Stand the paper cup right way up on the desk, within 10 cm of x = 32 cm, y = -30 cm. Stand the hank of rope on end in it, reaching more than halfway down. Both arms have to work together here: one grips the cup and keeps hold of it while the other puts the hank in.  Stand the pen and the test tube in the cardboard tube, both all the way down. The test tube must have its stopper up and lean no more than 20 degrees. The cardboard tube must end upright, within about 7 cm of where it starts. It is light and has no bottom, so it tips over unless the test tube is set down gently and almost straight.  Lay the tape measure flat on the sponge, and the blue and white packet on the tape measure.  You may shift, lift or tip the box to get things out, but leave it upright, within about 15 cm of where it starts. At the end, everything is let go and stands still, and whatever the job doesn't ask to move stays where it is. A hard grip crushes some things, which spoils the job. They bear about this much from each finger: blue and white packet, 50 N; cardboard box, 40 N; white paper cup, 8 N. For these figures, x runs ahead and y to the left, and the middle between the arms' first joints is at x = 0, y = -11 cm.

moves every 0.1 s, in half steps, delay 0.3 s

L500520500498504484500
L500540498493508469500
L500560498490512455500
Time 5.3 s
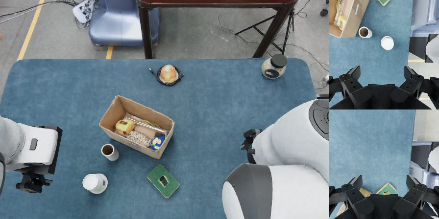C567 R552649270501600499500499400085e552564152 L426648272500600499500499400085e427564154

L502578498489514449500
L506584499489516445493
L510586501489516445493
L510582503489516445494
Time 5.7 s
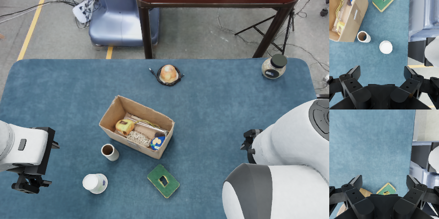C567 R552649270501600499500499400085e552564152 L425651271513599497497497400085e424563157

L510582505489516447500
L507580507489516447500
L505578509489516449500
L501574508487516449500
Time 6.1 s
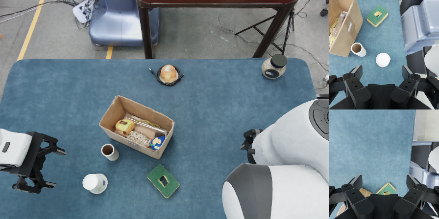C567 R552649270501600499500499400085e552564152 L426660270536593491490494401078e420560165

L499572508485518448500
L497574510485518446500
L495576512487518447500
L493580511487518449500
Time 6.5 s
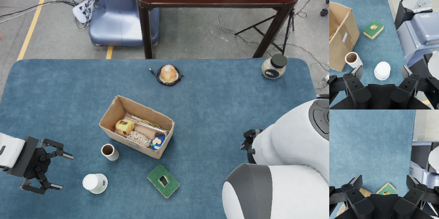C567 R552649270501600499500499400085e552564152 L427672269561577484481494402077e416557184

L491584511487520449500
L489584511487520449500
L487580511487516451500
L487568511490512461500
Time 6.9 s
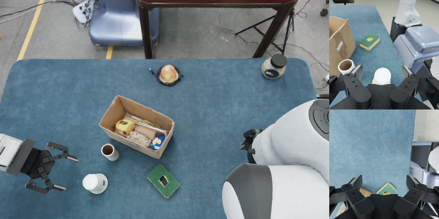C567 R552649270501600499500499400085e552564152 L427680268578558475473495404077e417559210

L489560511491510467500
L493546511495508471500
L495534512496506476500
L495528510496504478500
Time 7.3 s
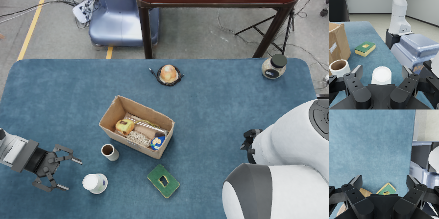C567 R552649270501600499500499400085e552564152 L426689268586539466465496406077e419569235

L497526508498504480500
L497524508498502480500
L499524506498502482500
L499522506498502484500
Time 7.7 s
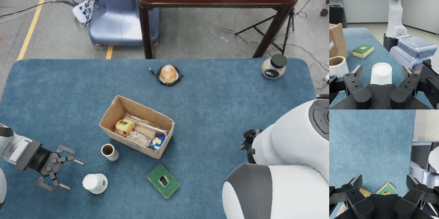C567 R552649270501600499500499400085e552564152 L426694268588530462461497408077e417577246

L499518506497502486500
L499512506499500490500
L499506508499500492500
L499504506501498492500
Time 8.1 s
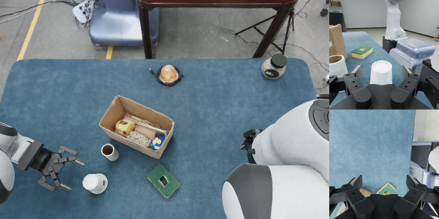C567 R552649270501600499500499400085e552564152 L425697268589525461460499408077e416582250

L501502506501498492500
L502502504501498492500
L502504504501498494500
L500504502
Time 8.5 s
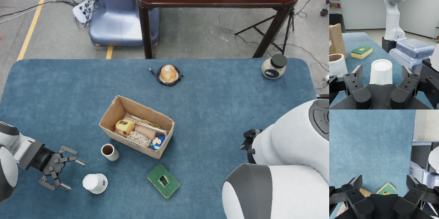C567 R552649270501600499500499400085e552564152 L425698269589523460459499409077e415584252

hold
hold
hold
hold
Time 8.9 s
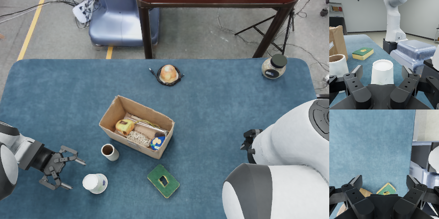C567 R552649270501600499500499400085e552564152 L425698269590521461460500408077e414585253

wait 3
L523502490
L546508480
L565514468
L578518459
L578518457
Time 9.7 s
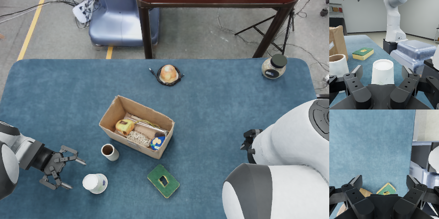C567 R552649270501600499500499400085e552564152 L426698269590520461460501408077e414586253

L574514459501500506500
L559510465503500506494
L545506472503500506494
L528502481503500506500
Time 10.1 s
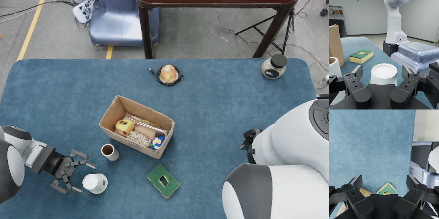C567 R552649270501600499500499400085e552564152 L435701265590517460460500408077e417585253

L515502485503500508500
L509502489505500509500
L507502491503500508500
L509500491503500506500
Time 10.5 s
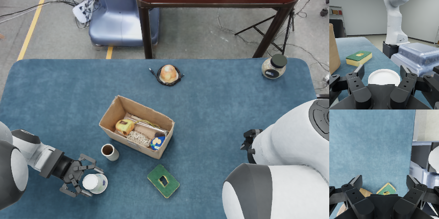C567 R552649270501600499500499400085e552564152 L441702263590517460459500409071e419584253

L509500489503500506500
L509500491503500506480
L507498493502500504480
L502496496502498502485
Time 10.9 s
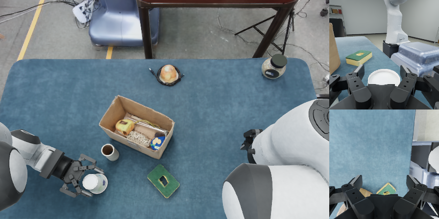C567 R552649270501600499500499400085e552564152 L441702262590518460459500409071e419583252

L498498500500498502494
L496500502
L496502502
R483498506491508509500 L498502502
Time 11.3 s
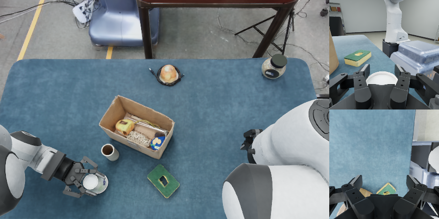C567 R552649270501600499500499400085e552564152 L443702261589521460459501409051e420581250

R469498513480516520500
R454498518471524529500 L500478502
R448498523465528535500 L500454502
R445500529460528536500 L509434509490496499500
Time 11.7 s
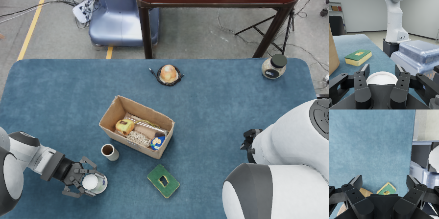C567 R551649271500600498499498400085e552564153 L442702261590521461460501408051e420581249

R445500529458528536500 L519418514482494498500
R443498531458528536495 L532414523470488497500
R443498531458528536495 L543418532460484498500
R443496531458528536500 L551424537454480498500
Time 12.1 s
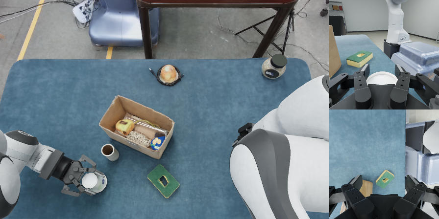C567 R544648272483598487488484402085e553560163 L443698263590521462461499408051e420578247

R443494529458528536500 L555428539452480500500
R443494529460528536500 L555430539450480497500
R443494529460526536500 L555430539450480497500
R443494529461526534500 L554428541450480497500
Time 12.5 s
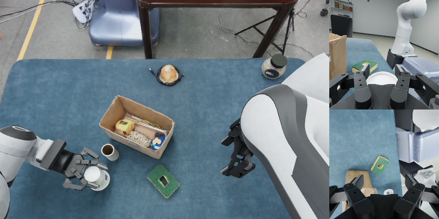C567 R536648276463589474479465409080e554556177 L449687268593515467469482407051e421574242

R445494531461526534500 L554428541450480497500
R445494531461526534500 L554426541450480497500
R445494531460526536500 L557426539448480497500
R445494529460526536500 L557426539448480497500
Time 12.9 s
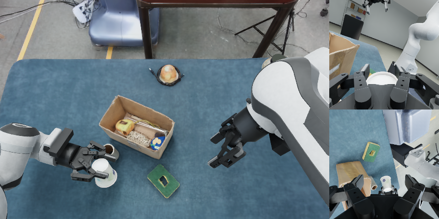C567 R529647278446577467476448418080e555555187 L456680274596509473479462410051e423572240

R447494529460526536500 L557426537450480497500
R447492529460526536500 L557428539450480499500
R449492529460526536500 L555432539452480502500
R449492529460526536500 L555434539452478502500
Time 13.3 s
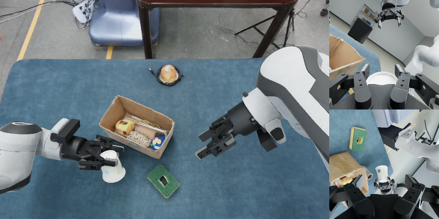C567 R521646282429561464476431431080e555556197 L464671281598503483488441420051e424568235

R449492529460526536500 L555434539452478502500
R449492529462526537500 L557434539450478501500
R451494528462526537500 L557434537450480501500
R452496524462526537500 L555434537452480502500
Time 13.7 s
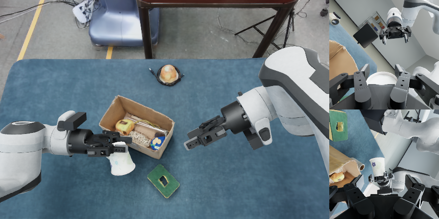C567 R512645286414538467482416450080e555557207 L473660290600500495497421439051e425564226

R454496520465524535500 L549438535456482502500
R465498513471518527500 L538450526466486501500
R467498511476514522500 L532456521472488501500
R471496509480512518500 L526464519478490500500
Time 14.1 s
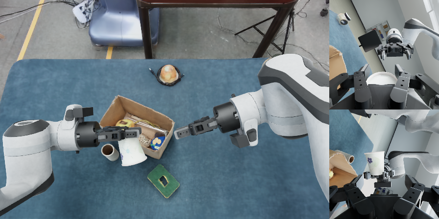C567 R504644291405517475492406466080e555559213 L482652296600500506503408460051e426560217

R473494508484510517500 L523470516482492500500
R475496506487508515500 L521474514486494501500
R478496502487506513500 L519478512488496501500
R480498502489506511500 L517480512490496501500
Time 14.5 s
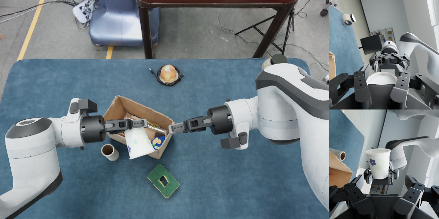C567 R500644293402506481499403476080e555560217 L486646300599502512505404474051e425558210

R482498502489504511500 L517480512492496501500
R482498502489504511500 L517480512492496501500
R484498502489504511500 L517480512492498501500
R486500501491504509500 L513484507
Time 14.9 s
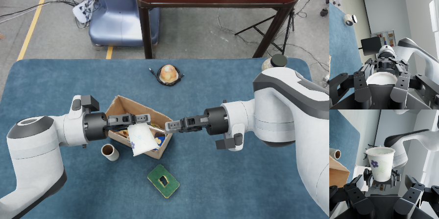C567 R497643294401501485503402479080e554560218 L489643302599503515506402480051e425557208

R490500499493502507500 L509486507
R492500497493502505500 L505490507
R492500497493500505500 L505492507
R492500497493500505500 L505492507
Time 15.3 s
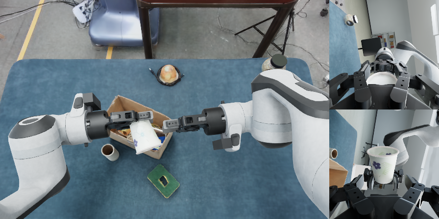C567 R496643295401498486505402482080e554561219 L490642303599503516506402484051e425557206

R494500497 L505492507
R496502498 L503492506
L501494506
L499496506
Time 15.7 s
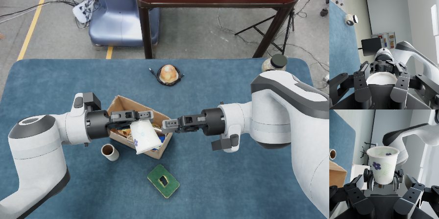C567 R495643295401496487506402484080e554561219 L490642303599503516506401484051e425557206

L497500506
L496502504
L496502502
L498502500
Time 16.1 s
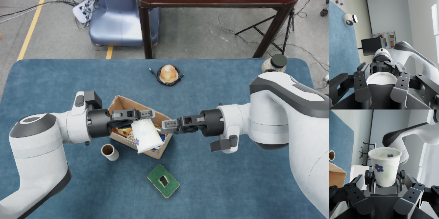C567 R495643294401495487507401485080e554561220 L491641303599504516506401484051e425557206

L500502500
L500502498
hold
hold
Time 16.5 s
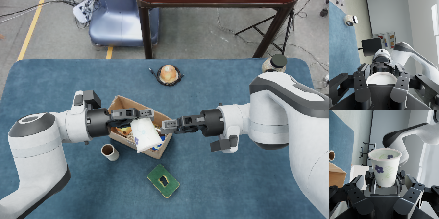C567 R495643294401495487507401485080e554561220 L491640304599504516506402484051e425557206

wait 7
R478496498
R456496496
R436494492502500498494
R429498489500500496494
R441502490
R453504490
R465504491500504496500
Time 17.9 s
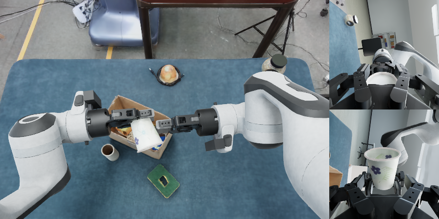C567 R490642294401493486509402485076e553561220 L491641304599504516507401484051e425557206

R471506491500506496500
R474506494500506496500
R477508492501506494500
R481508492501504494500
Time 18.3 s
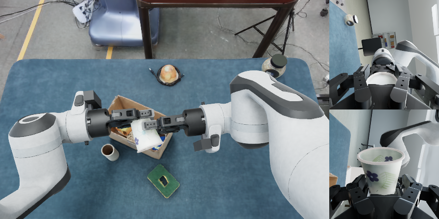C567 R482641293401493485509402485074e551561219 L491641304599504516507401484051e425557206

R481508492501504494500
R480506494500504496500
R480508494500504496500
R486508495498504496500
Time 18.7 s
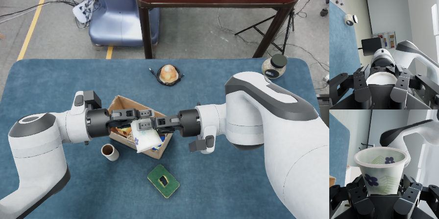C567 R479641293401493485509402484074e550560218 L491641304599504516506401484051e425557206

R490510495499504494500
R494510495501504494500
R496510496501504494500
R496508496501504494486
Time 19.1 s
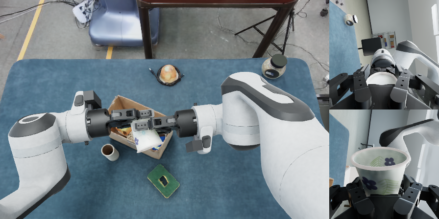C567 R477640293401493485510402485074e550560218 L491641304599504516506401484051e425557206

R496508496501504494486
R496506496500504496489
R498502496
hold
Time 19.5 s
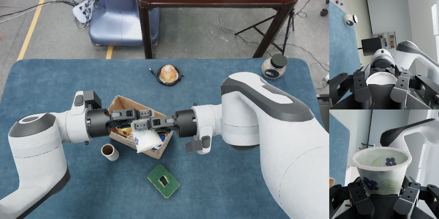C567 R477641293401494485508402485066e550560218 L491641304599504516506401484051e425557206

hold
hold
hold
hold
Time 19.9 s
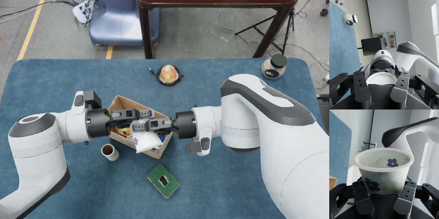C567 R477642292401495487507401484060e550560216 L491640303599504516506401484051e425557206

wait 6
L500502502500498500519
L500500502500498500519
L500500502500498500515
L502500500500498500506
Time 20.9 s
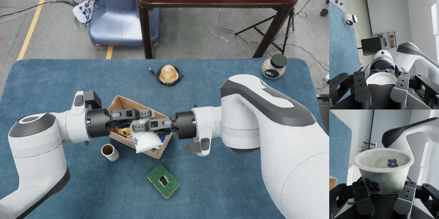C567 R477642292401495487507401484060e550560216 L491640303599504516506401484053e425557206

L472500495
L443498491
L443498489
R524500504 L428494479
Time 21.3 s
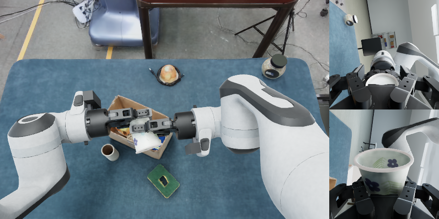C567 R476642292401495487507401484060e550560216 L490641304599504516506401484070e425557206

R546502506 L422488473
R548502506 L441488470
R558514503492498495500 L433486468
R560524500487496493500 L429484465
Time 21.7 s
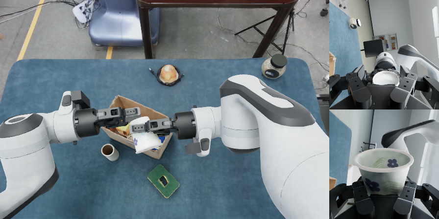C567 R476642292401495487507401484060e550560216 L483642305598505518508402484070e424557206

R547524496487496493500 L445484467
R547542490477496488500 L464484473546506504500
R546558482467494483500 L488484477591508513500
R550574477458492478500 L502484478627510520500
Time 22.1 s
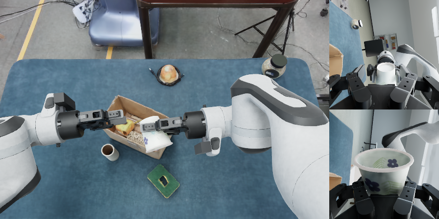C567 R484642293401497488505401488060e551560216 L470642303598505518508402484070e422557205

R554584477454492474500 L506486478644512524500
R558588479452494471500 L506486480648510524500
R543568488466496479500 L506486480611510516500
R543568488466496479500 L506486480615510517500
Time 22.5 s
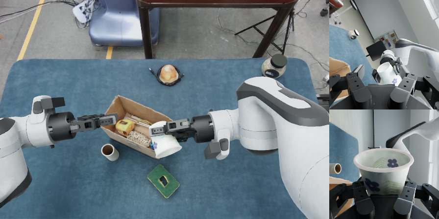C567 R489647290401501485499400500060e552560217 L467641302598505518513412454070e421557205

R543572486464494477500 L506486480625510520500
R552582483456494472500 L506488482642510523500
R556588483455494470500 L506488482646510524500
R545570492468496477500 L506488482611508516500
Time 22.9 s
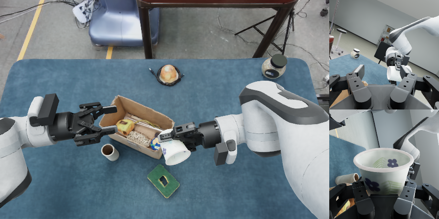C567 R496657286402508481488403523060e553561220 L467641302598505518519466408070e421557205

R545570494466494477500 L506488482613508517500
R549574493464492475500 L506488482625508520500
R555584491456492472500 L506488482642510523500
R559590489455492470500 L512470481614518527493
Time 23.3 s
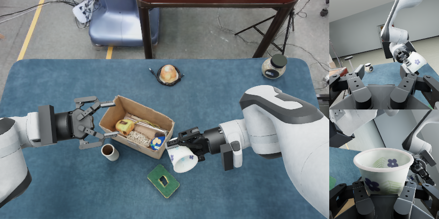C567 R502666282404514477477412541060e554563224 L467641302598504518516531406070e421557205

R561594490453492469500 L520450478581522534493
R561594488453492469500 L532436479555526539488
R561594488453492469500 L540428484542524544492
R563594488453490469500 L552436483536524546488
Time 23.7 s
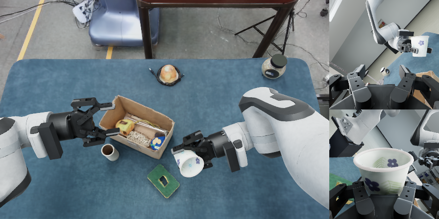C567 R508674278407520470466426558060e555565229 L467641301599506516505580440065e421556203

R563594488453490469500 L560450480532524547493
R563594488453490469500 L566472478528524547488
R564594486450490471500 L570488478528522547492
R564594484450490471500 L568506480526522547489
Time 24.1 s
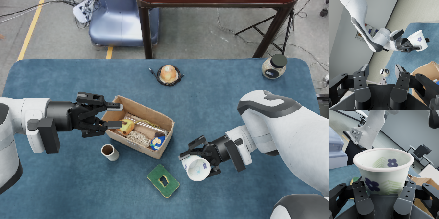C567 R515685274411524462455447572060e555570236 L472633300597523507481590460050e421556194

R566592484450490473500 L566518482526522547493
R566592482452490475500 L556528483524520544493
R568592480454490478500 L549532487524518540500
R562582484462492480500 L537528489519514534500
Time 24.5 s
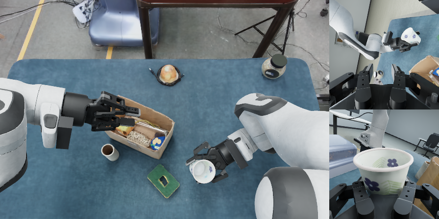C567 R522696271415526454447473580060e555577245 L481632297590544501457587477036e422555187

R547558492475494488500 L533534489521516534500
R532536501484494495500 L531540489523518538500
R522518504492494497500 L533550491526520543500
R518508506496494498500 L535556491528522545500
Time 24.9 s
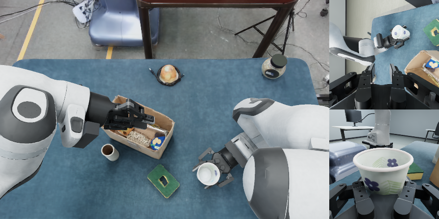C567 R529708267419525446444495583060e556585253 L488638296579561499439579491031e424555186

R516506505498494498500 L531564491528522545500
R516506503 L527570490528520545500e509500511
R514506503 L521574492526520545500e509500513
R510508501 L519574492526520545500
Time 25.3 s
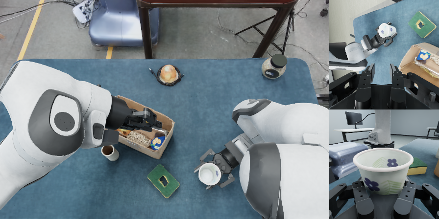C567 R531710267420524445443499582060e556589255 L493644296565576500424565508031e426555187

R506508501 L517574492528520545500
R502506498 L515574493528520545500
L513574493528520545500
L511568493526518541500
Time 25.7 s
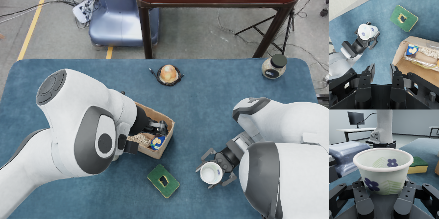C567 R533710267421525443441500581060e556589256 L495655295547588505414544525031e428555189

L509552495519512530500
R498496502 L502544498516508524500
R498496500 L498536502514506519500
L494532503513504515500
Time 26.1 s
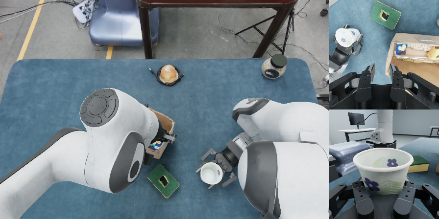C567 R533711267422524443441501581060e556590256 L498665294528595513410521539031e432555192

L496530502511504513500
L498528500509502511500
L498526498509502511500
L500524498509502509500
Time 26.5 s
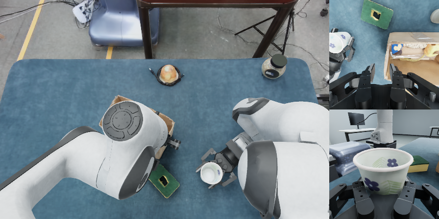C567 R533711267422524443441501581060e556590256 L498670295519597518411510545031e434556195

L500524498509502509500
L498516498507500507500
L498512498506500505500
L498506498
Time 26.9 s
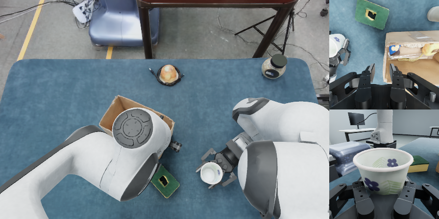C567 R533711267422524443441501581060e556590256 L498673295515597520412504547031e435556196

L498504500
hold
hold
L498502498
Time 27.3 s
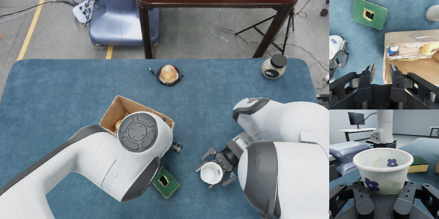C567 R533711268422524443441500581060e556590256 L498675295513597521412501548031e436556197

L498502496
hold
hold
hold
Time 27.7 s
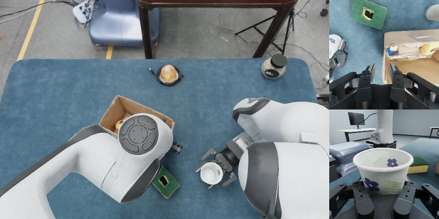C567 R533711267421524443441500581060e556590256 L498675295512597523412500548031e436556197

hold
hold
hold
hold
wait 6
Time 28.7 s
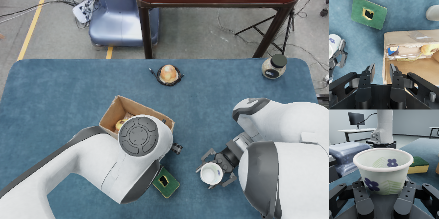C567 R533711267421524443441500581060e556590256 L498675295512597523412500547031e436556197

hold
R500516502500500502500 L500526504
R500526500 L501544508
R500530500 L503548510
R500532500 L509556515
R500530502 L512554517
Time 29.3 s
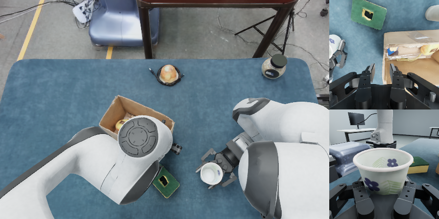C567 R533711267421524443441500581060e556590256 L498675294512597523412500547031e436556197

R502528504 L514550517
R501524506 L517546516
R501522508 L517538516
R501520510 L515528515
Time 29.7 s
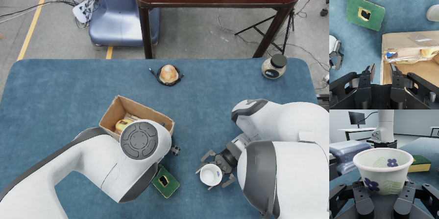C567 R533713266422524443441500581060e556591257 L497682295511596524412499548031e437557202

R501520510 L514526517498500498494
R501522510 L514524517498500498494
R501524510 L516526520
R499524508 L516528520
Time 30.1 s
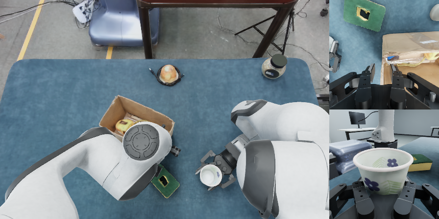C567 R533713266422524442441500580060e556591257 L497686295511597523412499548031e438557206

R499518508 L516524520
R499514508 L514520519
R501510508 L514514519
R501510508 L512510519
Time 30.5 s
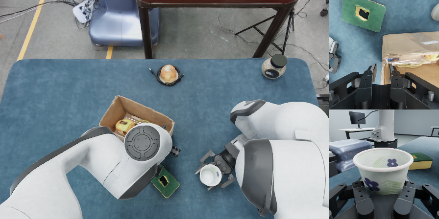C567 R533715266422524442440500580060e556593258 L497688295511597523412499548024e438558208

R501510508 L512510519
R501508506 L512510519
R500506504 L510510517
L507508513
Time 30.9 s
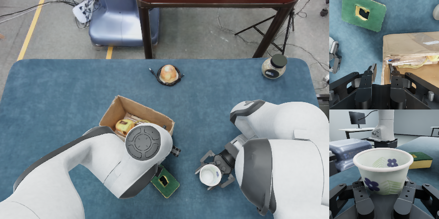C567 R533716266422524442441500580060e556594259 L498689296511597523412499548024e439558209

L503506506
hold
hold
R500496500 L498496498
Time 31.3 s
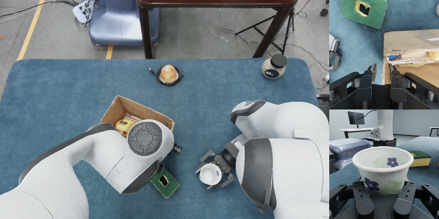C567 R533717267421524443441500581060e557595259 L499690298512597523412500548024e439559212

R500496500 L498496498
R500496498 L498496498
R500496498 L498496498
R500496498 L498496496
R500496498 L498496496
R500496498 L498496496
R500496498 L498496496
R500496498 L498496496
L498496496
L498498496
L499500494
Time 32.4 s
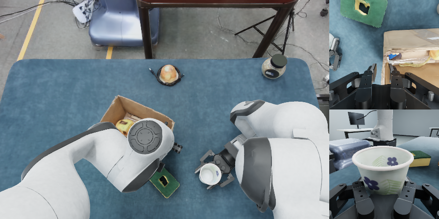C567 R532717267421523443441500581060e557595259 L499690298512597523412500548025e439559213

L499502494
L499502494
L498502496498500500476
L498500498500500500476
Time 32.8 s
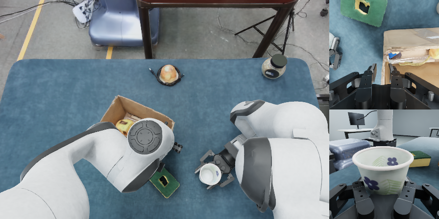C567 R532717267421523443441500581060e557595259 L500690298513597523412500548025e439559212

L498498500500500500480
L500498500500500500490
L502500498500500500495
L502500500500500500495
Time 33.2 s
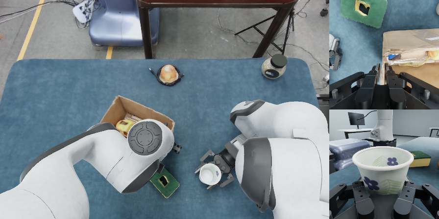C567 R532717267421523443441500581060e557595259 L499690298512597523412500548008e439559212

L497482514496496500495
L491464527492490501495
L481458552486482505495
L473458576481476506495
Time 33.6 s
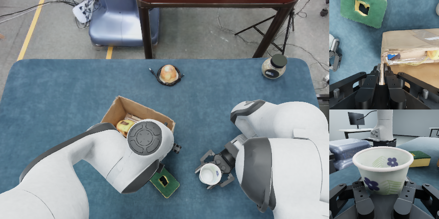C567 R533717267421523443441500581060e557595259 L499690298512597523412500548005e439559212

L471464592481474506495
L470470604480470504495
L472476610478468504495
L474484608478468504495
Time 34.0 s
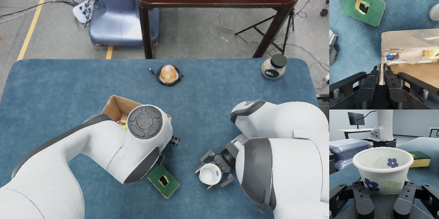C567 R533717267421523443441500581060e557595259 L496685302508598518408500540005e439559212

L470490610476468502495
L468492609476468500495
L466494605476468500495
L458496605476466500495
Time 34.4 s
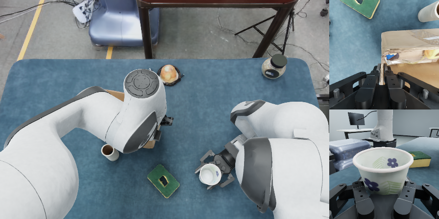C567 R532717267421523443441500581060e557595259 L490681314503600509403500526005e438561218

L454496604474466500495
L455496598476468498495
L449498598476466496495
L445500595474466496495
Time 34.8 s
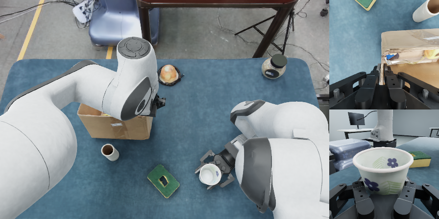C567 R532717267421523443441500581060e557595259 L483679325501600499401501510005e438565228

L446500587476468496495
L440500585474466494495
L434502582475464492495
L439502575477466492495
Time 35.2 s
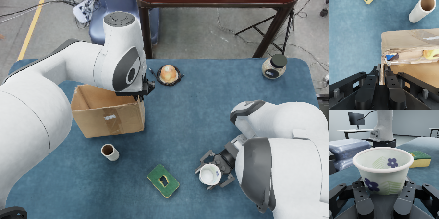C567 R532717267421523443441500581060e557595259 L475678335503599489400502494005e437571237

L431504572475466492495
L427504570475464490495
L436504562477466490495
L426506557477464488495
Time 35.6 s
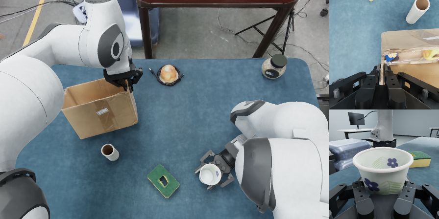C567 R532717267421523443441500581060e557595259 L465678344508597479402503479005e435578246

L421506551475462488495
L430506542477468488495
L422506539477466486495
L416508536477464484495
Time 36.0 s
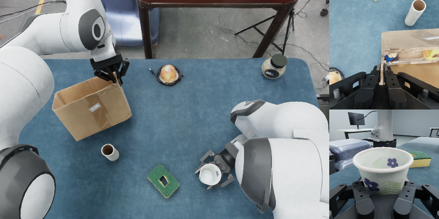C567 R532717267421523443441500581060e557595259 L455678350516594471407504463005e431585254

L429506532479468486495
L420508521479464484495
L415510512480462482495
L429508507482466482495
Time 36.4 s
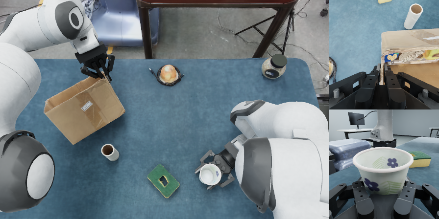C567 R532717267421523443441500581060e557595259 L444679353525590465414504449005e425593259

L420508501480466480495
L416508494480462478495
L428506495482468480495e433542508
L423508483482466478495
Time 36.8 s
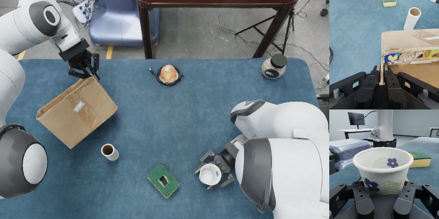C567 R532717267421523443441500581060e557595259 L433680354537585463424505435005e418598262

L424508473482464476495
L438506472484466476495
L435508462484464474495
L434508452483462472495
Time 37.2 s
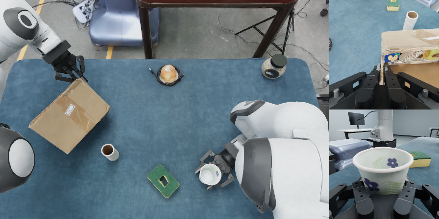C567 R533717267421523443441500581060e557595259 L422682352549580464435505424005e410601262

L444504453484466474495
L445502443486464475495
L446500435488464473495
L454498435490466475495
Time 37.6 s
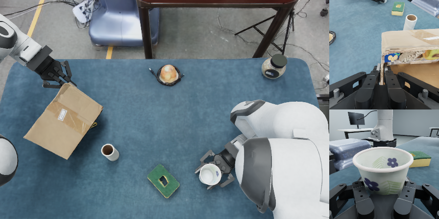C567 R533717267421523443441500581060e557595259 L411685348561572468448506415005e403601260

L450502429490464475495
L449506427492462473495
L452506429494466475495
L455510423496466474495
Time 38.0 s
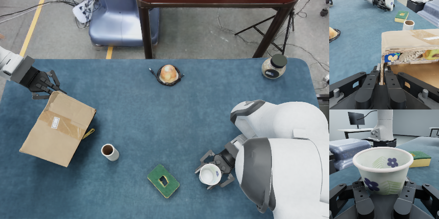C567 R533717267421523443441500581060e557595259 L403688340573564474462506408005e396599256

L457512420498464474495
L463512422500464474495
L465514422500466474495
L469514427500468474495
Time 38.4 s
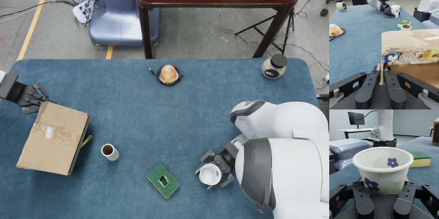C567 R533717267421523443441500581060e557595259 L395691330582555484478505403005e390595250

L476510439502472476495
L486512460502478476495
L492516477502486478495
L499510492504492482495
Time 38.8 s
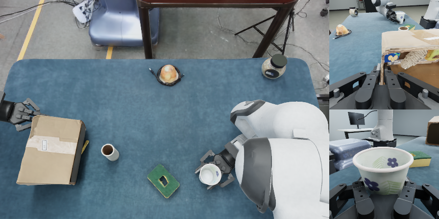C567 R533717267421523443441500581060e557595259 L389694321588546495491505401005e385593246

L500514500504494482495
L500516502504496480495
L498520502504498478495
L494516503506498480495
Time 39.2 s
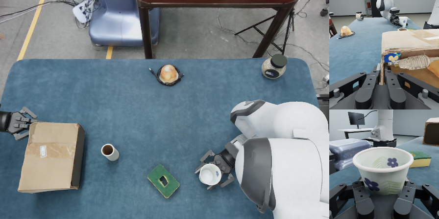C567 R533717267421523443441500581060e557595259 L387698315592539502500505400005e382593243

L489516505506498480495
L487516509506498482495
L487518509508498481495
L489520509508498481495
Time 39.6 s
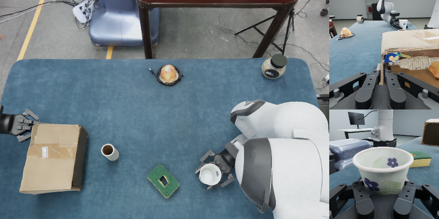C567 R533717267421523443441500581060e557595259 L388700314594535502501503400005e381596244

L489518509508498483495
L489514509507498487495
L489508511507498489495
L491506511509498491495
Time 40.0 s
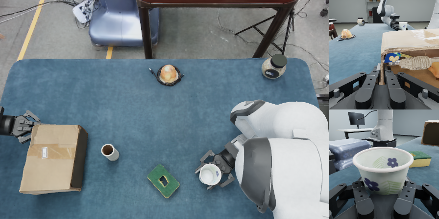C567 R533717267421523443441500581060e557595259 L388702314595531502501503400005e379599245

L491506509509498491495
L491506509509498491495
L489506509507498493495
L491506509507498495495
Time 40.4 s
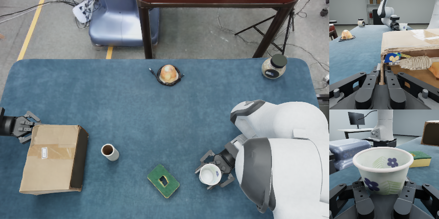C567 R533717267421523443441500581060e557595259 L388702314596529502501503400005e378601245

L493504509
L497502510
L499500508
L501500506
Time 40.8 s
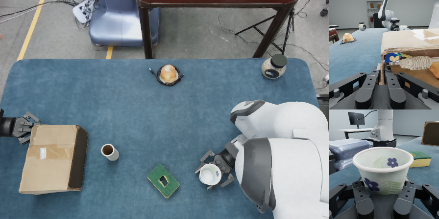C567 R533717267421523443441500581060e557595259 L387703314597525503502505400005e376603245

hold
hold
hold
hold
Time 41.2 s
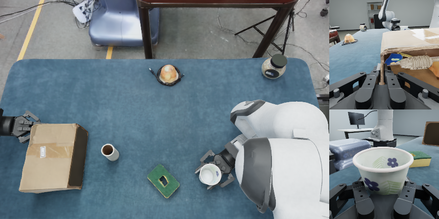C567 R533717267421523443441500581060e557595259 L387703315597524504502507400005e375604245

hold
hold
hold
hold
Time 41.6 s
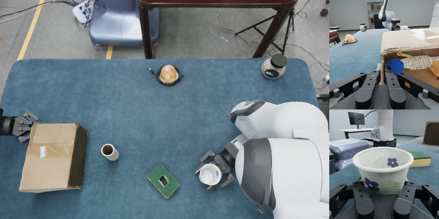C567 R533717267421523443441500581060e557595259 L387703315597525504502507400006e375604245

hold
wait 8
L500498496498500500514
L500496496498500500509
L500496496498500500508
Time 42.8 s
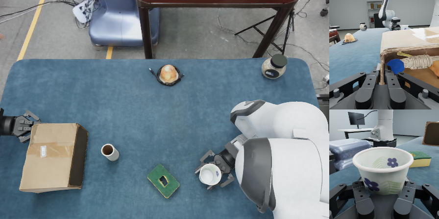C567 R533717267421523443441500581060e557595259 L387703316597525504503507400006e375604245

L503490494
L501490494497500510500
L501492494496500524500
L501492494495498534500
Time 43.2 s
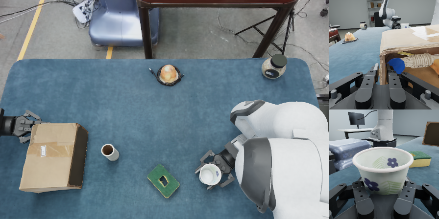C567 R533717267421523443441500581060e557595259 L387704316596526505503508400015e375604245

L503490492496500540500
L505490488496500544500
L503492486496500544500
L501494486494500546500
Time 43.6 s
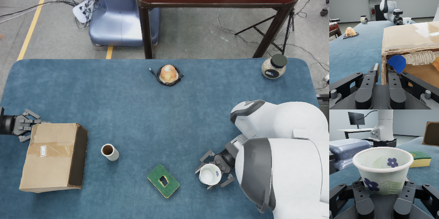C567 R533717267421523443441500581060e557595259 L386705317593536506504508400015e379599245

L499496484494500544500
L499496484493500531500
L501496484492500519500
L501498486493498509500
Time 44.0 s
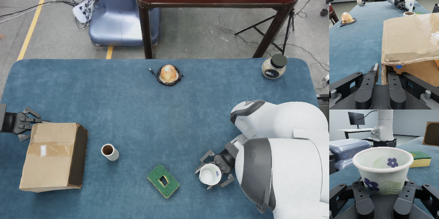C567 R533717267421523443441500581060e557595259 L386704317583555507503509400015e387589243

L499502488491498505500
L497502490492500503485
L499500492492500501485
L498500496494500501490
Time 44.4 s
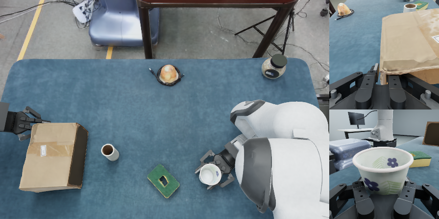C567 R533717267421523443441500581060e557595259 L387704316577563508502510401015e391583241

L500500496498502500494
L502502498500504500494
L502502498500504500494
L490506499501502494494
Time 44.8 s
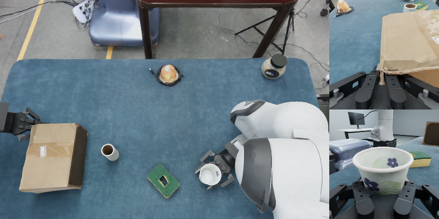C567 R533717267421523443441500581060e557595259 L386703315576564507504506400006e392583240

L478512500501502488494
L466512501502502480494
L454516502503502472494
L447514503504502462495
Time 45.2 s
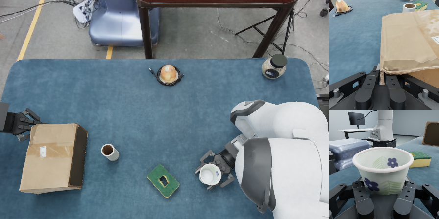C567 R533717267421523443441500581060e557595259 L386703315576564506503506400006e391583241

L443514505504502456495
L447512509507500450495
L449512513509500449495
L452512518509498449495
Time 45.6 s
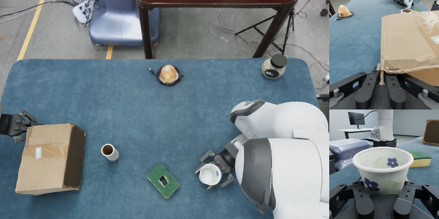C567 R533717267421523443441500581060e557595259 L382703314583556505503504400005e386588242

L456512520510498453495
L462512521510498463495
L466512521508498461495
L466512521508498459495
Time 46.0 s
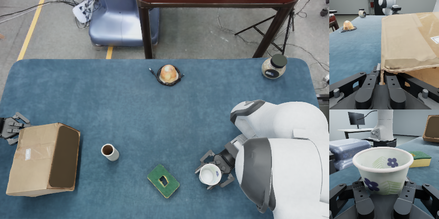C567 R533717267421523443441500581060e557595259 L378703313592539504504502400005e377599243

L466512521506496454495
L464510521507494450495
L468510519508494461495
L474508520507494472495
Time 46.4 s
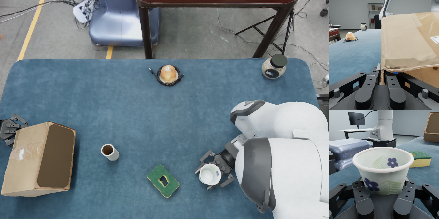C567 R533717267421523443441500581060e557595259 L375703312598521504503503400005e370613244

L480506520507496485495
L484504521507496491495
L486504521507496495495
L486504519507494495495
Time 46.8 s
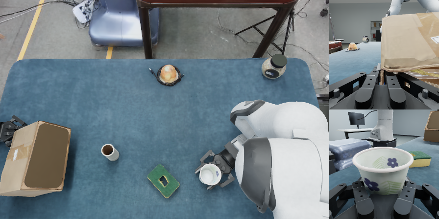C567 R533717267421523443441500581060e557595259 L372704312600505504504502400005e365625243

L486504519506494497495
L487504515504494496495
L489504511
L491502511
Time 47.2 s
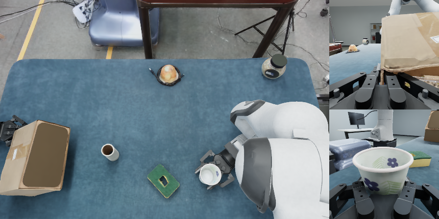C567 R533717267421523443441500581060e557595259 L372704313600502504504503400005e364629243

L491502511
L491502509
L493502509
L493502509
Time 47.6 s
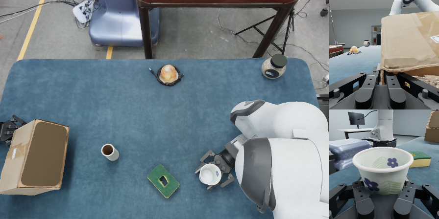C567 R533717267421523443441500581060e557595259 L371704314600500505505503400005e364631242

L493502509
L498490504
L502478500
L516470498
L530464497
L555464497
L577466497
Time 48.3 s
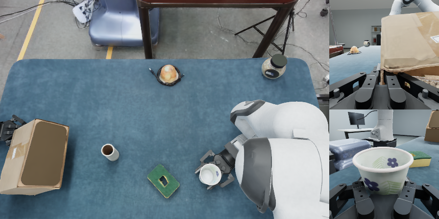C567 R533717267421523443441500581060e557595259 L371704314600500505505503400005e364631242

L593470497502498504495
L601472495501500506495
L587470518500502518495
L573466541501502530495
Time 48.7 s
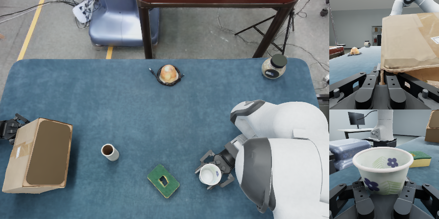C567 R533717267421523443441500581060e557595259 L376703315600500506506504400005e365626243

L549466537501502530495
L538462550503504534495
L533466557500506538495
L527472553498506538495
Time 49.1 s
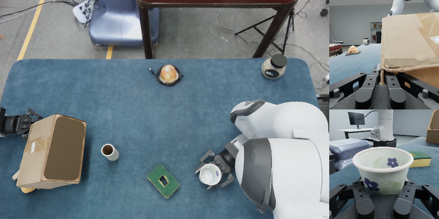C567 R533717267421523443441500581060e557595259 L388702320600506504504505400005e370619246

L531476557498512540495
L535478559498516544495
L529480551496516540495
L535482552498518542495
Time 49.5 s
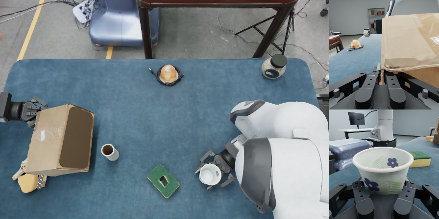C567 R533717267421523443441500581060e557595259 L393700331598521503501508400005e376612250

L539482554500522544495
L530484541500520538495
L536482544500522540495
L540484546502524542495
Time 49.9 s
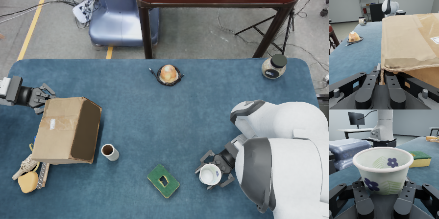C567 R533717267421523443441500581060e557595259 L399699341593538496492509401005e384610255

L529486535501520536495
L539476536504522539495
L545470534506524539495
L534472525505520535495
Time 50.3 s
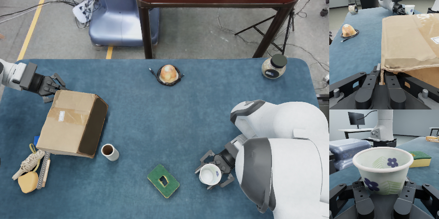C567 R533717267421523443441500581060e557595259 L407698349584553487479509403005e391610259

L542462526507524537495
L546454524508526539495
L534456519507522535495
L545452516511524535495
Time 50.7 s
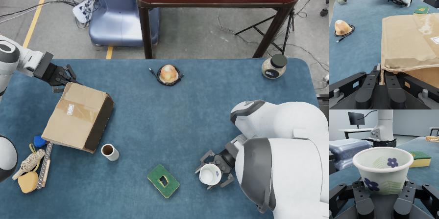C567 R533717267421523443441500581060e557595259 L414697355575563481469509405005e398610262

L551450513513526537495
L540458506511522533495
L548454504515524534495
L552452503517526536495
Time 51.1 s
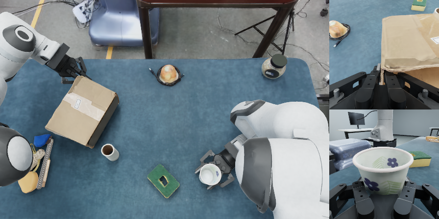C567 R533717267421523443441500581060e557595259 L424693360562575476455509411005e407608264

L538458498513522529495
L547458488515526532495
L552458483519528532495
L534464479517524528495
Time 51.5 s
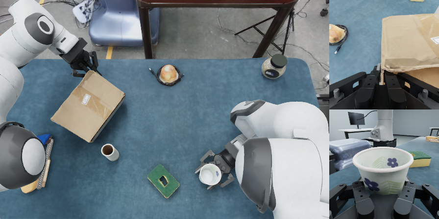C567 R533717267421523443441500581060e557595259 L434689364548584475443509418005e415605265

L543460472519528528495
L547460466521532530495
L529464467518526526495
L540464462522528526495
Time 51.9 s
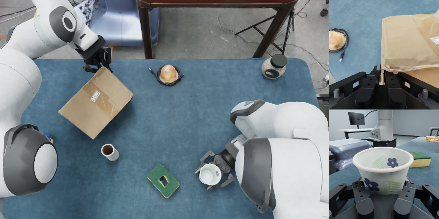C567 R533717267421523443441500581060e557595259 L445687366536591478433508426005e423600264

L544464458527532529495
L526468458522526524495
L535466451526530525495
L539464447528532525495
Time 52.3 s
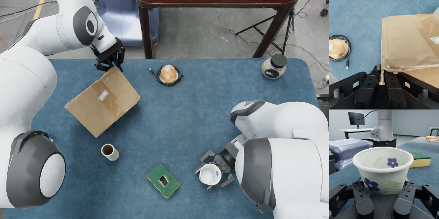C567 R533717267421523443441500581060e557595259 L454685366525595482425508435005e429595261

L521468452524526522495
L529470444528528523495
L534470441532530523495
L540474435538532526495
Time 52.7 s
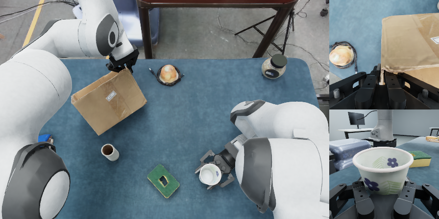C567 R533717267421523443441500581060e557595259 L466683364513599493415507448005e436587255

L547474428542534526495
L547480424544530524495
L541486422546528522495
L534492421548524521495
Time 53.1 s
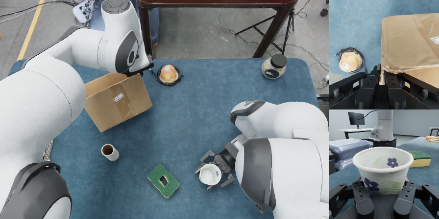C567 R533717267421523443441500581060e557595259 L476682361504600508408506462005e441581248

L527498422548522519495
L508492432535514511495
L502496436533510509495
L495494445533508507495
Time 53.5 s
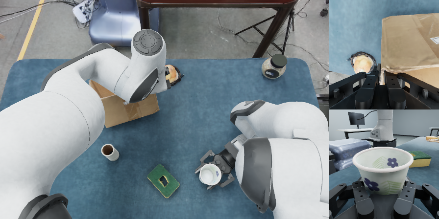C567 R533717267421523443441500581060e557595259 L488684355496595531403503478005e446575240

L495496451533506507495
L497500451528504505495
L494498457522502502495
L491498467516502501495
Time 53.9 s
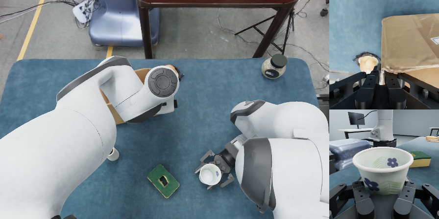C567 R533717267421523443441500581060e557595259 L492687350493587548401501485005e450573235

L488498473512502499495
L484502480508500499495
L482506482
L481508484
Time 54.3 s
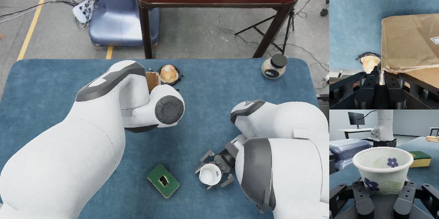C567 R533717267421523443441500581060e557595259 L495689347492581558401500487005e455572233

L481508484
L479504486
L479504486
L479504486
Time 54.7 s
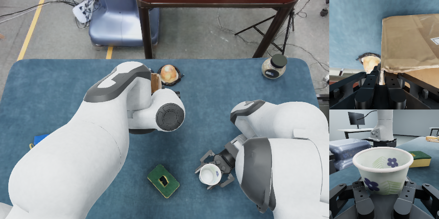C567 R533717267421523443441500581060e557595259 L495690346492579560401500488005e456573232

L481504486
L481504486
L481504484
L483504484
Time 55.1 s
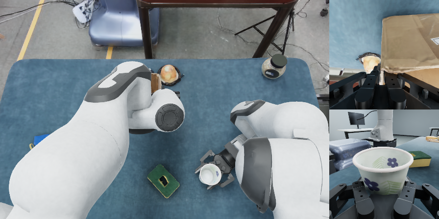C567 R533717267421523443441500581060e557595259 L495690346492579561401500488005e457573232

L487504485
L489504485
L491504485498500500525
L491502485498500500525
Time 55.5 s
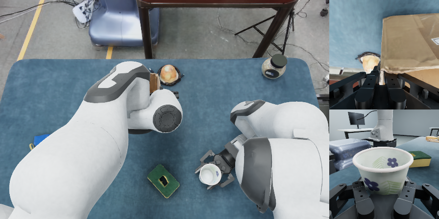C567 R533717267421523443441500581060e557595259 L494690346493579561401501487005e457573232

L491502485498500500523
L499492494500500500513
L506456476
L510424455
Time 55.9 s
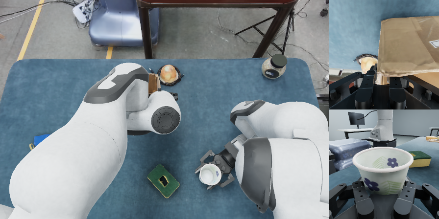C567 R533717267421523443441500581060e557595259 L492692345492579560401500487022e457573232

L498398438500494498500
L481382428498488498500
L438384428493476493508
L404392431489466491508
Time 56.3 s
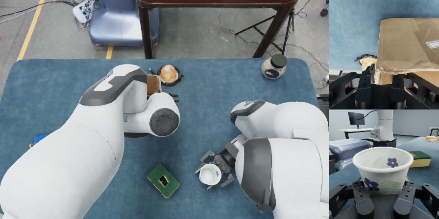C567 R533717267421523443441500581060e557595259 L493688342493580560401502487030e454570229

L387416437487464491511
L387436443487466491506
L394452450487470491500
L423466463491480493500
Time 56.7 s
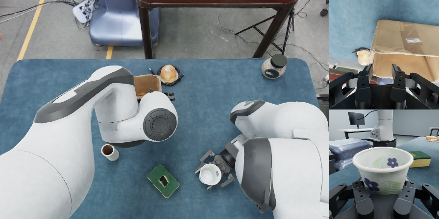C567 R533717267421523443441500581060e557595259 L486674334489581558404506473039e444562217

L425472465491480493506
L423474465491478493506
L411474464489474493500
L428474471493480493500
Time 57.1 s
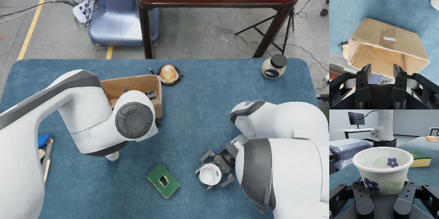C567 R533717267421523443441500581060e557595259 L473668328486584553409510459044e433558209

L424474471493480493506
L421476468491478491506
L409476463491474491500
L426478471493480493500
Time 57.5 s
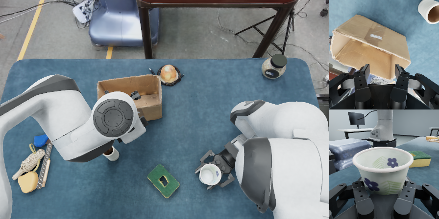C567 R533717267421523443441500581060e557595259 L461666323483586547416513447052e427556203

L425478469493480493505
L423480467491478491505
L411482464489474489500
L428482471493480491500
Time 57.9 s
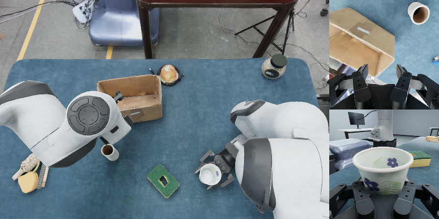C567 R533717267421523443441500581060e557595259 L449665319481589542424515436057e421556198

L424482471493480491500
L421484468491478491500
L411486464491474489500
L428486471493482491500
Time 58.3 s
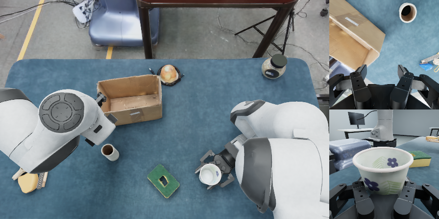C567 R533717267421523443441500581060e557595259 L438664315481591537434516427061e417556193

L426488471493482491500
L423490469491480491500
L413492466489476489500
L428490473491482491500
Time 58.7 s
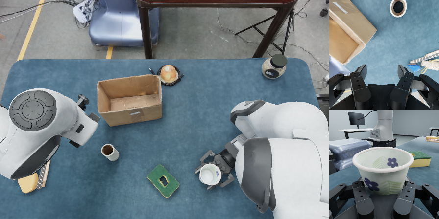C567 R533717267421523443441500581060e557595259 L427664311481593532445517418061e413556188

L426490471493480491500
L423492469493478489500
L415496466491476489500
L430494473493482491500
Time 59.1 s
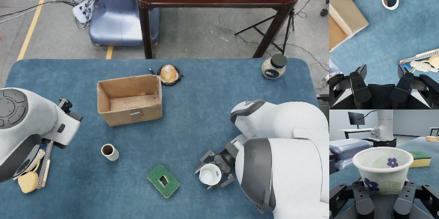C567 R533717267421523443441500581060e557595259 L416665306481595526456516411061e411557185

L426496473493482491500
L424498471493480489500
L415502468491476487500
L430500473493482489500
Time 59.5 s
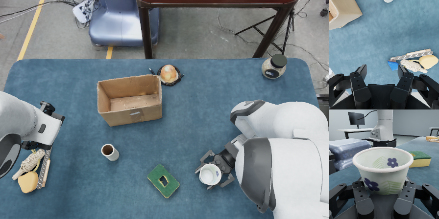C567 R533717267421523443441500581060e557595259 L405667302483596521469515406061e409558182

L426502475493480489500e491504493
L424504475491480489500
L416508472491476489500
L431500482493482491500
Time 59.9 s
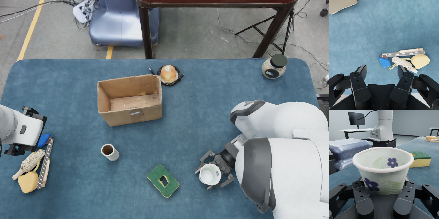C567 R533717267421523443441500581060e557595259 L395669298485598516482514403061e408558181

L427504485493480491500
L419508486491478491500
L407516483489476491500
L419512488490482495500
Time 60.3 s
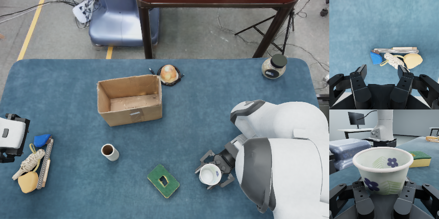C567 R533717267421523443441500581060e557595259 L385672292489599512495512401061e407558180

L417520488490482495500
L419526490490480495500
L413534490491478493500
L422528499492484495500
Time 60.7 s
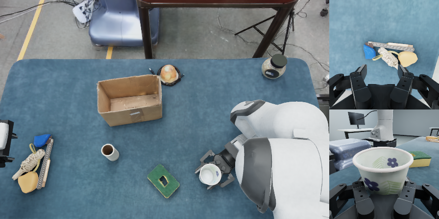C567 R533717267421523443441500581060e557595259 L376676288494599508508509401061e406558183

L431528506494488499500
L445526513496492502500
L452524518496494502500
L456522516
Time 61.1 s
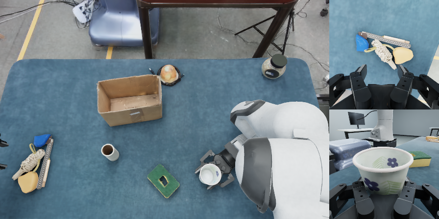C567 R533717267421523443441500581060e557595259 L367682283499600504520504402061e407558189

L456518518496498504500
L460512518
L462508519
L464506519500502504500
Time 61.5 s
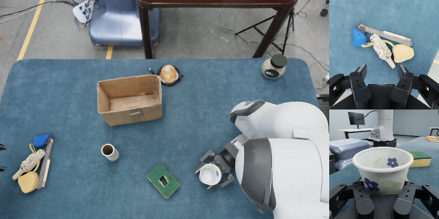C567 R533717267421523443441500581060e557595259 L363687282501600502526502403061e409557196

L466506517500502504500
L466506517500500504500
L470502517
L474496520500504504500
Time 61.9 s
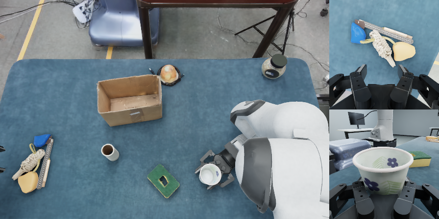C567 R533717267421523443441500581060e557595259 L360690282502600501529500404061e412557203

L478492522500506504500
L482490522502506504500
L484490523502506504500
L484490521502506504500
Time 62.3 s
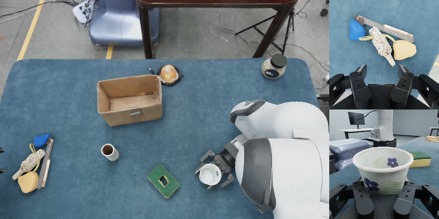C567 R533717267421523443441500581060e557595259 L359692281502600500530499405061e414558207

L486492519500506504500
L491494513
L495498506
hold
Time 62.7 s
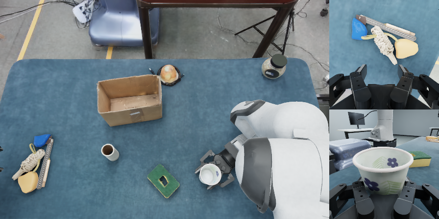C567 R533717267421523443441500581060e557595259 L357691283501600501529500404061e415558208

L502502496
L504500496
L504500496
L504500498
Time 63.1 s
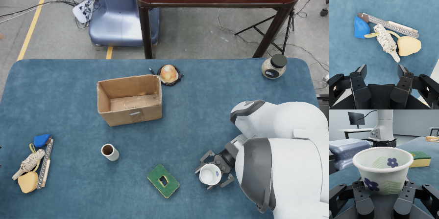C567 R533717267421523443441500581060e557595259 L356691284499600500527500404061e416558210

L504500498
L504500498
L504498498
hold
hold
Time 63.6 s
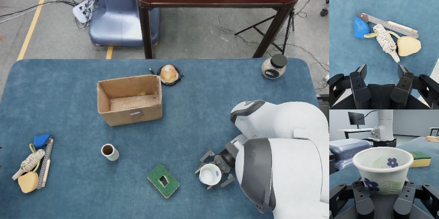C567 R533717267421523443441500581060e557595259 L356691284499600500527500404061e416558211

hold
L510504503495490508500
L518512506490482519500
L525518508483474527500
L533524511481470532500
L533530509479468536500
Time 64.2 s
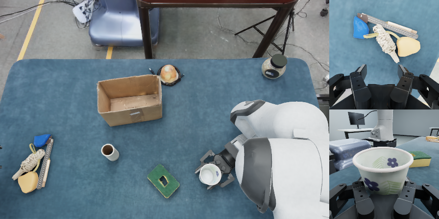C567 R533717267421523443441500581060e557595259 L357691284498600499529499404061e417558211

L528532507476468540500
L522532504476468542500
L516530505476468542500
L509526509476468544500
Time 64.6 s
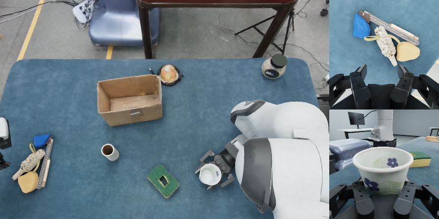C567 R533717267421523443441500581060e557595259 L362693286487599489542496409061e420559214

L507522513476468546500
L505520514476468546500
L505520514478472542500
L501518514483476537500
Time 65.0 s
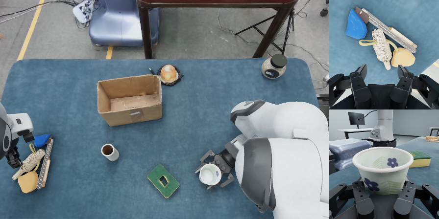C567 R533717267421523443441500581060e557595259 L368697286475594476556493417061e430562224

L499516514485480531500
L497512512487482527500
L499510512490484525500
L501510514492484523500
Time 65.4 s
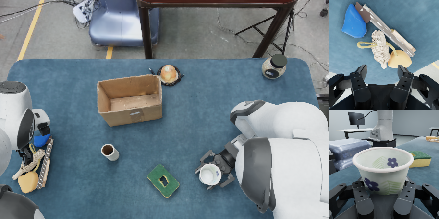C567 R533717267421523443441500581060e557595259 L371700287465586462566494425061e440569233

L503510512492486523500
L501508512494490520500
L497506510497494516500
L493504509499496512500
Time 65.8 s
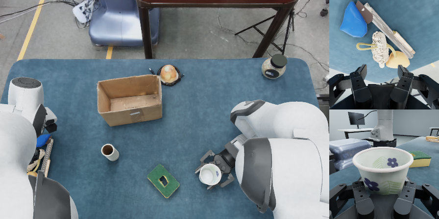C567 R533717267421523443441500581060e557595259 L372702287462581456571496430061e445573238

L493502507501496510500
L493500505501496508500
L495500506501496506500
L496500504499498506500
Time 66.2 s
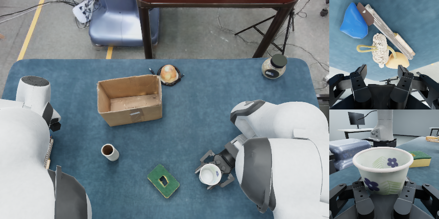C567 R533717267421523443441500581060e557595259 L373703288459578453573497432061e448576241

L496500504
hold
hold
hold
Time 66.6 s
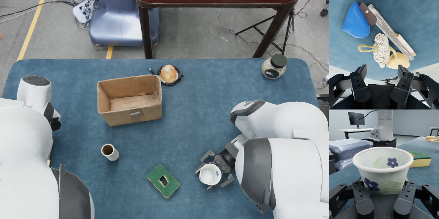C567 R533717267421523443441500581060e557595259 L372703289458577452574499433061e449577242

L498496498
L498496498
hold
hold
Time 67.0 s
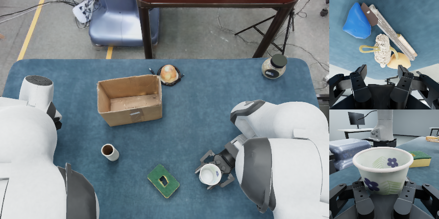C567 R533717267421523443441500581060e557595259 L372703289457576452574500433061e450578243

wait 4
L497520494
L491540487500498498500
L485558485500498498493
L481568484502500498493
L481562488
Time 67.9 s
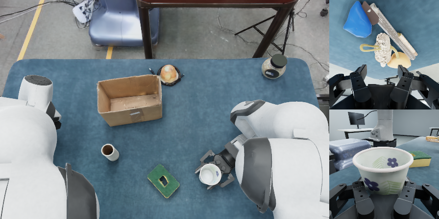C567 R533717267421523443441500581060e557595259 L372703289457576452575500433061e450579243

L483556492
L488550497
L492540501
L492538501
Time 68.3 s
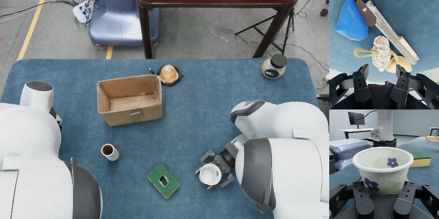C567 R533717267421523443441500581060e557595259 L370709286457576451576500435054e451581246

L492538501
L492538503
L492538501
L492538501
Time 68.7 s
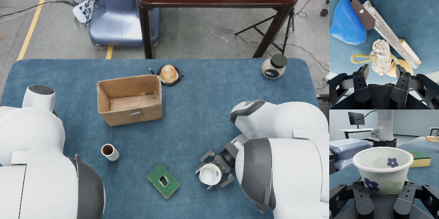C567 R533717267421523443441500581060e557595259 L370712285457576451576500435054e451583248

L492538503
L492534503
L493528505
L493524505
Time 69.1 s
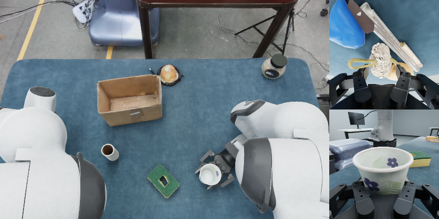C567 R533717267421523443441500581060e557595259 L370715285457576451576500435054e451585249

L495520508
L495520508
L495520508
L493516505
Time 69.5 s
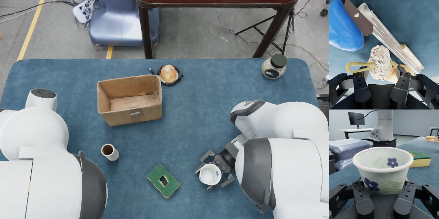C567 R533717267421523443441500581060e557595259 L369716285457576451576500435054e451586250

L494512503
L496506502
L500500504
L502498504
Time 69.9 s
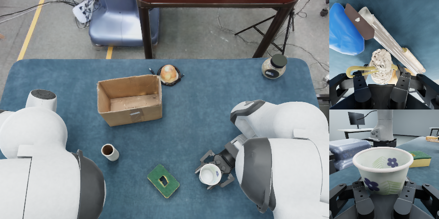C567 R533717267421523443441500581060e557595259 L369718285457577452575500434054e450586250

L502498504
hold
hold
hold
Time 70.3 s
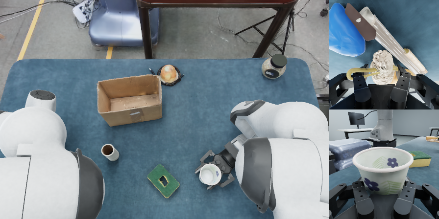C567 R533717267421523443441500581060e557595259 L368719286458577452575500434054e449587251

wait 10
L502498498498498500460
L502496498498498500460
L500496500498500500460
L500498502500500502460
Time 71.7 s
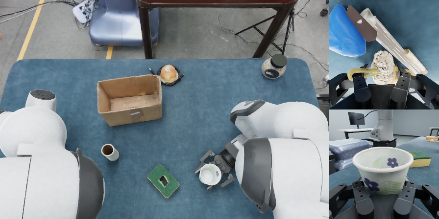C567 R533717267421523443441500581060e557595259 L369719286458577452575500434052e449587251

L500498500500500502460
L500498500500500502460
L500474500
L500448500
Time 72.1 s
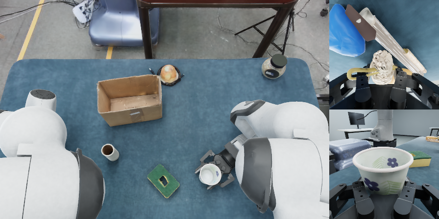C567 R533717267421523443441500581060e557595259 L369719285458577452575500434043e450587251

L508422501502502498490
L518404500505504494490
L549390495508510481490
L576384485513514469490
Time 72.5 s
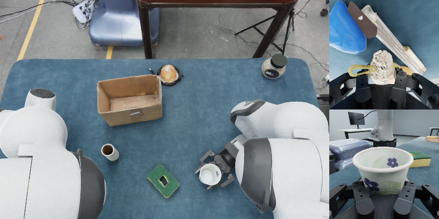C567 R533717267421523443441500581060e557595259 L368716286457576451575500434043e450585250

L611392474516516459490
L636402464519518452490
L640428461517518451490
L636450461516516453490
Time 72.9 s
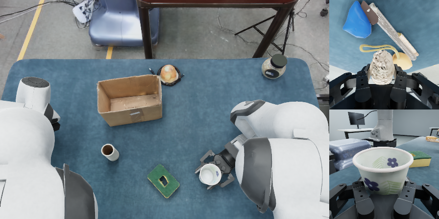C567 R533717267421523443441500581060e557595259 L372701289458579455573499431043e448576239

L628466462516512457490
L596482467513508467490
L593484471515506469490
L595482475515508469490
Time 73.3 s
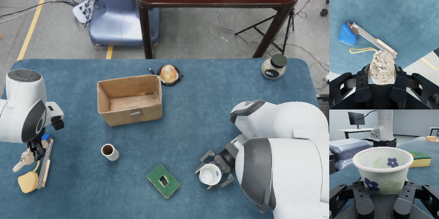C567 R533717267421523443441500581060e557595259 L389688287469587463565491424043e434561219

L607478478515510469490
L588482482512508475490
L590480482514508475490
L592480480514508475490
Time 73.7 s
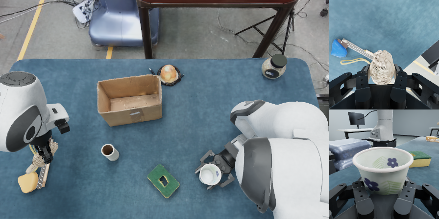C567 R533717267421523443441500581060e557595259 L399686285478592467561487422043e419557208

L600478479515508473490e426514435
L580482481512506479490e439512446
L584482482512506477490
L588484482514506475490
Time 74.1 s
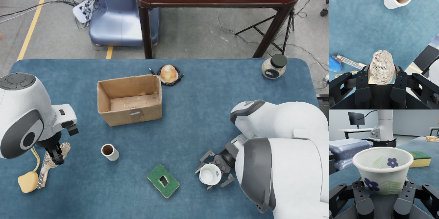C567 R533717267421523443441500581060e557595259 L413682284489596473554483418043e408558200

L600482481515506471490
L586486486514504475490
L590488486515506473490
L598488487517506471490
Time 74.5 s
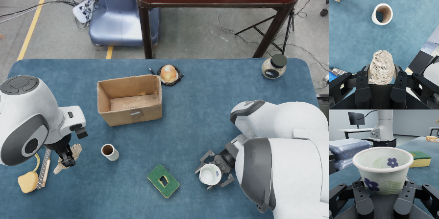C567 R533717267421523443441500581060e557595259 L423680282495597476549481415043e404559196

L612488486517508469490
L592490486514508475490e464514475
L594488487515508473490e468514479
L598488487515510473490
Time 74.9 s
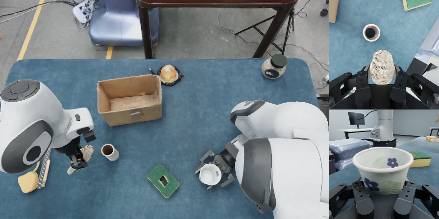C567 R533717267421523443441500581060e557595259 L435678281505598480543480412043e399560193

L608488488515512469490
L587490488514510475490
L590490486515510473490
L594488487515510471490
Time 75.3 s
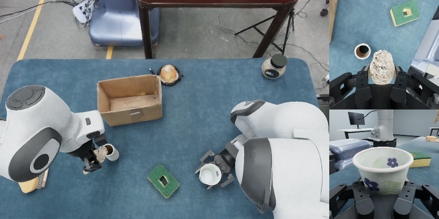C567 R533717267421523443441500581060e557595259 L446677280513598484538480410043e396561192

L606486486515510469490
L588488486513508473490
L590490486513510473490
L594490487513510471490
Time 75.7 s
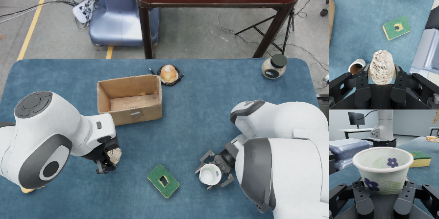C567 R533717267421523443441500581060e557595259 L459675279523597487531481407043e394562193

L604490486515512467490
L584492486511508473490
L584492484511508473490
L590492486511510471490
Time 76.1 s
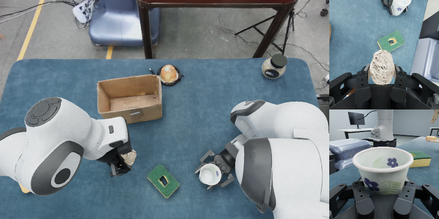C567 R533717267421523443441500581060e557595259 L472674278532594490524482405043e393563195

L602492485513512467490
L582492486511508473490e485512531
L584494482511508473490e488512537
L588494484513510471490
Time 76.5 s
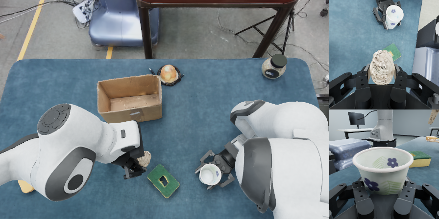C567 R533717267421523443441500581060e557595259 L484674277541591493518484403043e392563200

L598496485513510469490
L578498485510508475490
L580496483508508475490
L586496486511510473490
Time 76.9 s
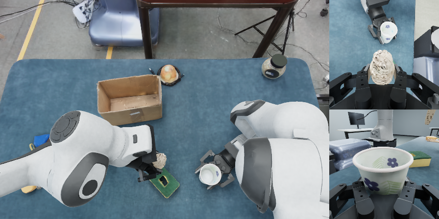C567 R533717267421523443441500581060e557595259 L496673276550586494511487402043e393564206

L598494487511510469490
L580492487509508473490
L584492486507508472490
L587492490509508471490
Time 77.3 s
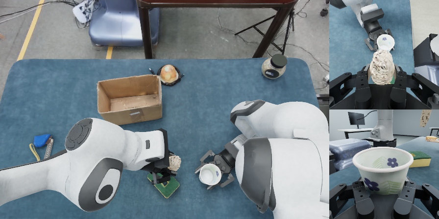C567 R533717267421523443441500581060e557595259 L507674275558581496505491401043e395566214

L595492491509510471490
L582492488504508474490
L576494487502506476490
L565494492502504480490
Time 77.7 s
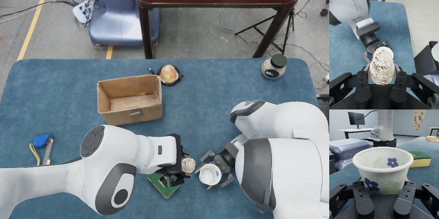C567 R533717267421523443441500581060e557595259 L519674274565576497500496400043e397569225

L559496493502504480490
L553496493502502482490
L547496492501502484490
L539496492499502486490
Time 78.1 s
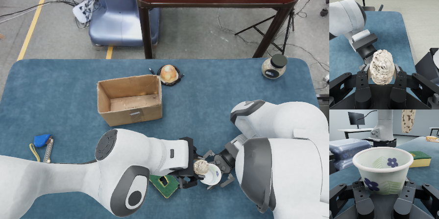C567 R533717267421523443441500581060e557595259 L529675273570571496496498400043e400573234

L535496493499500488490
L533496493499500488490
L531496493501500488490
L531496493501500488490
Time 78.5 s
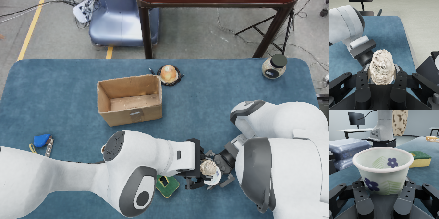C567 R533717267421523443441500581060e557595259 L534675272573569495494499400043e402576239

L525496492499500488490
L521496494499500490490
L515496493499500490490
L513496495499498492490
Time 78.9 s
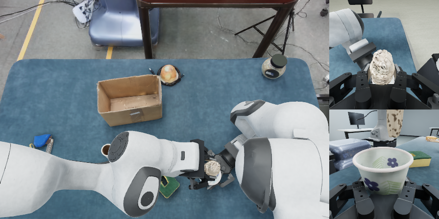C567 R533717267421523443441500581060e557595259 L537675272574568495493500400043e403577241

L511496495499498492490
L511496493499498492490
L511496493499500492490
L507498493499500494490
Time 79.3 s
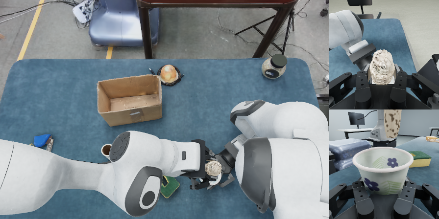C567 R533717267421523443441500581060e557595259 L538675272574567495493500400043e404578242

L503500494
L498500496
L496502496
L496502498
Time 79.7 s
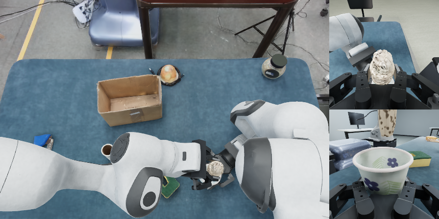C567 R533717267421523443441500581060e557595259 L539675272576564495494500400043e403580244

L496502498
hold
hold
hold
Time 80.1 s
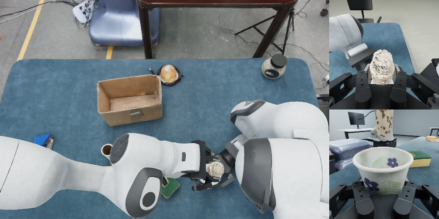C567 R533717267421523443441500581060e557595259 L539675271577563495494500400043e402581245

hold
hold
hold
hold
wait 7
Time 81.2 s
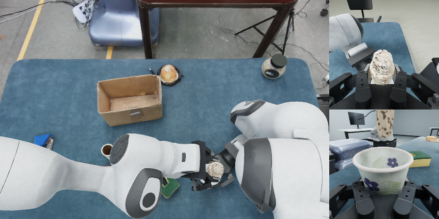C567 R533717267421523443441500581060e557595259 L539675271577564495493500400043e403581245

hold
L500524500
L500550500
L500574500
L506582499
L514570495
L519560494497502494490
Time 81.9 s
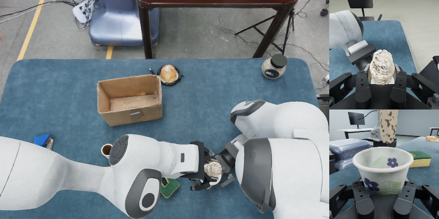C567 R533717267421523443441500581060e557595259 L538678272576565496494501400043e403581246

L520550496497502494490
L520544500499502494490
L520532502499502494490
L520528504499502494490
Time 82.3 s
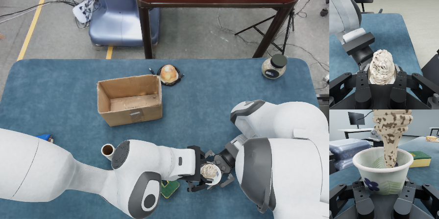C567 R533717267421523443441500581060e557595259 L537688271575566496495501400043e405586251

L520526506
L520528506
L520528506
L520528504
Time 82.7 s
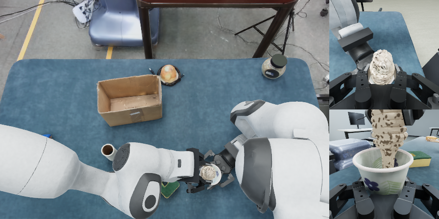C567 R533717267421523443441500581060e557595259 L537691271575566496495500400043e406589253

L520528504
L520524504
L520524504
L520520504
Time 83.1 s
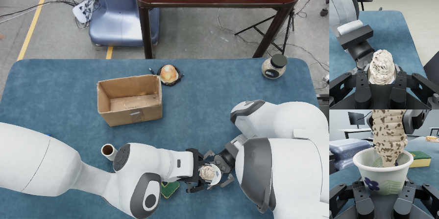C567 R533717267421523443441500581060e557595259 L536693271575565496495500400043e406591255

L520518504
L520516504
L520514504
L518512502
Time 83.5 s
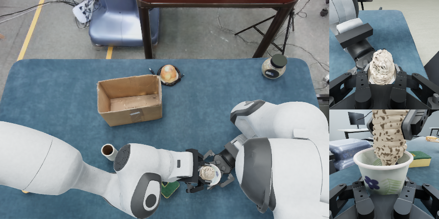C567 R533717267421523443441500581060e557595259 L537695271576565496495500400043e406592256

L512508501
L506504501
hold
hold
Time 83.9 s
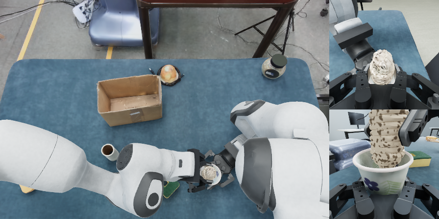C567 R533717267421523443441500581060e557595259 L539696271576565495494500400043e407594258

L496498502
L496498500
L496498500
L496498500
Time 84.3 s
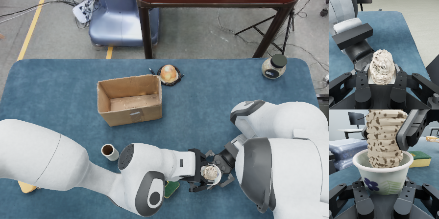C567 R533717267421523443441500581060e557595259 L539697271577564495494500400043e408596259

L496498500
L496498500
L496498500
L496498500
L496498500
L496498500
L496498500
L496498500
L496498498
L498498498
L498498496
L499498494
L499498494498500502519
L498498496498500502519
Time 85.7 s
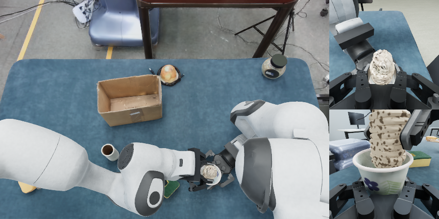C567 R533717267421523443441500581060e557595259 L539697272577564496494501400043e408596258

L500500498498500502519
L500500500498500500512
L484476501
L470450501
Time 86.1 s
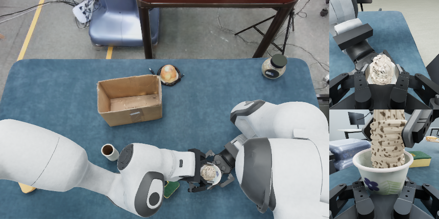C567 R533717267421523443441500581060e557595259 L539696271577564496493501400055e407595258

L470452501
R500500500498500500520 L457444504
R500500500498500500520 L454440502500498504500
R500498500498500500517 L464452499
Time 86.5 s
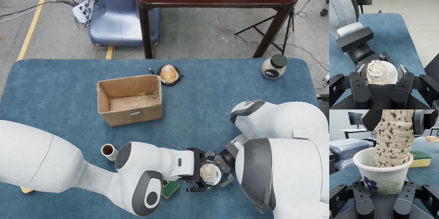C567 R533717267421523443441500581060e557595259 L538694271577563495493500400062e406594257

R500498500500500500508 L463444507499486508500
R500498500 L465438513499476510500
R500498500 L473448512499478508500
R517494514 L470442519501470512500
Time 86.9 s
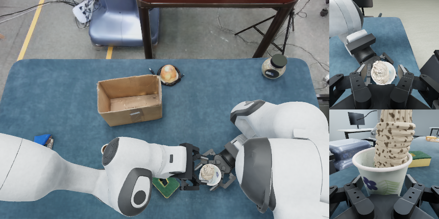C567 R533717267421523443441500581080e557595259 L532683272577563496495500400062e397587248

R534490525 L468436525501462514500
R536488527 L473444526503466512500
R549488533 L465442531503462512506
R557488533 L457440534503458514506
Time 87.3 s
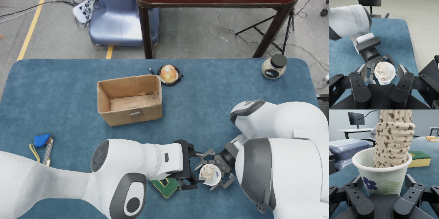C567 R533716267421523443441500581079e557595259 L528674274576565503506498400062e396578237

R548492527 L463448531503464510500
R552494529 L457444532503460512500
R553494531 L451442532499458512500
R544498526 L461446529499464508500
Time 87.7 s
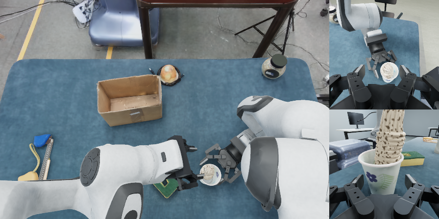C567 R538714272421524444442499582079e560595259 L523665276570569516524498403068e399567222

R549498531 L453438532499462508500
R553496533 L449430533499458506500
R546498526 L459434530500466504500
R535502517 L449426529500462504506e520498375
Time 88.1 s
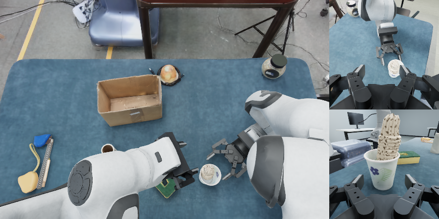C567 R544712276421524444442499582079e562596259 L517659278562573526540499408068e404560205

R521506508 L441420529500460504506
R512508501 L452422524504468500500
R508508499 L444410523504466500500
R506506501 L438404520504462500500
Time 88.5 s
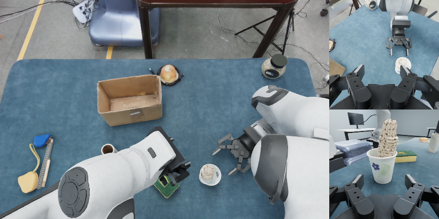C567 R549710280420524444443499582079e565598260 L509655282551579535559498419072e410557187

R504504500 L448412515506470501500
L440410515506466501505
L432410514504464500505
L445420511506470501500
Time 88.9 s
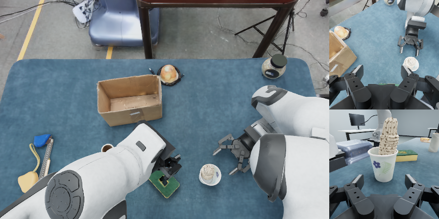C567 R550711280421523443442500581079e565600261 L500650285540582541573498432074e413558174

L437416512506466503500e517536405
L430416514506462503500
L443422513506470503500
L435422512506466503500
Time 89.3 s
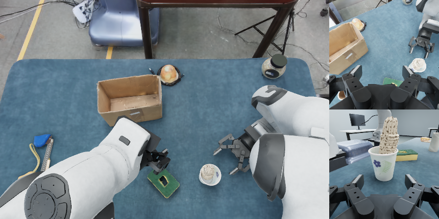C567 R551712280421523443441500581079e565600261 L490646286531584545584498446079e415561163

L429424511504464502500
L443428511506470503500
L439430510506470503505
L441432509506470503505
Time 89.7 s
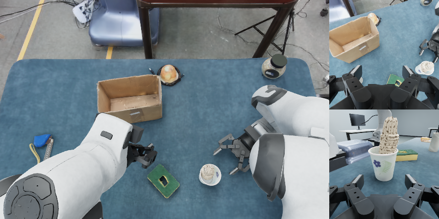C567 R551712280421523443441500581079e565600261 L481643287522586546592498460079e419564155

L441436509506470503500
L459438508508478503500
L467440507508482503500
L473442508508484503500
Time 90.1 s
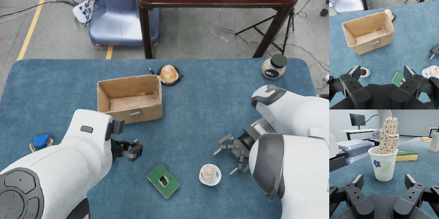C567 R551712280421523443441500581079e565600261 L469640287511589545598498479084e423567149

L475442508510486503500
L477442508510488503500
L479444508510490503500
L483444508510492503500e519518474
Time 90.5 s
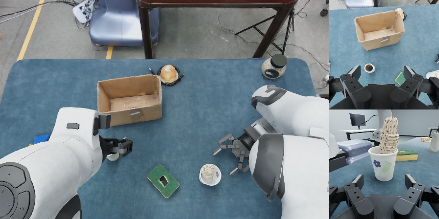C567 R551712280421523443441500581079e565600261 L463639287506590544600499490084e426568147

L483444508510492503500e518518476
L485444509510492503500
L491444507510494501500
L497444508510496501500
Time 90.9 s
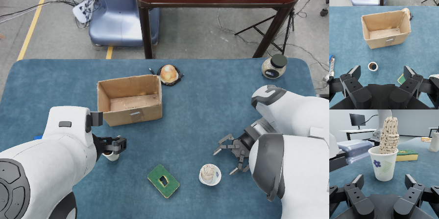C567 R551712280421523443441500581079e565600261 L459639287502590543600499497084e428569146

L503446506512500501500
L507446507512502501500
L507446507512502501500
L507446507512502499500
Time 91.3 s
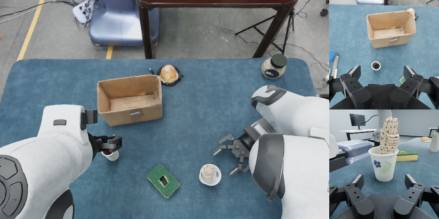C567 R551711280421523443441500581079e565600261 L456639287500591542600500501084e430569145

L507446507512502499500
L505452507510502501500
L504468502506502501500
L500486500
hold
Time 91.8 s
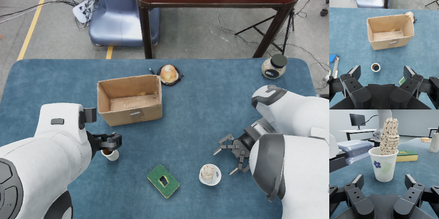C567 R551711280421523443441500581079e565600261 L457635288500589545600500500084e430570144

L498506502
L498508502
L500506502
L500506502
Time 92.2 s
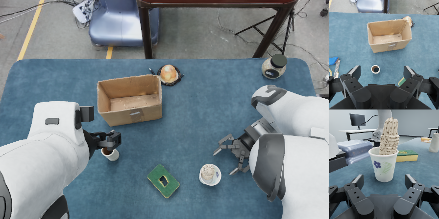C567 R551711280421523443441500581079e565600261 L457631288500588547600500500084e430571142

L500506502
L500506502
L500504502
hold
hold
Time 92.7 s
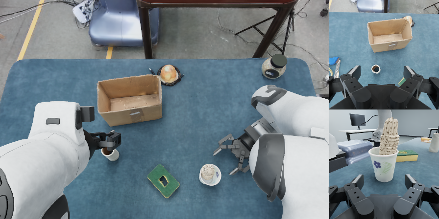C567 R551711280421523443441500581079e565600261 L457632288500589547600500500084e430571143

hold
L470500501498486500500
L440502498496472500500
L436502498494470499500
L422504495492462499500
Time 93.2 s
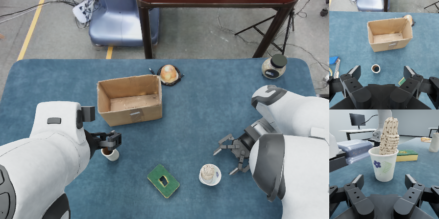C567 R551711280421523443441500581079e565600261 L457632288500589546600500500084e430571143

L417502490492456497500
L432498492494462497500
L429502489492458497500
L425504487492456495500
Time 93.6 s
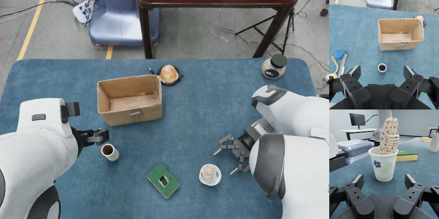C567 R551711280421523443441500581079e565600261 L447634289494590543599501513084e434571144

L439504488492462497500
L431508490492460495500
L425512489492456495500
L438510492492462495500
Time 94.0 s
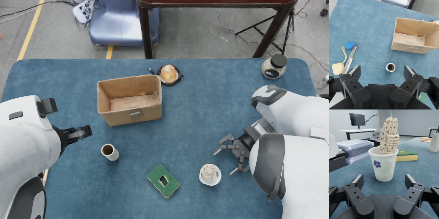C567 R551711280421523443441500581079e565600261 L436636288487592537595500532084e439571145

L433518490492458495500
L431526490491454493500
L443522491493462493500
L437528490491460493500
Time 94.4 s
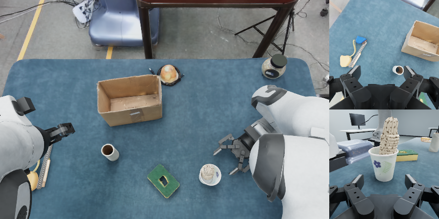C567 R551711280421523443441500581079e565600261 L425638286482593532588500548084e443570147

L433532490491456493500e528482547
L445526491493462493500e522484540
L441534490493458493500
L439540490493454493500
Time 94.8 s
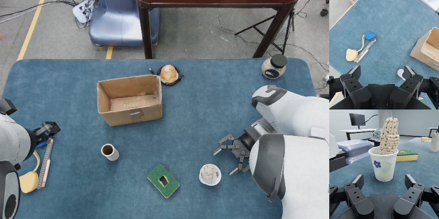C567 R551711280421523443441500581079e565600261 L415642284480595525577500564084e447568151

L452534494495462493500
L449542491495460493500
L444548493495456493500
L454540496496462496500
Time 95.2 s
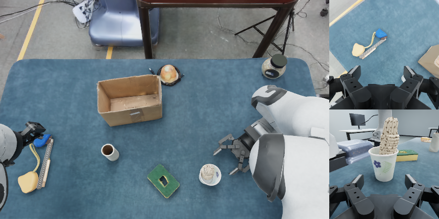C567 R551711280421523443441500581079e565600261 L405647282479596517564500577084e449566157

L450548495497460494500
L446554495499456494500
L456544498498464496500
L452554496499460494500
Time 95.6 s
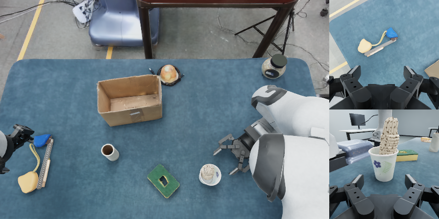C567 R551711280421523443441500581079e565600261 L397654279481598510548501588084e450563164

L452564494499456494500
L462554496500462496500
L458564494501460494500
L457568492501456494500
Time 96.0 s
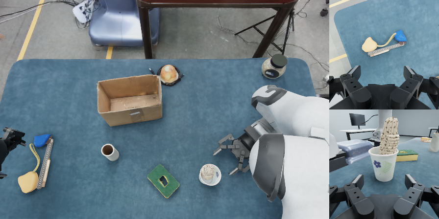C567 R551711280421523443441500581079e565600261 L390661277483598505532501595084e448561171

L465558493501464494500
L465566491501460494500
L465574491501456492500
L472562493503462494500
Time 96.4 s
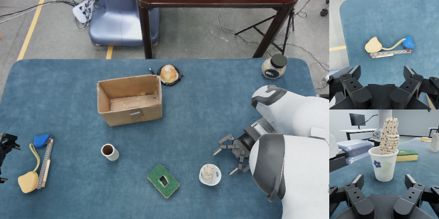C567 R551711280421523443441500581079e565600261 L384669275486599501513501599084e445558179

L471570491503460492500
L471576491503456492500
L476564494503462494500
L479574492503462492500
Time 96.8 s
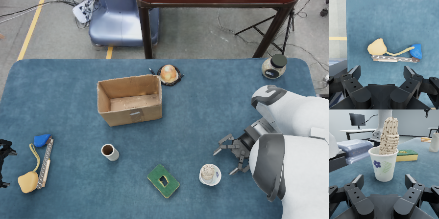C567 R551711280421523443441500581079e565600261 L378678272490600499495501600084e440556187

L479580490505462492500
L479582490505462494500
L481580488505466494500
L485572491503472494500
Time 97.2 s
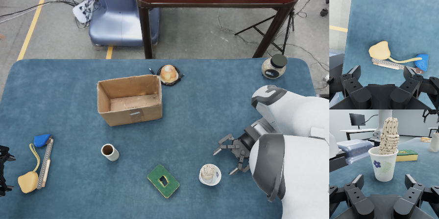C567 R551711280421523443441500581079e565600261 L374688270494600498478501598084e433556194

L486560495502476496500
L488548497502480498500
L490538499504482498500
L490530499504486500500
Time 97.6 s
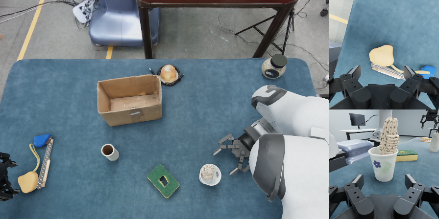C567 R551711280421523443441500581079e565600261 L371698267498600498465501594084e424556201

L490526499504486500500
L492524499502488500500
L492522499502488500500
L492522499502488500500
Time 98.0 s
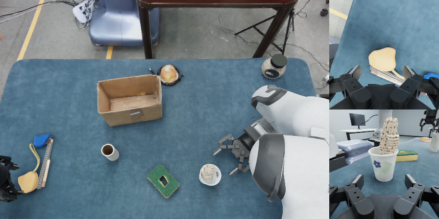C567 R551711280421523443441500581079e565600261 L370704266500600499459501591084e419557204

L492518501502490500500
L492512501502492500500
L494508503502492502500
L493504505502494502500
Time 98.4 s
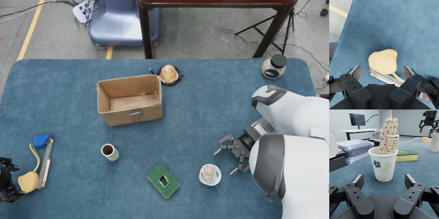C567 R551711280421523443441500581079e565600261 L370707266501600499456501590084e416557206

L493502505502494502500
L493502505502494502500
L496502504
L496502504
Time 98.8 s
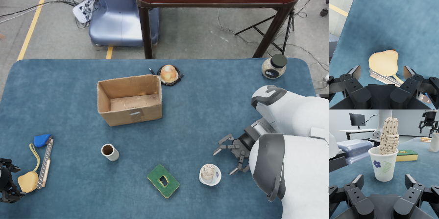C567 R551711280421523443441500581079e565600261 L370708265501600499455502589084e415558207

hold
hold
hold
hold
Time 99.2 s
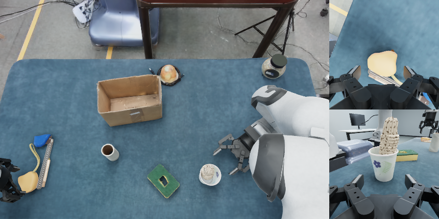C567 R551711280421523443441500581079e565600261 L369708266500600499453501588084e414558207

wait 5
L502510498
L504520498
L504528498
L504534498
L502538500
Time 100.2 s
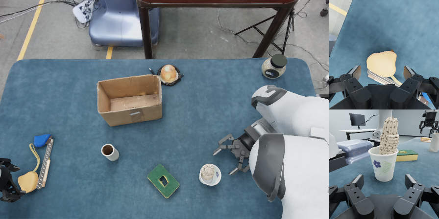C567 R551711280421523443441500581079e565600261 L369708266500600499453501588084e414558208

L502540500
L500540502
L500540504
L502536504
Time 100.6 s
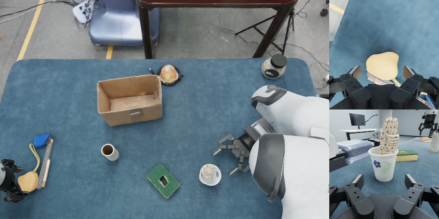C567 R551711280421523443441500581079e565600261 L369713266500600499453501588084e410559210

L501534506
L503524508
L505514509
L505506511
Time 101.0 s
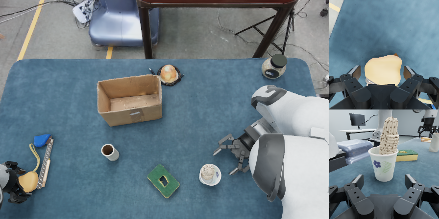C567 R551711280421523443441500581079e565600261 L369718265500600499453501588084e404562213

L505500509
L505498509502500500460
L505496507502500500460
L503498506502500500460
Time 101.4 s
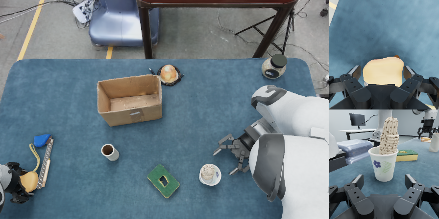C567 R551711280421523443441500581079e565600261 L369721265501600499452501588084e402563215

L504498504500500500460
L504498502500500500460
L502498500500500500460
L500472500500500500460
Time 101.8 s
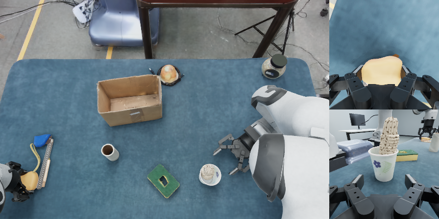C567 R551711280421523443441500581079e565600261 L369721266500600499453501588068e402563215

L500444500
L505418509500510500490
L513400511500520502490
L524390520498536502490
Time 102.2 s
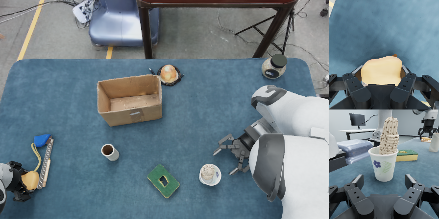C567 R551711280421523443441500581079e565600261 L370720266501600500452500588067e403563215

L534390527498546502490
L551398531498554502490
L563404534498558502490
L577414531496560502490
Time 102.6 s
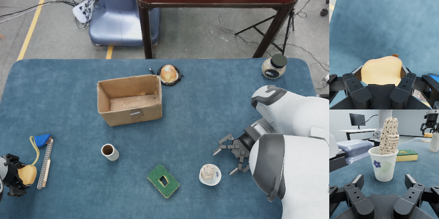C567 R551711280421523443441500581079e565600261 L371711270501600501457499590067e411559211

L584420528496560502490
L586430524496558502490
L585436518498556502490
L566450508498542502490
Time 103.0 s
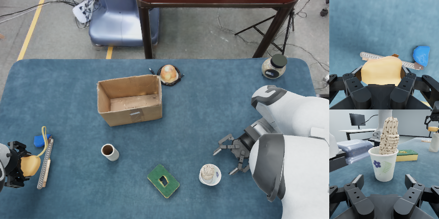C567 R551711280421523443441500581079e565600261 L379699278501600501481499598067e423556204

L566456504498542502490
L568458502496544502490
L558466497496538502490
L568466498496540502490
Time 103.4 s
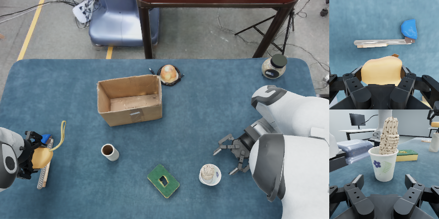C567 R550711280421523443441500581079e565600261 L394690284500600501509499600067e431556198

L574466499496544502490
L562470498496538500490
L570470499498542502490
L575472497498544502490
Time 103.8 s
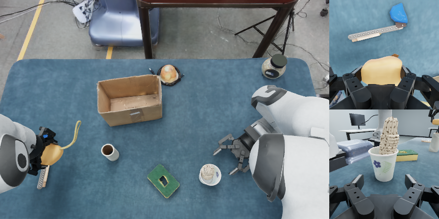C567 R550711280421523443441500581079e565600261 L404686286500600501527499596067e435556194

L563476494496538502490
L569478492496540502490
L575478493496544502490
L563482492496538502490
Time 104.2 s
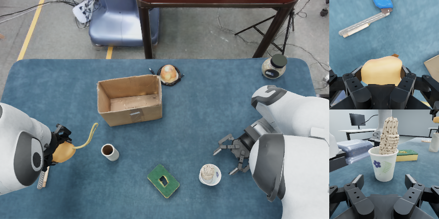C567 R550711280421523443441500581079e565600261 L413684288500600501543499590067e437556191

L569482490498540502490
L575484489498544502490
L561486488498538502490
L568488486496540502490
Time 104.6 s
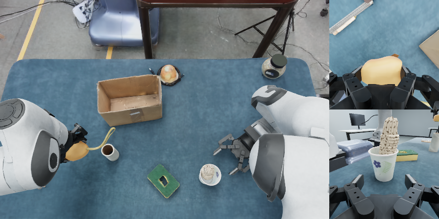C567 R551711280421523443441500581079e565600261 L426682289500600501561499580067e438556189

L574490487496544502490
L561490488496538502490
L570494486496540502490
L574498485496544502490
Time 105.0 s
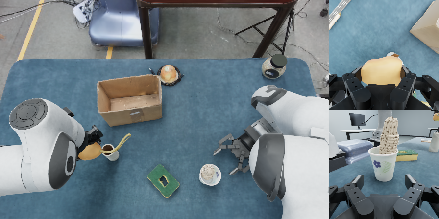C567 R551711280421523443441500581079e565600261 L438682289501600502574498567067e439556187

L562500486496538502490
L568506484496540502490
L574512485496544502490
L561512488496538502490
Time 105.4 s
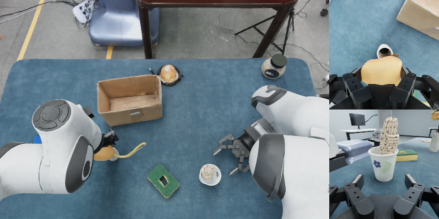C567 R551711280421523443441500581079e565600261 L449681288500600502586499552067e439556186

L569516488496542502490
L573520489498544502490
L561518492498538502490
L565524488498542502490
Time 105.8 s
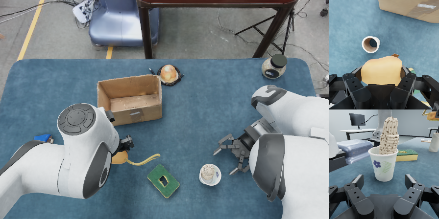C567 R551711280421523443441500581079e565600261 L460682286500600501593500535067e440556187

L566528486500546502490
L553526489500540502490
L558532483500542502490
L560538480500546504490
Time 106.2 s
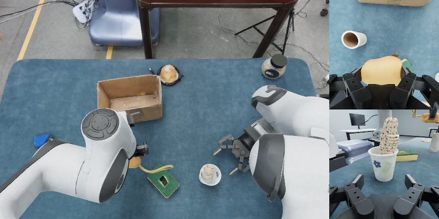C567 R551711280421523443441500581079e565600261 L471685283501600500598499518067e440556189

L550534483500540504490
L554540477500542502490
L553544475498544502490
L546542476500540502490
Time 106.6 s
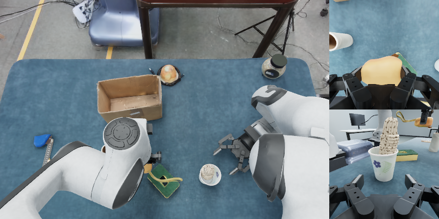C567 R551711280421523443441500581079e565600261 L481689280501600501600499499067e440556193

L540544476498534502490
L530540477498528502490
L524536480500524502490
L518532482500520502490
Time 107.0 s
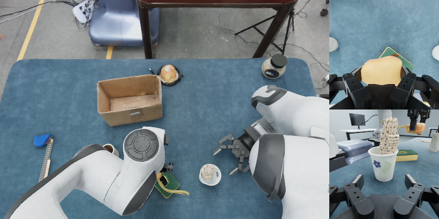C567 R551711280421523443441500581079e565600261 L489694275500600501598500482067e440557199

L513528485500516502490
L509522487500512502490
L507520487502510502490
L505518488502510502490
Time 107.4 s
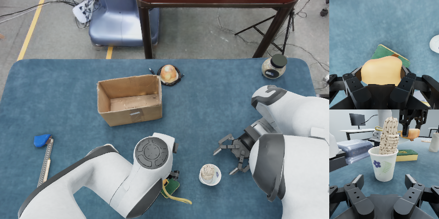C567 R551711280421523443441500581079e565600261 L494699272500600500596500471067e440558205

L505518486502508502490
L505518486502508502490
L501514488502506502490
L497510492
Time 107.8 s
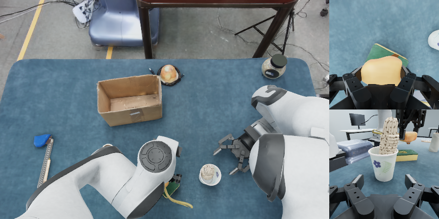C567 R551711280421523443441500581079e565600261 L496702271501600500594499467067e440558208

L494506495
L492504497
L492502497
L492502497
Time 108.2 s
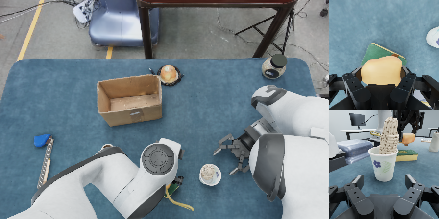C567 R551711280421523443441500581079e565600261 L497703269501600499594499465067e440559210

L492502497
L492502497
L492502501
L492500503
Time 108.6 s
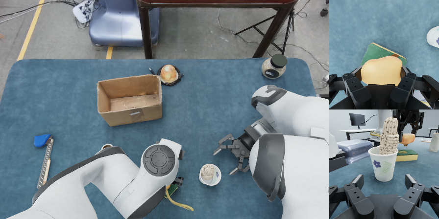C567 R551711280421523443441500581079e565600261 L497703269500600500593499464067e440559210

L494498503
L496498504
hold
hold
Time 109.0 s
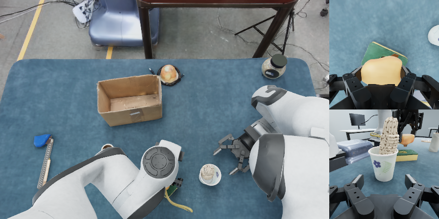C567 R551711280421523443441500581079e565600261 L496704269500600500593500464067e440559210

hold
L500518500
L500536500
L502552500
L504562498496496498490
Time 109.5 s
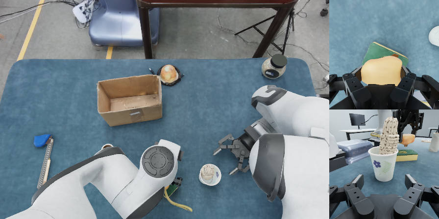C567 R551711280421523443441500581079e565600261 L496704269500600500593500464067e440559211

L508558497492496497490
L511548495492496497490
L514534497494496497490
L516522503
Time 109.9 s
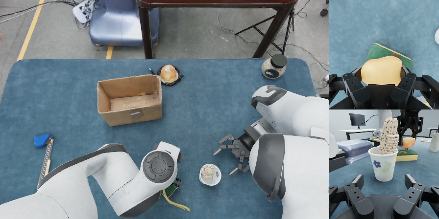C567 R551711280421523443441500581079e565600261 L495709269499600503593502463067e439560216

L516514505
L513510507
L511510507
L511510507
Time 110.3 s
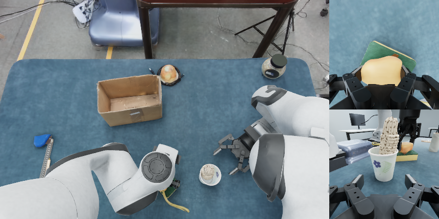C567 R551711280421523443441500581079e565600261 L495713268500600501593501464067e438562221

L510508505498498500518
L510508505496500500518
L508506503498500500518
L504504500498500500511
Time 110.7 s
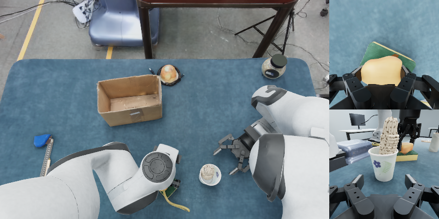C567 R551711280421523443441500581079e565600261 L495713269500600501594501465067e439562222

L498474498
L496442498
L484410501500504502500
L463386507502510504500
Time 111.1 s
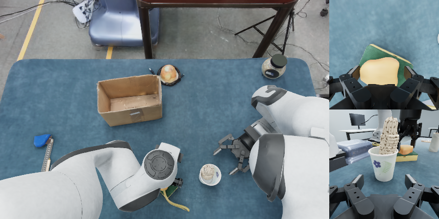C567 R551711280421523443441500581079e565600261 L497714269501600501594500465085e439563223

L424372517505520507500
L391370522507528509500
L375390522509528509495
L370412518507526509495
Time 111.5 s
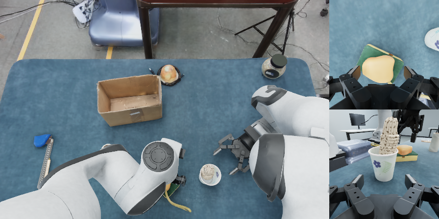C567 R551711280421523443441500581079e565600261 L499704270504600497594495465085e439560213

L374434510505524507500
L404458499504518504500
L410468498502518502500
L410474496500518502500
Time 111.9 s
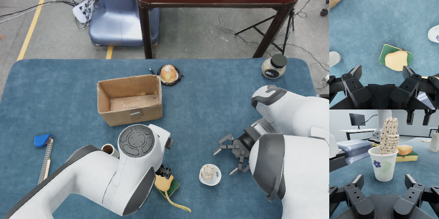C567 R551711280421523443441500581079e565600261 L486688276501600499589499454080e441556193

L401472501500520502500
L416478496500516502500
L412478500500518502500
L405482501500520502500
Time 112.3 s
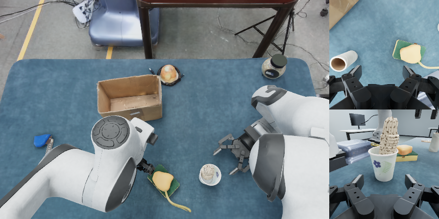C567 R551711280421523443441500581079e565600261 L474683279500600500585500447080e440556186

L393480506502522502500
L407486501502516504500
L405488501500518504495
L403490501500520504495
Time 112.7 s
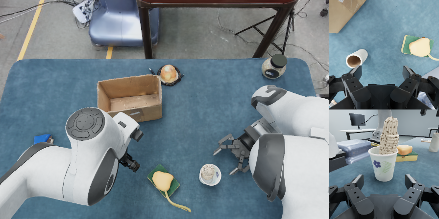C567 R551711280421523443441500581079e565600261 L463680282502600500580499440080e438556184

L395490504500522504500
L412490500500518504500
L409494502500518504500
L409496504498520502500
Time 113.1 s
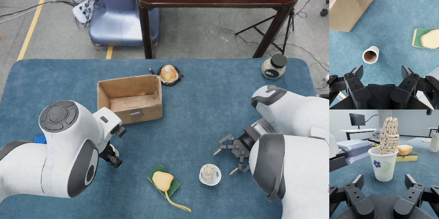C567 R551711280421523443441500581079e565600261 L451679286501600501576499435075e436556184

L403498509498522502500
L419498506498518502500
L418504512498518502500
L418506516498520500500
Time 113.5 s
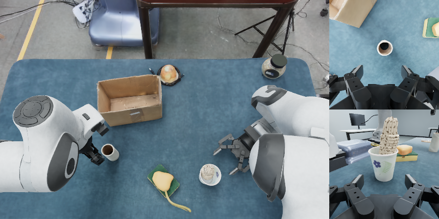C567 R551711280421523443441500581079e565600261 L441678288500600501571501430075e435556184

L408508521498522500500
L424508519498518500500
L420514521500518500500
L420516523500520500500
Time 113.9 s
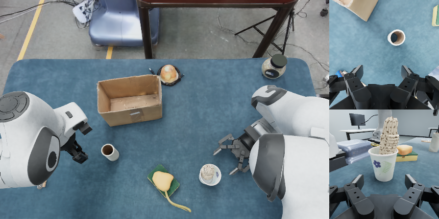C567 R551711280421523443441500581079e565600261 L427678290500600501565501424075e433556187

L411520526500522500500
L426516523500518500500
L423520525500520500500
L421524527500522498500
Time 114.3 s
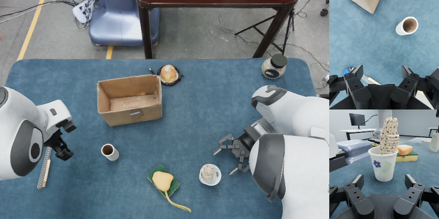C567 R551711280421523443441500581079e565600261 L416679293500600500559500419075e430555193

L413528528502524498500
L428524523502518498500
L426530523502518500500
L425534525500520500500
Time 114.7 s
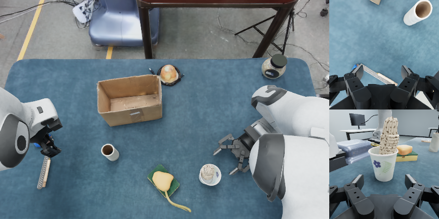C567 R551711280421523443441500581079e565600261 L405682296500600500553500415075e427556199

L419540529500522500500
L431534524500520500500
L431542524502520500500
L433548524502520498500
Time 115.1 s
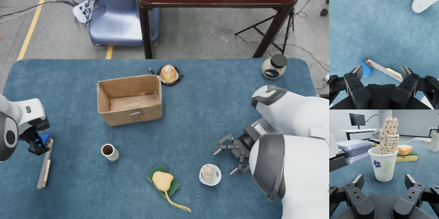C567 R551711280421523443441500581079e565600261 L394686299500600500546500411075e422557207

L431552526502522498500
L440546520502518498500
L450546519502516498500
L460542516502514500500
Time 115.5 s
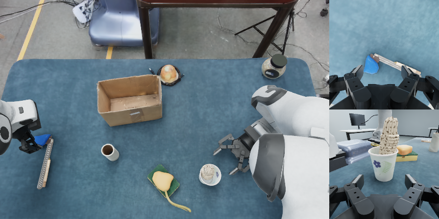C567 R551711280421523443441500581079e565600261 L384693302500600499539500408075e417559215

L468538515502512500500
L473532514504512500500
L475526512504510498500
L477520510504510498500
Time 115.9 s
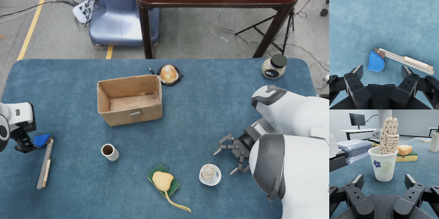C567 R551711280421523443441500581079e565600261 L377700304500600499534499406075e413563222

L479514508504508498500
L481512508504508498500
L483510506504506498500
L483510506504506498500
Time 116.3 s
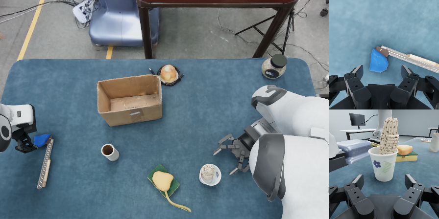C567 R551711280421523443441500581079e565600261 L374705305500600499531499405075e410565226

L487508507504506498500
L489502505504506498500
L491498505504506500500
L494494503
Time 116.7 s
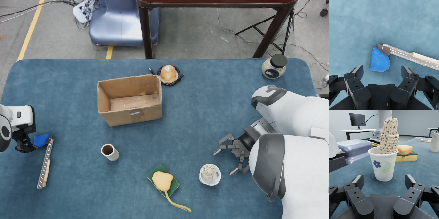C567 R551711280421523443441500581079e565600261 L373707306500600499530499405075e409566228

L494494503
L496494504
L496494502
L498494500
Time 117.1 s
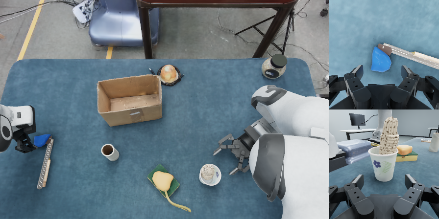C567 R551711280421523443441500581079e565600261 L372708306500600499529499404075e408567229

L502496500
L506496501
L506496501
L506496499
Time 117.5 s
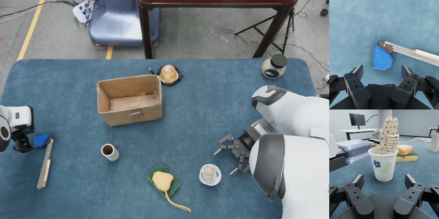C567 R551711280421523443441500581079e565600261 L371708306499600500528500404075e408567228

L502496498
L500496496
L500496496
L500496496
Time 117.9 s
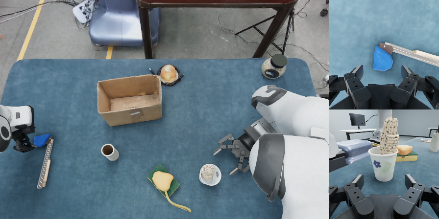C567 R551711280421523443441500581079e565600261 L372708307500600500527501404075e408567228

L502498496
L504500496
L504500496
L504500496
L504500496
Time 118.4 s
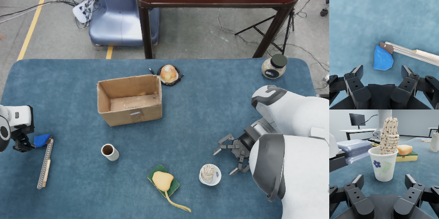C567 R551711280421523443441500581079e565600261 L371708307499600501527501404075e408567228

L502500496
hold
hold
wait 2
L500510502498506500495
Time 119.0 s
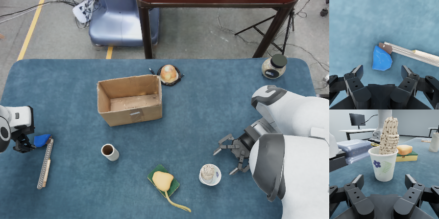C567 R551711280421523443441500581079e565600261 L371708306500600501527501404075e408567228

L500520502498514500495
L500530502498518500494
L498538502500520500500
L496546504500514500500
L493552505500510500500
L491554507500506500500
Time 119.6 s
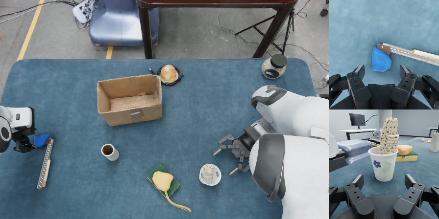C567 R551711280421523443441500581079e565600261 L372708306500600500523500403068e408567228

L491554509
L489552511
L489550511
L489540513
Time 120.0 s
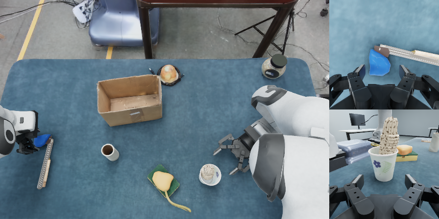C567 R551711280421523443441500581079e565600261 L373713305501600500519500402067e406569231

L489530515
L487520515
L486516517
L486514517502504502460
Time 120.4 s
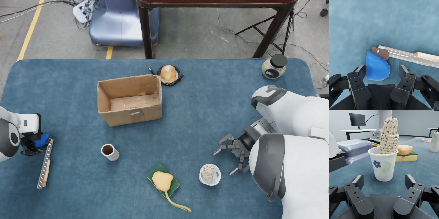C567 R551711280421523443441500581079e565600261 L373717304501600500519500402067e405571233

L487514515500504502460
L491512509500502502460
L495508506500502500460
L500504502500500500460
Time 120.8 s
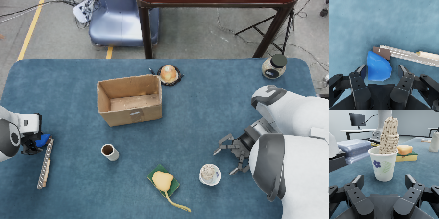C567 R551711280421523443441500581079e565600261 L372719305500600500518500402058e404571234

L500504498500500500460
L500476498500500500460
L502448498
L513416493
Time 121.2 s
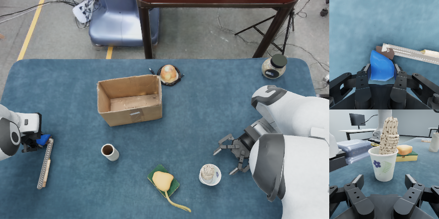C567 R551711280421523443441500581079e565600261 L372720307500600500517500402044e403573235

L523388486498502500490
L551364473498506500490
L576352459498508500490
L571386454498506500490
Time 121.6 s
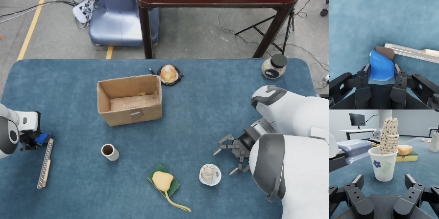C567 R551711280421523443441500581079e565600261 L371716308500600501517501401044e404571233

L590398442498506498490
L607408434496506498490
L617420433496506498490
L621426433498506498490
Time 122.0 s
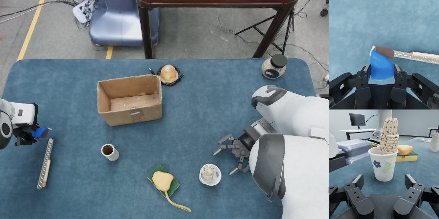C567 R551711280421523443441500581079e565600261 L378700308499600502512502401044e411564223

L615432434498504498490
L584450442
L582456441498500500490
L586462442498500498490
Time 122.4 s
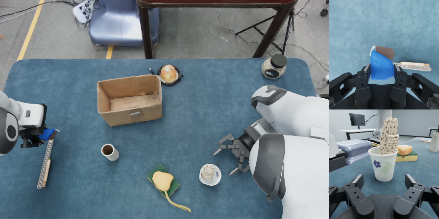C567 R551711280421523443441500581079e565600261 L391691304500600501506501400044e419559213

L600462441498500498490
L583466448
L585468446498498500490
L588470442498500500490
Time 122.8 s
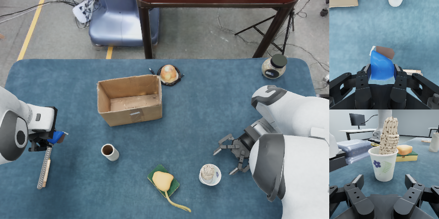C567 R551711280421523443441500581079e565600261 L400687300499600501503501400044e424557206

L598470439
L579474445500498498490
L582476443500498498490
L584478442500500498490
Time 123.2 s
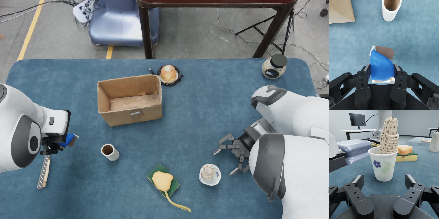C567 R551711280421523443441500581079e565600261 L413684297499600500499500400044e429556200

L596480437
L578484443498498498490
L580486443498500500490e512502431
L582488441
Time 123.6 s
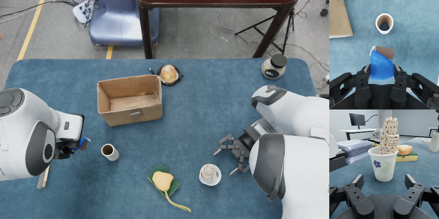C567 R551711280421523443441500581079e565600261 L424682293500600501496501400044e432555194

L592490440498500498490
L573490445
L573494445498500498490
L576496443
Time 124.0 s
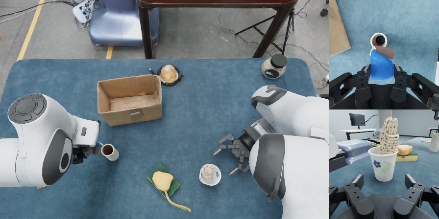C567 R551711280421523443441500581079e565600261 L436681290499600501493501400044e434556189

L588500440498500500490
L569498446
L571502446500500500490
L571506446
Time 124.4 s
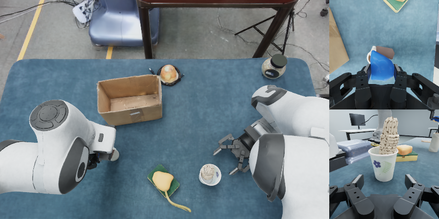C567 R551711280421523443441500581079e565600261 L446682287500600501491501400044e435556187

L582512443500500498490
L563510452
L565518454502500498490
L566526456
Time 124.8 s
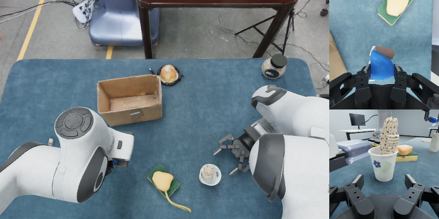C567 R551711280421523443441500581079e565600261 L457683282499600500487500401044e436556186

L572532457500498498490
L560530459
L552534465498498498490
L541534470
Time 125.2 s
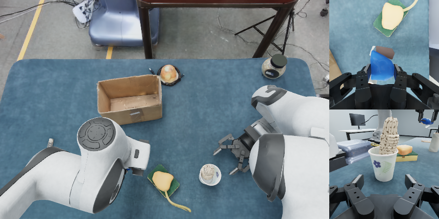C567 R551711280421523443441500581079e565600261 L469685278499600501484501401044e438556185

L535534473
L530532475
L524528478
L518522480500496500490
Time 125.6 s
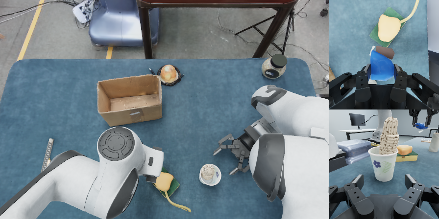C567 R551711280421523443441500581079e565600261 L477690275500600501482500402044e439556189

L516518481
L514516483
L514514483
L514514483
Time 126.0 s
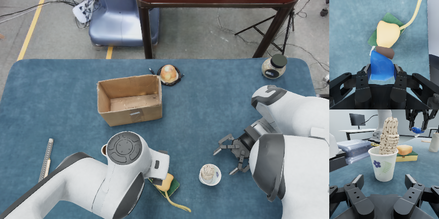C567 R551711280421523443441500581079e565600261 L481694273501600500482500402044e439556193

L509510485
L505506486
L501504488
L499500490
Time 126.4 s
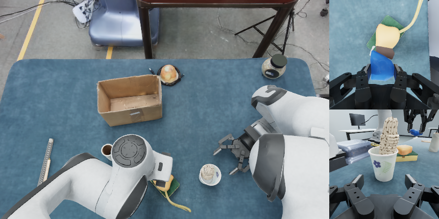C567 R551711280421523443441500581079e565600261 L482695272501600500481500402044e439556195

L499500492
L497500492
L495500493
L492500495
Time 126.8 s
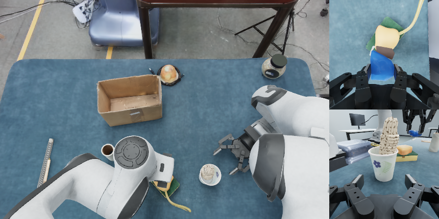C567 R551711280421523443441500581079e565600261 L484696271501600500483500402044e439556196

L490500497
L490498499
L494498501
L496496502
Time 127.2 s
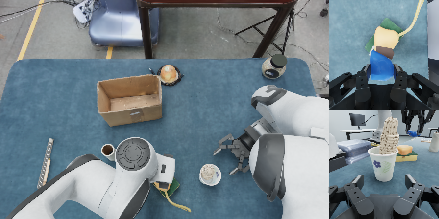C567 R551711280421523443441500581079e565600261 L484696271501600500484500401044e439556196

L498496500
L498496500
hold
hold
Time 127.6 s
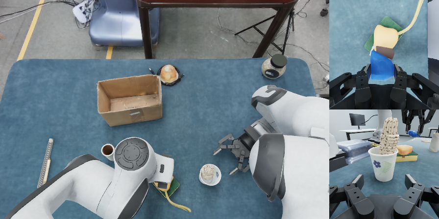C567 R551711280421523443441500581079e565600261 L483697271500600500484500401043e439556196

hold
hold
hold
hold
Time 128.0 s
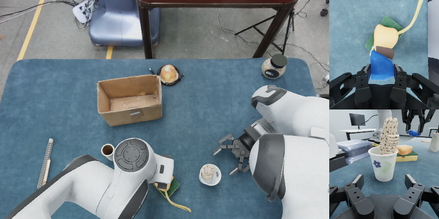C567 R551711280421523443441500581079e565600261 L483696271500600501484501401043e439556195

L525510494
L547518486
L568526480
L582534478
L574546483
L559554491
L542552500494498495490
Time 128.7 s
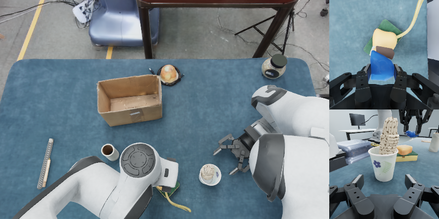C567 R551711280421523443441500581079e565600261 L487697269499600502482502402043e440556196

L530546503492496495490
L523534508492496495490
L519524514494496495490
L515514515496496496490
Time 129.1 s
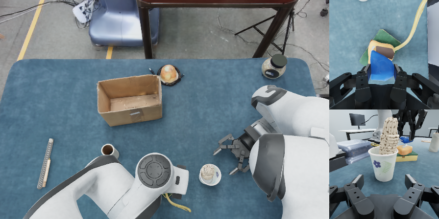C567 R551711280421523443441500581079e565600261 L493703266498600503481502402043e441557203

L515510515496496496490
L513508513496496498490
L511508513496496498490
L511506513496496498526
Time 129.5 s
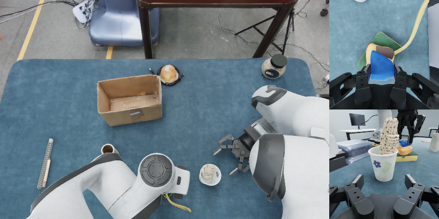C567 R551711280421523443441500581079e565600261 L494706265499600502481501402043e440558208

L509506511496496498526
L507506507496496498526
L506504503498498500518
R495488528500506500500 L504478498500500500509
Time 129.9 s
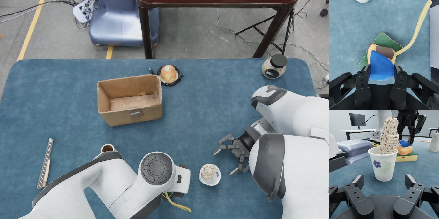C567 R551711280421523443441500581079e565600261 L494706266500600501482501402047e440559210

R489478555500512500500 L502454496
R485472571500516500500 L499438494
R480468587500520502500 L482422496502498504500
R475464592500522502500 L468410497501494506500
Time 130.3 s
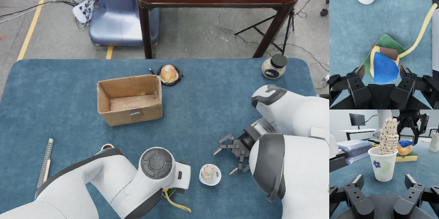C567 R550711281421523443442500581079e565600261 L496706268501600500484500401069e440559212

R474468582500522502500 L464414497501494508500
R465468575500522502500 L448416497501484508489
R454466566500524502500 L432418500499476510489
R450464558500524502500e477478492 L428426499497474508493
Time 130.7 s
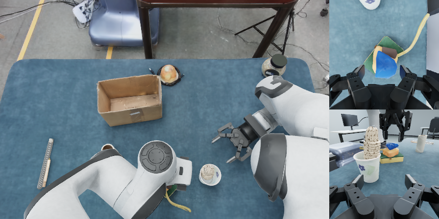C567 R548707291418524448447501585079e566600261 L496700268502600498487498401069e441558205

R435458546502526500500e465460483 L417432502495470510492
R422452535502526498500 L411438504495466508492
R419452525502526496500 L415446502495464508495
R410454514503526494500 L413452502495462508493
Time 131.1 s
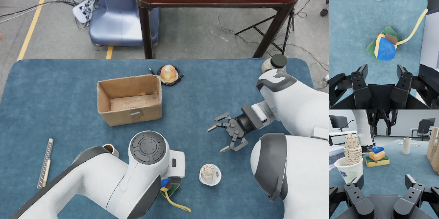C567 R543703302412522458457501590079e565599261 L488689270497600496499496400057e440556192

R407458505503528494500 L414458500495462508493
R410462500503528494500 L418462498495464508495
R404468493503526494500 L414466500495464508492
R401474489503524494500e445432449 L409468502495462508492
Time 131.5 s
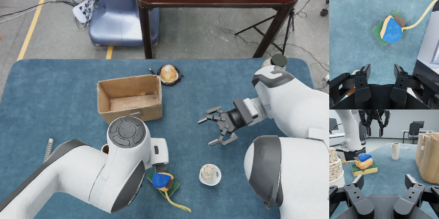C567 R531697307408521466465500594079e560595259 L475684273493599492517493402045e439556186

R405478487503522494500e446438451 L413470502495464510492
R401488481501518494500 L411472504495464510495
R404494477501516492500 L411476504495464510495
R412498476501514494500 L415478504495466510500
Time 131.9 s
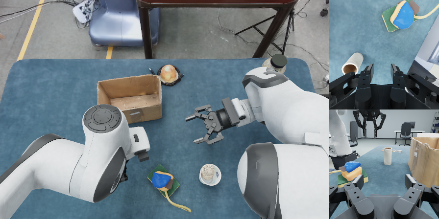C567 R518693308406521474473500596079e554588255 L462681275492599487536491407034e439556185

R410502474503514494500 L415482504493466507500
R408504473503512494500 L417486504493466507500
R410508472503510494500 L419488505491466507500
R408508471503508494500 L419494506491464507500
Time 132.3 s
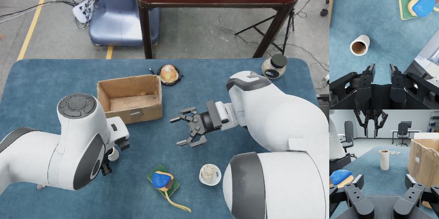C567 R504693306405521477477501597079e547584252 L448679277490598483552491415029e439556186

R406510471503508494500 L421498509491464507500
R410510472503508494500 L423500509491464505500
R414516472503508494500 L423504511491464505500
R418522470503508494500 L421508511489462507500
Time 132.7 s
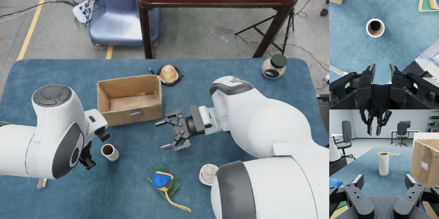C567 R490695303405521478478501597079e542583250 L434679279489597479567492426029e438556189

R428524473503508494500 L427508511489464505500
R434534476505508494500 L427512511489464505500
R440542478505508494500 L424516513489462505500
R446548481505508494500 L430516514491464505500
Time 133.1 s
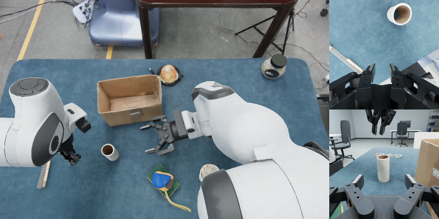C567 R476697300405521478478502598079e537583249 L421680281489596474580493441029e434556196

R446556479504506496500 L430522514491464505500
R444560479504506496500 L428526515489464507500
R447558483504504496500 L434526514489466507500
R463546492507504495500 L436534516489464505500
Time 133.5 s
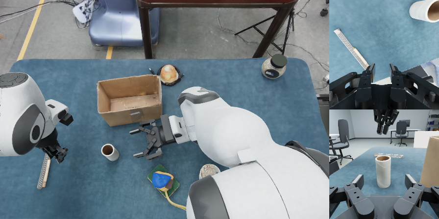C567 R466700297405522479479502598079e533584249 L408684283491594468590494457029e428557205

R480532500507504495500 L438538516491464505500
R493522505507506495500 L442540515491466505500
R499516508507506495500 L453540514491472505500
R501514506507506495500 L465538513494478503500
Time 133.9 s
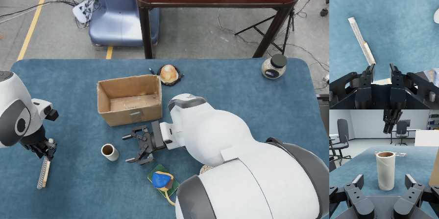C567 R459706294405521479479503598079e530587250 L398688285493593464596496472029e421558212

R502514504507504495500 L477532514496482504500
R500512500504504496500 L485526513498486502500
R500508496 L489518513498490502500
R501504494 L493512511500494502500
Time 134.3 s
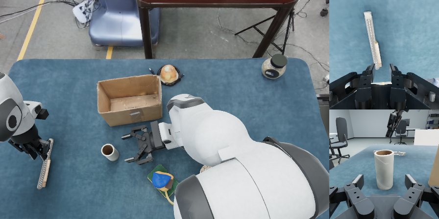C567 R458707295405522480480502598079e529588251 L388697286497591459599498489029e413562221

R501502494 L493508511502494502500
R502500496 L495506510
L493506509502494502500
L493506509
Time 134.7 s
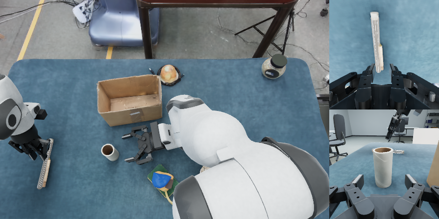C567 R458709295405524482481500598079e529588251 L385701286499590457600499495029e409565225

R502496500 L495502510
R502496500 L499498510
R502496500 L503494510
R502496500 L505492509
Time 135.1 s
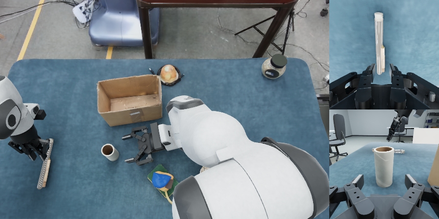C567 R458709294405524482482500598079e529588251 L384703287499590457600500498029e407566227

R502496500 L505490507
R502496500 L506492503
R502496500 L506492501
R502496500 L506492499
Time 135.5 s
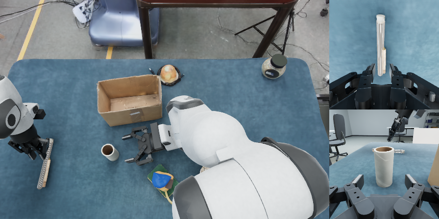C567 R458709294405524482482500598079e529588251 L383704287499590457600500498029e407567228

R502496500 L506492499
R502496500 L504494496
L503496494
L503498492
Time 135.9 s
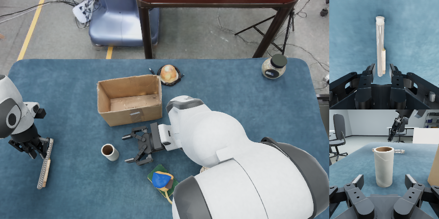C567 R458709294405524482482500598079e529588251 L383703288499591458600500498029e407567228

L503500492
L503500492
L503500494
L502500496
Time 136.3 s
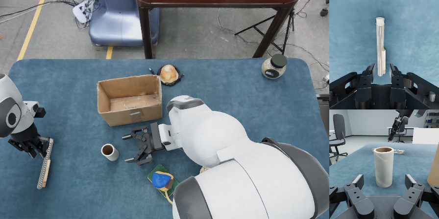C567 R458708295405524482482500598079e529588250 L383703289498591458600501498029e408566227

hold
hold
hold
hold
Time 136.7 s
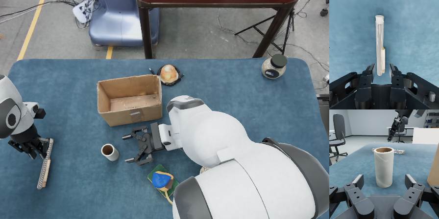C567 R458708294405524482482500598079e529588250 L384703288499591458600500498029e408566227

L507520509500500500489
L517542516500498500489
L524558522500498500482
L524568526500496500489
L520568526500496500492
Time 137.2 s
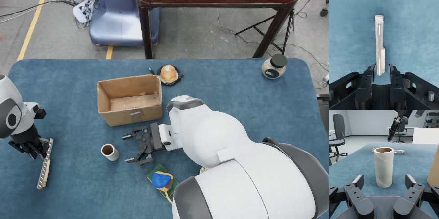C567 R458708294405524482482500598079e529588250 L384703288499591458600500498026e408566227

L508552523
L500544522
L494538522
L494536524
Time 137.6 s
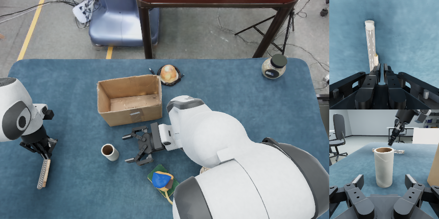C567 R458708294405524482482500598079e529588250 L389709289500591458600500499007e407569231

L494534522
L492536521
L490536519
L490538519
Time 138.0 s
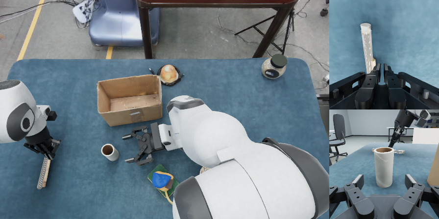C567 R458708294405524482482500598079e529588250 L390713289501591458600499500007e406570233

L488536519
L490530519
L490526519
L490520519
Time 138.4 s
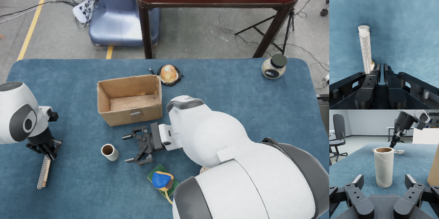C567 R458708294405524482482500598079e529588250 L390715290501591458600499500007e405571234

L488518519
L488518519
L488518519
L493518515
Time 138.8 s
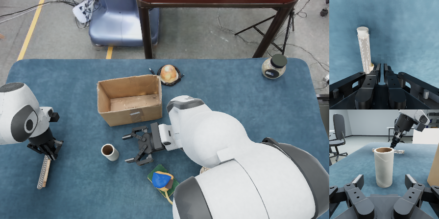C567 R458708294405524482482500598079e529588250 L390717290501591458600499500007e404572235

L495514512
L497508506
hold
hold
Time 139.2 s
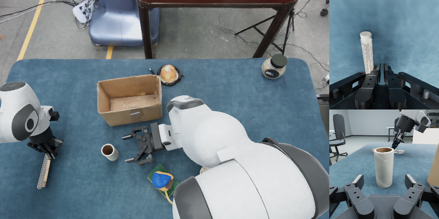C567 R458708294405524482482500598079e529588250 L389718291500591458600500500007e404574237

L500494498
L500494498
L494494499
L488494499
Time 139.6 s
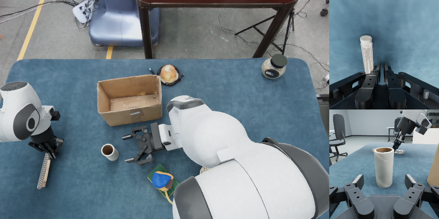C567 R458708294405524482482500598079e529588250 L388720292500591458600500500007e403575238

L484494499500500500511
L482496496498500500511
L482496496498502498514
L482498496498502498507
L485498489498502498506
L488500481
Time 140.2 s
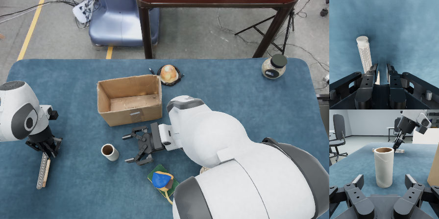C567 R458708294405524482482500598079e529588250 L386719293499591458600501501019e403575238

L490502473
L495502467
L499502464498504496500
L501500468498504496500
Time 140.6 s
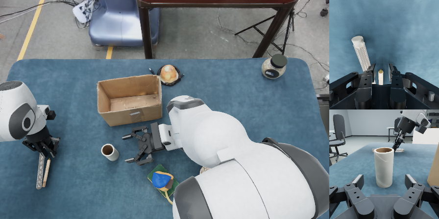C567 R458708294405524482482500598079e529588250 L384719292499591458600502502026e402575238

L501500468500504496495
L501500464500504496495
L502500458500504496500
L500500456500504496500
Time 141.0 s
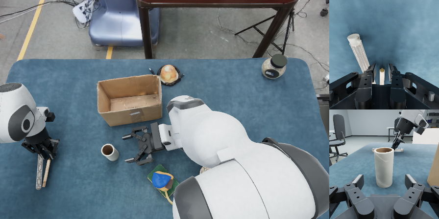C567 R458708294405524482482500598079e529588250 L384720291499591458600502502025e402575238

L500500458498504496500
L502500460499504494500
L501500464499504494500
L501500466499504494500
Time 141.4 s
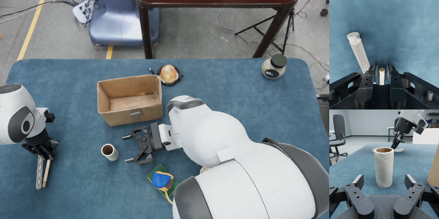C567 R458708294405524482482500598079e529588250 L384720290498591458600502502021e402574237

L501500466498504496500
L503500466498504496500
L503500470
L502500476
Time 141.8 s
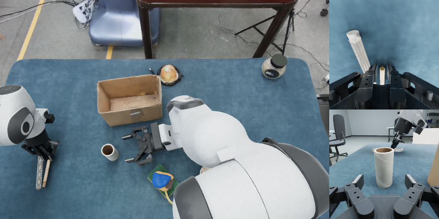C567 R458708294405524482482500598079e529588250 L384720289498591458600502501021e403574237

L503500488
L504500498
L504500504
L503500508
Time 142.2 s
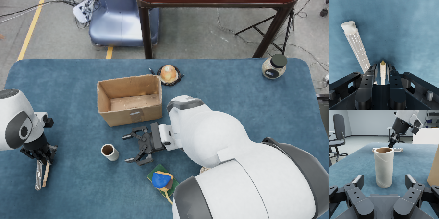C567 R458708294405524482482500598079e529588250 L383720285499590457600501500021e403573235

L503500508
L503500510
R478506496 L503500510500500500479
R459510492 L503500510500500500479
R437516488500500500495 L503500508500498500484
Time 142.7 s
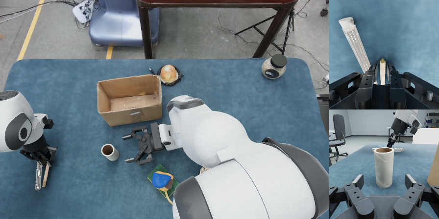C567 R458708295405524482482500598079e529588250 L383720284499590457600500499021e403572235

R423522487500500498495 L505500511500498500493
R423526491500502496492 L501500508500498500494
R426530493500504496495 L499500508500498500494
R442526499502504496491 L497476508500496500494
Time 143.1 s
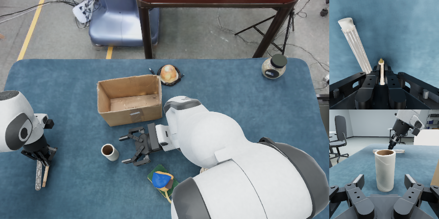C567 R456708293405523481480500598078e528588250 L384720284499590457600500499006e403572235

R456524502502506496494 L497450506
R471520505502506496500 L499426510504500498494
R483518508502506496500 L501408510507502495494
R489516509503506494500 L506398519517512488494
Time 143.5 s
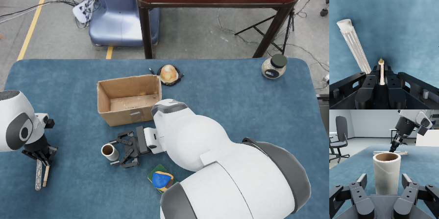C567 R445710290405522479479501598066e524590250 L384719285499591458600500499006e403572234

R489514509503506494500e504502504 L512398523526518482494
R489514507503506494500e506502503 L518404524534522477494
R489512505502506496500 L524410524538526475494
R493506505500504498488 L530416525542526476494
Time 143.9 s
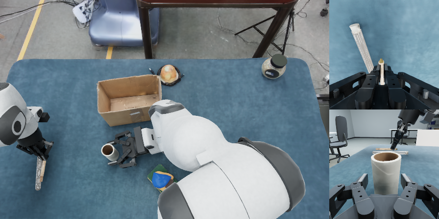C567 R443711291405522479479501598064e523591251 L384709289502593462600497497006e406568229

R498504504500504500488 L534420525544528476494
R502502504500502500469 L540422526544528478494
R502502502500502500478 L544424524544528478494
R502500500502500500479 L550428523544528478494
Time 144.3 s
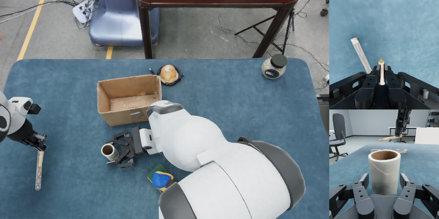C567 R442712291405524481480501598056e523591251 L388697295511597479598485485006e411562220

R500500500502500500487 L554432521544528478494
R498502498502500500488 L560436520546528480494
R498506498502500500488 L565440518546528480494
R500506498 L571444513546528480494
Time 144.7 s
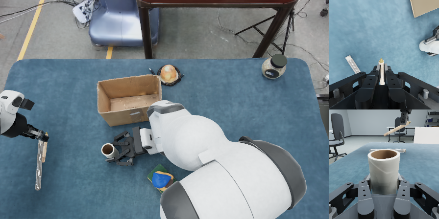C567 R442712292405524482482501598042e524591251 L395687301523597498592477469006e418559212

R500504498 L575448511546528480494
R500504498 L582454506546528480494
R500504498 L586456500546528478494
R500504498 L589460492544528478494
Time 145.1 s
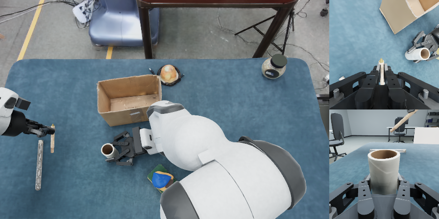C567 R442712292405524482482501598042e524591251 L404679306537592515584474453006e423557206

R500504498 L592462486544528476494
R500504498e509504507 L592468480544528476494
R502504498e509504507 L593470477547528474494
R502506498 L591476468547528474494
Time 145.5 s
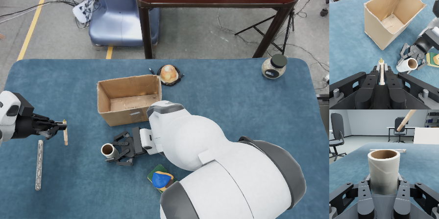C567 R442712292405524482482500598042e524591251 L416674308550582528574477437006e427556201

R502506498 L588480462547528474494
R502506498 L583486453546526476494
R502504498 L573488451544524478494
R502504496 L556488457536518483494
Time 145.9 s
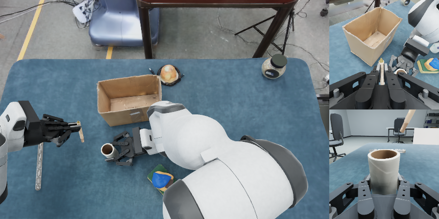C567 R442712292404523483482500598042e525592252 L428672306562570536564481426006e429556199

R502504496 L544488460530514485494
R502504498 L536488463525512488494
R502504496 L529488467523510490494
R502504498 L527488470521508492494
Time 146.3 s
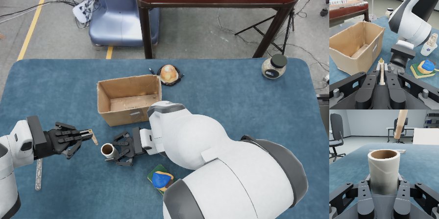C567 R442712292404523483482500598042e525592252 L439672299575554539552490415006e428556198

R502504498 L525488474519506492494
R504504498 L522486478517506494494
R504504498 L520486478515504493494
R504504498 L520486480515504493494
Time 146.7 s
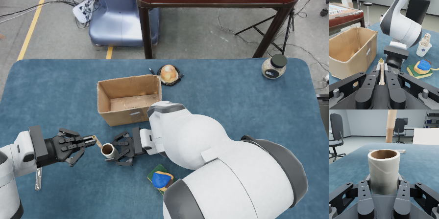C567 R442712292404523483482500598042e525592252 L442673295579547539548494412006e428555197

R504504496 L520486480515504493494
R504504498 L517486486513504495494
R504504498e510502505 L513486491511502495494
R504504496e510502505 L511484495508500497494
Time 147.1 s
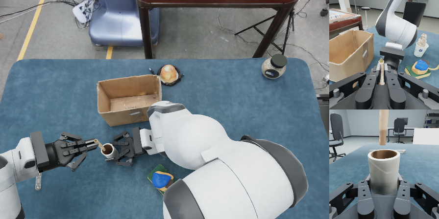C567 R442712292404523483482500598042e525592252 L444673292581544539545497411006e428555197

R504504496 L508484497508500497494
R504504496 L510484497508500497494
R504504496 L510484497508500497494
R504504496 L508486497506500499494
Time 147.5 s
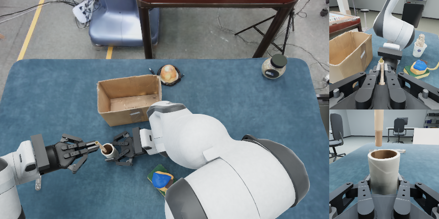C567 R442712292404523483482500598042e526592252 L444674291582543539544497410006e428555197

R504504496 L506490497
R504504496 L502494498
R504504496
R504504496
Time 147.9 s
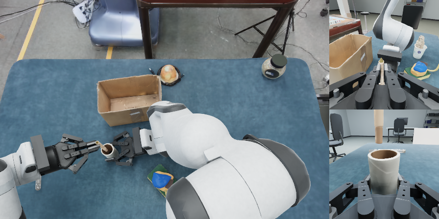C567 R442712292404523483483500598042e526592252 L445672290582540540544499410006e428555196

R504504496
R504504496
R504504496
R504504496
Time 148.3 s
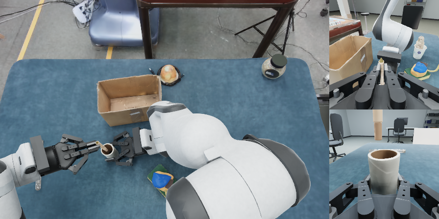C567 R442712292404523483483500598042e526592252 L446671290582540541544500410006e428555195

R504504496
R504504496
R504504496
R504504496
R504504498
R504504496
R504504496
R504504496
R504504496
R504504496
R504504496
R504504496
R504504498
R504504498
R504504498 L495510506
R504504498 L493522507
R504504498 L493546505
R504504498 L493568505
R504504498 L493582505
R504504498 L493584505
R504504498 L493568507
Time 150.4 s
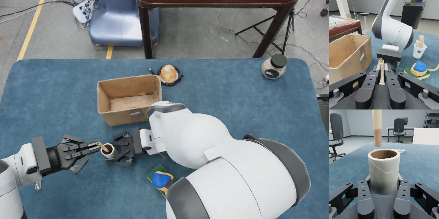C567 R442712292404523483482500598042e526592252 L446674290582540540544500410006e426556198

R504504498 L495558508
R504504498 L495548508
R504504498 L495540506
R504504498 L496536504
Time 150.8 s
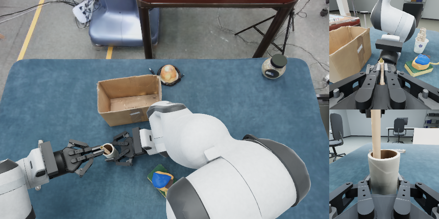C567 R442712292404523483482500598042e526592252 L446684289582540540544500410006e421557207

R504504498 L496532504
R504504498 L496528504
R504504498 L494524503
R504504498 L494524503
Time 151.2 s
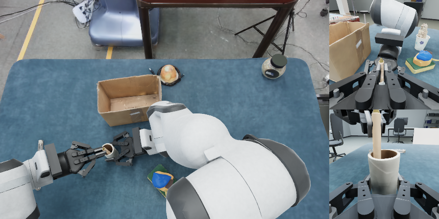C567 R442712292404523483482500598042e526592252 L446690289583539540544499410006e417559214

R504504498 L494524503
R504504498 L494522503498500502494
R504504498 L493516505
R504504498 L493512505
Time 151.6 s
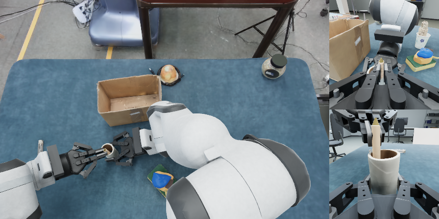C567 R442712292404523483482500598042e526592252 L446693289583539540544499410006e416560217

R504504498 L494508503
R504504498 L494506501
R504504498 L494504501
R504504498 L494504501
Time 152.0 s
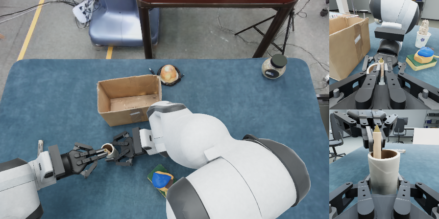C567 R442712292404523483482500598042e526592252 L446694289583539540544499410006e414561219

R504504498 L494504501
R504504498 L494504501
R504504498 L496504500500500502514
R504504498 L496502500500500502509
R504504498 L496502500500500502508
R504504498 L501504494
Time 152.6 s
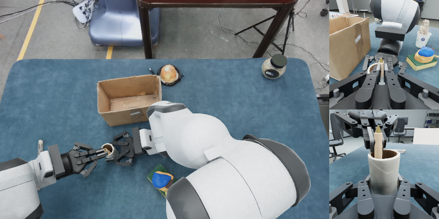C567 R442712292404523483482500598042e526592252 L446695290583539540544499410006e414561219

R504504498 L501504492
R504504498 L503502492
R504504498 L503502492500500500535
R504504498 L503502492500500500535
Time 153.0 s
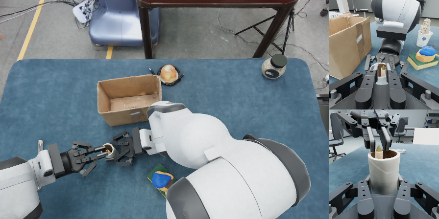C567 R442712292404523483482500598042e526592252 L445695291582540540544500410015e414561219

R504504498 L503504492500500500531
R504504498 L503502494500500500522
R506504499 L496500500500498500513
R506504497 L491500507
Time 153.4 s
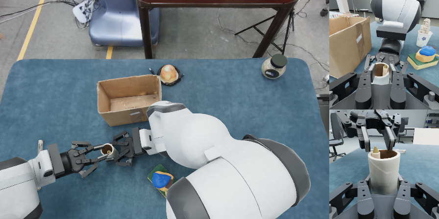C567 R441712292404524483482499598042e526592252 L445695290582540540544499410033e414561219

R508504497 L489498509
R508504497 L489498509
R508504497 L489498509
R508504497 L489498509
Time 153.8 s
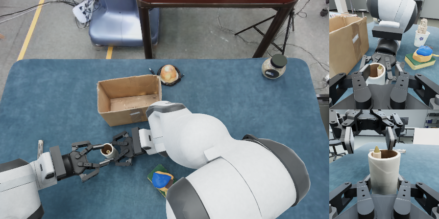C567 R441712292404524483482499598042e526592252 L447695289583540539543499410050e414561219

R508504497 L489498509
R508504497 L489498509
R508504497 L489498509
R508504497 L489498509
R508504497 L489498509
R508504497 L479480506
R508504497 L472460501
R508504497 L462442496
R508504497 L456424494
R508504497 L457410492
R508504499 L469402483
R506500499498500500492 L490416483501500494500
R504496500498500502495 L503436484499500494500
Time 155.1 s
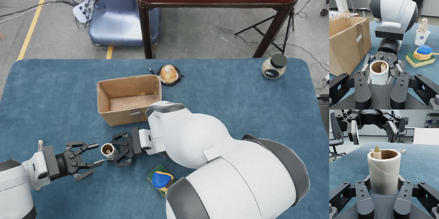C567 R441712292405524482482499598039e526592252 L441692289582542540544500410050e416560215

R504496500 L513454487499500492500
R504496500 L517464488499500492500
R504496500 L517470490499502492500
R504496500 L517470492499502492500
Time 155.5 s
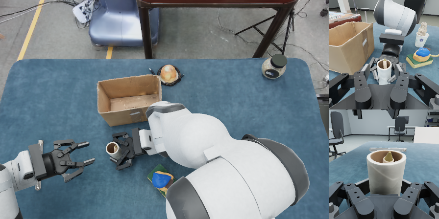C567 R442713291405525482482499598034e526592253 L437685288581543541545501411050e419557207

R504496500 L513474495499500494500
R504496500 L506480497
R504496500 L502488496
R504496500 L500496498
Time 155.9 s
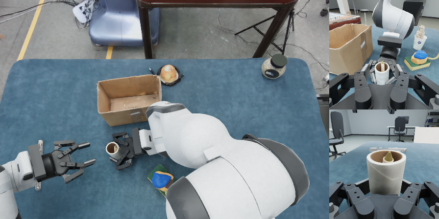C567 R442713291405525482482499598034e526592253 L438683287582541540544500410050e420557205

R504494500
R504494500
R504496500 L500504502
R504496500 L500504502
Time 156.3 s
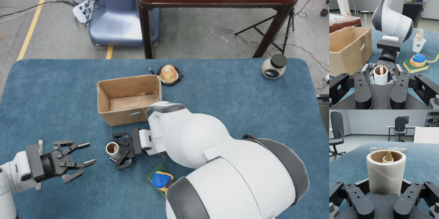C567 R442713291405525482482499598034e526592253 L439680286582540540545499410050e422556203

R504494500 L500504502
R504494500 L500504502
R504496500 L500504502
R504496500 L500504502
R504494500 L500504502
R504494500 L500504502
R504496500
R504496500
R504494500
R504494500
R504494500 L498500504
R504494500 L498500504
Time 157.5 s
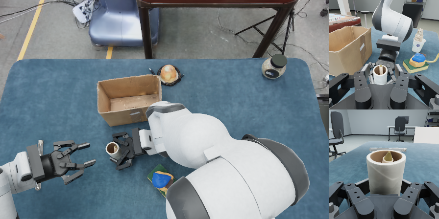C567 R442713291405525482482499598034e526592253 L439681286582540540545498411050e422556203

R502494500498500502514 L498500504
R500494500
R500494500498500502507
R498490502
R496486502
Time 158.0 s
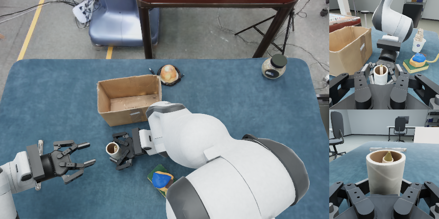C567 R442713291405525482482500598040e526592253 L439681286582540540545498411050e421556203

R494482503
R494482503
R494482503
R494484501
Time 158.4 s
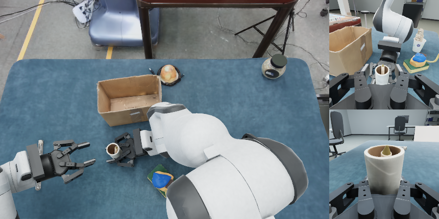C567 R443715291405525482482501598042e526593253 L439681287582540540545499411050e421556204

R496486500
R498490498
R500494498
R500498496498500498505
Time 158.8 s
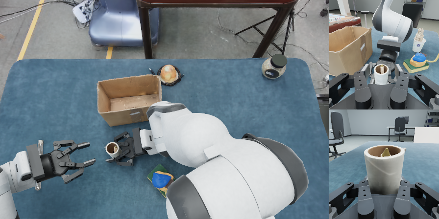C567 R442714292405524482482500598042e526593253 L439681287582540540545499410050e421556204

R502500496498500498505
R502502496
R502502496
R504502496
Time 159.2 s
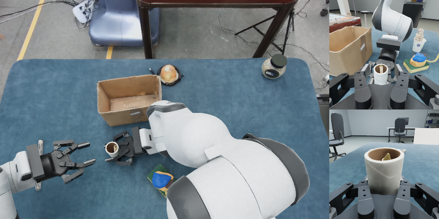C567 R441712292404523482482500598046e526592253 L439681287582540540545499410050e421556204

R504502498
hold
hold
hold
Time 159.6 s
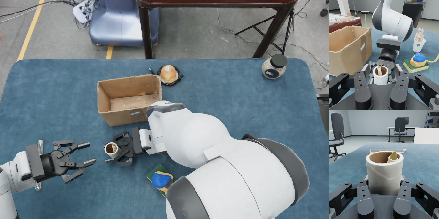C567 R442712292405524482481501598047e526592253 L439681287582540540545499410050e421556204

hold
R498500500500500500507
R498502500500500500507
R498502500500500500505
R500502500
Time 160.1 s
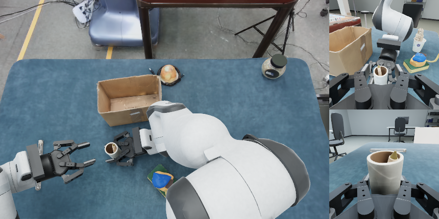C567 R442712291405524482482501598048e526592252 L439681287582540540545499410050e421556204

hold
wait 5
R500500500500500500512
R500500500500500500512
R500500500500500500509
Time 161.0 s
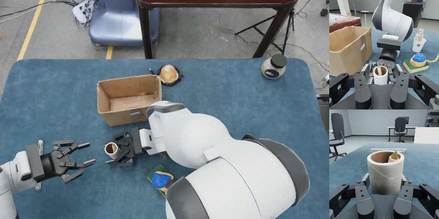C567 R442712291405524482481501598054e526592252 L439681287582540540545499410050e421556204

hold
hold
hold
hold
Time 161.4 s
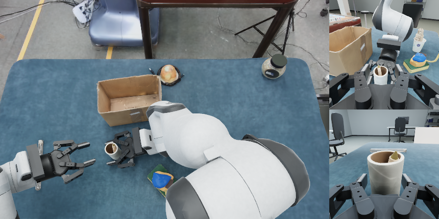C567 R442712291405524482481501598066e526592252 L439681287582540540545499410050e421556204

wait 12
R510500503
R520498506
R520498506
R523496508
R524494506
R524492504
R524490504
R524488504
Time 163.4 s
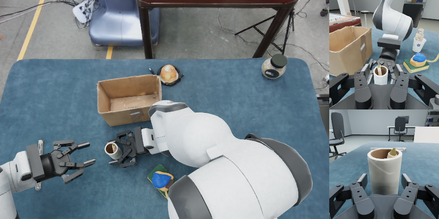C567 R444713292405525482481501598066e527592253 L439681287582540540545499410050e421556204

R524486504
R520484502
R514486499
R508486499
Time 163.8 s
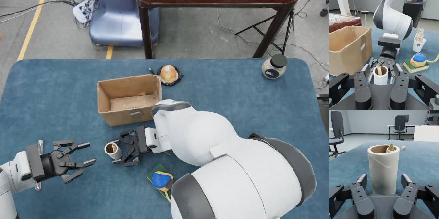C567 R447714293405526482482500598066e528592253 L439681287582540540545499410050e421556204

R504486496
R504486498
R504486498
R504488498
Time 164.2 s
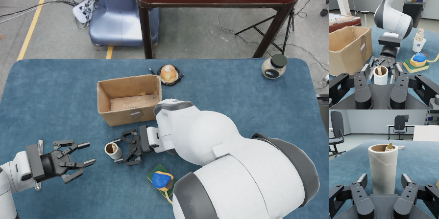C567 R449713294405526482482500598066e529591253 L439681287582540540545499410050e421556204

R504492498
hold
hold
hold
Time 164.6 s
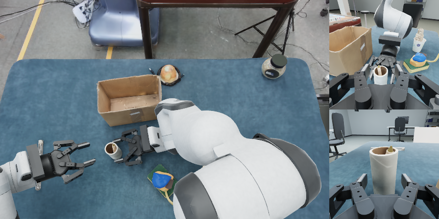C567 R449712293405524482481500598066e529591253 L439681287582540540545499410050e421556204

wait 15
R492502501500500500492
R486502501500500500492
R486502501500500500494
R488502501
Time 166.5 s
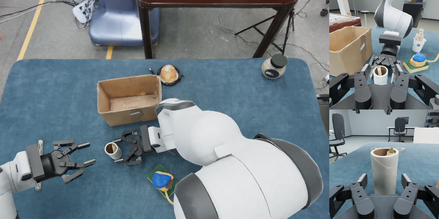C567 R449711293405524482481501598066e529590253 L439681286582540540544499410050e421556204

R491502505500502500492
R493502507502502500492
R495502508502502500473
R495502508502502500480
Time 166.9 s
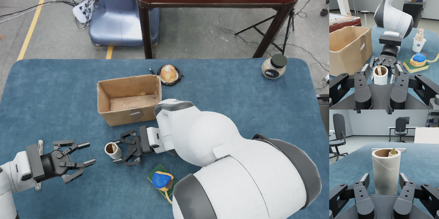C567 R448711292405524481481501598058e529590252 L439681286582540540544499410050e421556204

R495502508502502500482
R495502506500502500487
R495502506500502500487
R496504504500502500487
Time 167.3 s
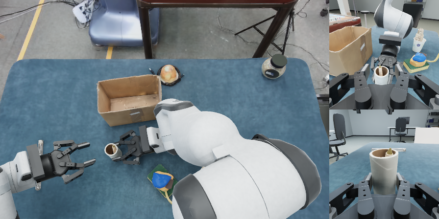C567 R448711292405524481481501598043e528590252 L439681286582540540544499410050e421556204

R496504504
R498504502
R498506502
R498506500
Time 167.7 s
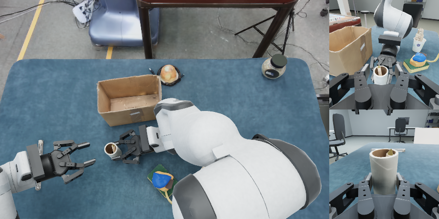C567 R448711293405524481481500598043e528590252 L439681286582540540544499410050e421556204

R500504500
hold
R500504500
R500508500
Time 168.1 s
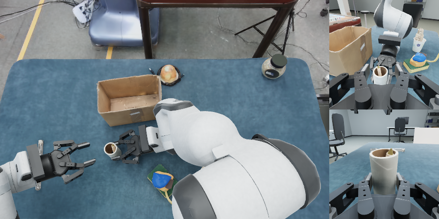C567 R448711293405524482481500598043e528591252 L439681286582540540544499410050e421556204

R500508500
R500506500
R500506500
R500506500
R500506500
R502506500
R502506500
R502506500
R502506500
R502506500 L489504515487494507500
R502506500 L475508532475486514500
R502506500 L465510547464480517500
R502506500 L461508557460480520500
R502506500 L460508561458478520495
R502506500 L458510560456478520495
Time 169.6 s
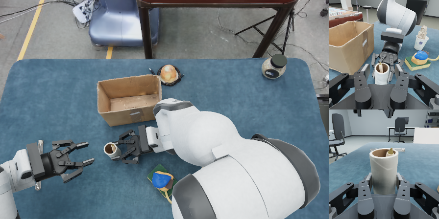C567 R447711293405524482481501598043e528591253 L436683288579546541548495413050e422556203

R502506500 L456512558456476520500
R502506500 L454514558456476520500
R502506500 L453518556454476518500
R502506500 L451524556454476518500
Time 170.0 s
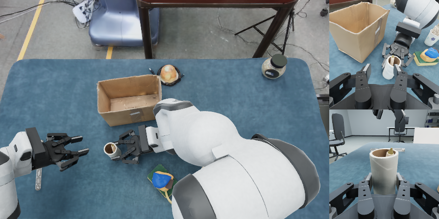C567 R447711293405524482481501598043e528591253 L430684295568563538559485421045e424556202

R502506500 L449530553454474518495
R502506500 L447534553454474518495
R502506500 L447536551454474516500
R502506500 L445538549454474516500
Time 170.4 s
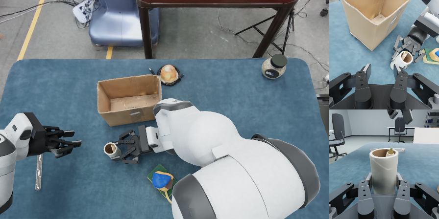C567 R447711293405524482481501598043e528591253 L422685300555578530570477432044e425556203

R502506500 L443540547454472516500
R502506500 L442540543454472518500
R502506500 L438542538454472518500
R502506500 L435542534454472518500
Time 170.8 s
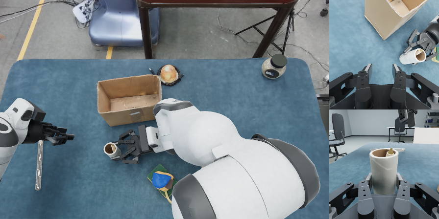C567 R447711293405524482481501598043e528591253 L413687305543589518580472447041e422558209

R502506500 L433542526452472516500
R502506500 L434540518452472516500
R502506500 L433540512452472516500
R502506500 L431540506450472515500
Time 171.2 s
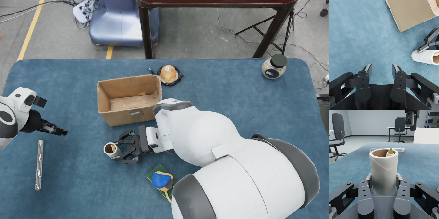C567 R447711293405524482481501598043e528591253 L404690308530595504589474464041e418560216

R502506500 L432540500450472515500
R502506500 L430540495450472517500
R502506500 L432540492450472519500
R502506500 L433540486450472519500
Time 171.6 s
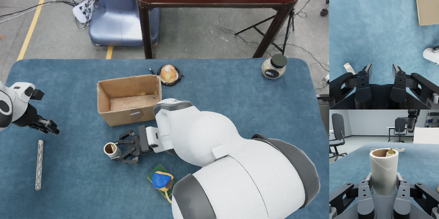C567 R447711293405524482481501598043e528591253 L396693309521597489595477478041e414563223

R502506500 L436538480450472519500
R502506500 L438536478452474520500
R502506500 L449532483460480514500
R502506500 L457528486469484511500
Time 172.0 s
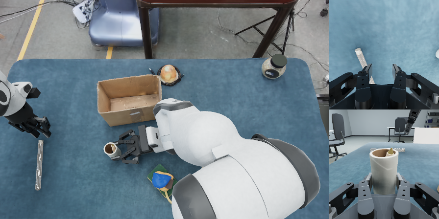C567 R447711293405524482481501598043e528591253 L386697305514594468599485497041e410569232

R502506500 L465526485473486510500
R502506500 L469522483477488508500
R502506500 L471520483479490506500
R502506500 L475518486481490506500
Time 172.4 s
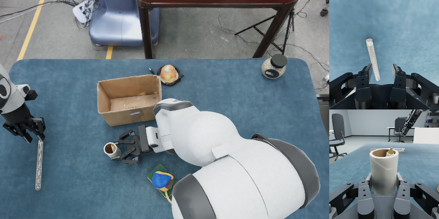C567 R447711293405524482481501598043e528591253 L379699302510589455599492508041e408574239

R502506500 L475516486481490506500
R502506500 L477516486481492506500
R502506500 L477518486482492504500
R502506500 L483516490484494502500
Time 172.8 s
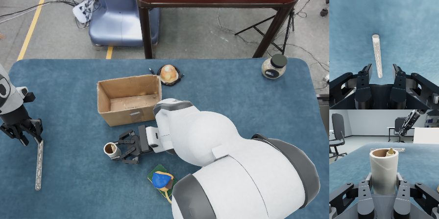C567 R447711293405524482481501598043e528591253 L376700300509586450599496512041e407576241

R502506500 L487516493488494503500
R502506500 L488514495490496501500
R502506500 L490514495490496501500
R502506500 L492512497490496501500
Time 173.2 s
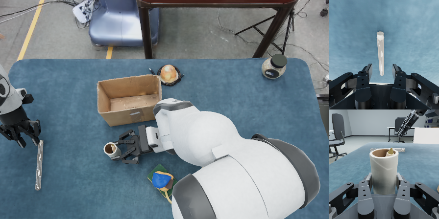C567 R447711293405524482481501598043e528591253 L374701299509584447599499514041e407577242

R502506500 L492512497490496501500
R502506500 L492512499492498501500
R502506500 L494510499
R502506500 L496506500
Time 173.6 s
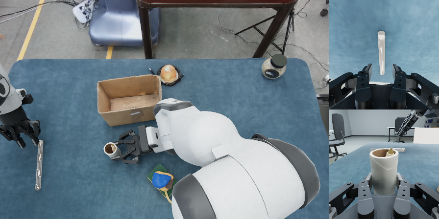C567 R447711293405524482481501598043e528591253 L374701298509583446599500515041e406578243

R502506500
R502506500
R502506500 L502496500
R502506500 L502496498
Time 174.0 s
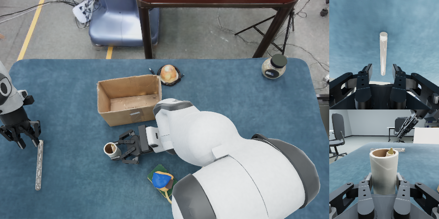C567 R447711293405524482481501598043e528591253 L373703298509582443599500516041e405580245

R502506500 L502496498
R502506500 L502496496
R502506500 L500496496
R502506500 L500496496
R502506500 L500496496
R502506500 L502498496
R502506500 L502498496
R502506500 L502498496
R502506500 L502498496
R502506500 L502500496
R502506500 L502500496
R502506500
R502506500
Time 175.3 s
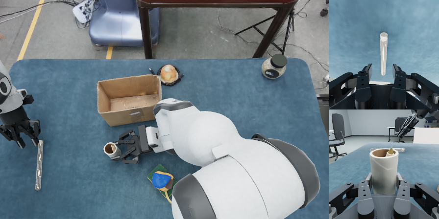C567 R447711293405524482481501598043e528591253 L372703298509582443599501516041e405580245

R502506500
R502506500
R502506500
R502506500 L502522498502500500495
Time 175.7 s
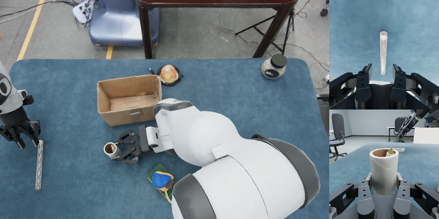C567 R447711293405524482481501598043e528591253 L373703298509582443599501516041e406580245

R502506500 L503544492502500500495
R502506500 L505560490502500500494
R502506500 L503568490
R502506500 L500560496
R502506500 L498552500
R502506500 L496546504
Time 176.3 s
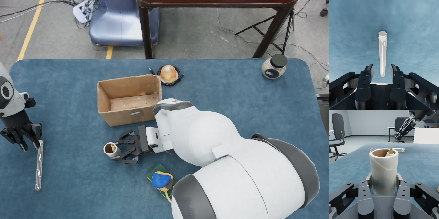C567 R447711293405524482481500598043e528591253 L374706296509582443599500516033e405580245

R502506500 L495536508
R502506500 L493534507
R502506500 L493534507
R502506500 L493534507
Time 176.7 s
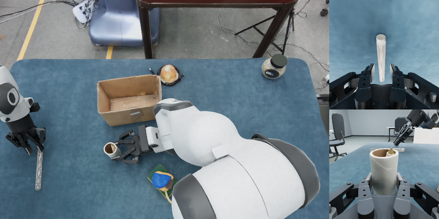C567 R447711293405524482481500598043e528591253 L374712294509582443599500515032e405582247

R502506500 L493536505
R502506500 L493538505
R502506500 L493538505
R502506500 L493532507
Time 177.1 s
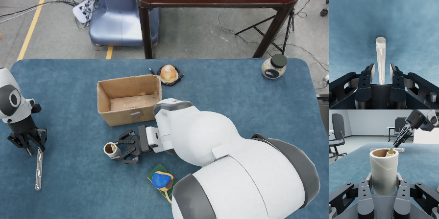C567 R447711293405524482481500598043e528591253 L374714294509582443599500515032e405583247

R502506500 L493526507
R502506500 L493522509
R502506500 L493518509
R502506500 L493518509
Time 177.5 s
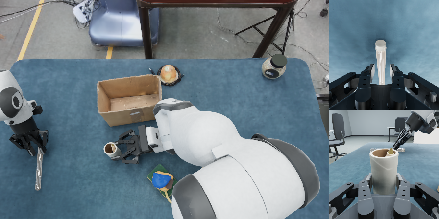C567 R447711293405524482481500598043e528591253 L374717294509582443599500515032e404584248

R502506500 L493518509
R502506500 L493516507
R502506500 L495512508
R502506500 L497508508
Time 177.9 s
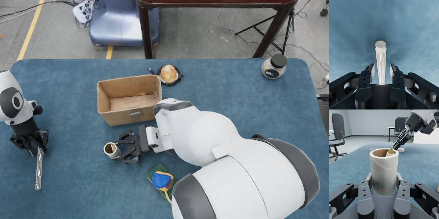C567 R447711293405524482481500598043e528591253 L374717294509582443599500515032e404584249

R502506500 L497502508
R502506500 L497498508
R502506500 L500498504
R502506500
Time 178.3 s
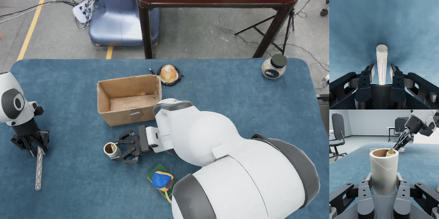C567 R447711293405524482481500598043e528591253 L374719294509582443599500516032e404585249

R502506500
R502506500 L502498496
R502506500 L502498496
R502506500 L502498496
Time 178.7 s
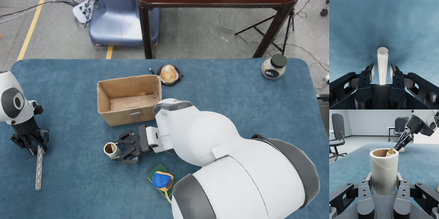C567 R447711293405524482481500598043e528591253 L373719295509582444599501516032e404585250

R502506500 L502498496
R502506500 L502498496
R502506500 L502498496
R502506500
R502506500
R502506500
R502506500
R502506500 L500498500500500498468
R502506500 L500498500500500498468
R502506500 L500498500500500498472
R502506500 L500498502500500500482
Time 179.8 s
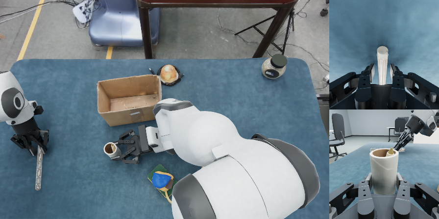C567 R447711293405524482481500598043e528591253 L374719295509582443599501516030e404585250

R502506500 L500500502500500500484
R502506500 L500500502500500500484
R502506500 L500500502500500500484
R502506500
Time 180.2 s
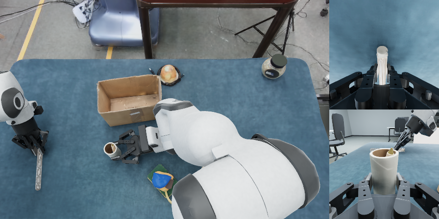C567 R447711293405524482481500598043e528591253 L374719295509582443599501516017e404585250

R502506500
R502506500
R502506500
R502506500
R502506500
R502506500
R502506500
R502506500 L502474500
R502506500 L502448500
R502506500 L502424500504504496490
R502506500 L504404500511506495490
R502506500 L512392499523514488490
R502506500 L519388494532520483490
R502506500 L530388483540524478490
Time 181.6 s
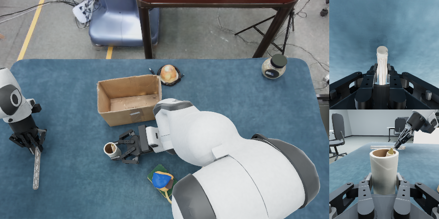C567 R447711293405524482481500598043e528591253 L373714296509582443599500516017e404583248

R502506500 L534392479546528476490
R502506500 L538398475549528474490
R502506500 L543402474550530477490
R502506500 L549406474550530477490
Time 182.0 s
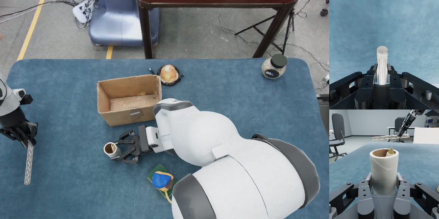C567 R447711293405524482481500598043e528591253 L374699299511587453599491507017e407574239

R502506500 L555410475550530479490
R502506500 L561414476552530479490
R502506500 L562418478552528479490
R502506500 L569422476552528479490
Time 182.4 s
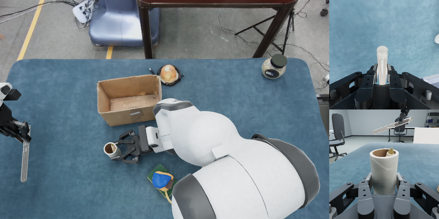C567 R447711293405524482481500598043e528591253 L380684299518594471597478490017e412564223

R502506500 L569426476550528481490
R502506500 L574432477550528483490
R502506500 L576438477552528483490
R502506500 L580446477552528483490
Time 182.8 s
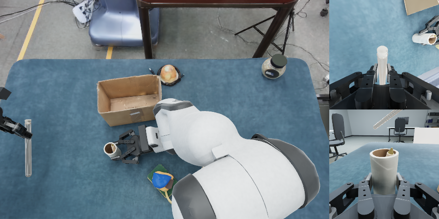C567 R447711293405524482481500598043e528591253 L387672299527595487592470473017e417558210

R502506500 L587452476552528483490
R502506500 L591460476550526483490
R502506500 L592464479550526483490
R502506500 L594472479550526483490
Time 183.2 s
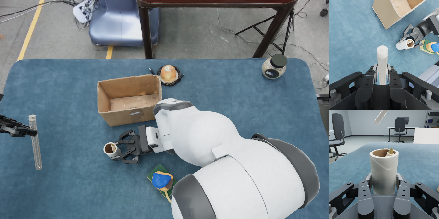C567 R447711293405524482481500598043e528591253 L400660299540591506581468451017e424556196

R502506500 L594478479552524483490
R502506500 L596486479552524483490
R502506500 L597494477550524483490
R502506500 L597502477548524482490
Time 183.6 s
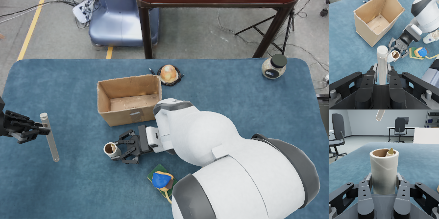C567 R447711293405524482481500598043e528591253 L413654298551584518570471435017e428555187

R502506500 L588508478546520484490
R502506500 L566512480537514487490
R502506500 L552520481529510493490
R502506500 L540524482525508494490
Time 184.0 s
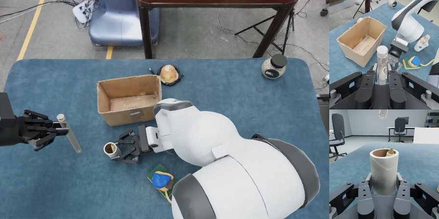C567 R447711293405524482481500598043e528591253 L430650298566570528555481419017e429556179

R502506500 L536524485520506496490
R502506500 L530524485516504498490
R502506500 L523526486514502499490
R502506500 L517524488512500501490
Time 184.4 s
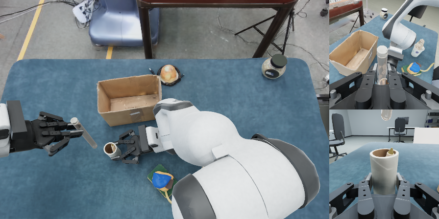C567 R447711293405524482481500598043e528591253 L439651297573560532548488413017e428556177

R502506500 L515524487512500501490
R502506500 L513524489510500501490
R502506500 L513526489510500501490
R502506500 L511526489508498501490
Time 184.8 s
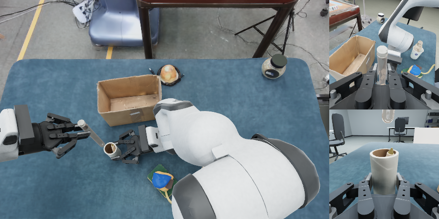C567 R447711293405524482481500598043e528591253 L443652296576556533545492411017e427556177

R502506500 L505526488506498503490
R502506500 L501524490
R502506500 L497522492
R502506500 L495520491
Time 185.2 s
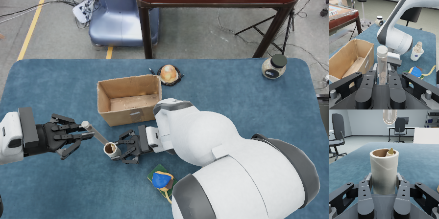C567 R447711293405524482481500598043e528591253 L446652296577554534543495410017e427556177

R502506500 L495522491
R502506500 L495522491
R502506500 L497518492
R502506500 L499512492
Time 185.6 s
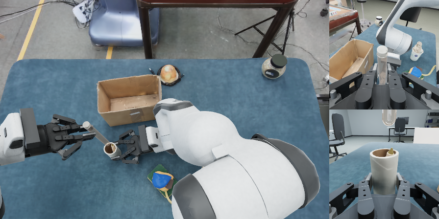C567 R447711293405524482481500598043e528591253 L446653296577554534543496410017e427556177

R502506500 L498504496
R502506500
R502506500 L500494500
R502506500 L500494500
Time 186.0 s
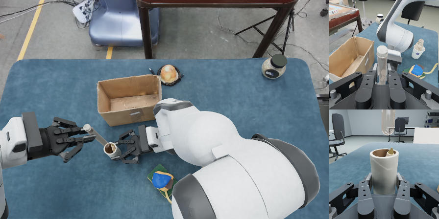C567 R447711293405524482481500598043e528591253 L446656295576555535544497410017e426556177

R502506500 L500494500
R502506500 L500496498
R502506500
R502506500
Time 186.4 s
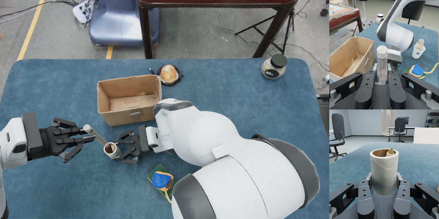C567 R447711293405524482481500598043e528591253 L446655295576555535544497410017e426556177

R502506500
R502506500
R502506500
R502506500
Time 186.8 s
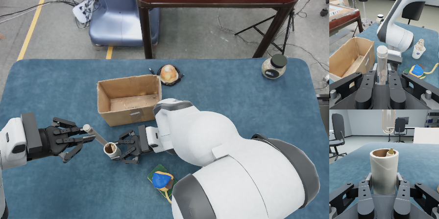C567 R447711293405524482481500598043e528591253 L446655295576555536544497410017e426556176

R502506500
R502506500 L500504502
R502506500 L500510502
R502506500 L502516502
R502506500 L502522502
R502506500 L502526504
R502506500 L501528506
R502506500 L501530508
R502506500 L501532510
R502506500 L501532510500502504490
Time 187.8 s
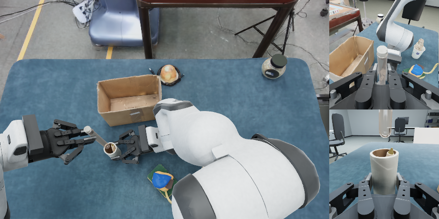C567 R447711293405524482481500598043e528591253 L446657294576554536545497411017e426556177

R502506500 L501532510
R502506500 L501532508
R502506500 L501532508
R502506500 L501532508
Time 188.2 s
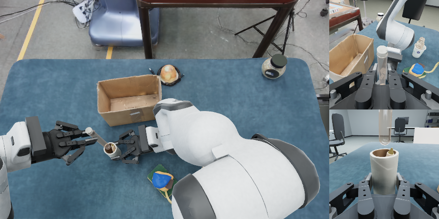C567 R447711293405524482481500598043e528591253 L446659294575555536545496411017e426556179

R502506500 L501534508
R502506500 L501534508
R502506500 L501532508
R502506500 L501532508
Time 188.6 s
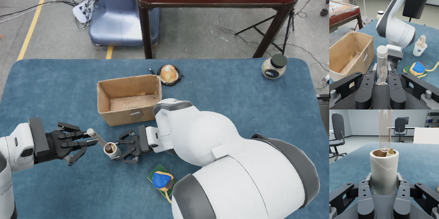C567 R447711293405524482481500598043e528591253 L446662294575555536545497411017e426556181

R502506500 L501532510
R502506500 L499532510
R502506500 L499532510
R502506500 L499534510
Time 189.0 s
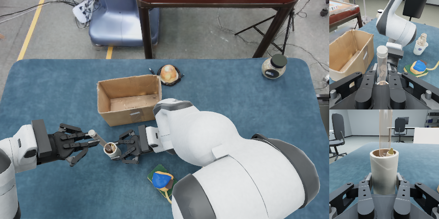C567 R447711293405524482481500598043e528591253 L446665294575555536545496411017e425556183

R502506500 L501532510
R502506500 L501534510
R502506500 L501532510
R502506500 L501532510
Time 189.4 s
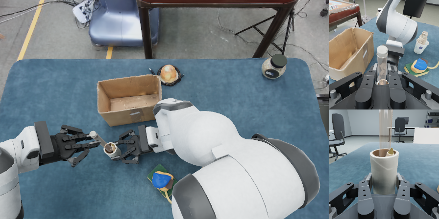C567 R447711293405524482481500598043e528591253 L446668294575556536545497411017e425555186

R502506500 L501532510
R502506500 L501532510
R502506500 L501532510
R502506500 L501532510
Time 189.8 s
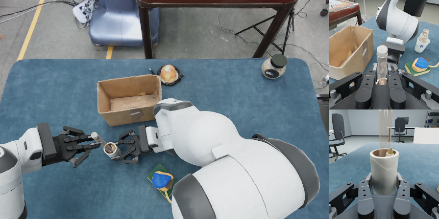C567 R447711293405524482481500598043e528591253 L446671294575556536545497411017e425555189

R502506500 L501532510
R502506500 L499532512500502500490
R502506500 L499532512
R502506500 L499532512
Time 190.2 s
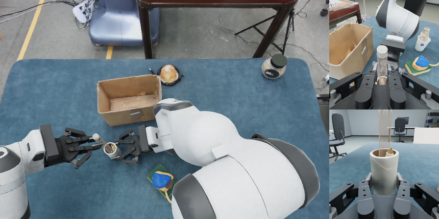C567 R447711293405524482481500598043e528591253 L446674294575556536545496411017e424555192

R502506500 L499532512
R502506500 L499532514
R502506500 L499530514
R502506500 L499530516
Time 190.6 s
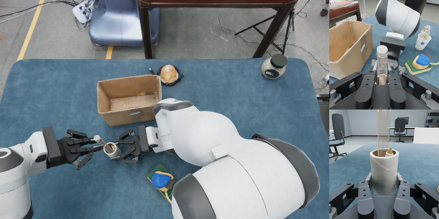C567 R447711293405524482481500598043e528591253 L446677293575555536545496411017e424555194

R502506500 L501530516
R502506500 L501532516
R502506500 L498526518
R502506500 L498528518
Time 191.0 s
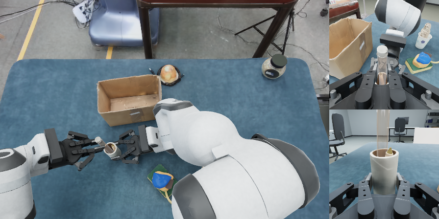C567 R447711293405524482481500598043e528591253 L446679293575555535545496411017e424556197

R502506500 L498528520
R502506500 L498526520
R502506500 L498524518
R502506500 L498520518
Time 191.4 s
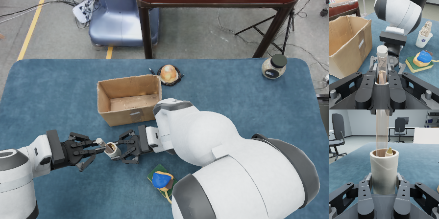C567 R447711293405524482481500598043e528591253 L447682293575555535545496411017e423556200

R502506500 L498516518
R502506500 L498514518
R502506500 L498512518
R502506500 L498512518
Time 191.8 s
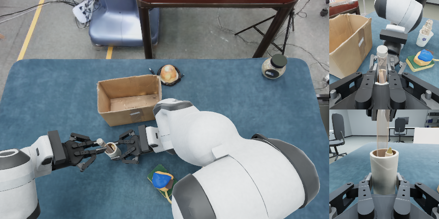C567 R447711293405524482481500598043e528591253 L447684293575555535545496411017e423556202

R502506500 L499512516
R502506500 L499510510
R502506500 L499506506
R502506500
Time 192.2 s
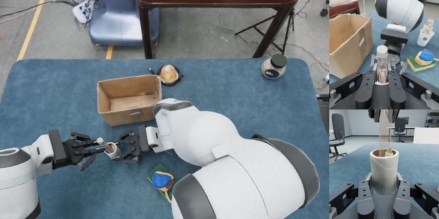C567 R447711293405524482481500598043e528591253 L446685294575555535545496411017e423556203

R502506500
R502506500 L500496498
R502506500 L500496496
R502506500 L500496496
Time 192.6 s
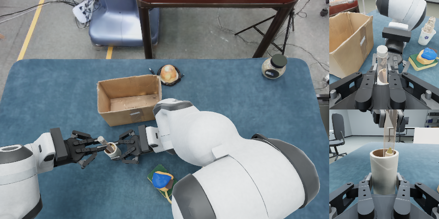C567 R447711293405524482481500598043e528591253 L446686295575556535544496410017e423557206

R502506500 L500496496
R502506500 L500496496
R502506500 L500496496
R502506500 L500496496
R502506500 L500496496
R502506500 L502496496
R502506500 L502496496
R502506500 L502496496
R502506500 L502496496
R502506500 L502496496
R502506500
R502506500
R502506500
R502506500
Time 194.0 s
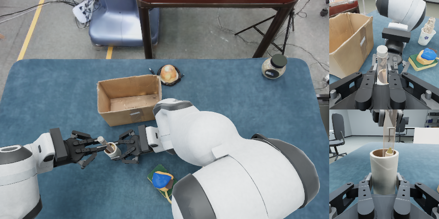C567 R447711293405524482481500598043e528591253 L446686295575556535544497410017e423557205

R502506500
R502506500
R502506500 L500500502498500498514
R502506500 L500500502498500498506
R502506500 L500500502498500498540
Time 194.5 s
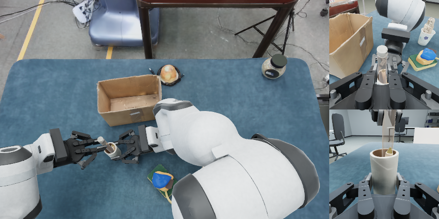C567 R447711293405524482481500598043e528591253 L446685295575556535544497410017e423557205

R502506500 L498500502498500498540
R502506500 L498500502498500498540
R502506500 L498502502498500500534
R502506500 L498502502498500500525
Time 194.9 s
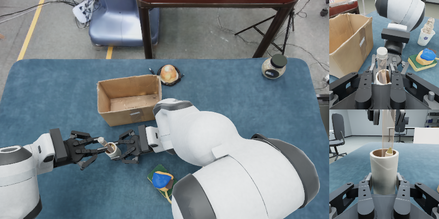C567 R447711293405524482481500598043e528591253 L447685295576555535544497410032e423557205

R502506500 L498502502500500500516
R502506500 L498502502500500500507
R502506500
R502506500
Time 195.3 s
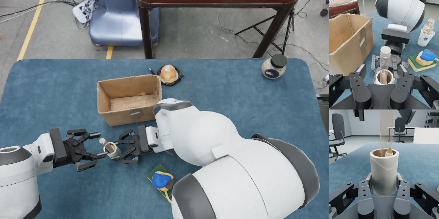C567 R447711293405524482481500598043e528591253 L447685295576555535544496410067e423557205

R502506500
R502506500
R502506500
R502506500
R502506500
R502506500
R502506500
R502506500
R502506500
R502506500 L490482495
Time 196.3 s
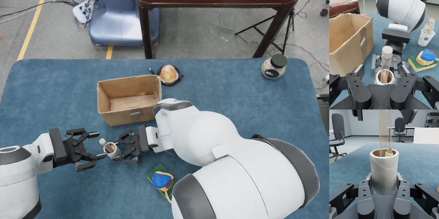C567 R447711293405524482481500598043e528591253 L446685295576555535545496411070e423557205

R502506500 L479464488
R502506500 L467446483
R502506500 L462430480
R502506500 L462422478
R502506500 L464420473
R502506500 L478440474
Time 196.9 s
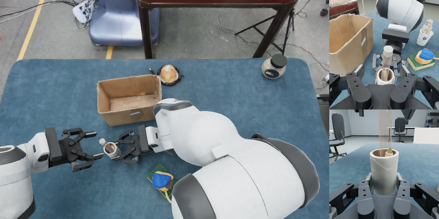C567 R447711293405524482481500598043e528591253 L443683294576555534544496410070e422556203

R502506500 L492460475
R502506500 L504480478
R502506500 L508490479
R502506500 L508494481
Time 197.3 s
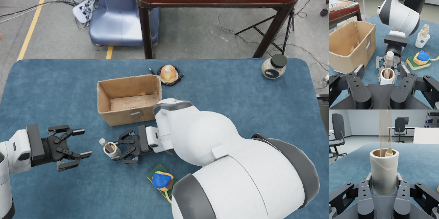C567 R447711293405524482481500598043e528591253 L437674294576555535544496410070e423555195

R502506498 L508494483
R502506500 L507492485
R502506500 L505492490
R502506500 L503494494
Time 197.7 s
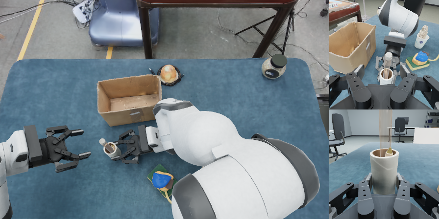C567 R447711293405524482481500598043e528591253 L437673293576555535544496410070e423555192

R502506500
R502506500
R502506500 L498504504
R502506500 L498506504
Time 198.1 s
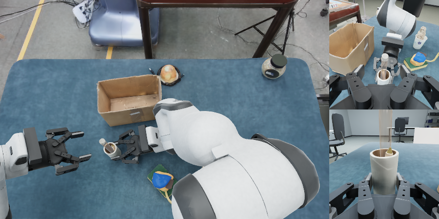C567 R447711293405524482481500598043e528591253 L438671291576554535544496410070e423555189

R502506500 L498506504
R502506500 L498506504
R502506500 L498506504
R502506500 L498506504
R502506500 L500504504
R502506500 L500504502
R502506500 L500504502
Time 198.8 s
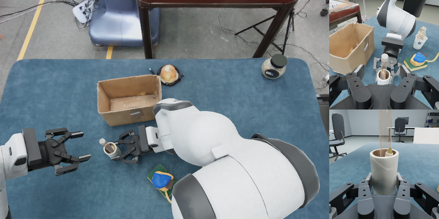C567 R447711293405524482481500598043e528591253 L438671291576555536545496411070e424555188

R502506500 L500504502
R502506500 L500502504
R502506500
R502506500 L500498504
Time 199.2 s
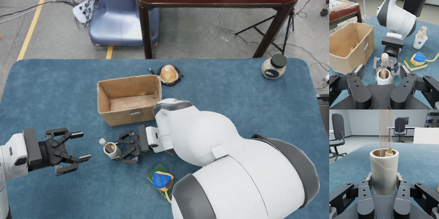C567 R447711293405524482481500598043e528591253 L438672291576555535545496411070e423555189

R502506500 L500498504
R502506498 L500498504
R502506500
R502506500
R502506500
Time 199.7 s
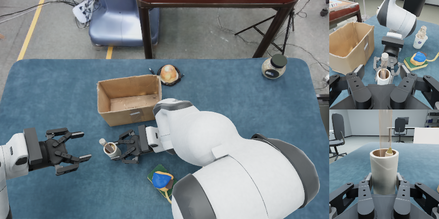C567 R447711293405524482481500598043e528591253 L438672291576555535544496411070e423555189

R502506500
R502506500
R502506500500500500514
R500506500
R500506500
R500500500500500500496
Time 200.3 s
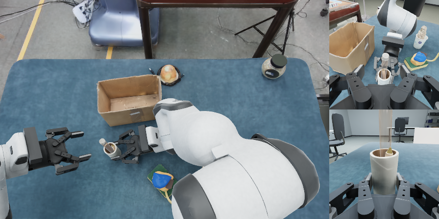C567 R447711293405524482481500598043e528591253 L438672291576555535544496411070e423555189

R500494502502500500528
R500488502502500500531
R500488502502500500533
R500490498502500500525
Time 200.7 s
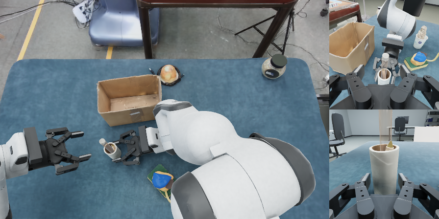C567 R447714293405524482482501598054e528592253 L438672291576555535544496411070e423555189

R500490496502500500516
R502490496500500500508
R502492496
R502494496
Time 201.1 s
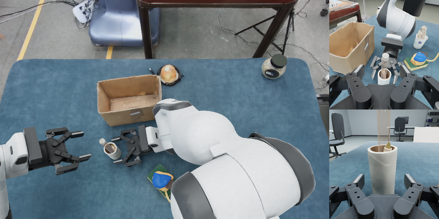C567 R447713294405524482481501598081e528592254 L438672291576555535544496411070e423555189

R505496494
R505498494
R503498494
hold
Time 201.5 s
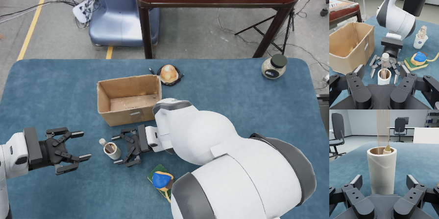C567 R447712294405524482481500598085e528592253 L438672291576555535544496410070e423555189

hold
hold
hold
R522496506 L494486495
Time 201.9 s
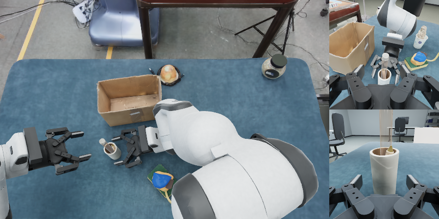C567 R447712293405524482481500598085e528591253 L438672291576555535544496410070e423555189

R545490510 L487472493
R565484514 L481458490
R579478515 L475446486
R577462509 L473440483
R570448505 L472436479
R558432499498494502500 L472438479
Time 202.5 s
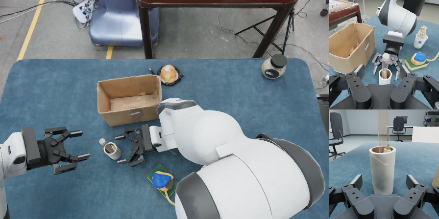C567 R452712295405525484483500599085e530590253 L437670291576555535544497410070e423555188

R551420497498494502500 L472438477
R533436493498494502500 L480454480
R521456488498494502500 L486468483
R511478485498494502500 L494480483
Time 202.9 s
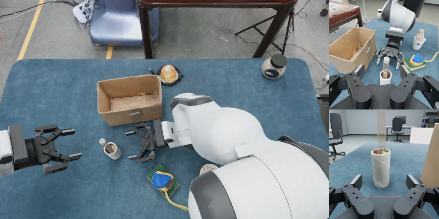C567 R462706298404525485484500599085e535586251 L433663290576555535544498410070e424556182

R507492485496494502500 L495488486
R507498487496494502500 L495490486494500499500
R507498489496494502500 L495492486
R507498493498494502500 L495490487
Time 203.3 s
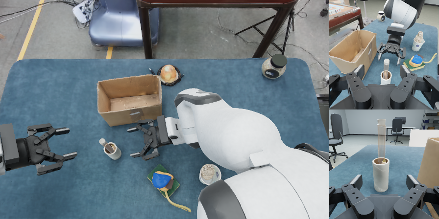C567 R464699298404525485484499599085e537581247 L432659290576555536544499410070e425556178

R504500498 L497492492
L500496496
hold
R498502504 L504504498
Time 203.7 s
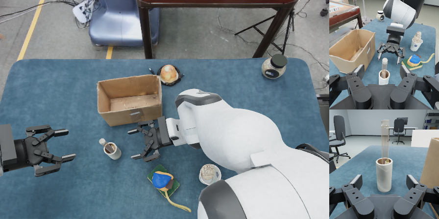C567 R465699296405525482482500598085e537581247 L431658288576555535544496410070e425556177

R496502504 L504504498
R498502504 L502504498
R498502504 L502504498
R498504504 L500504498
R498504502
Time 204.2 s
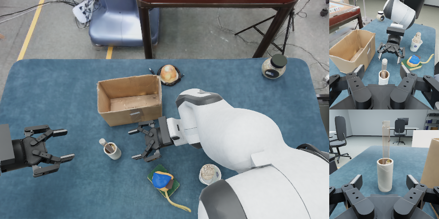C567 R465699296405524482481500598085e537581247 L431658288576555535544496410070e426556176

R498504500
R498506500
R498504500
hold
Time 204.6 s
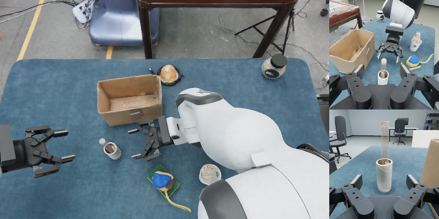C567 R465698297405524482481500598085e537581247 L431658288576555534544496410070e426556176

hold
hold
hold
hold
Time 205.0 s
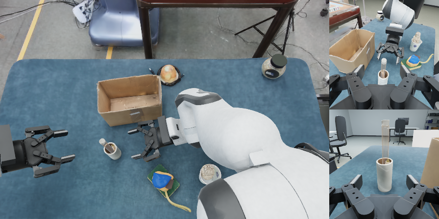C567 R465699297405524481481500598085e537581247 L431658288576555535544496410070e426556176

hold
hold
hold
hold
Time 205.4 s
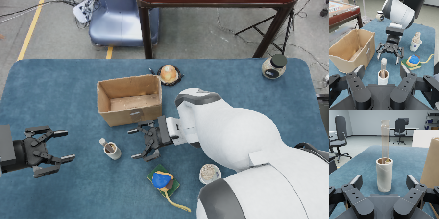C567 R465699297405524481481500598085e537581247 L431658288576555535544496410070e426556176

hold
hold
hold
hold
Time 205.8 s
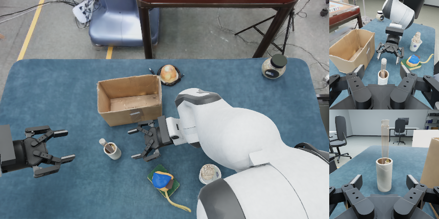C567 R465699297405524481481500598085e537581247 L431658288576555535544496410070e426556176

hold
hold
hold
hold
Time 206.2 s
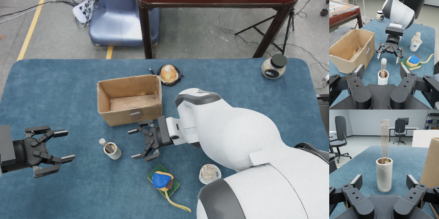C567 R465699297405524481481500598085e537581247 L431658288576555535544496410070e426556176

done
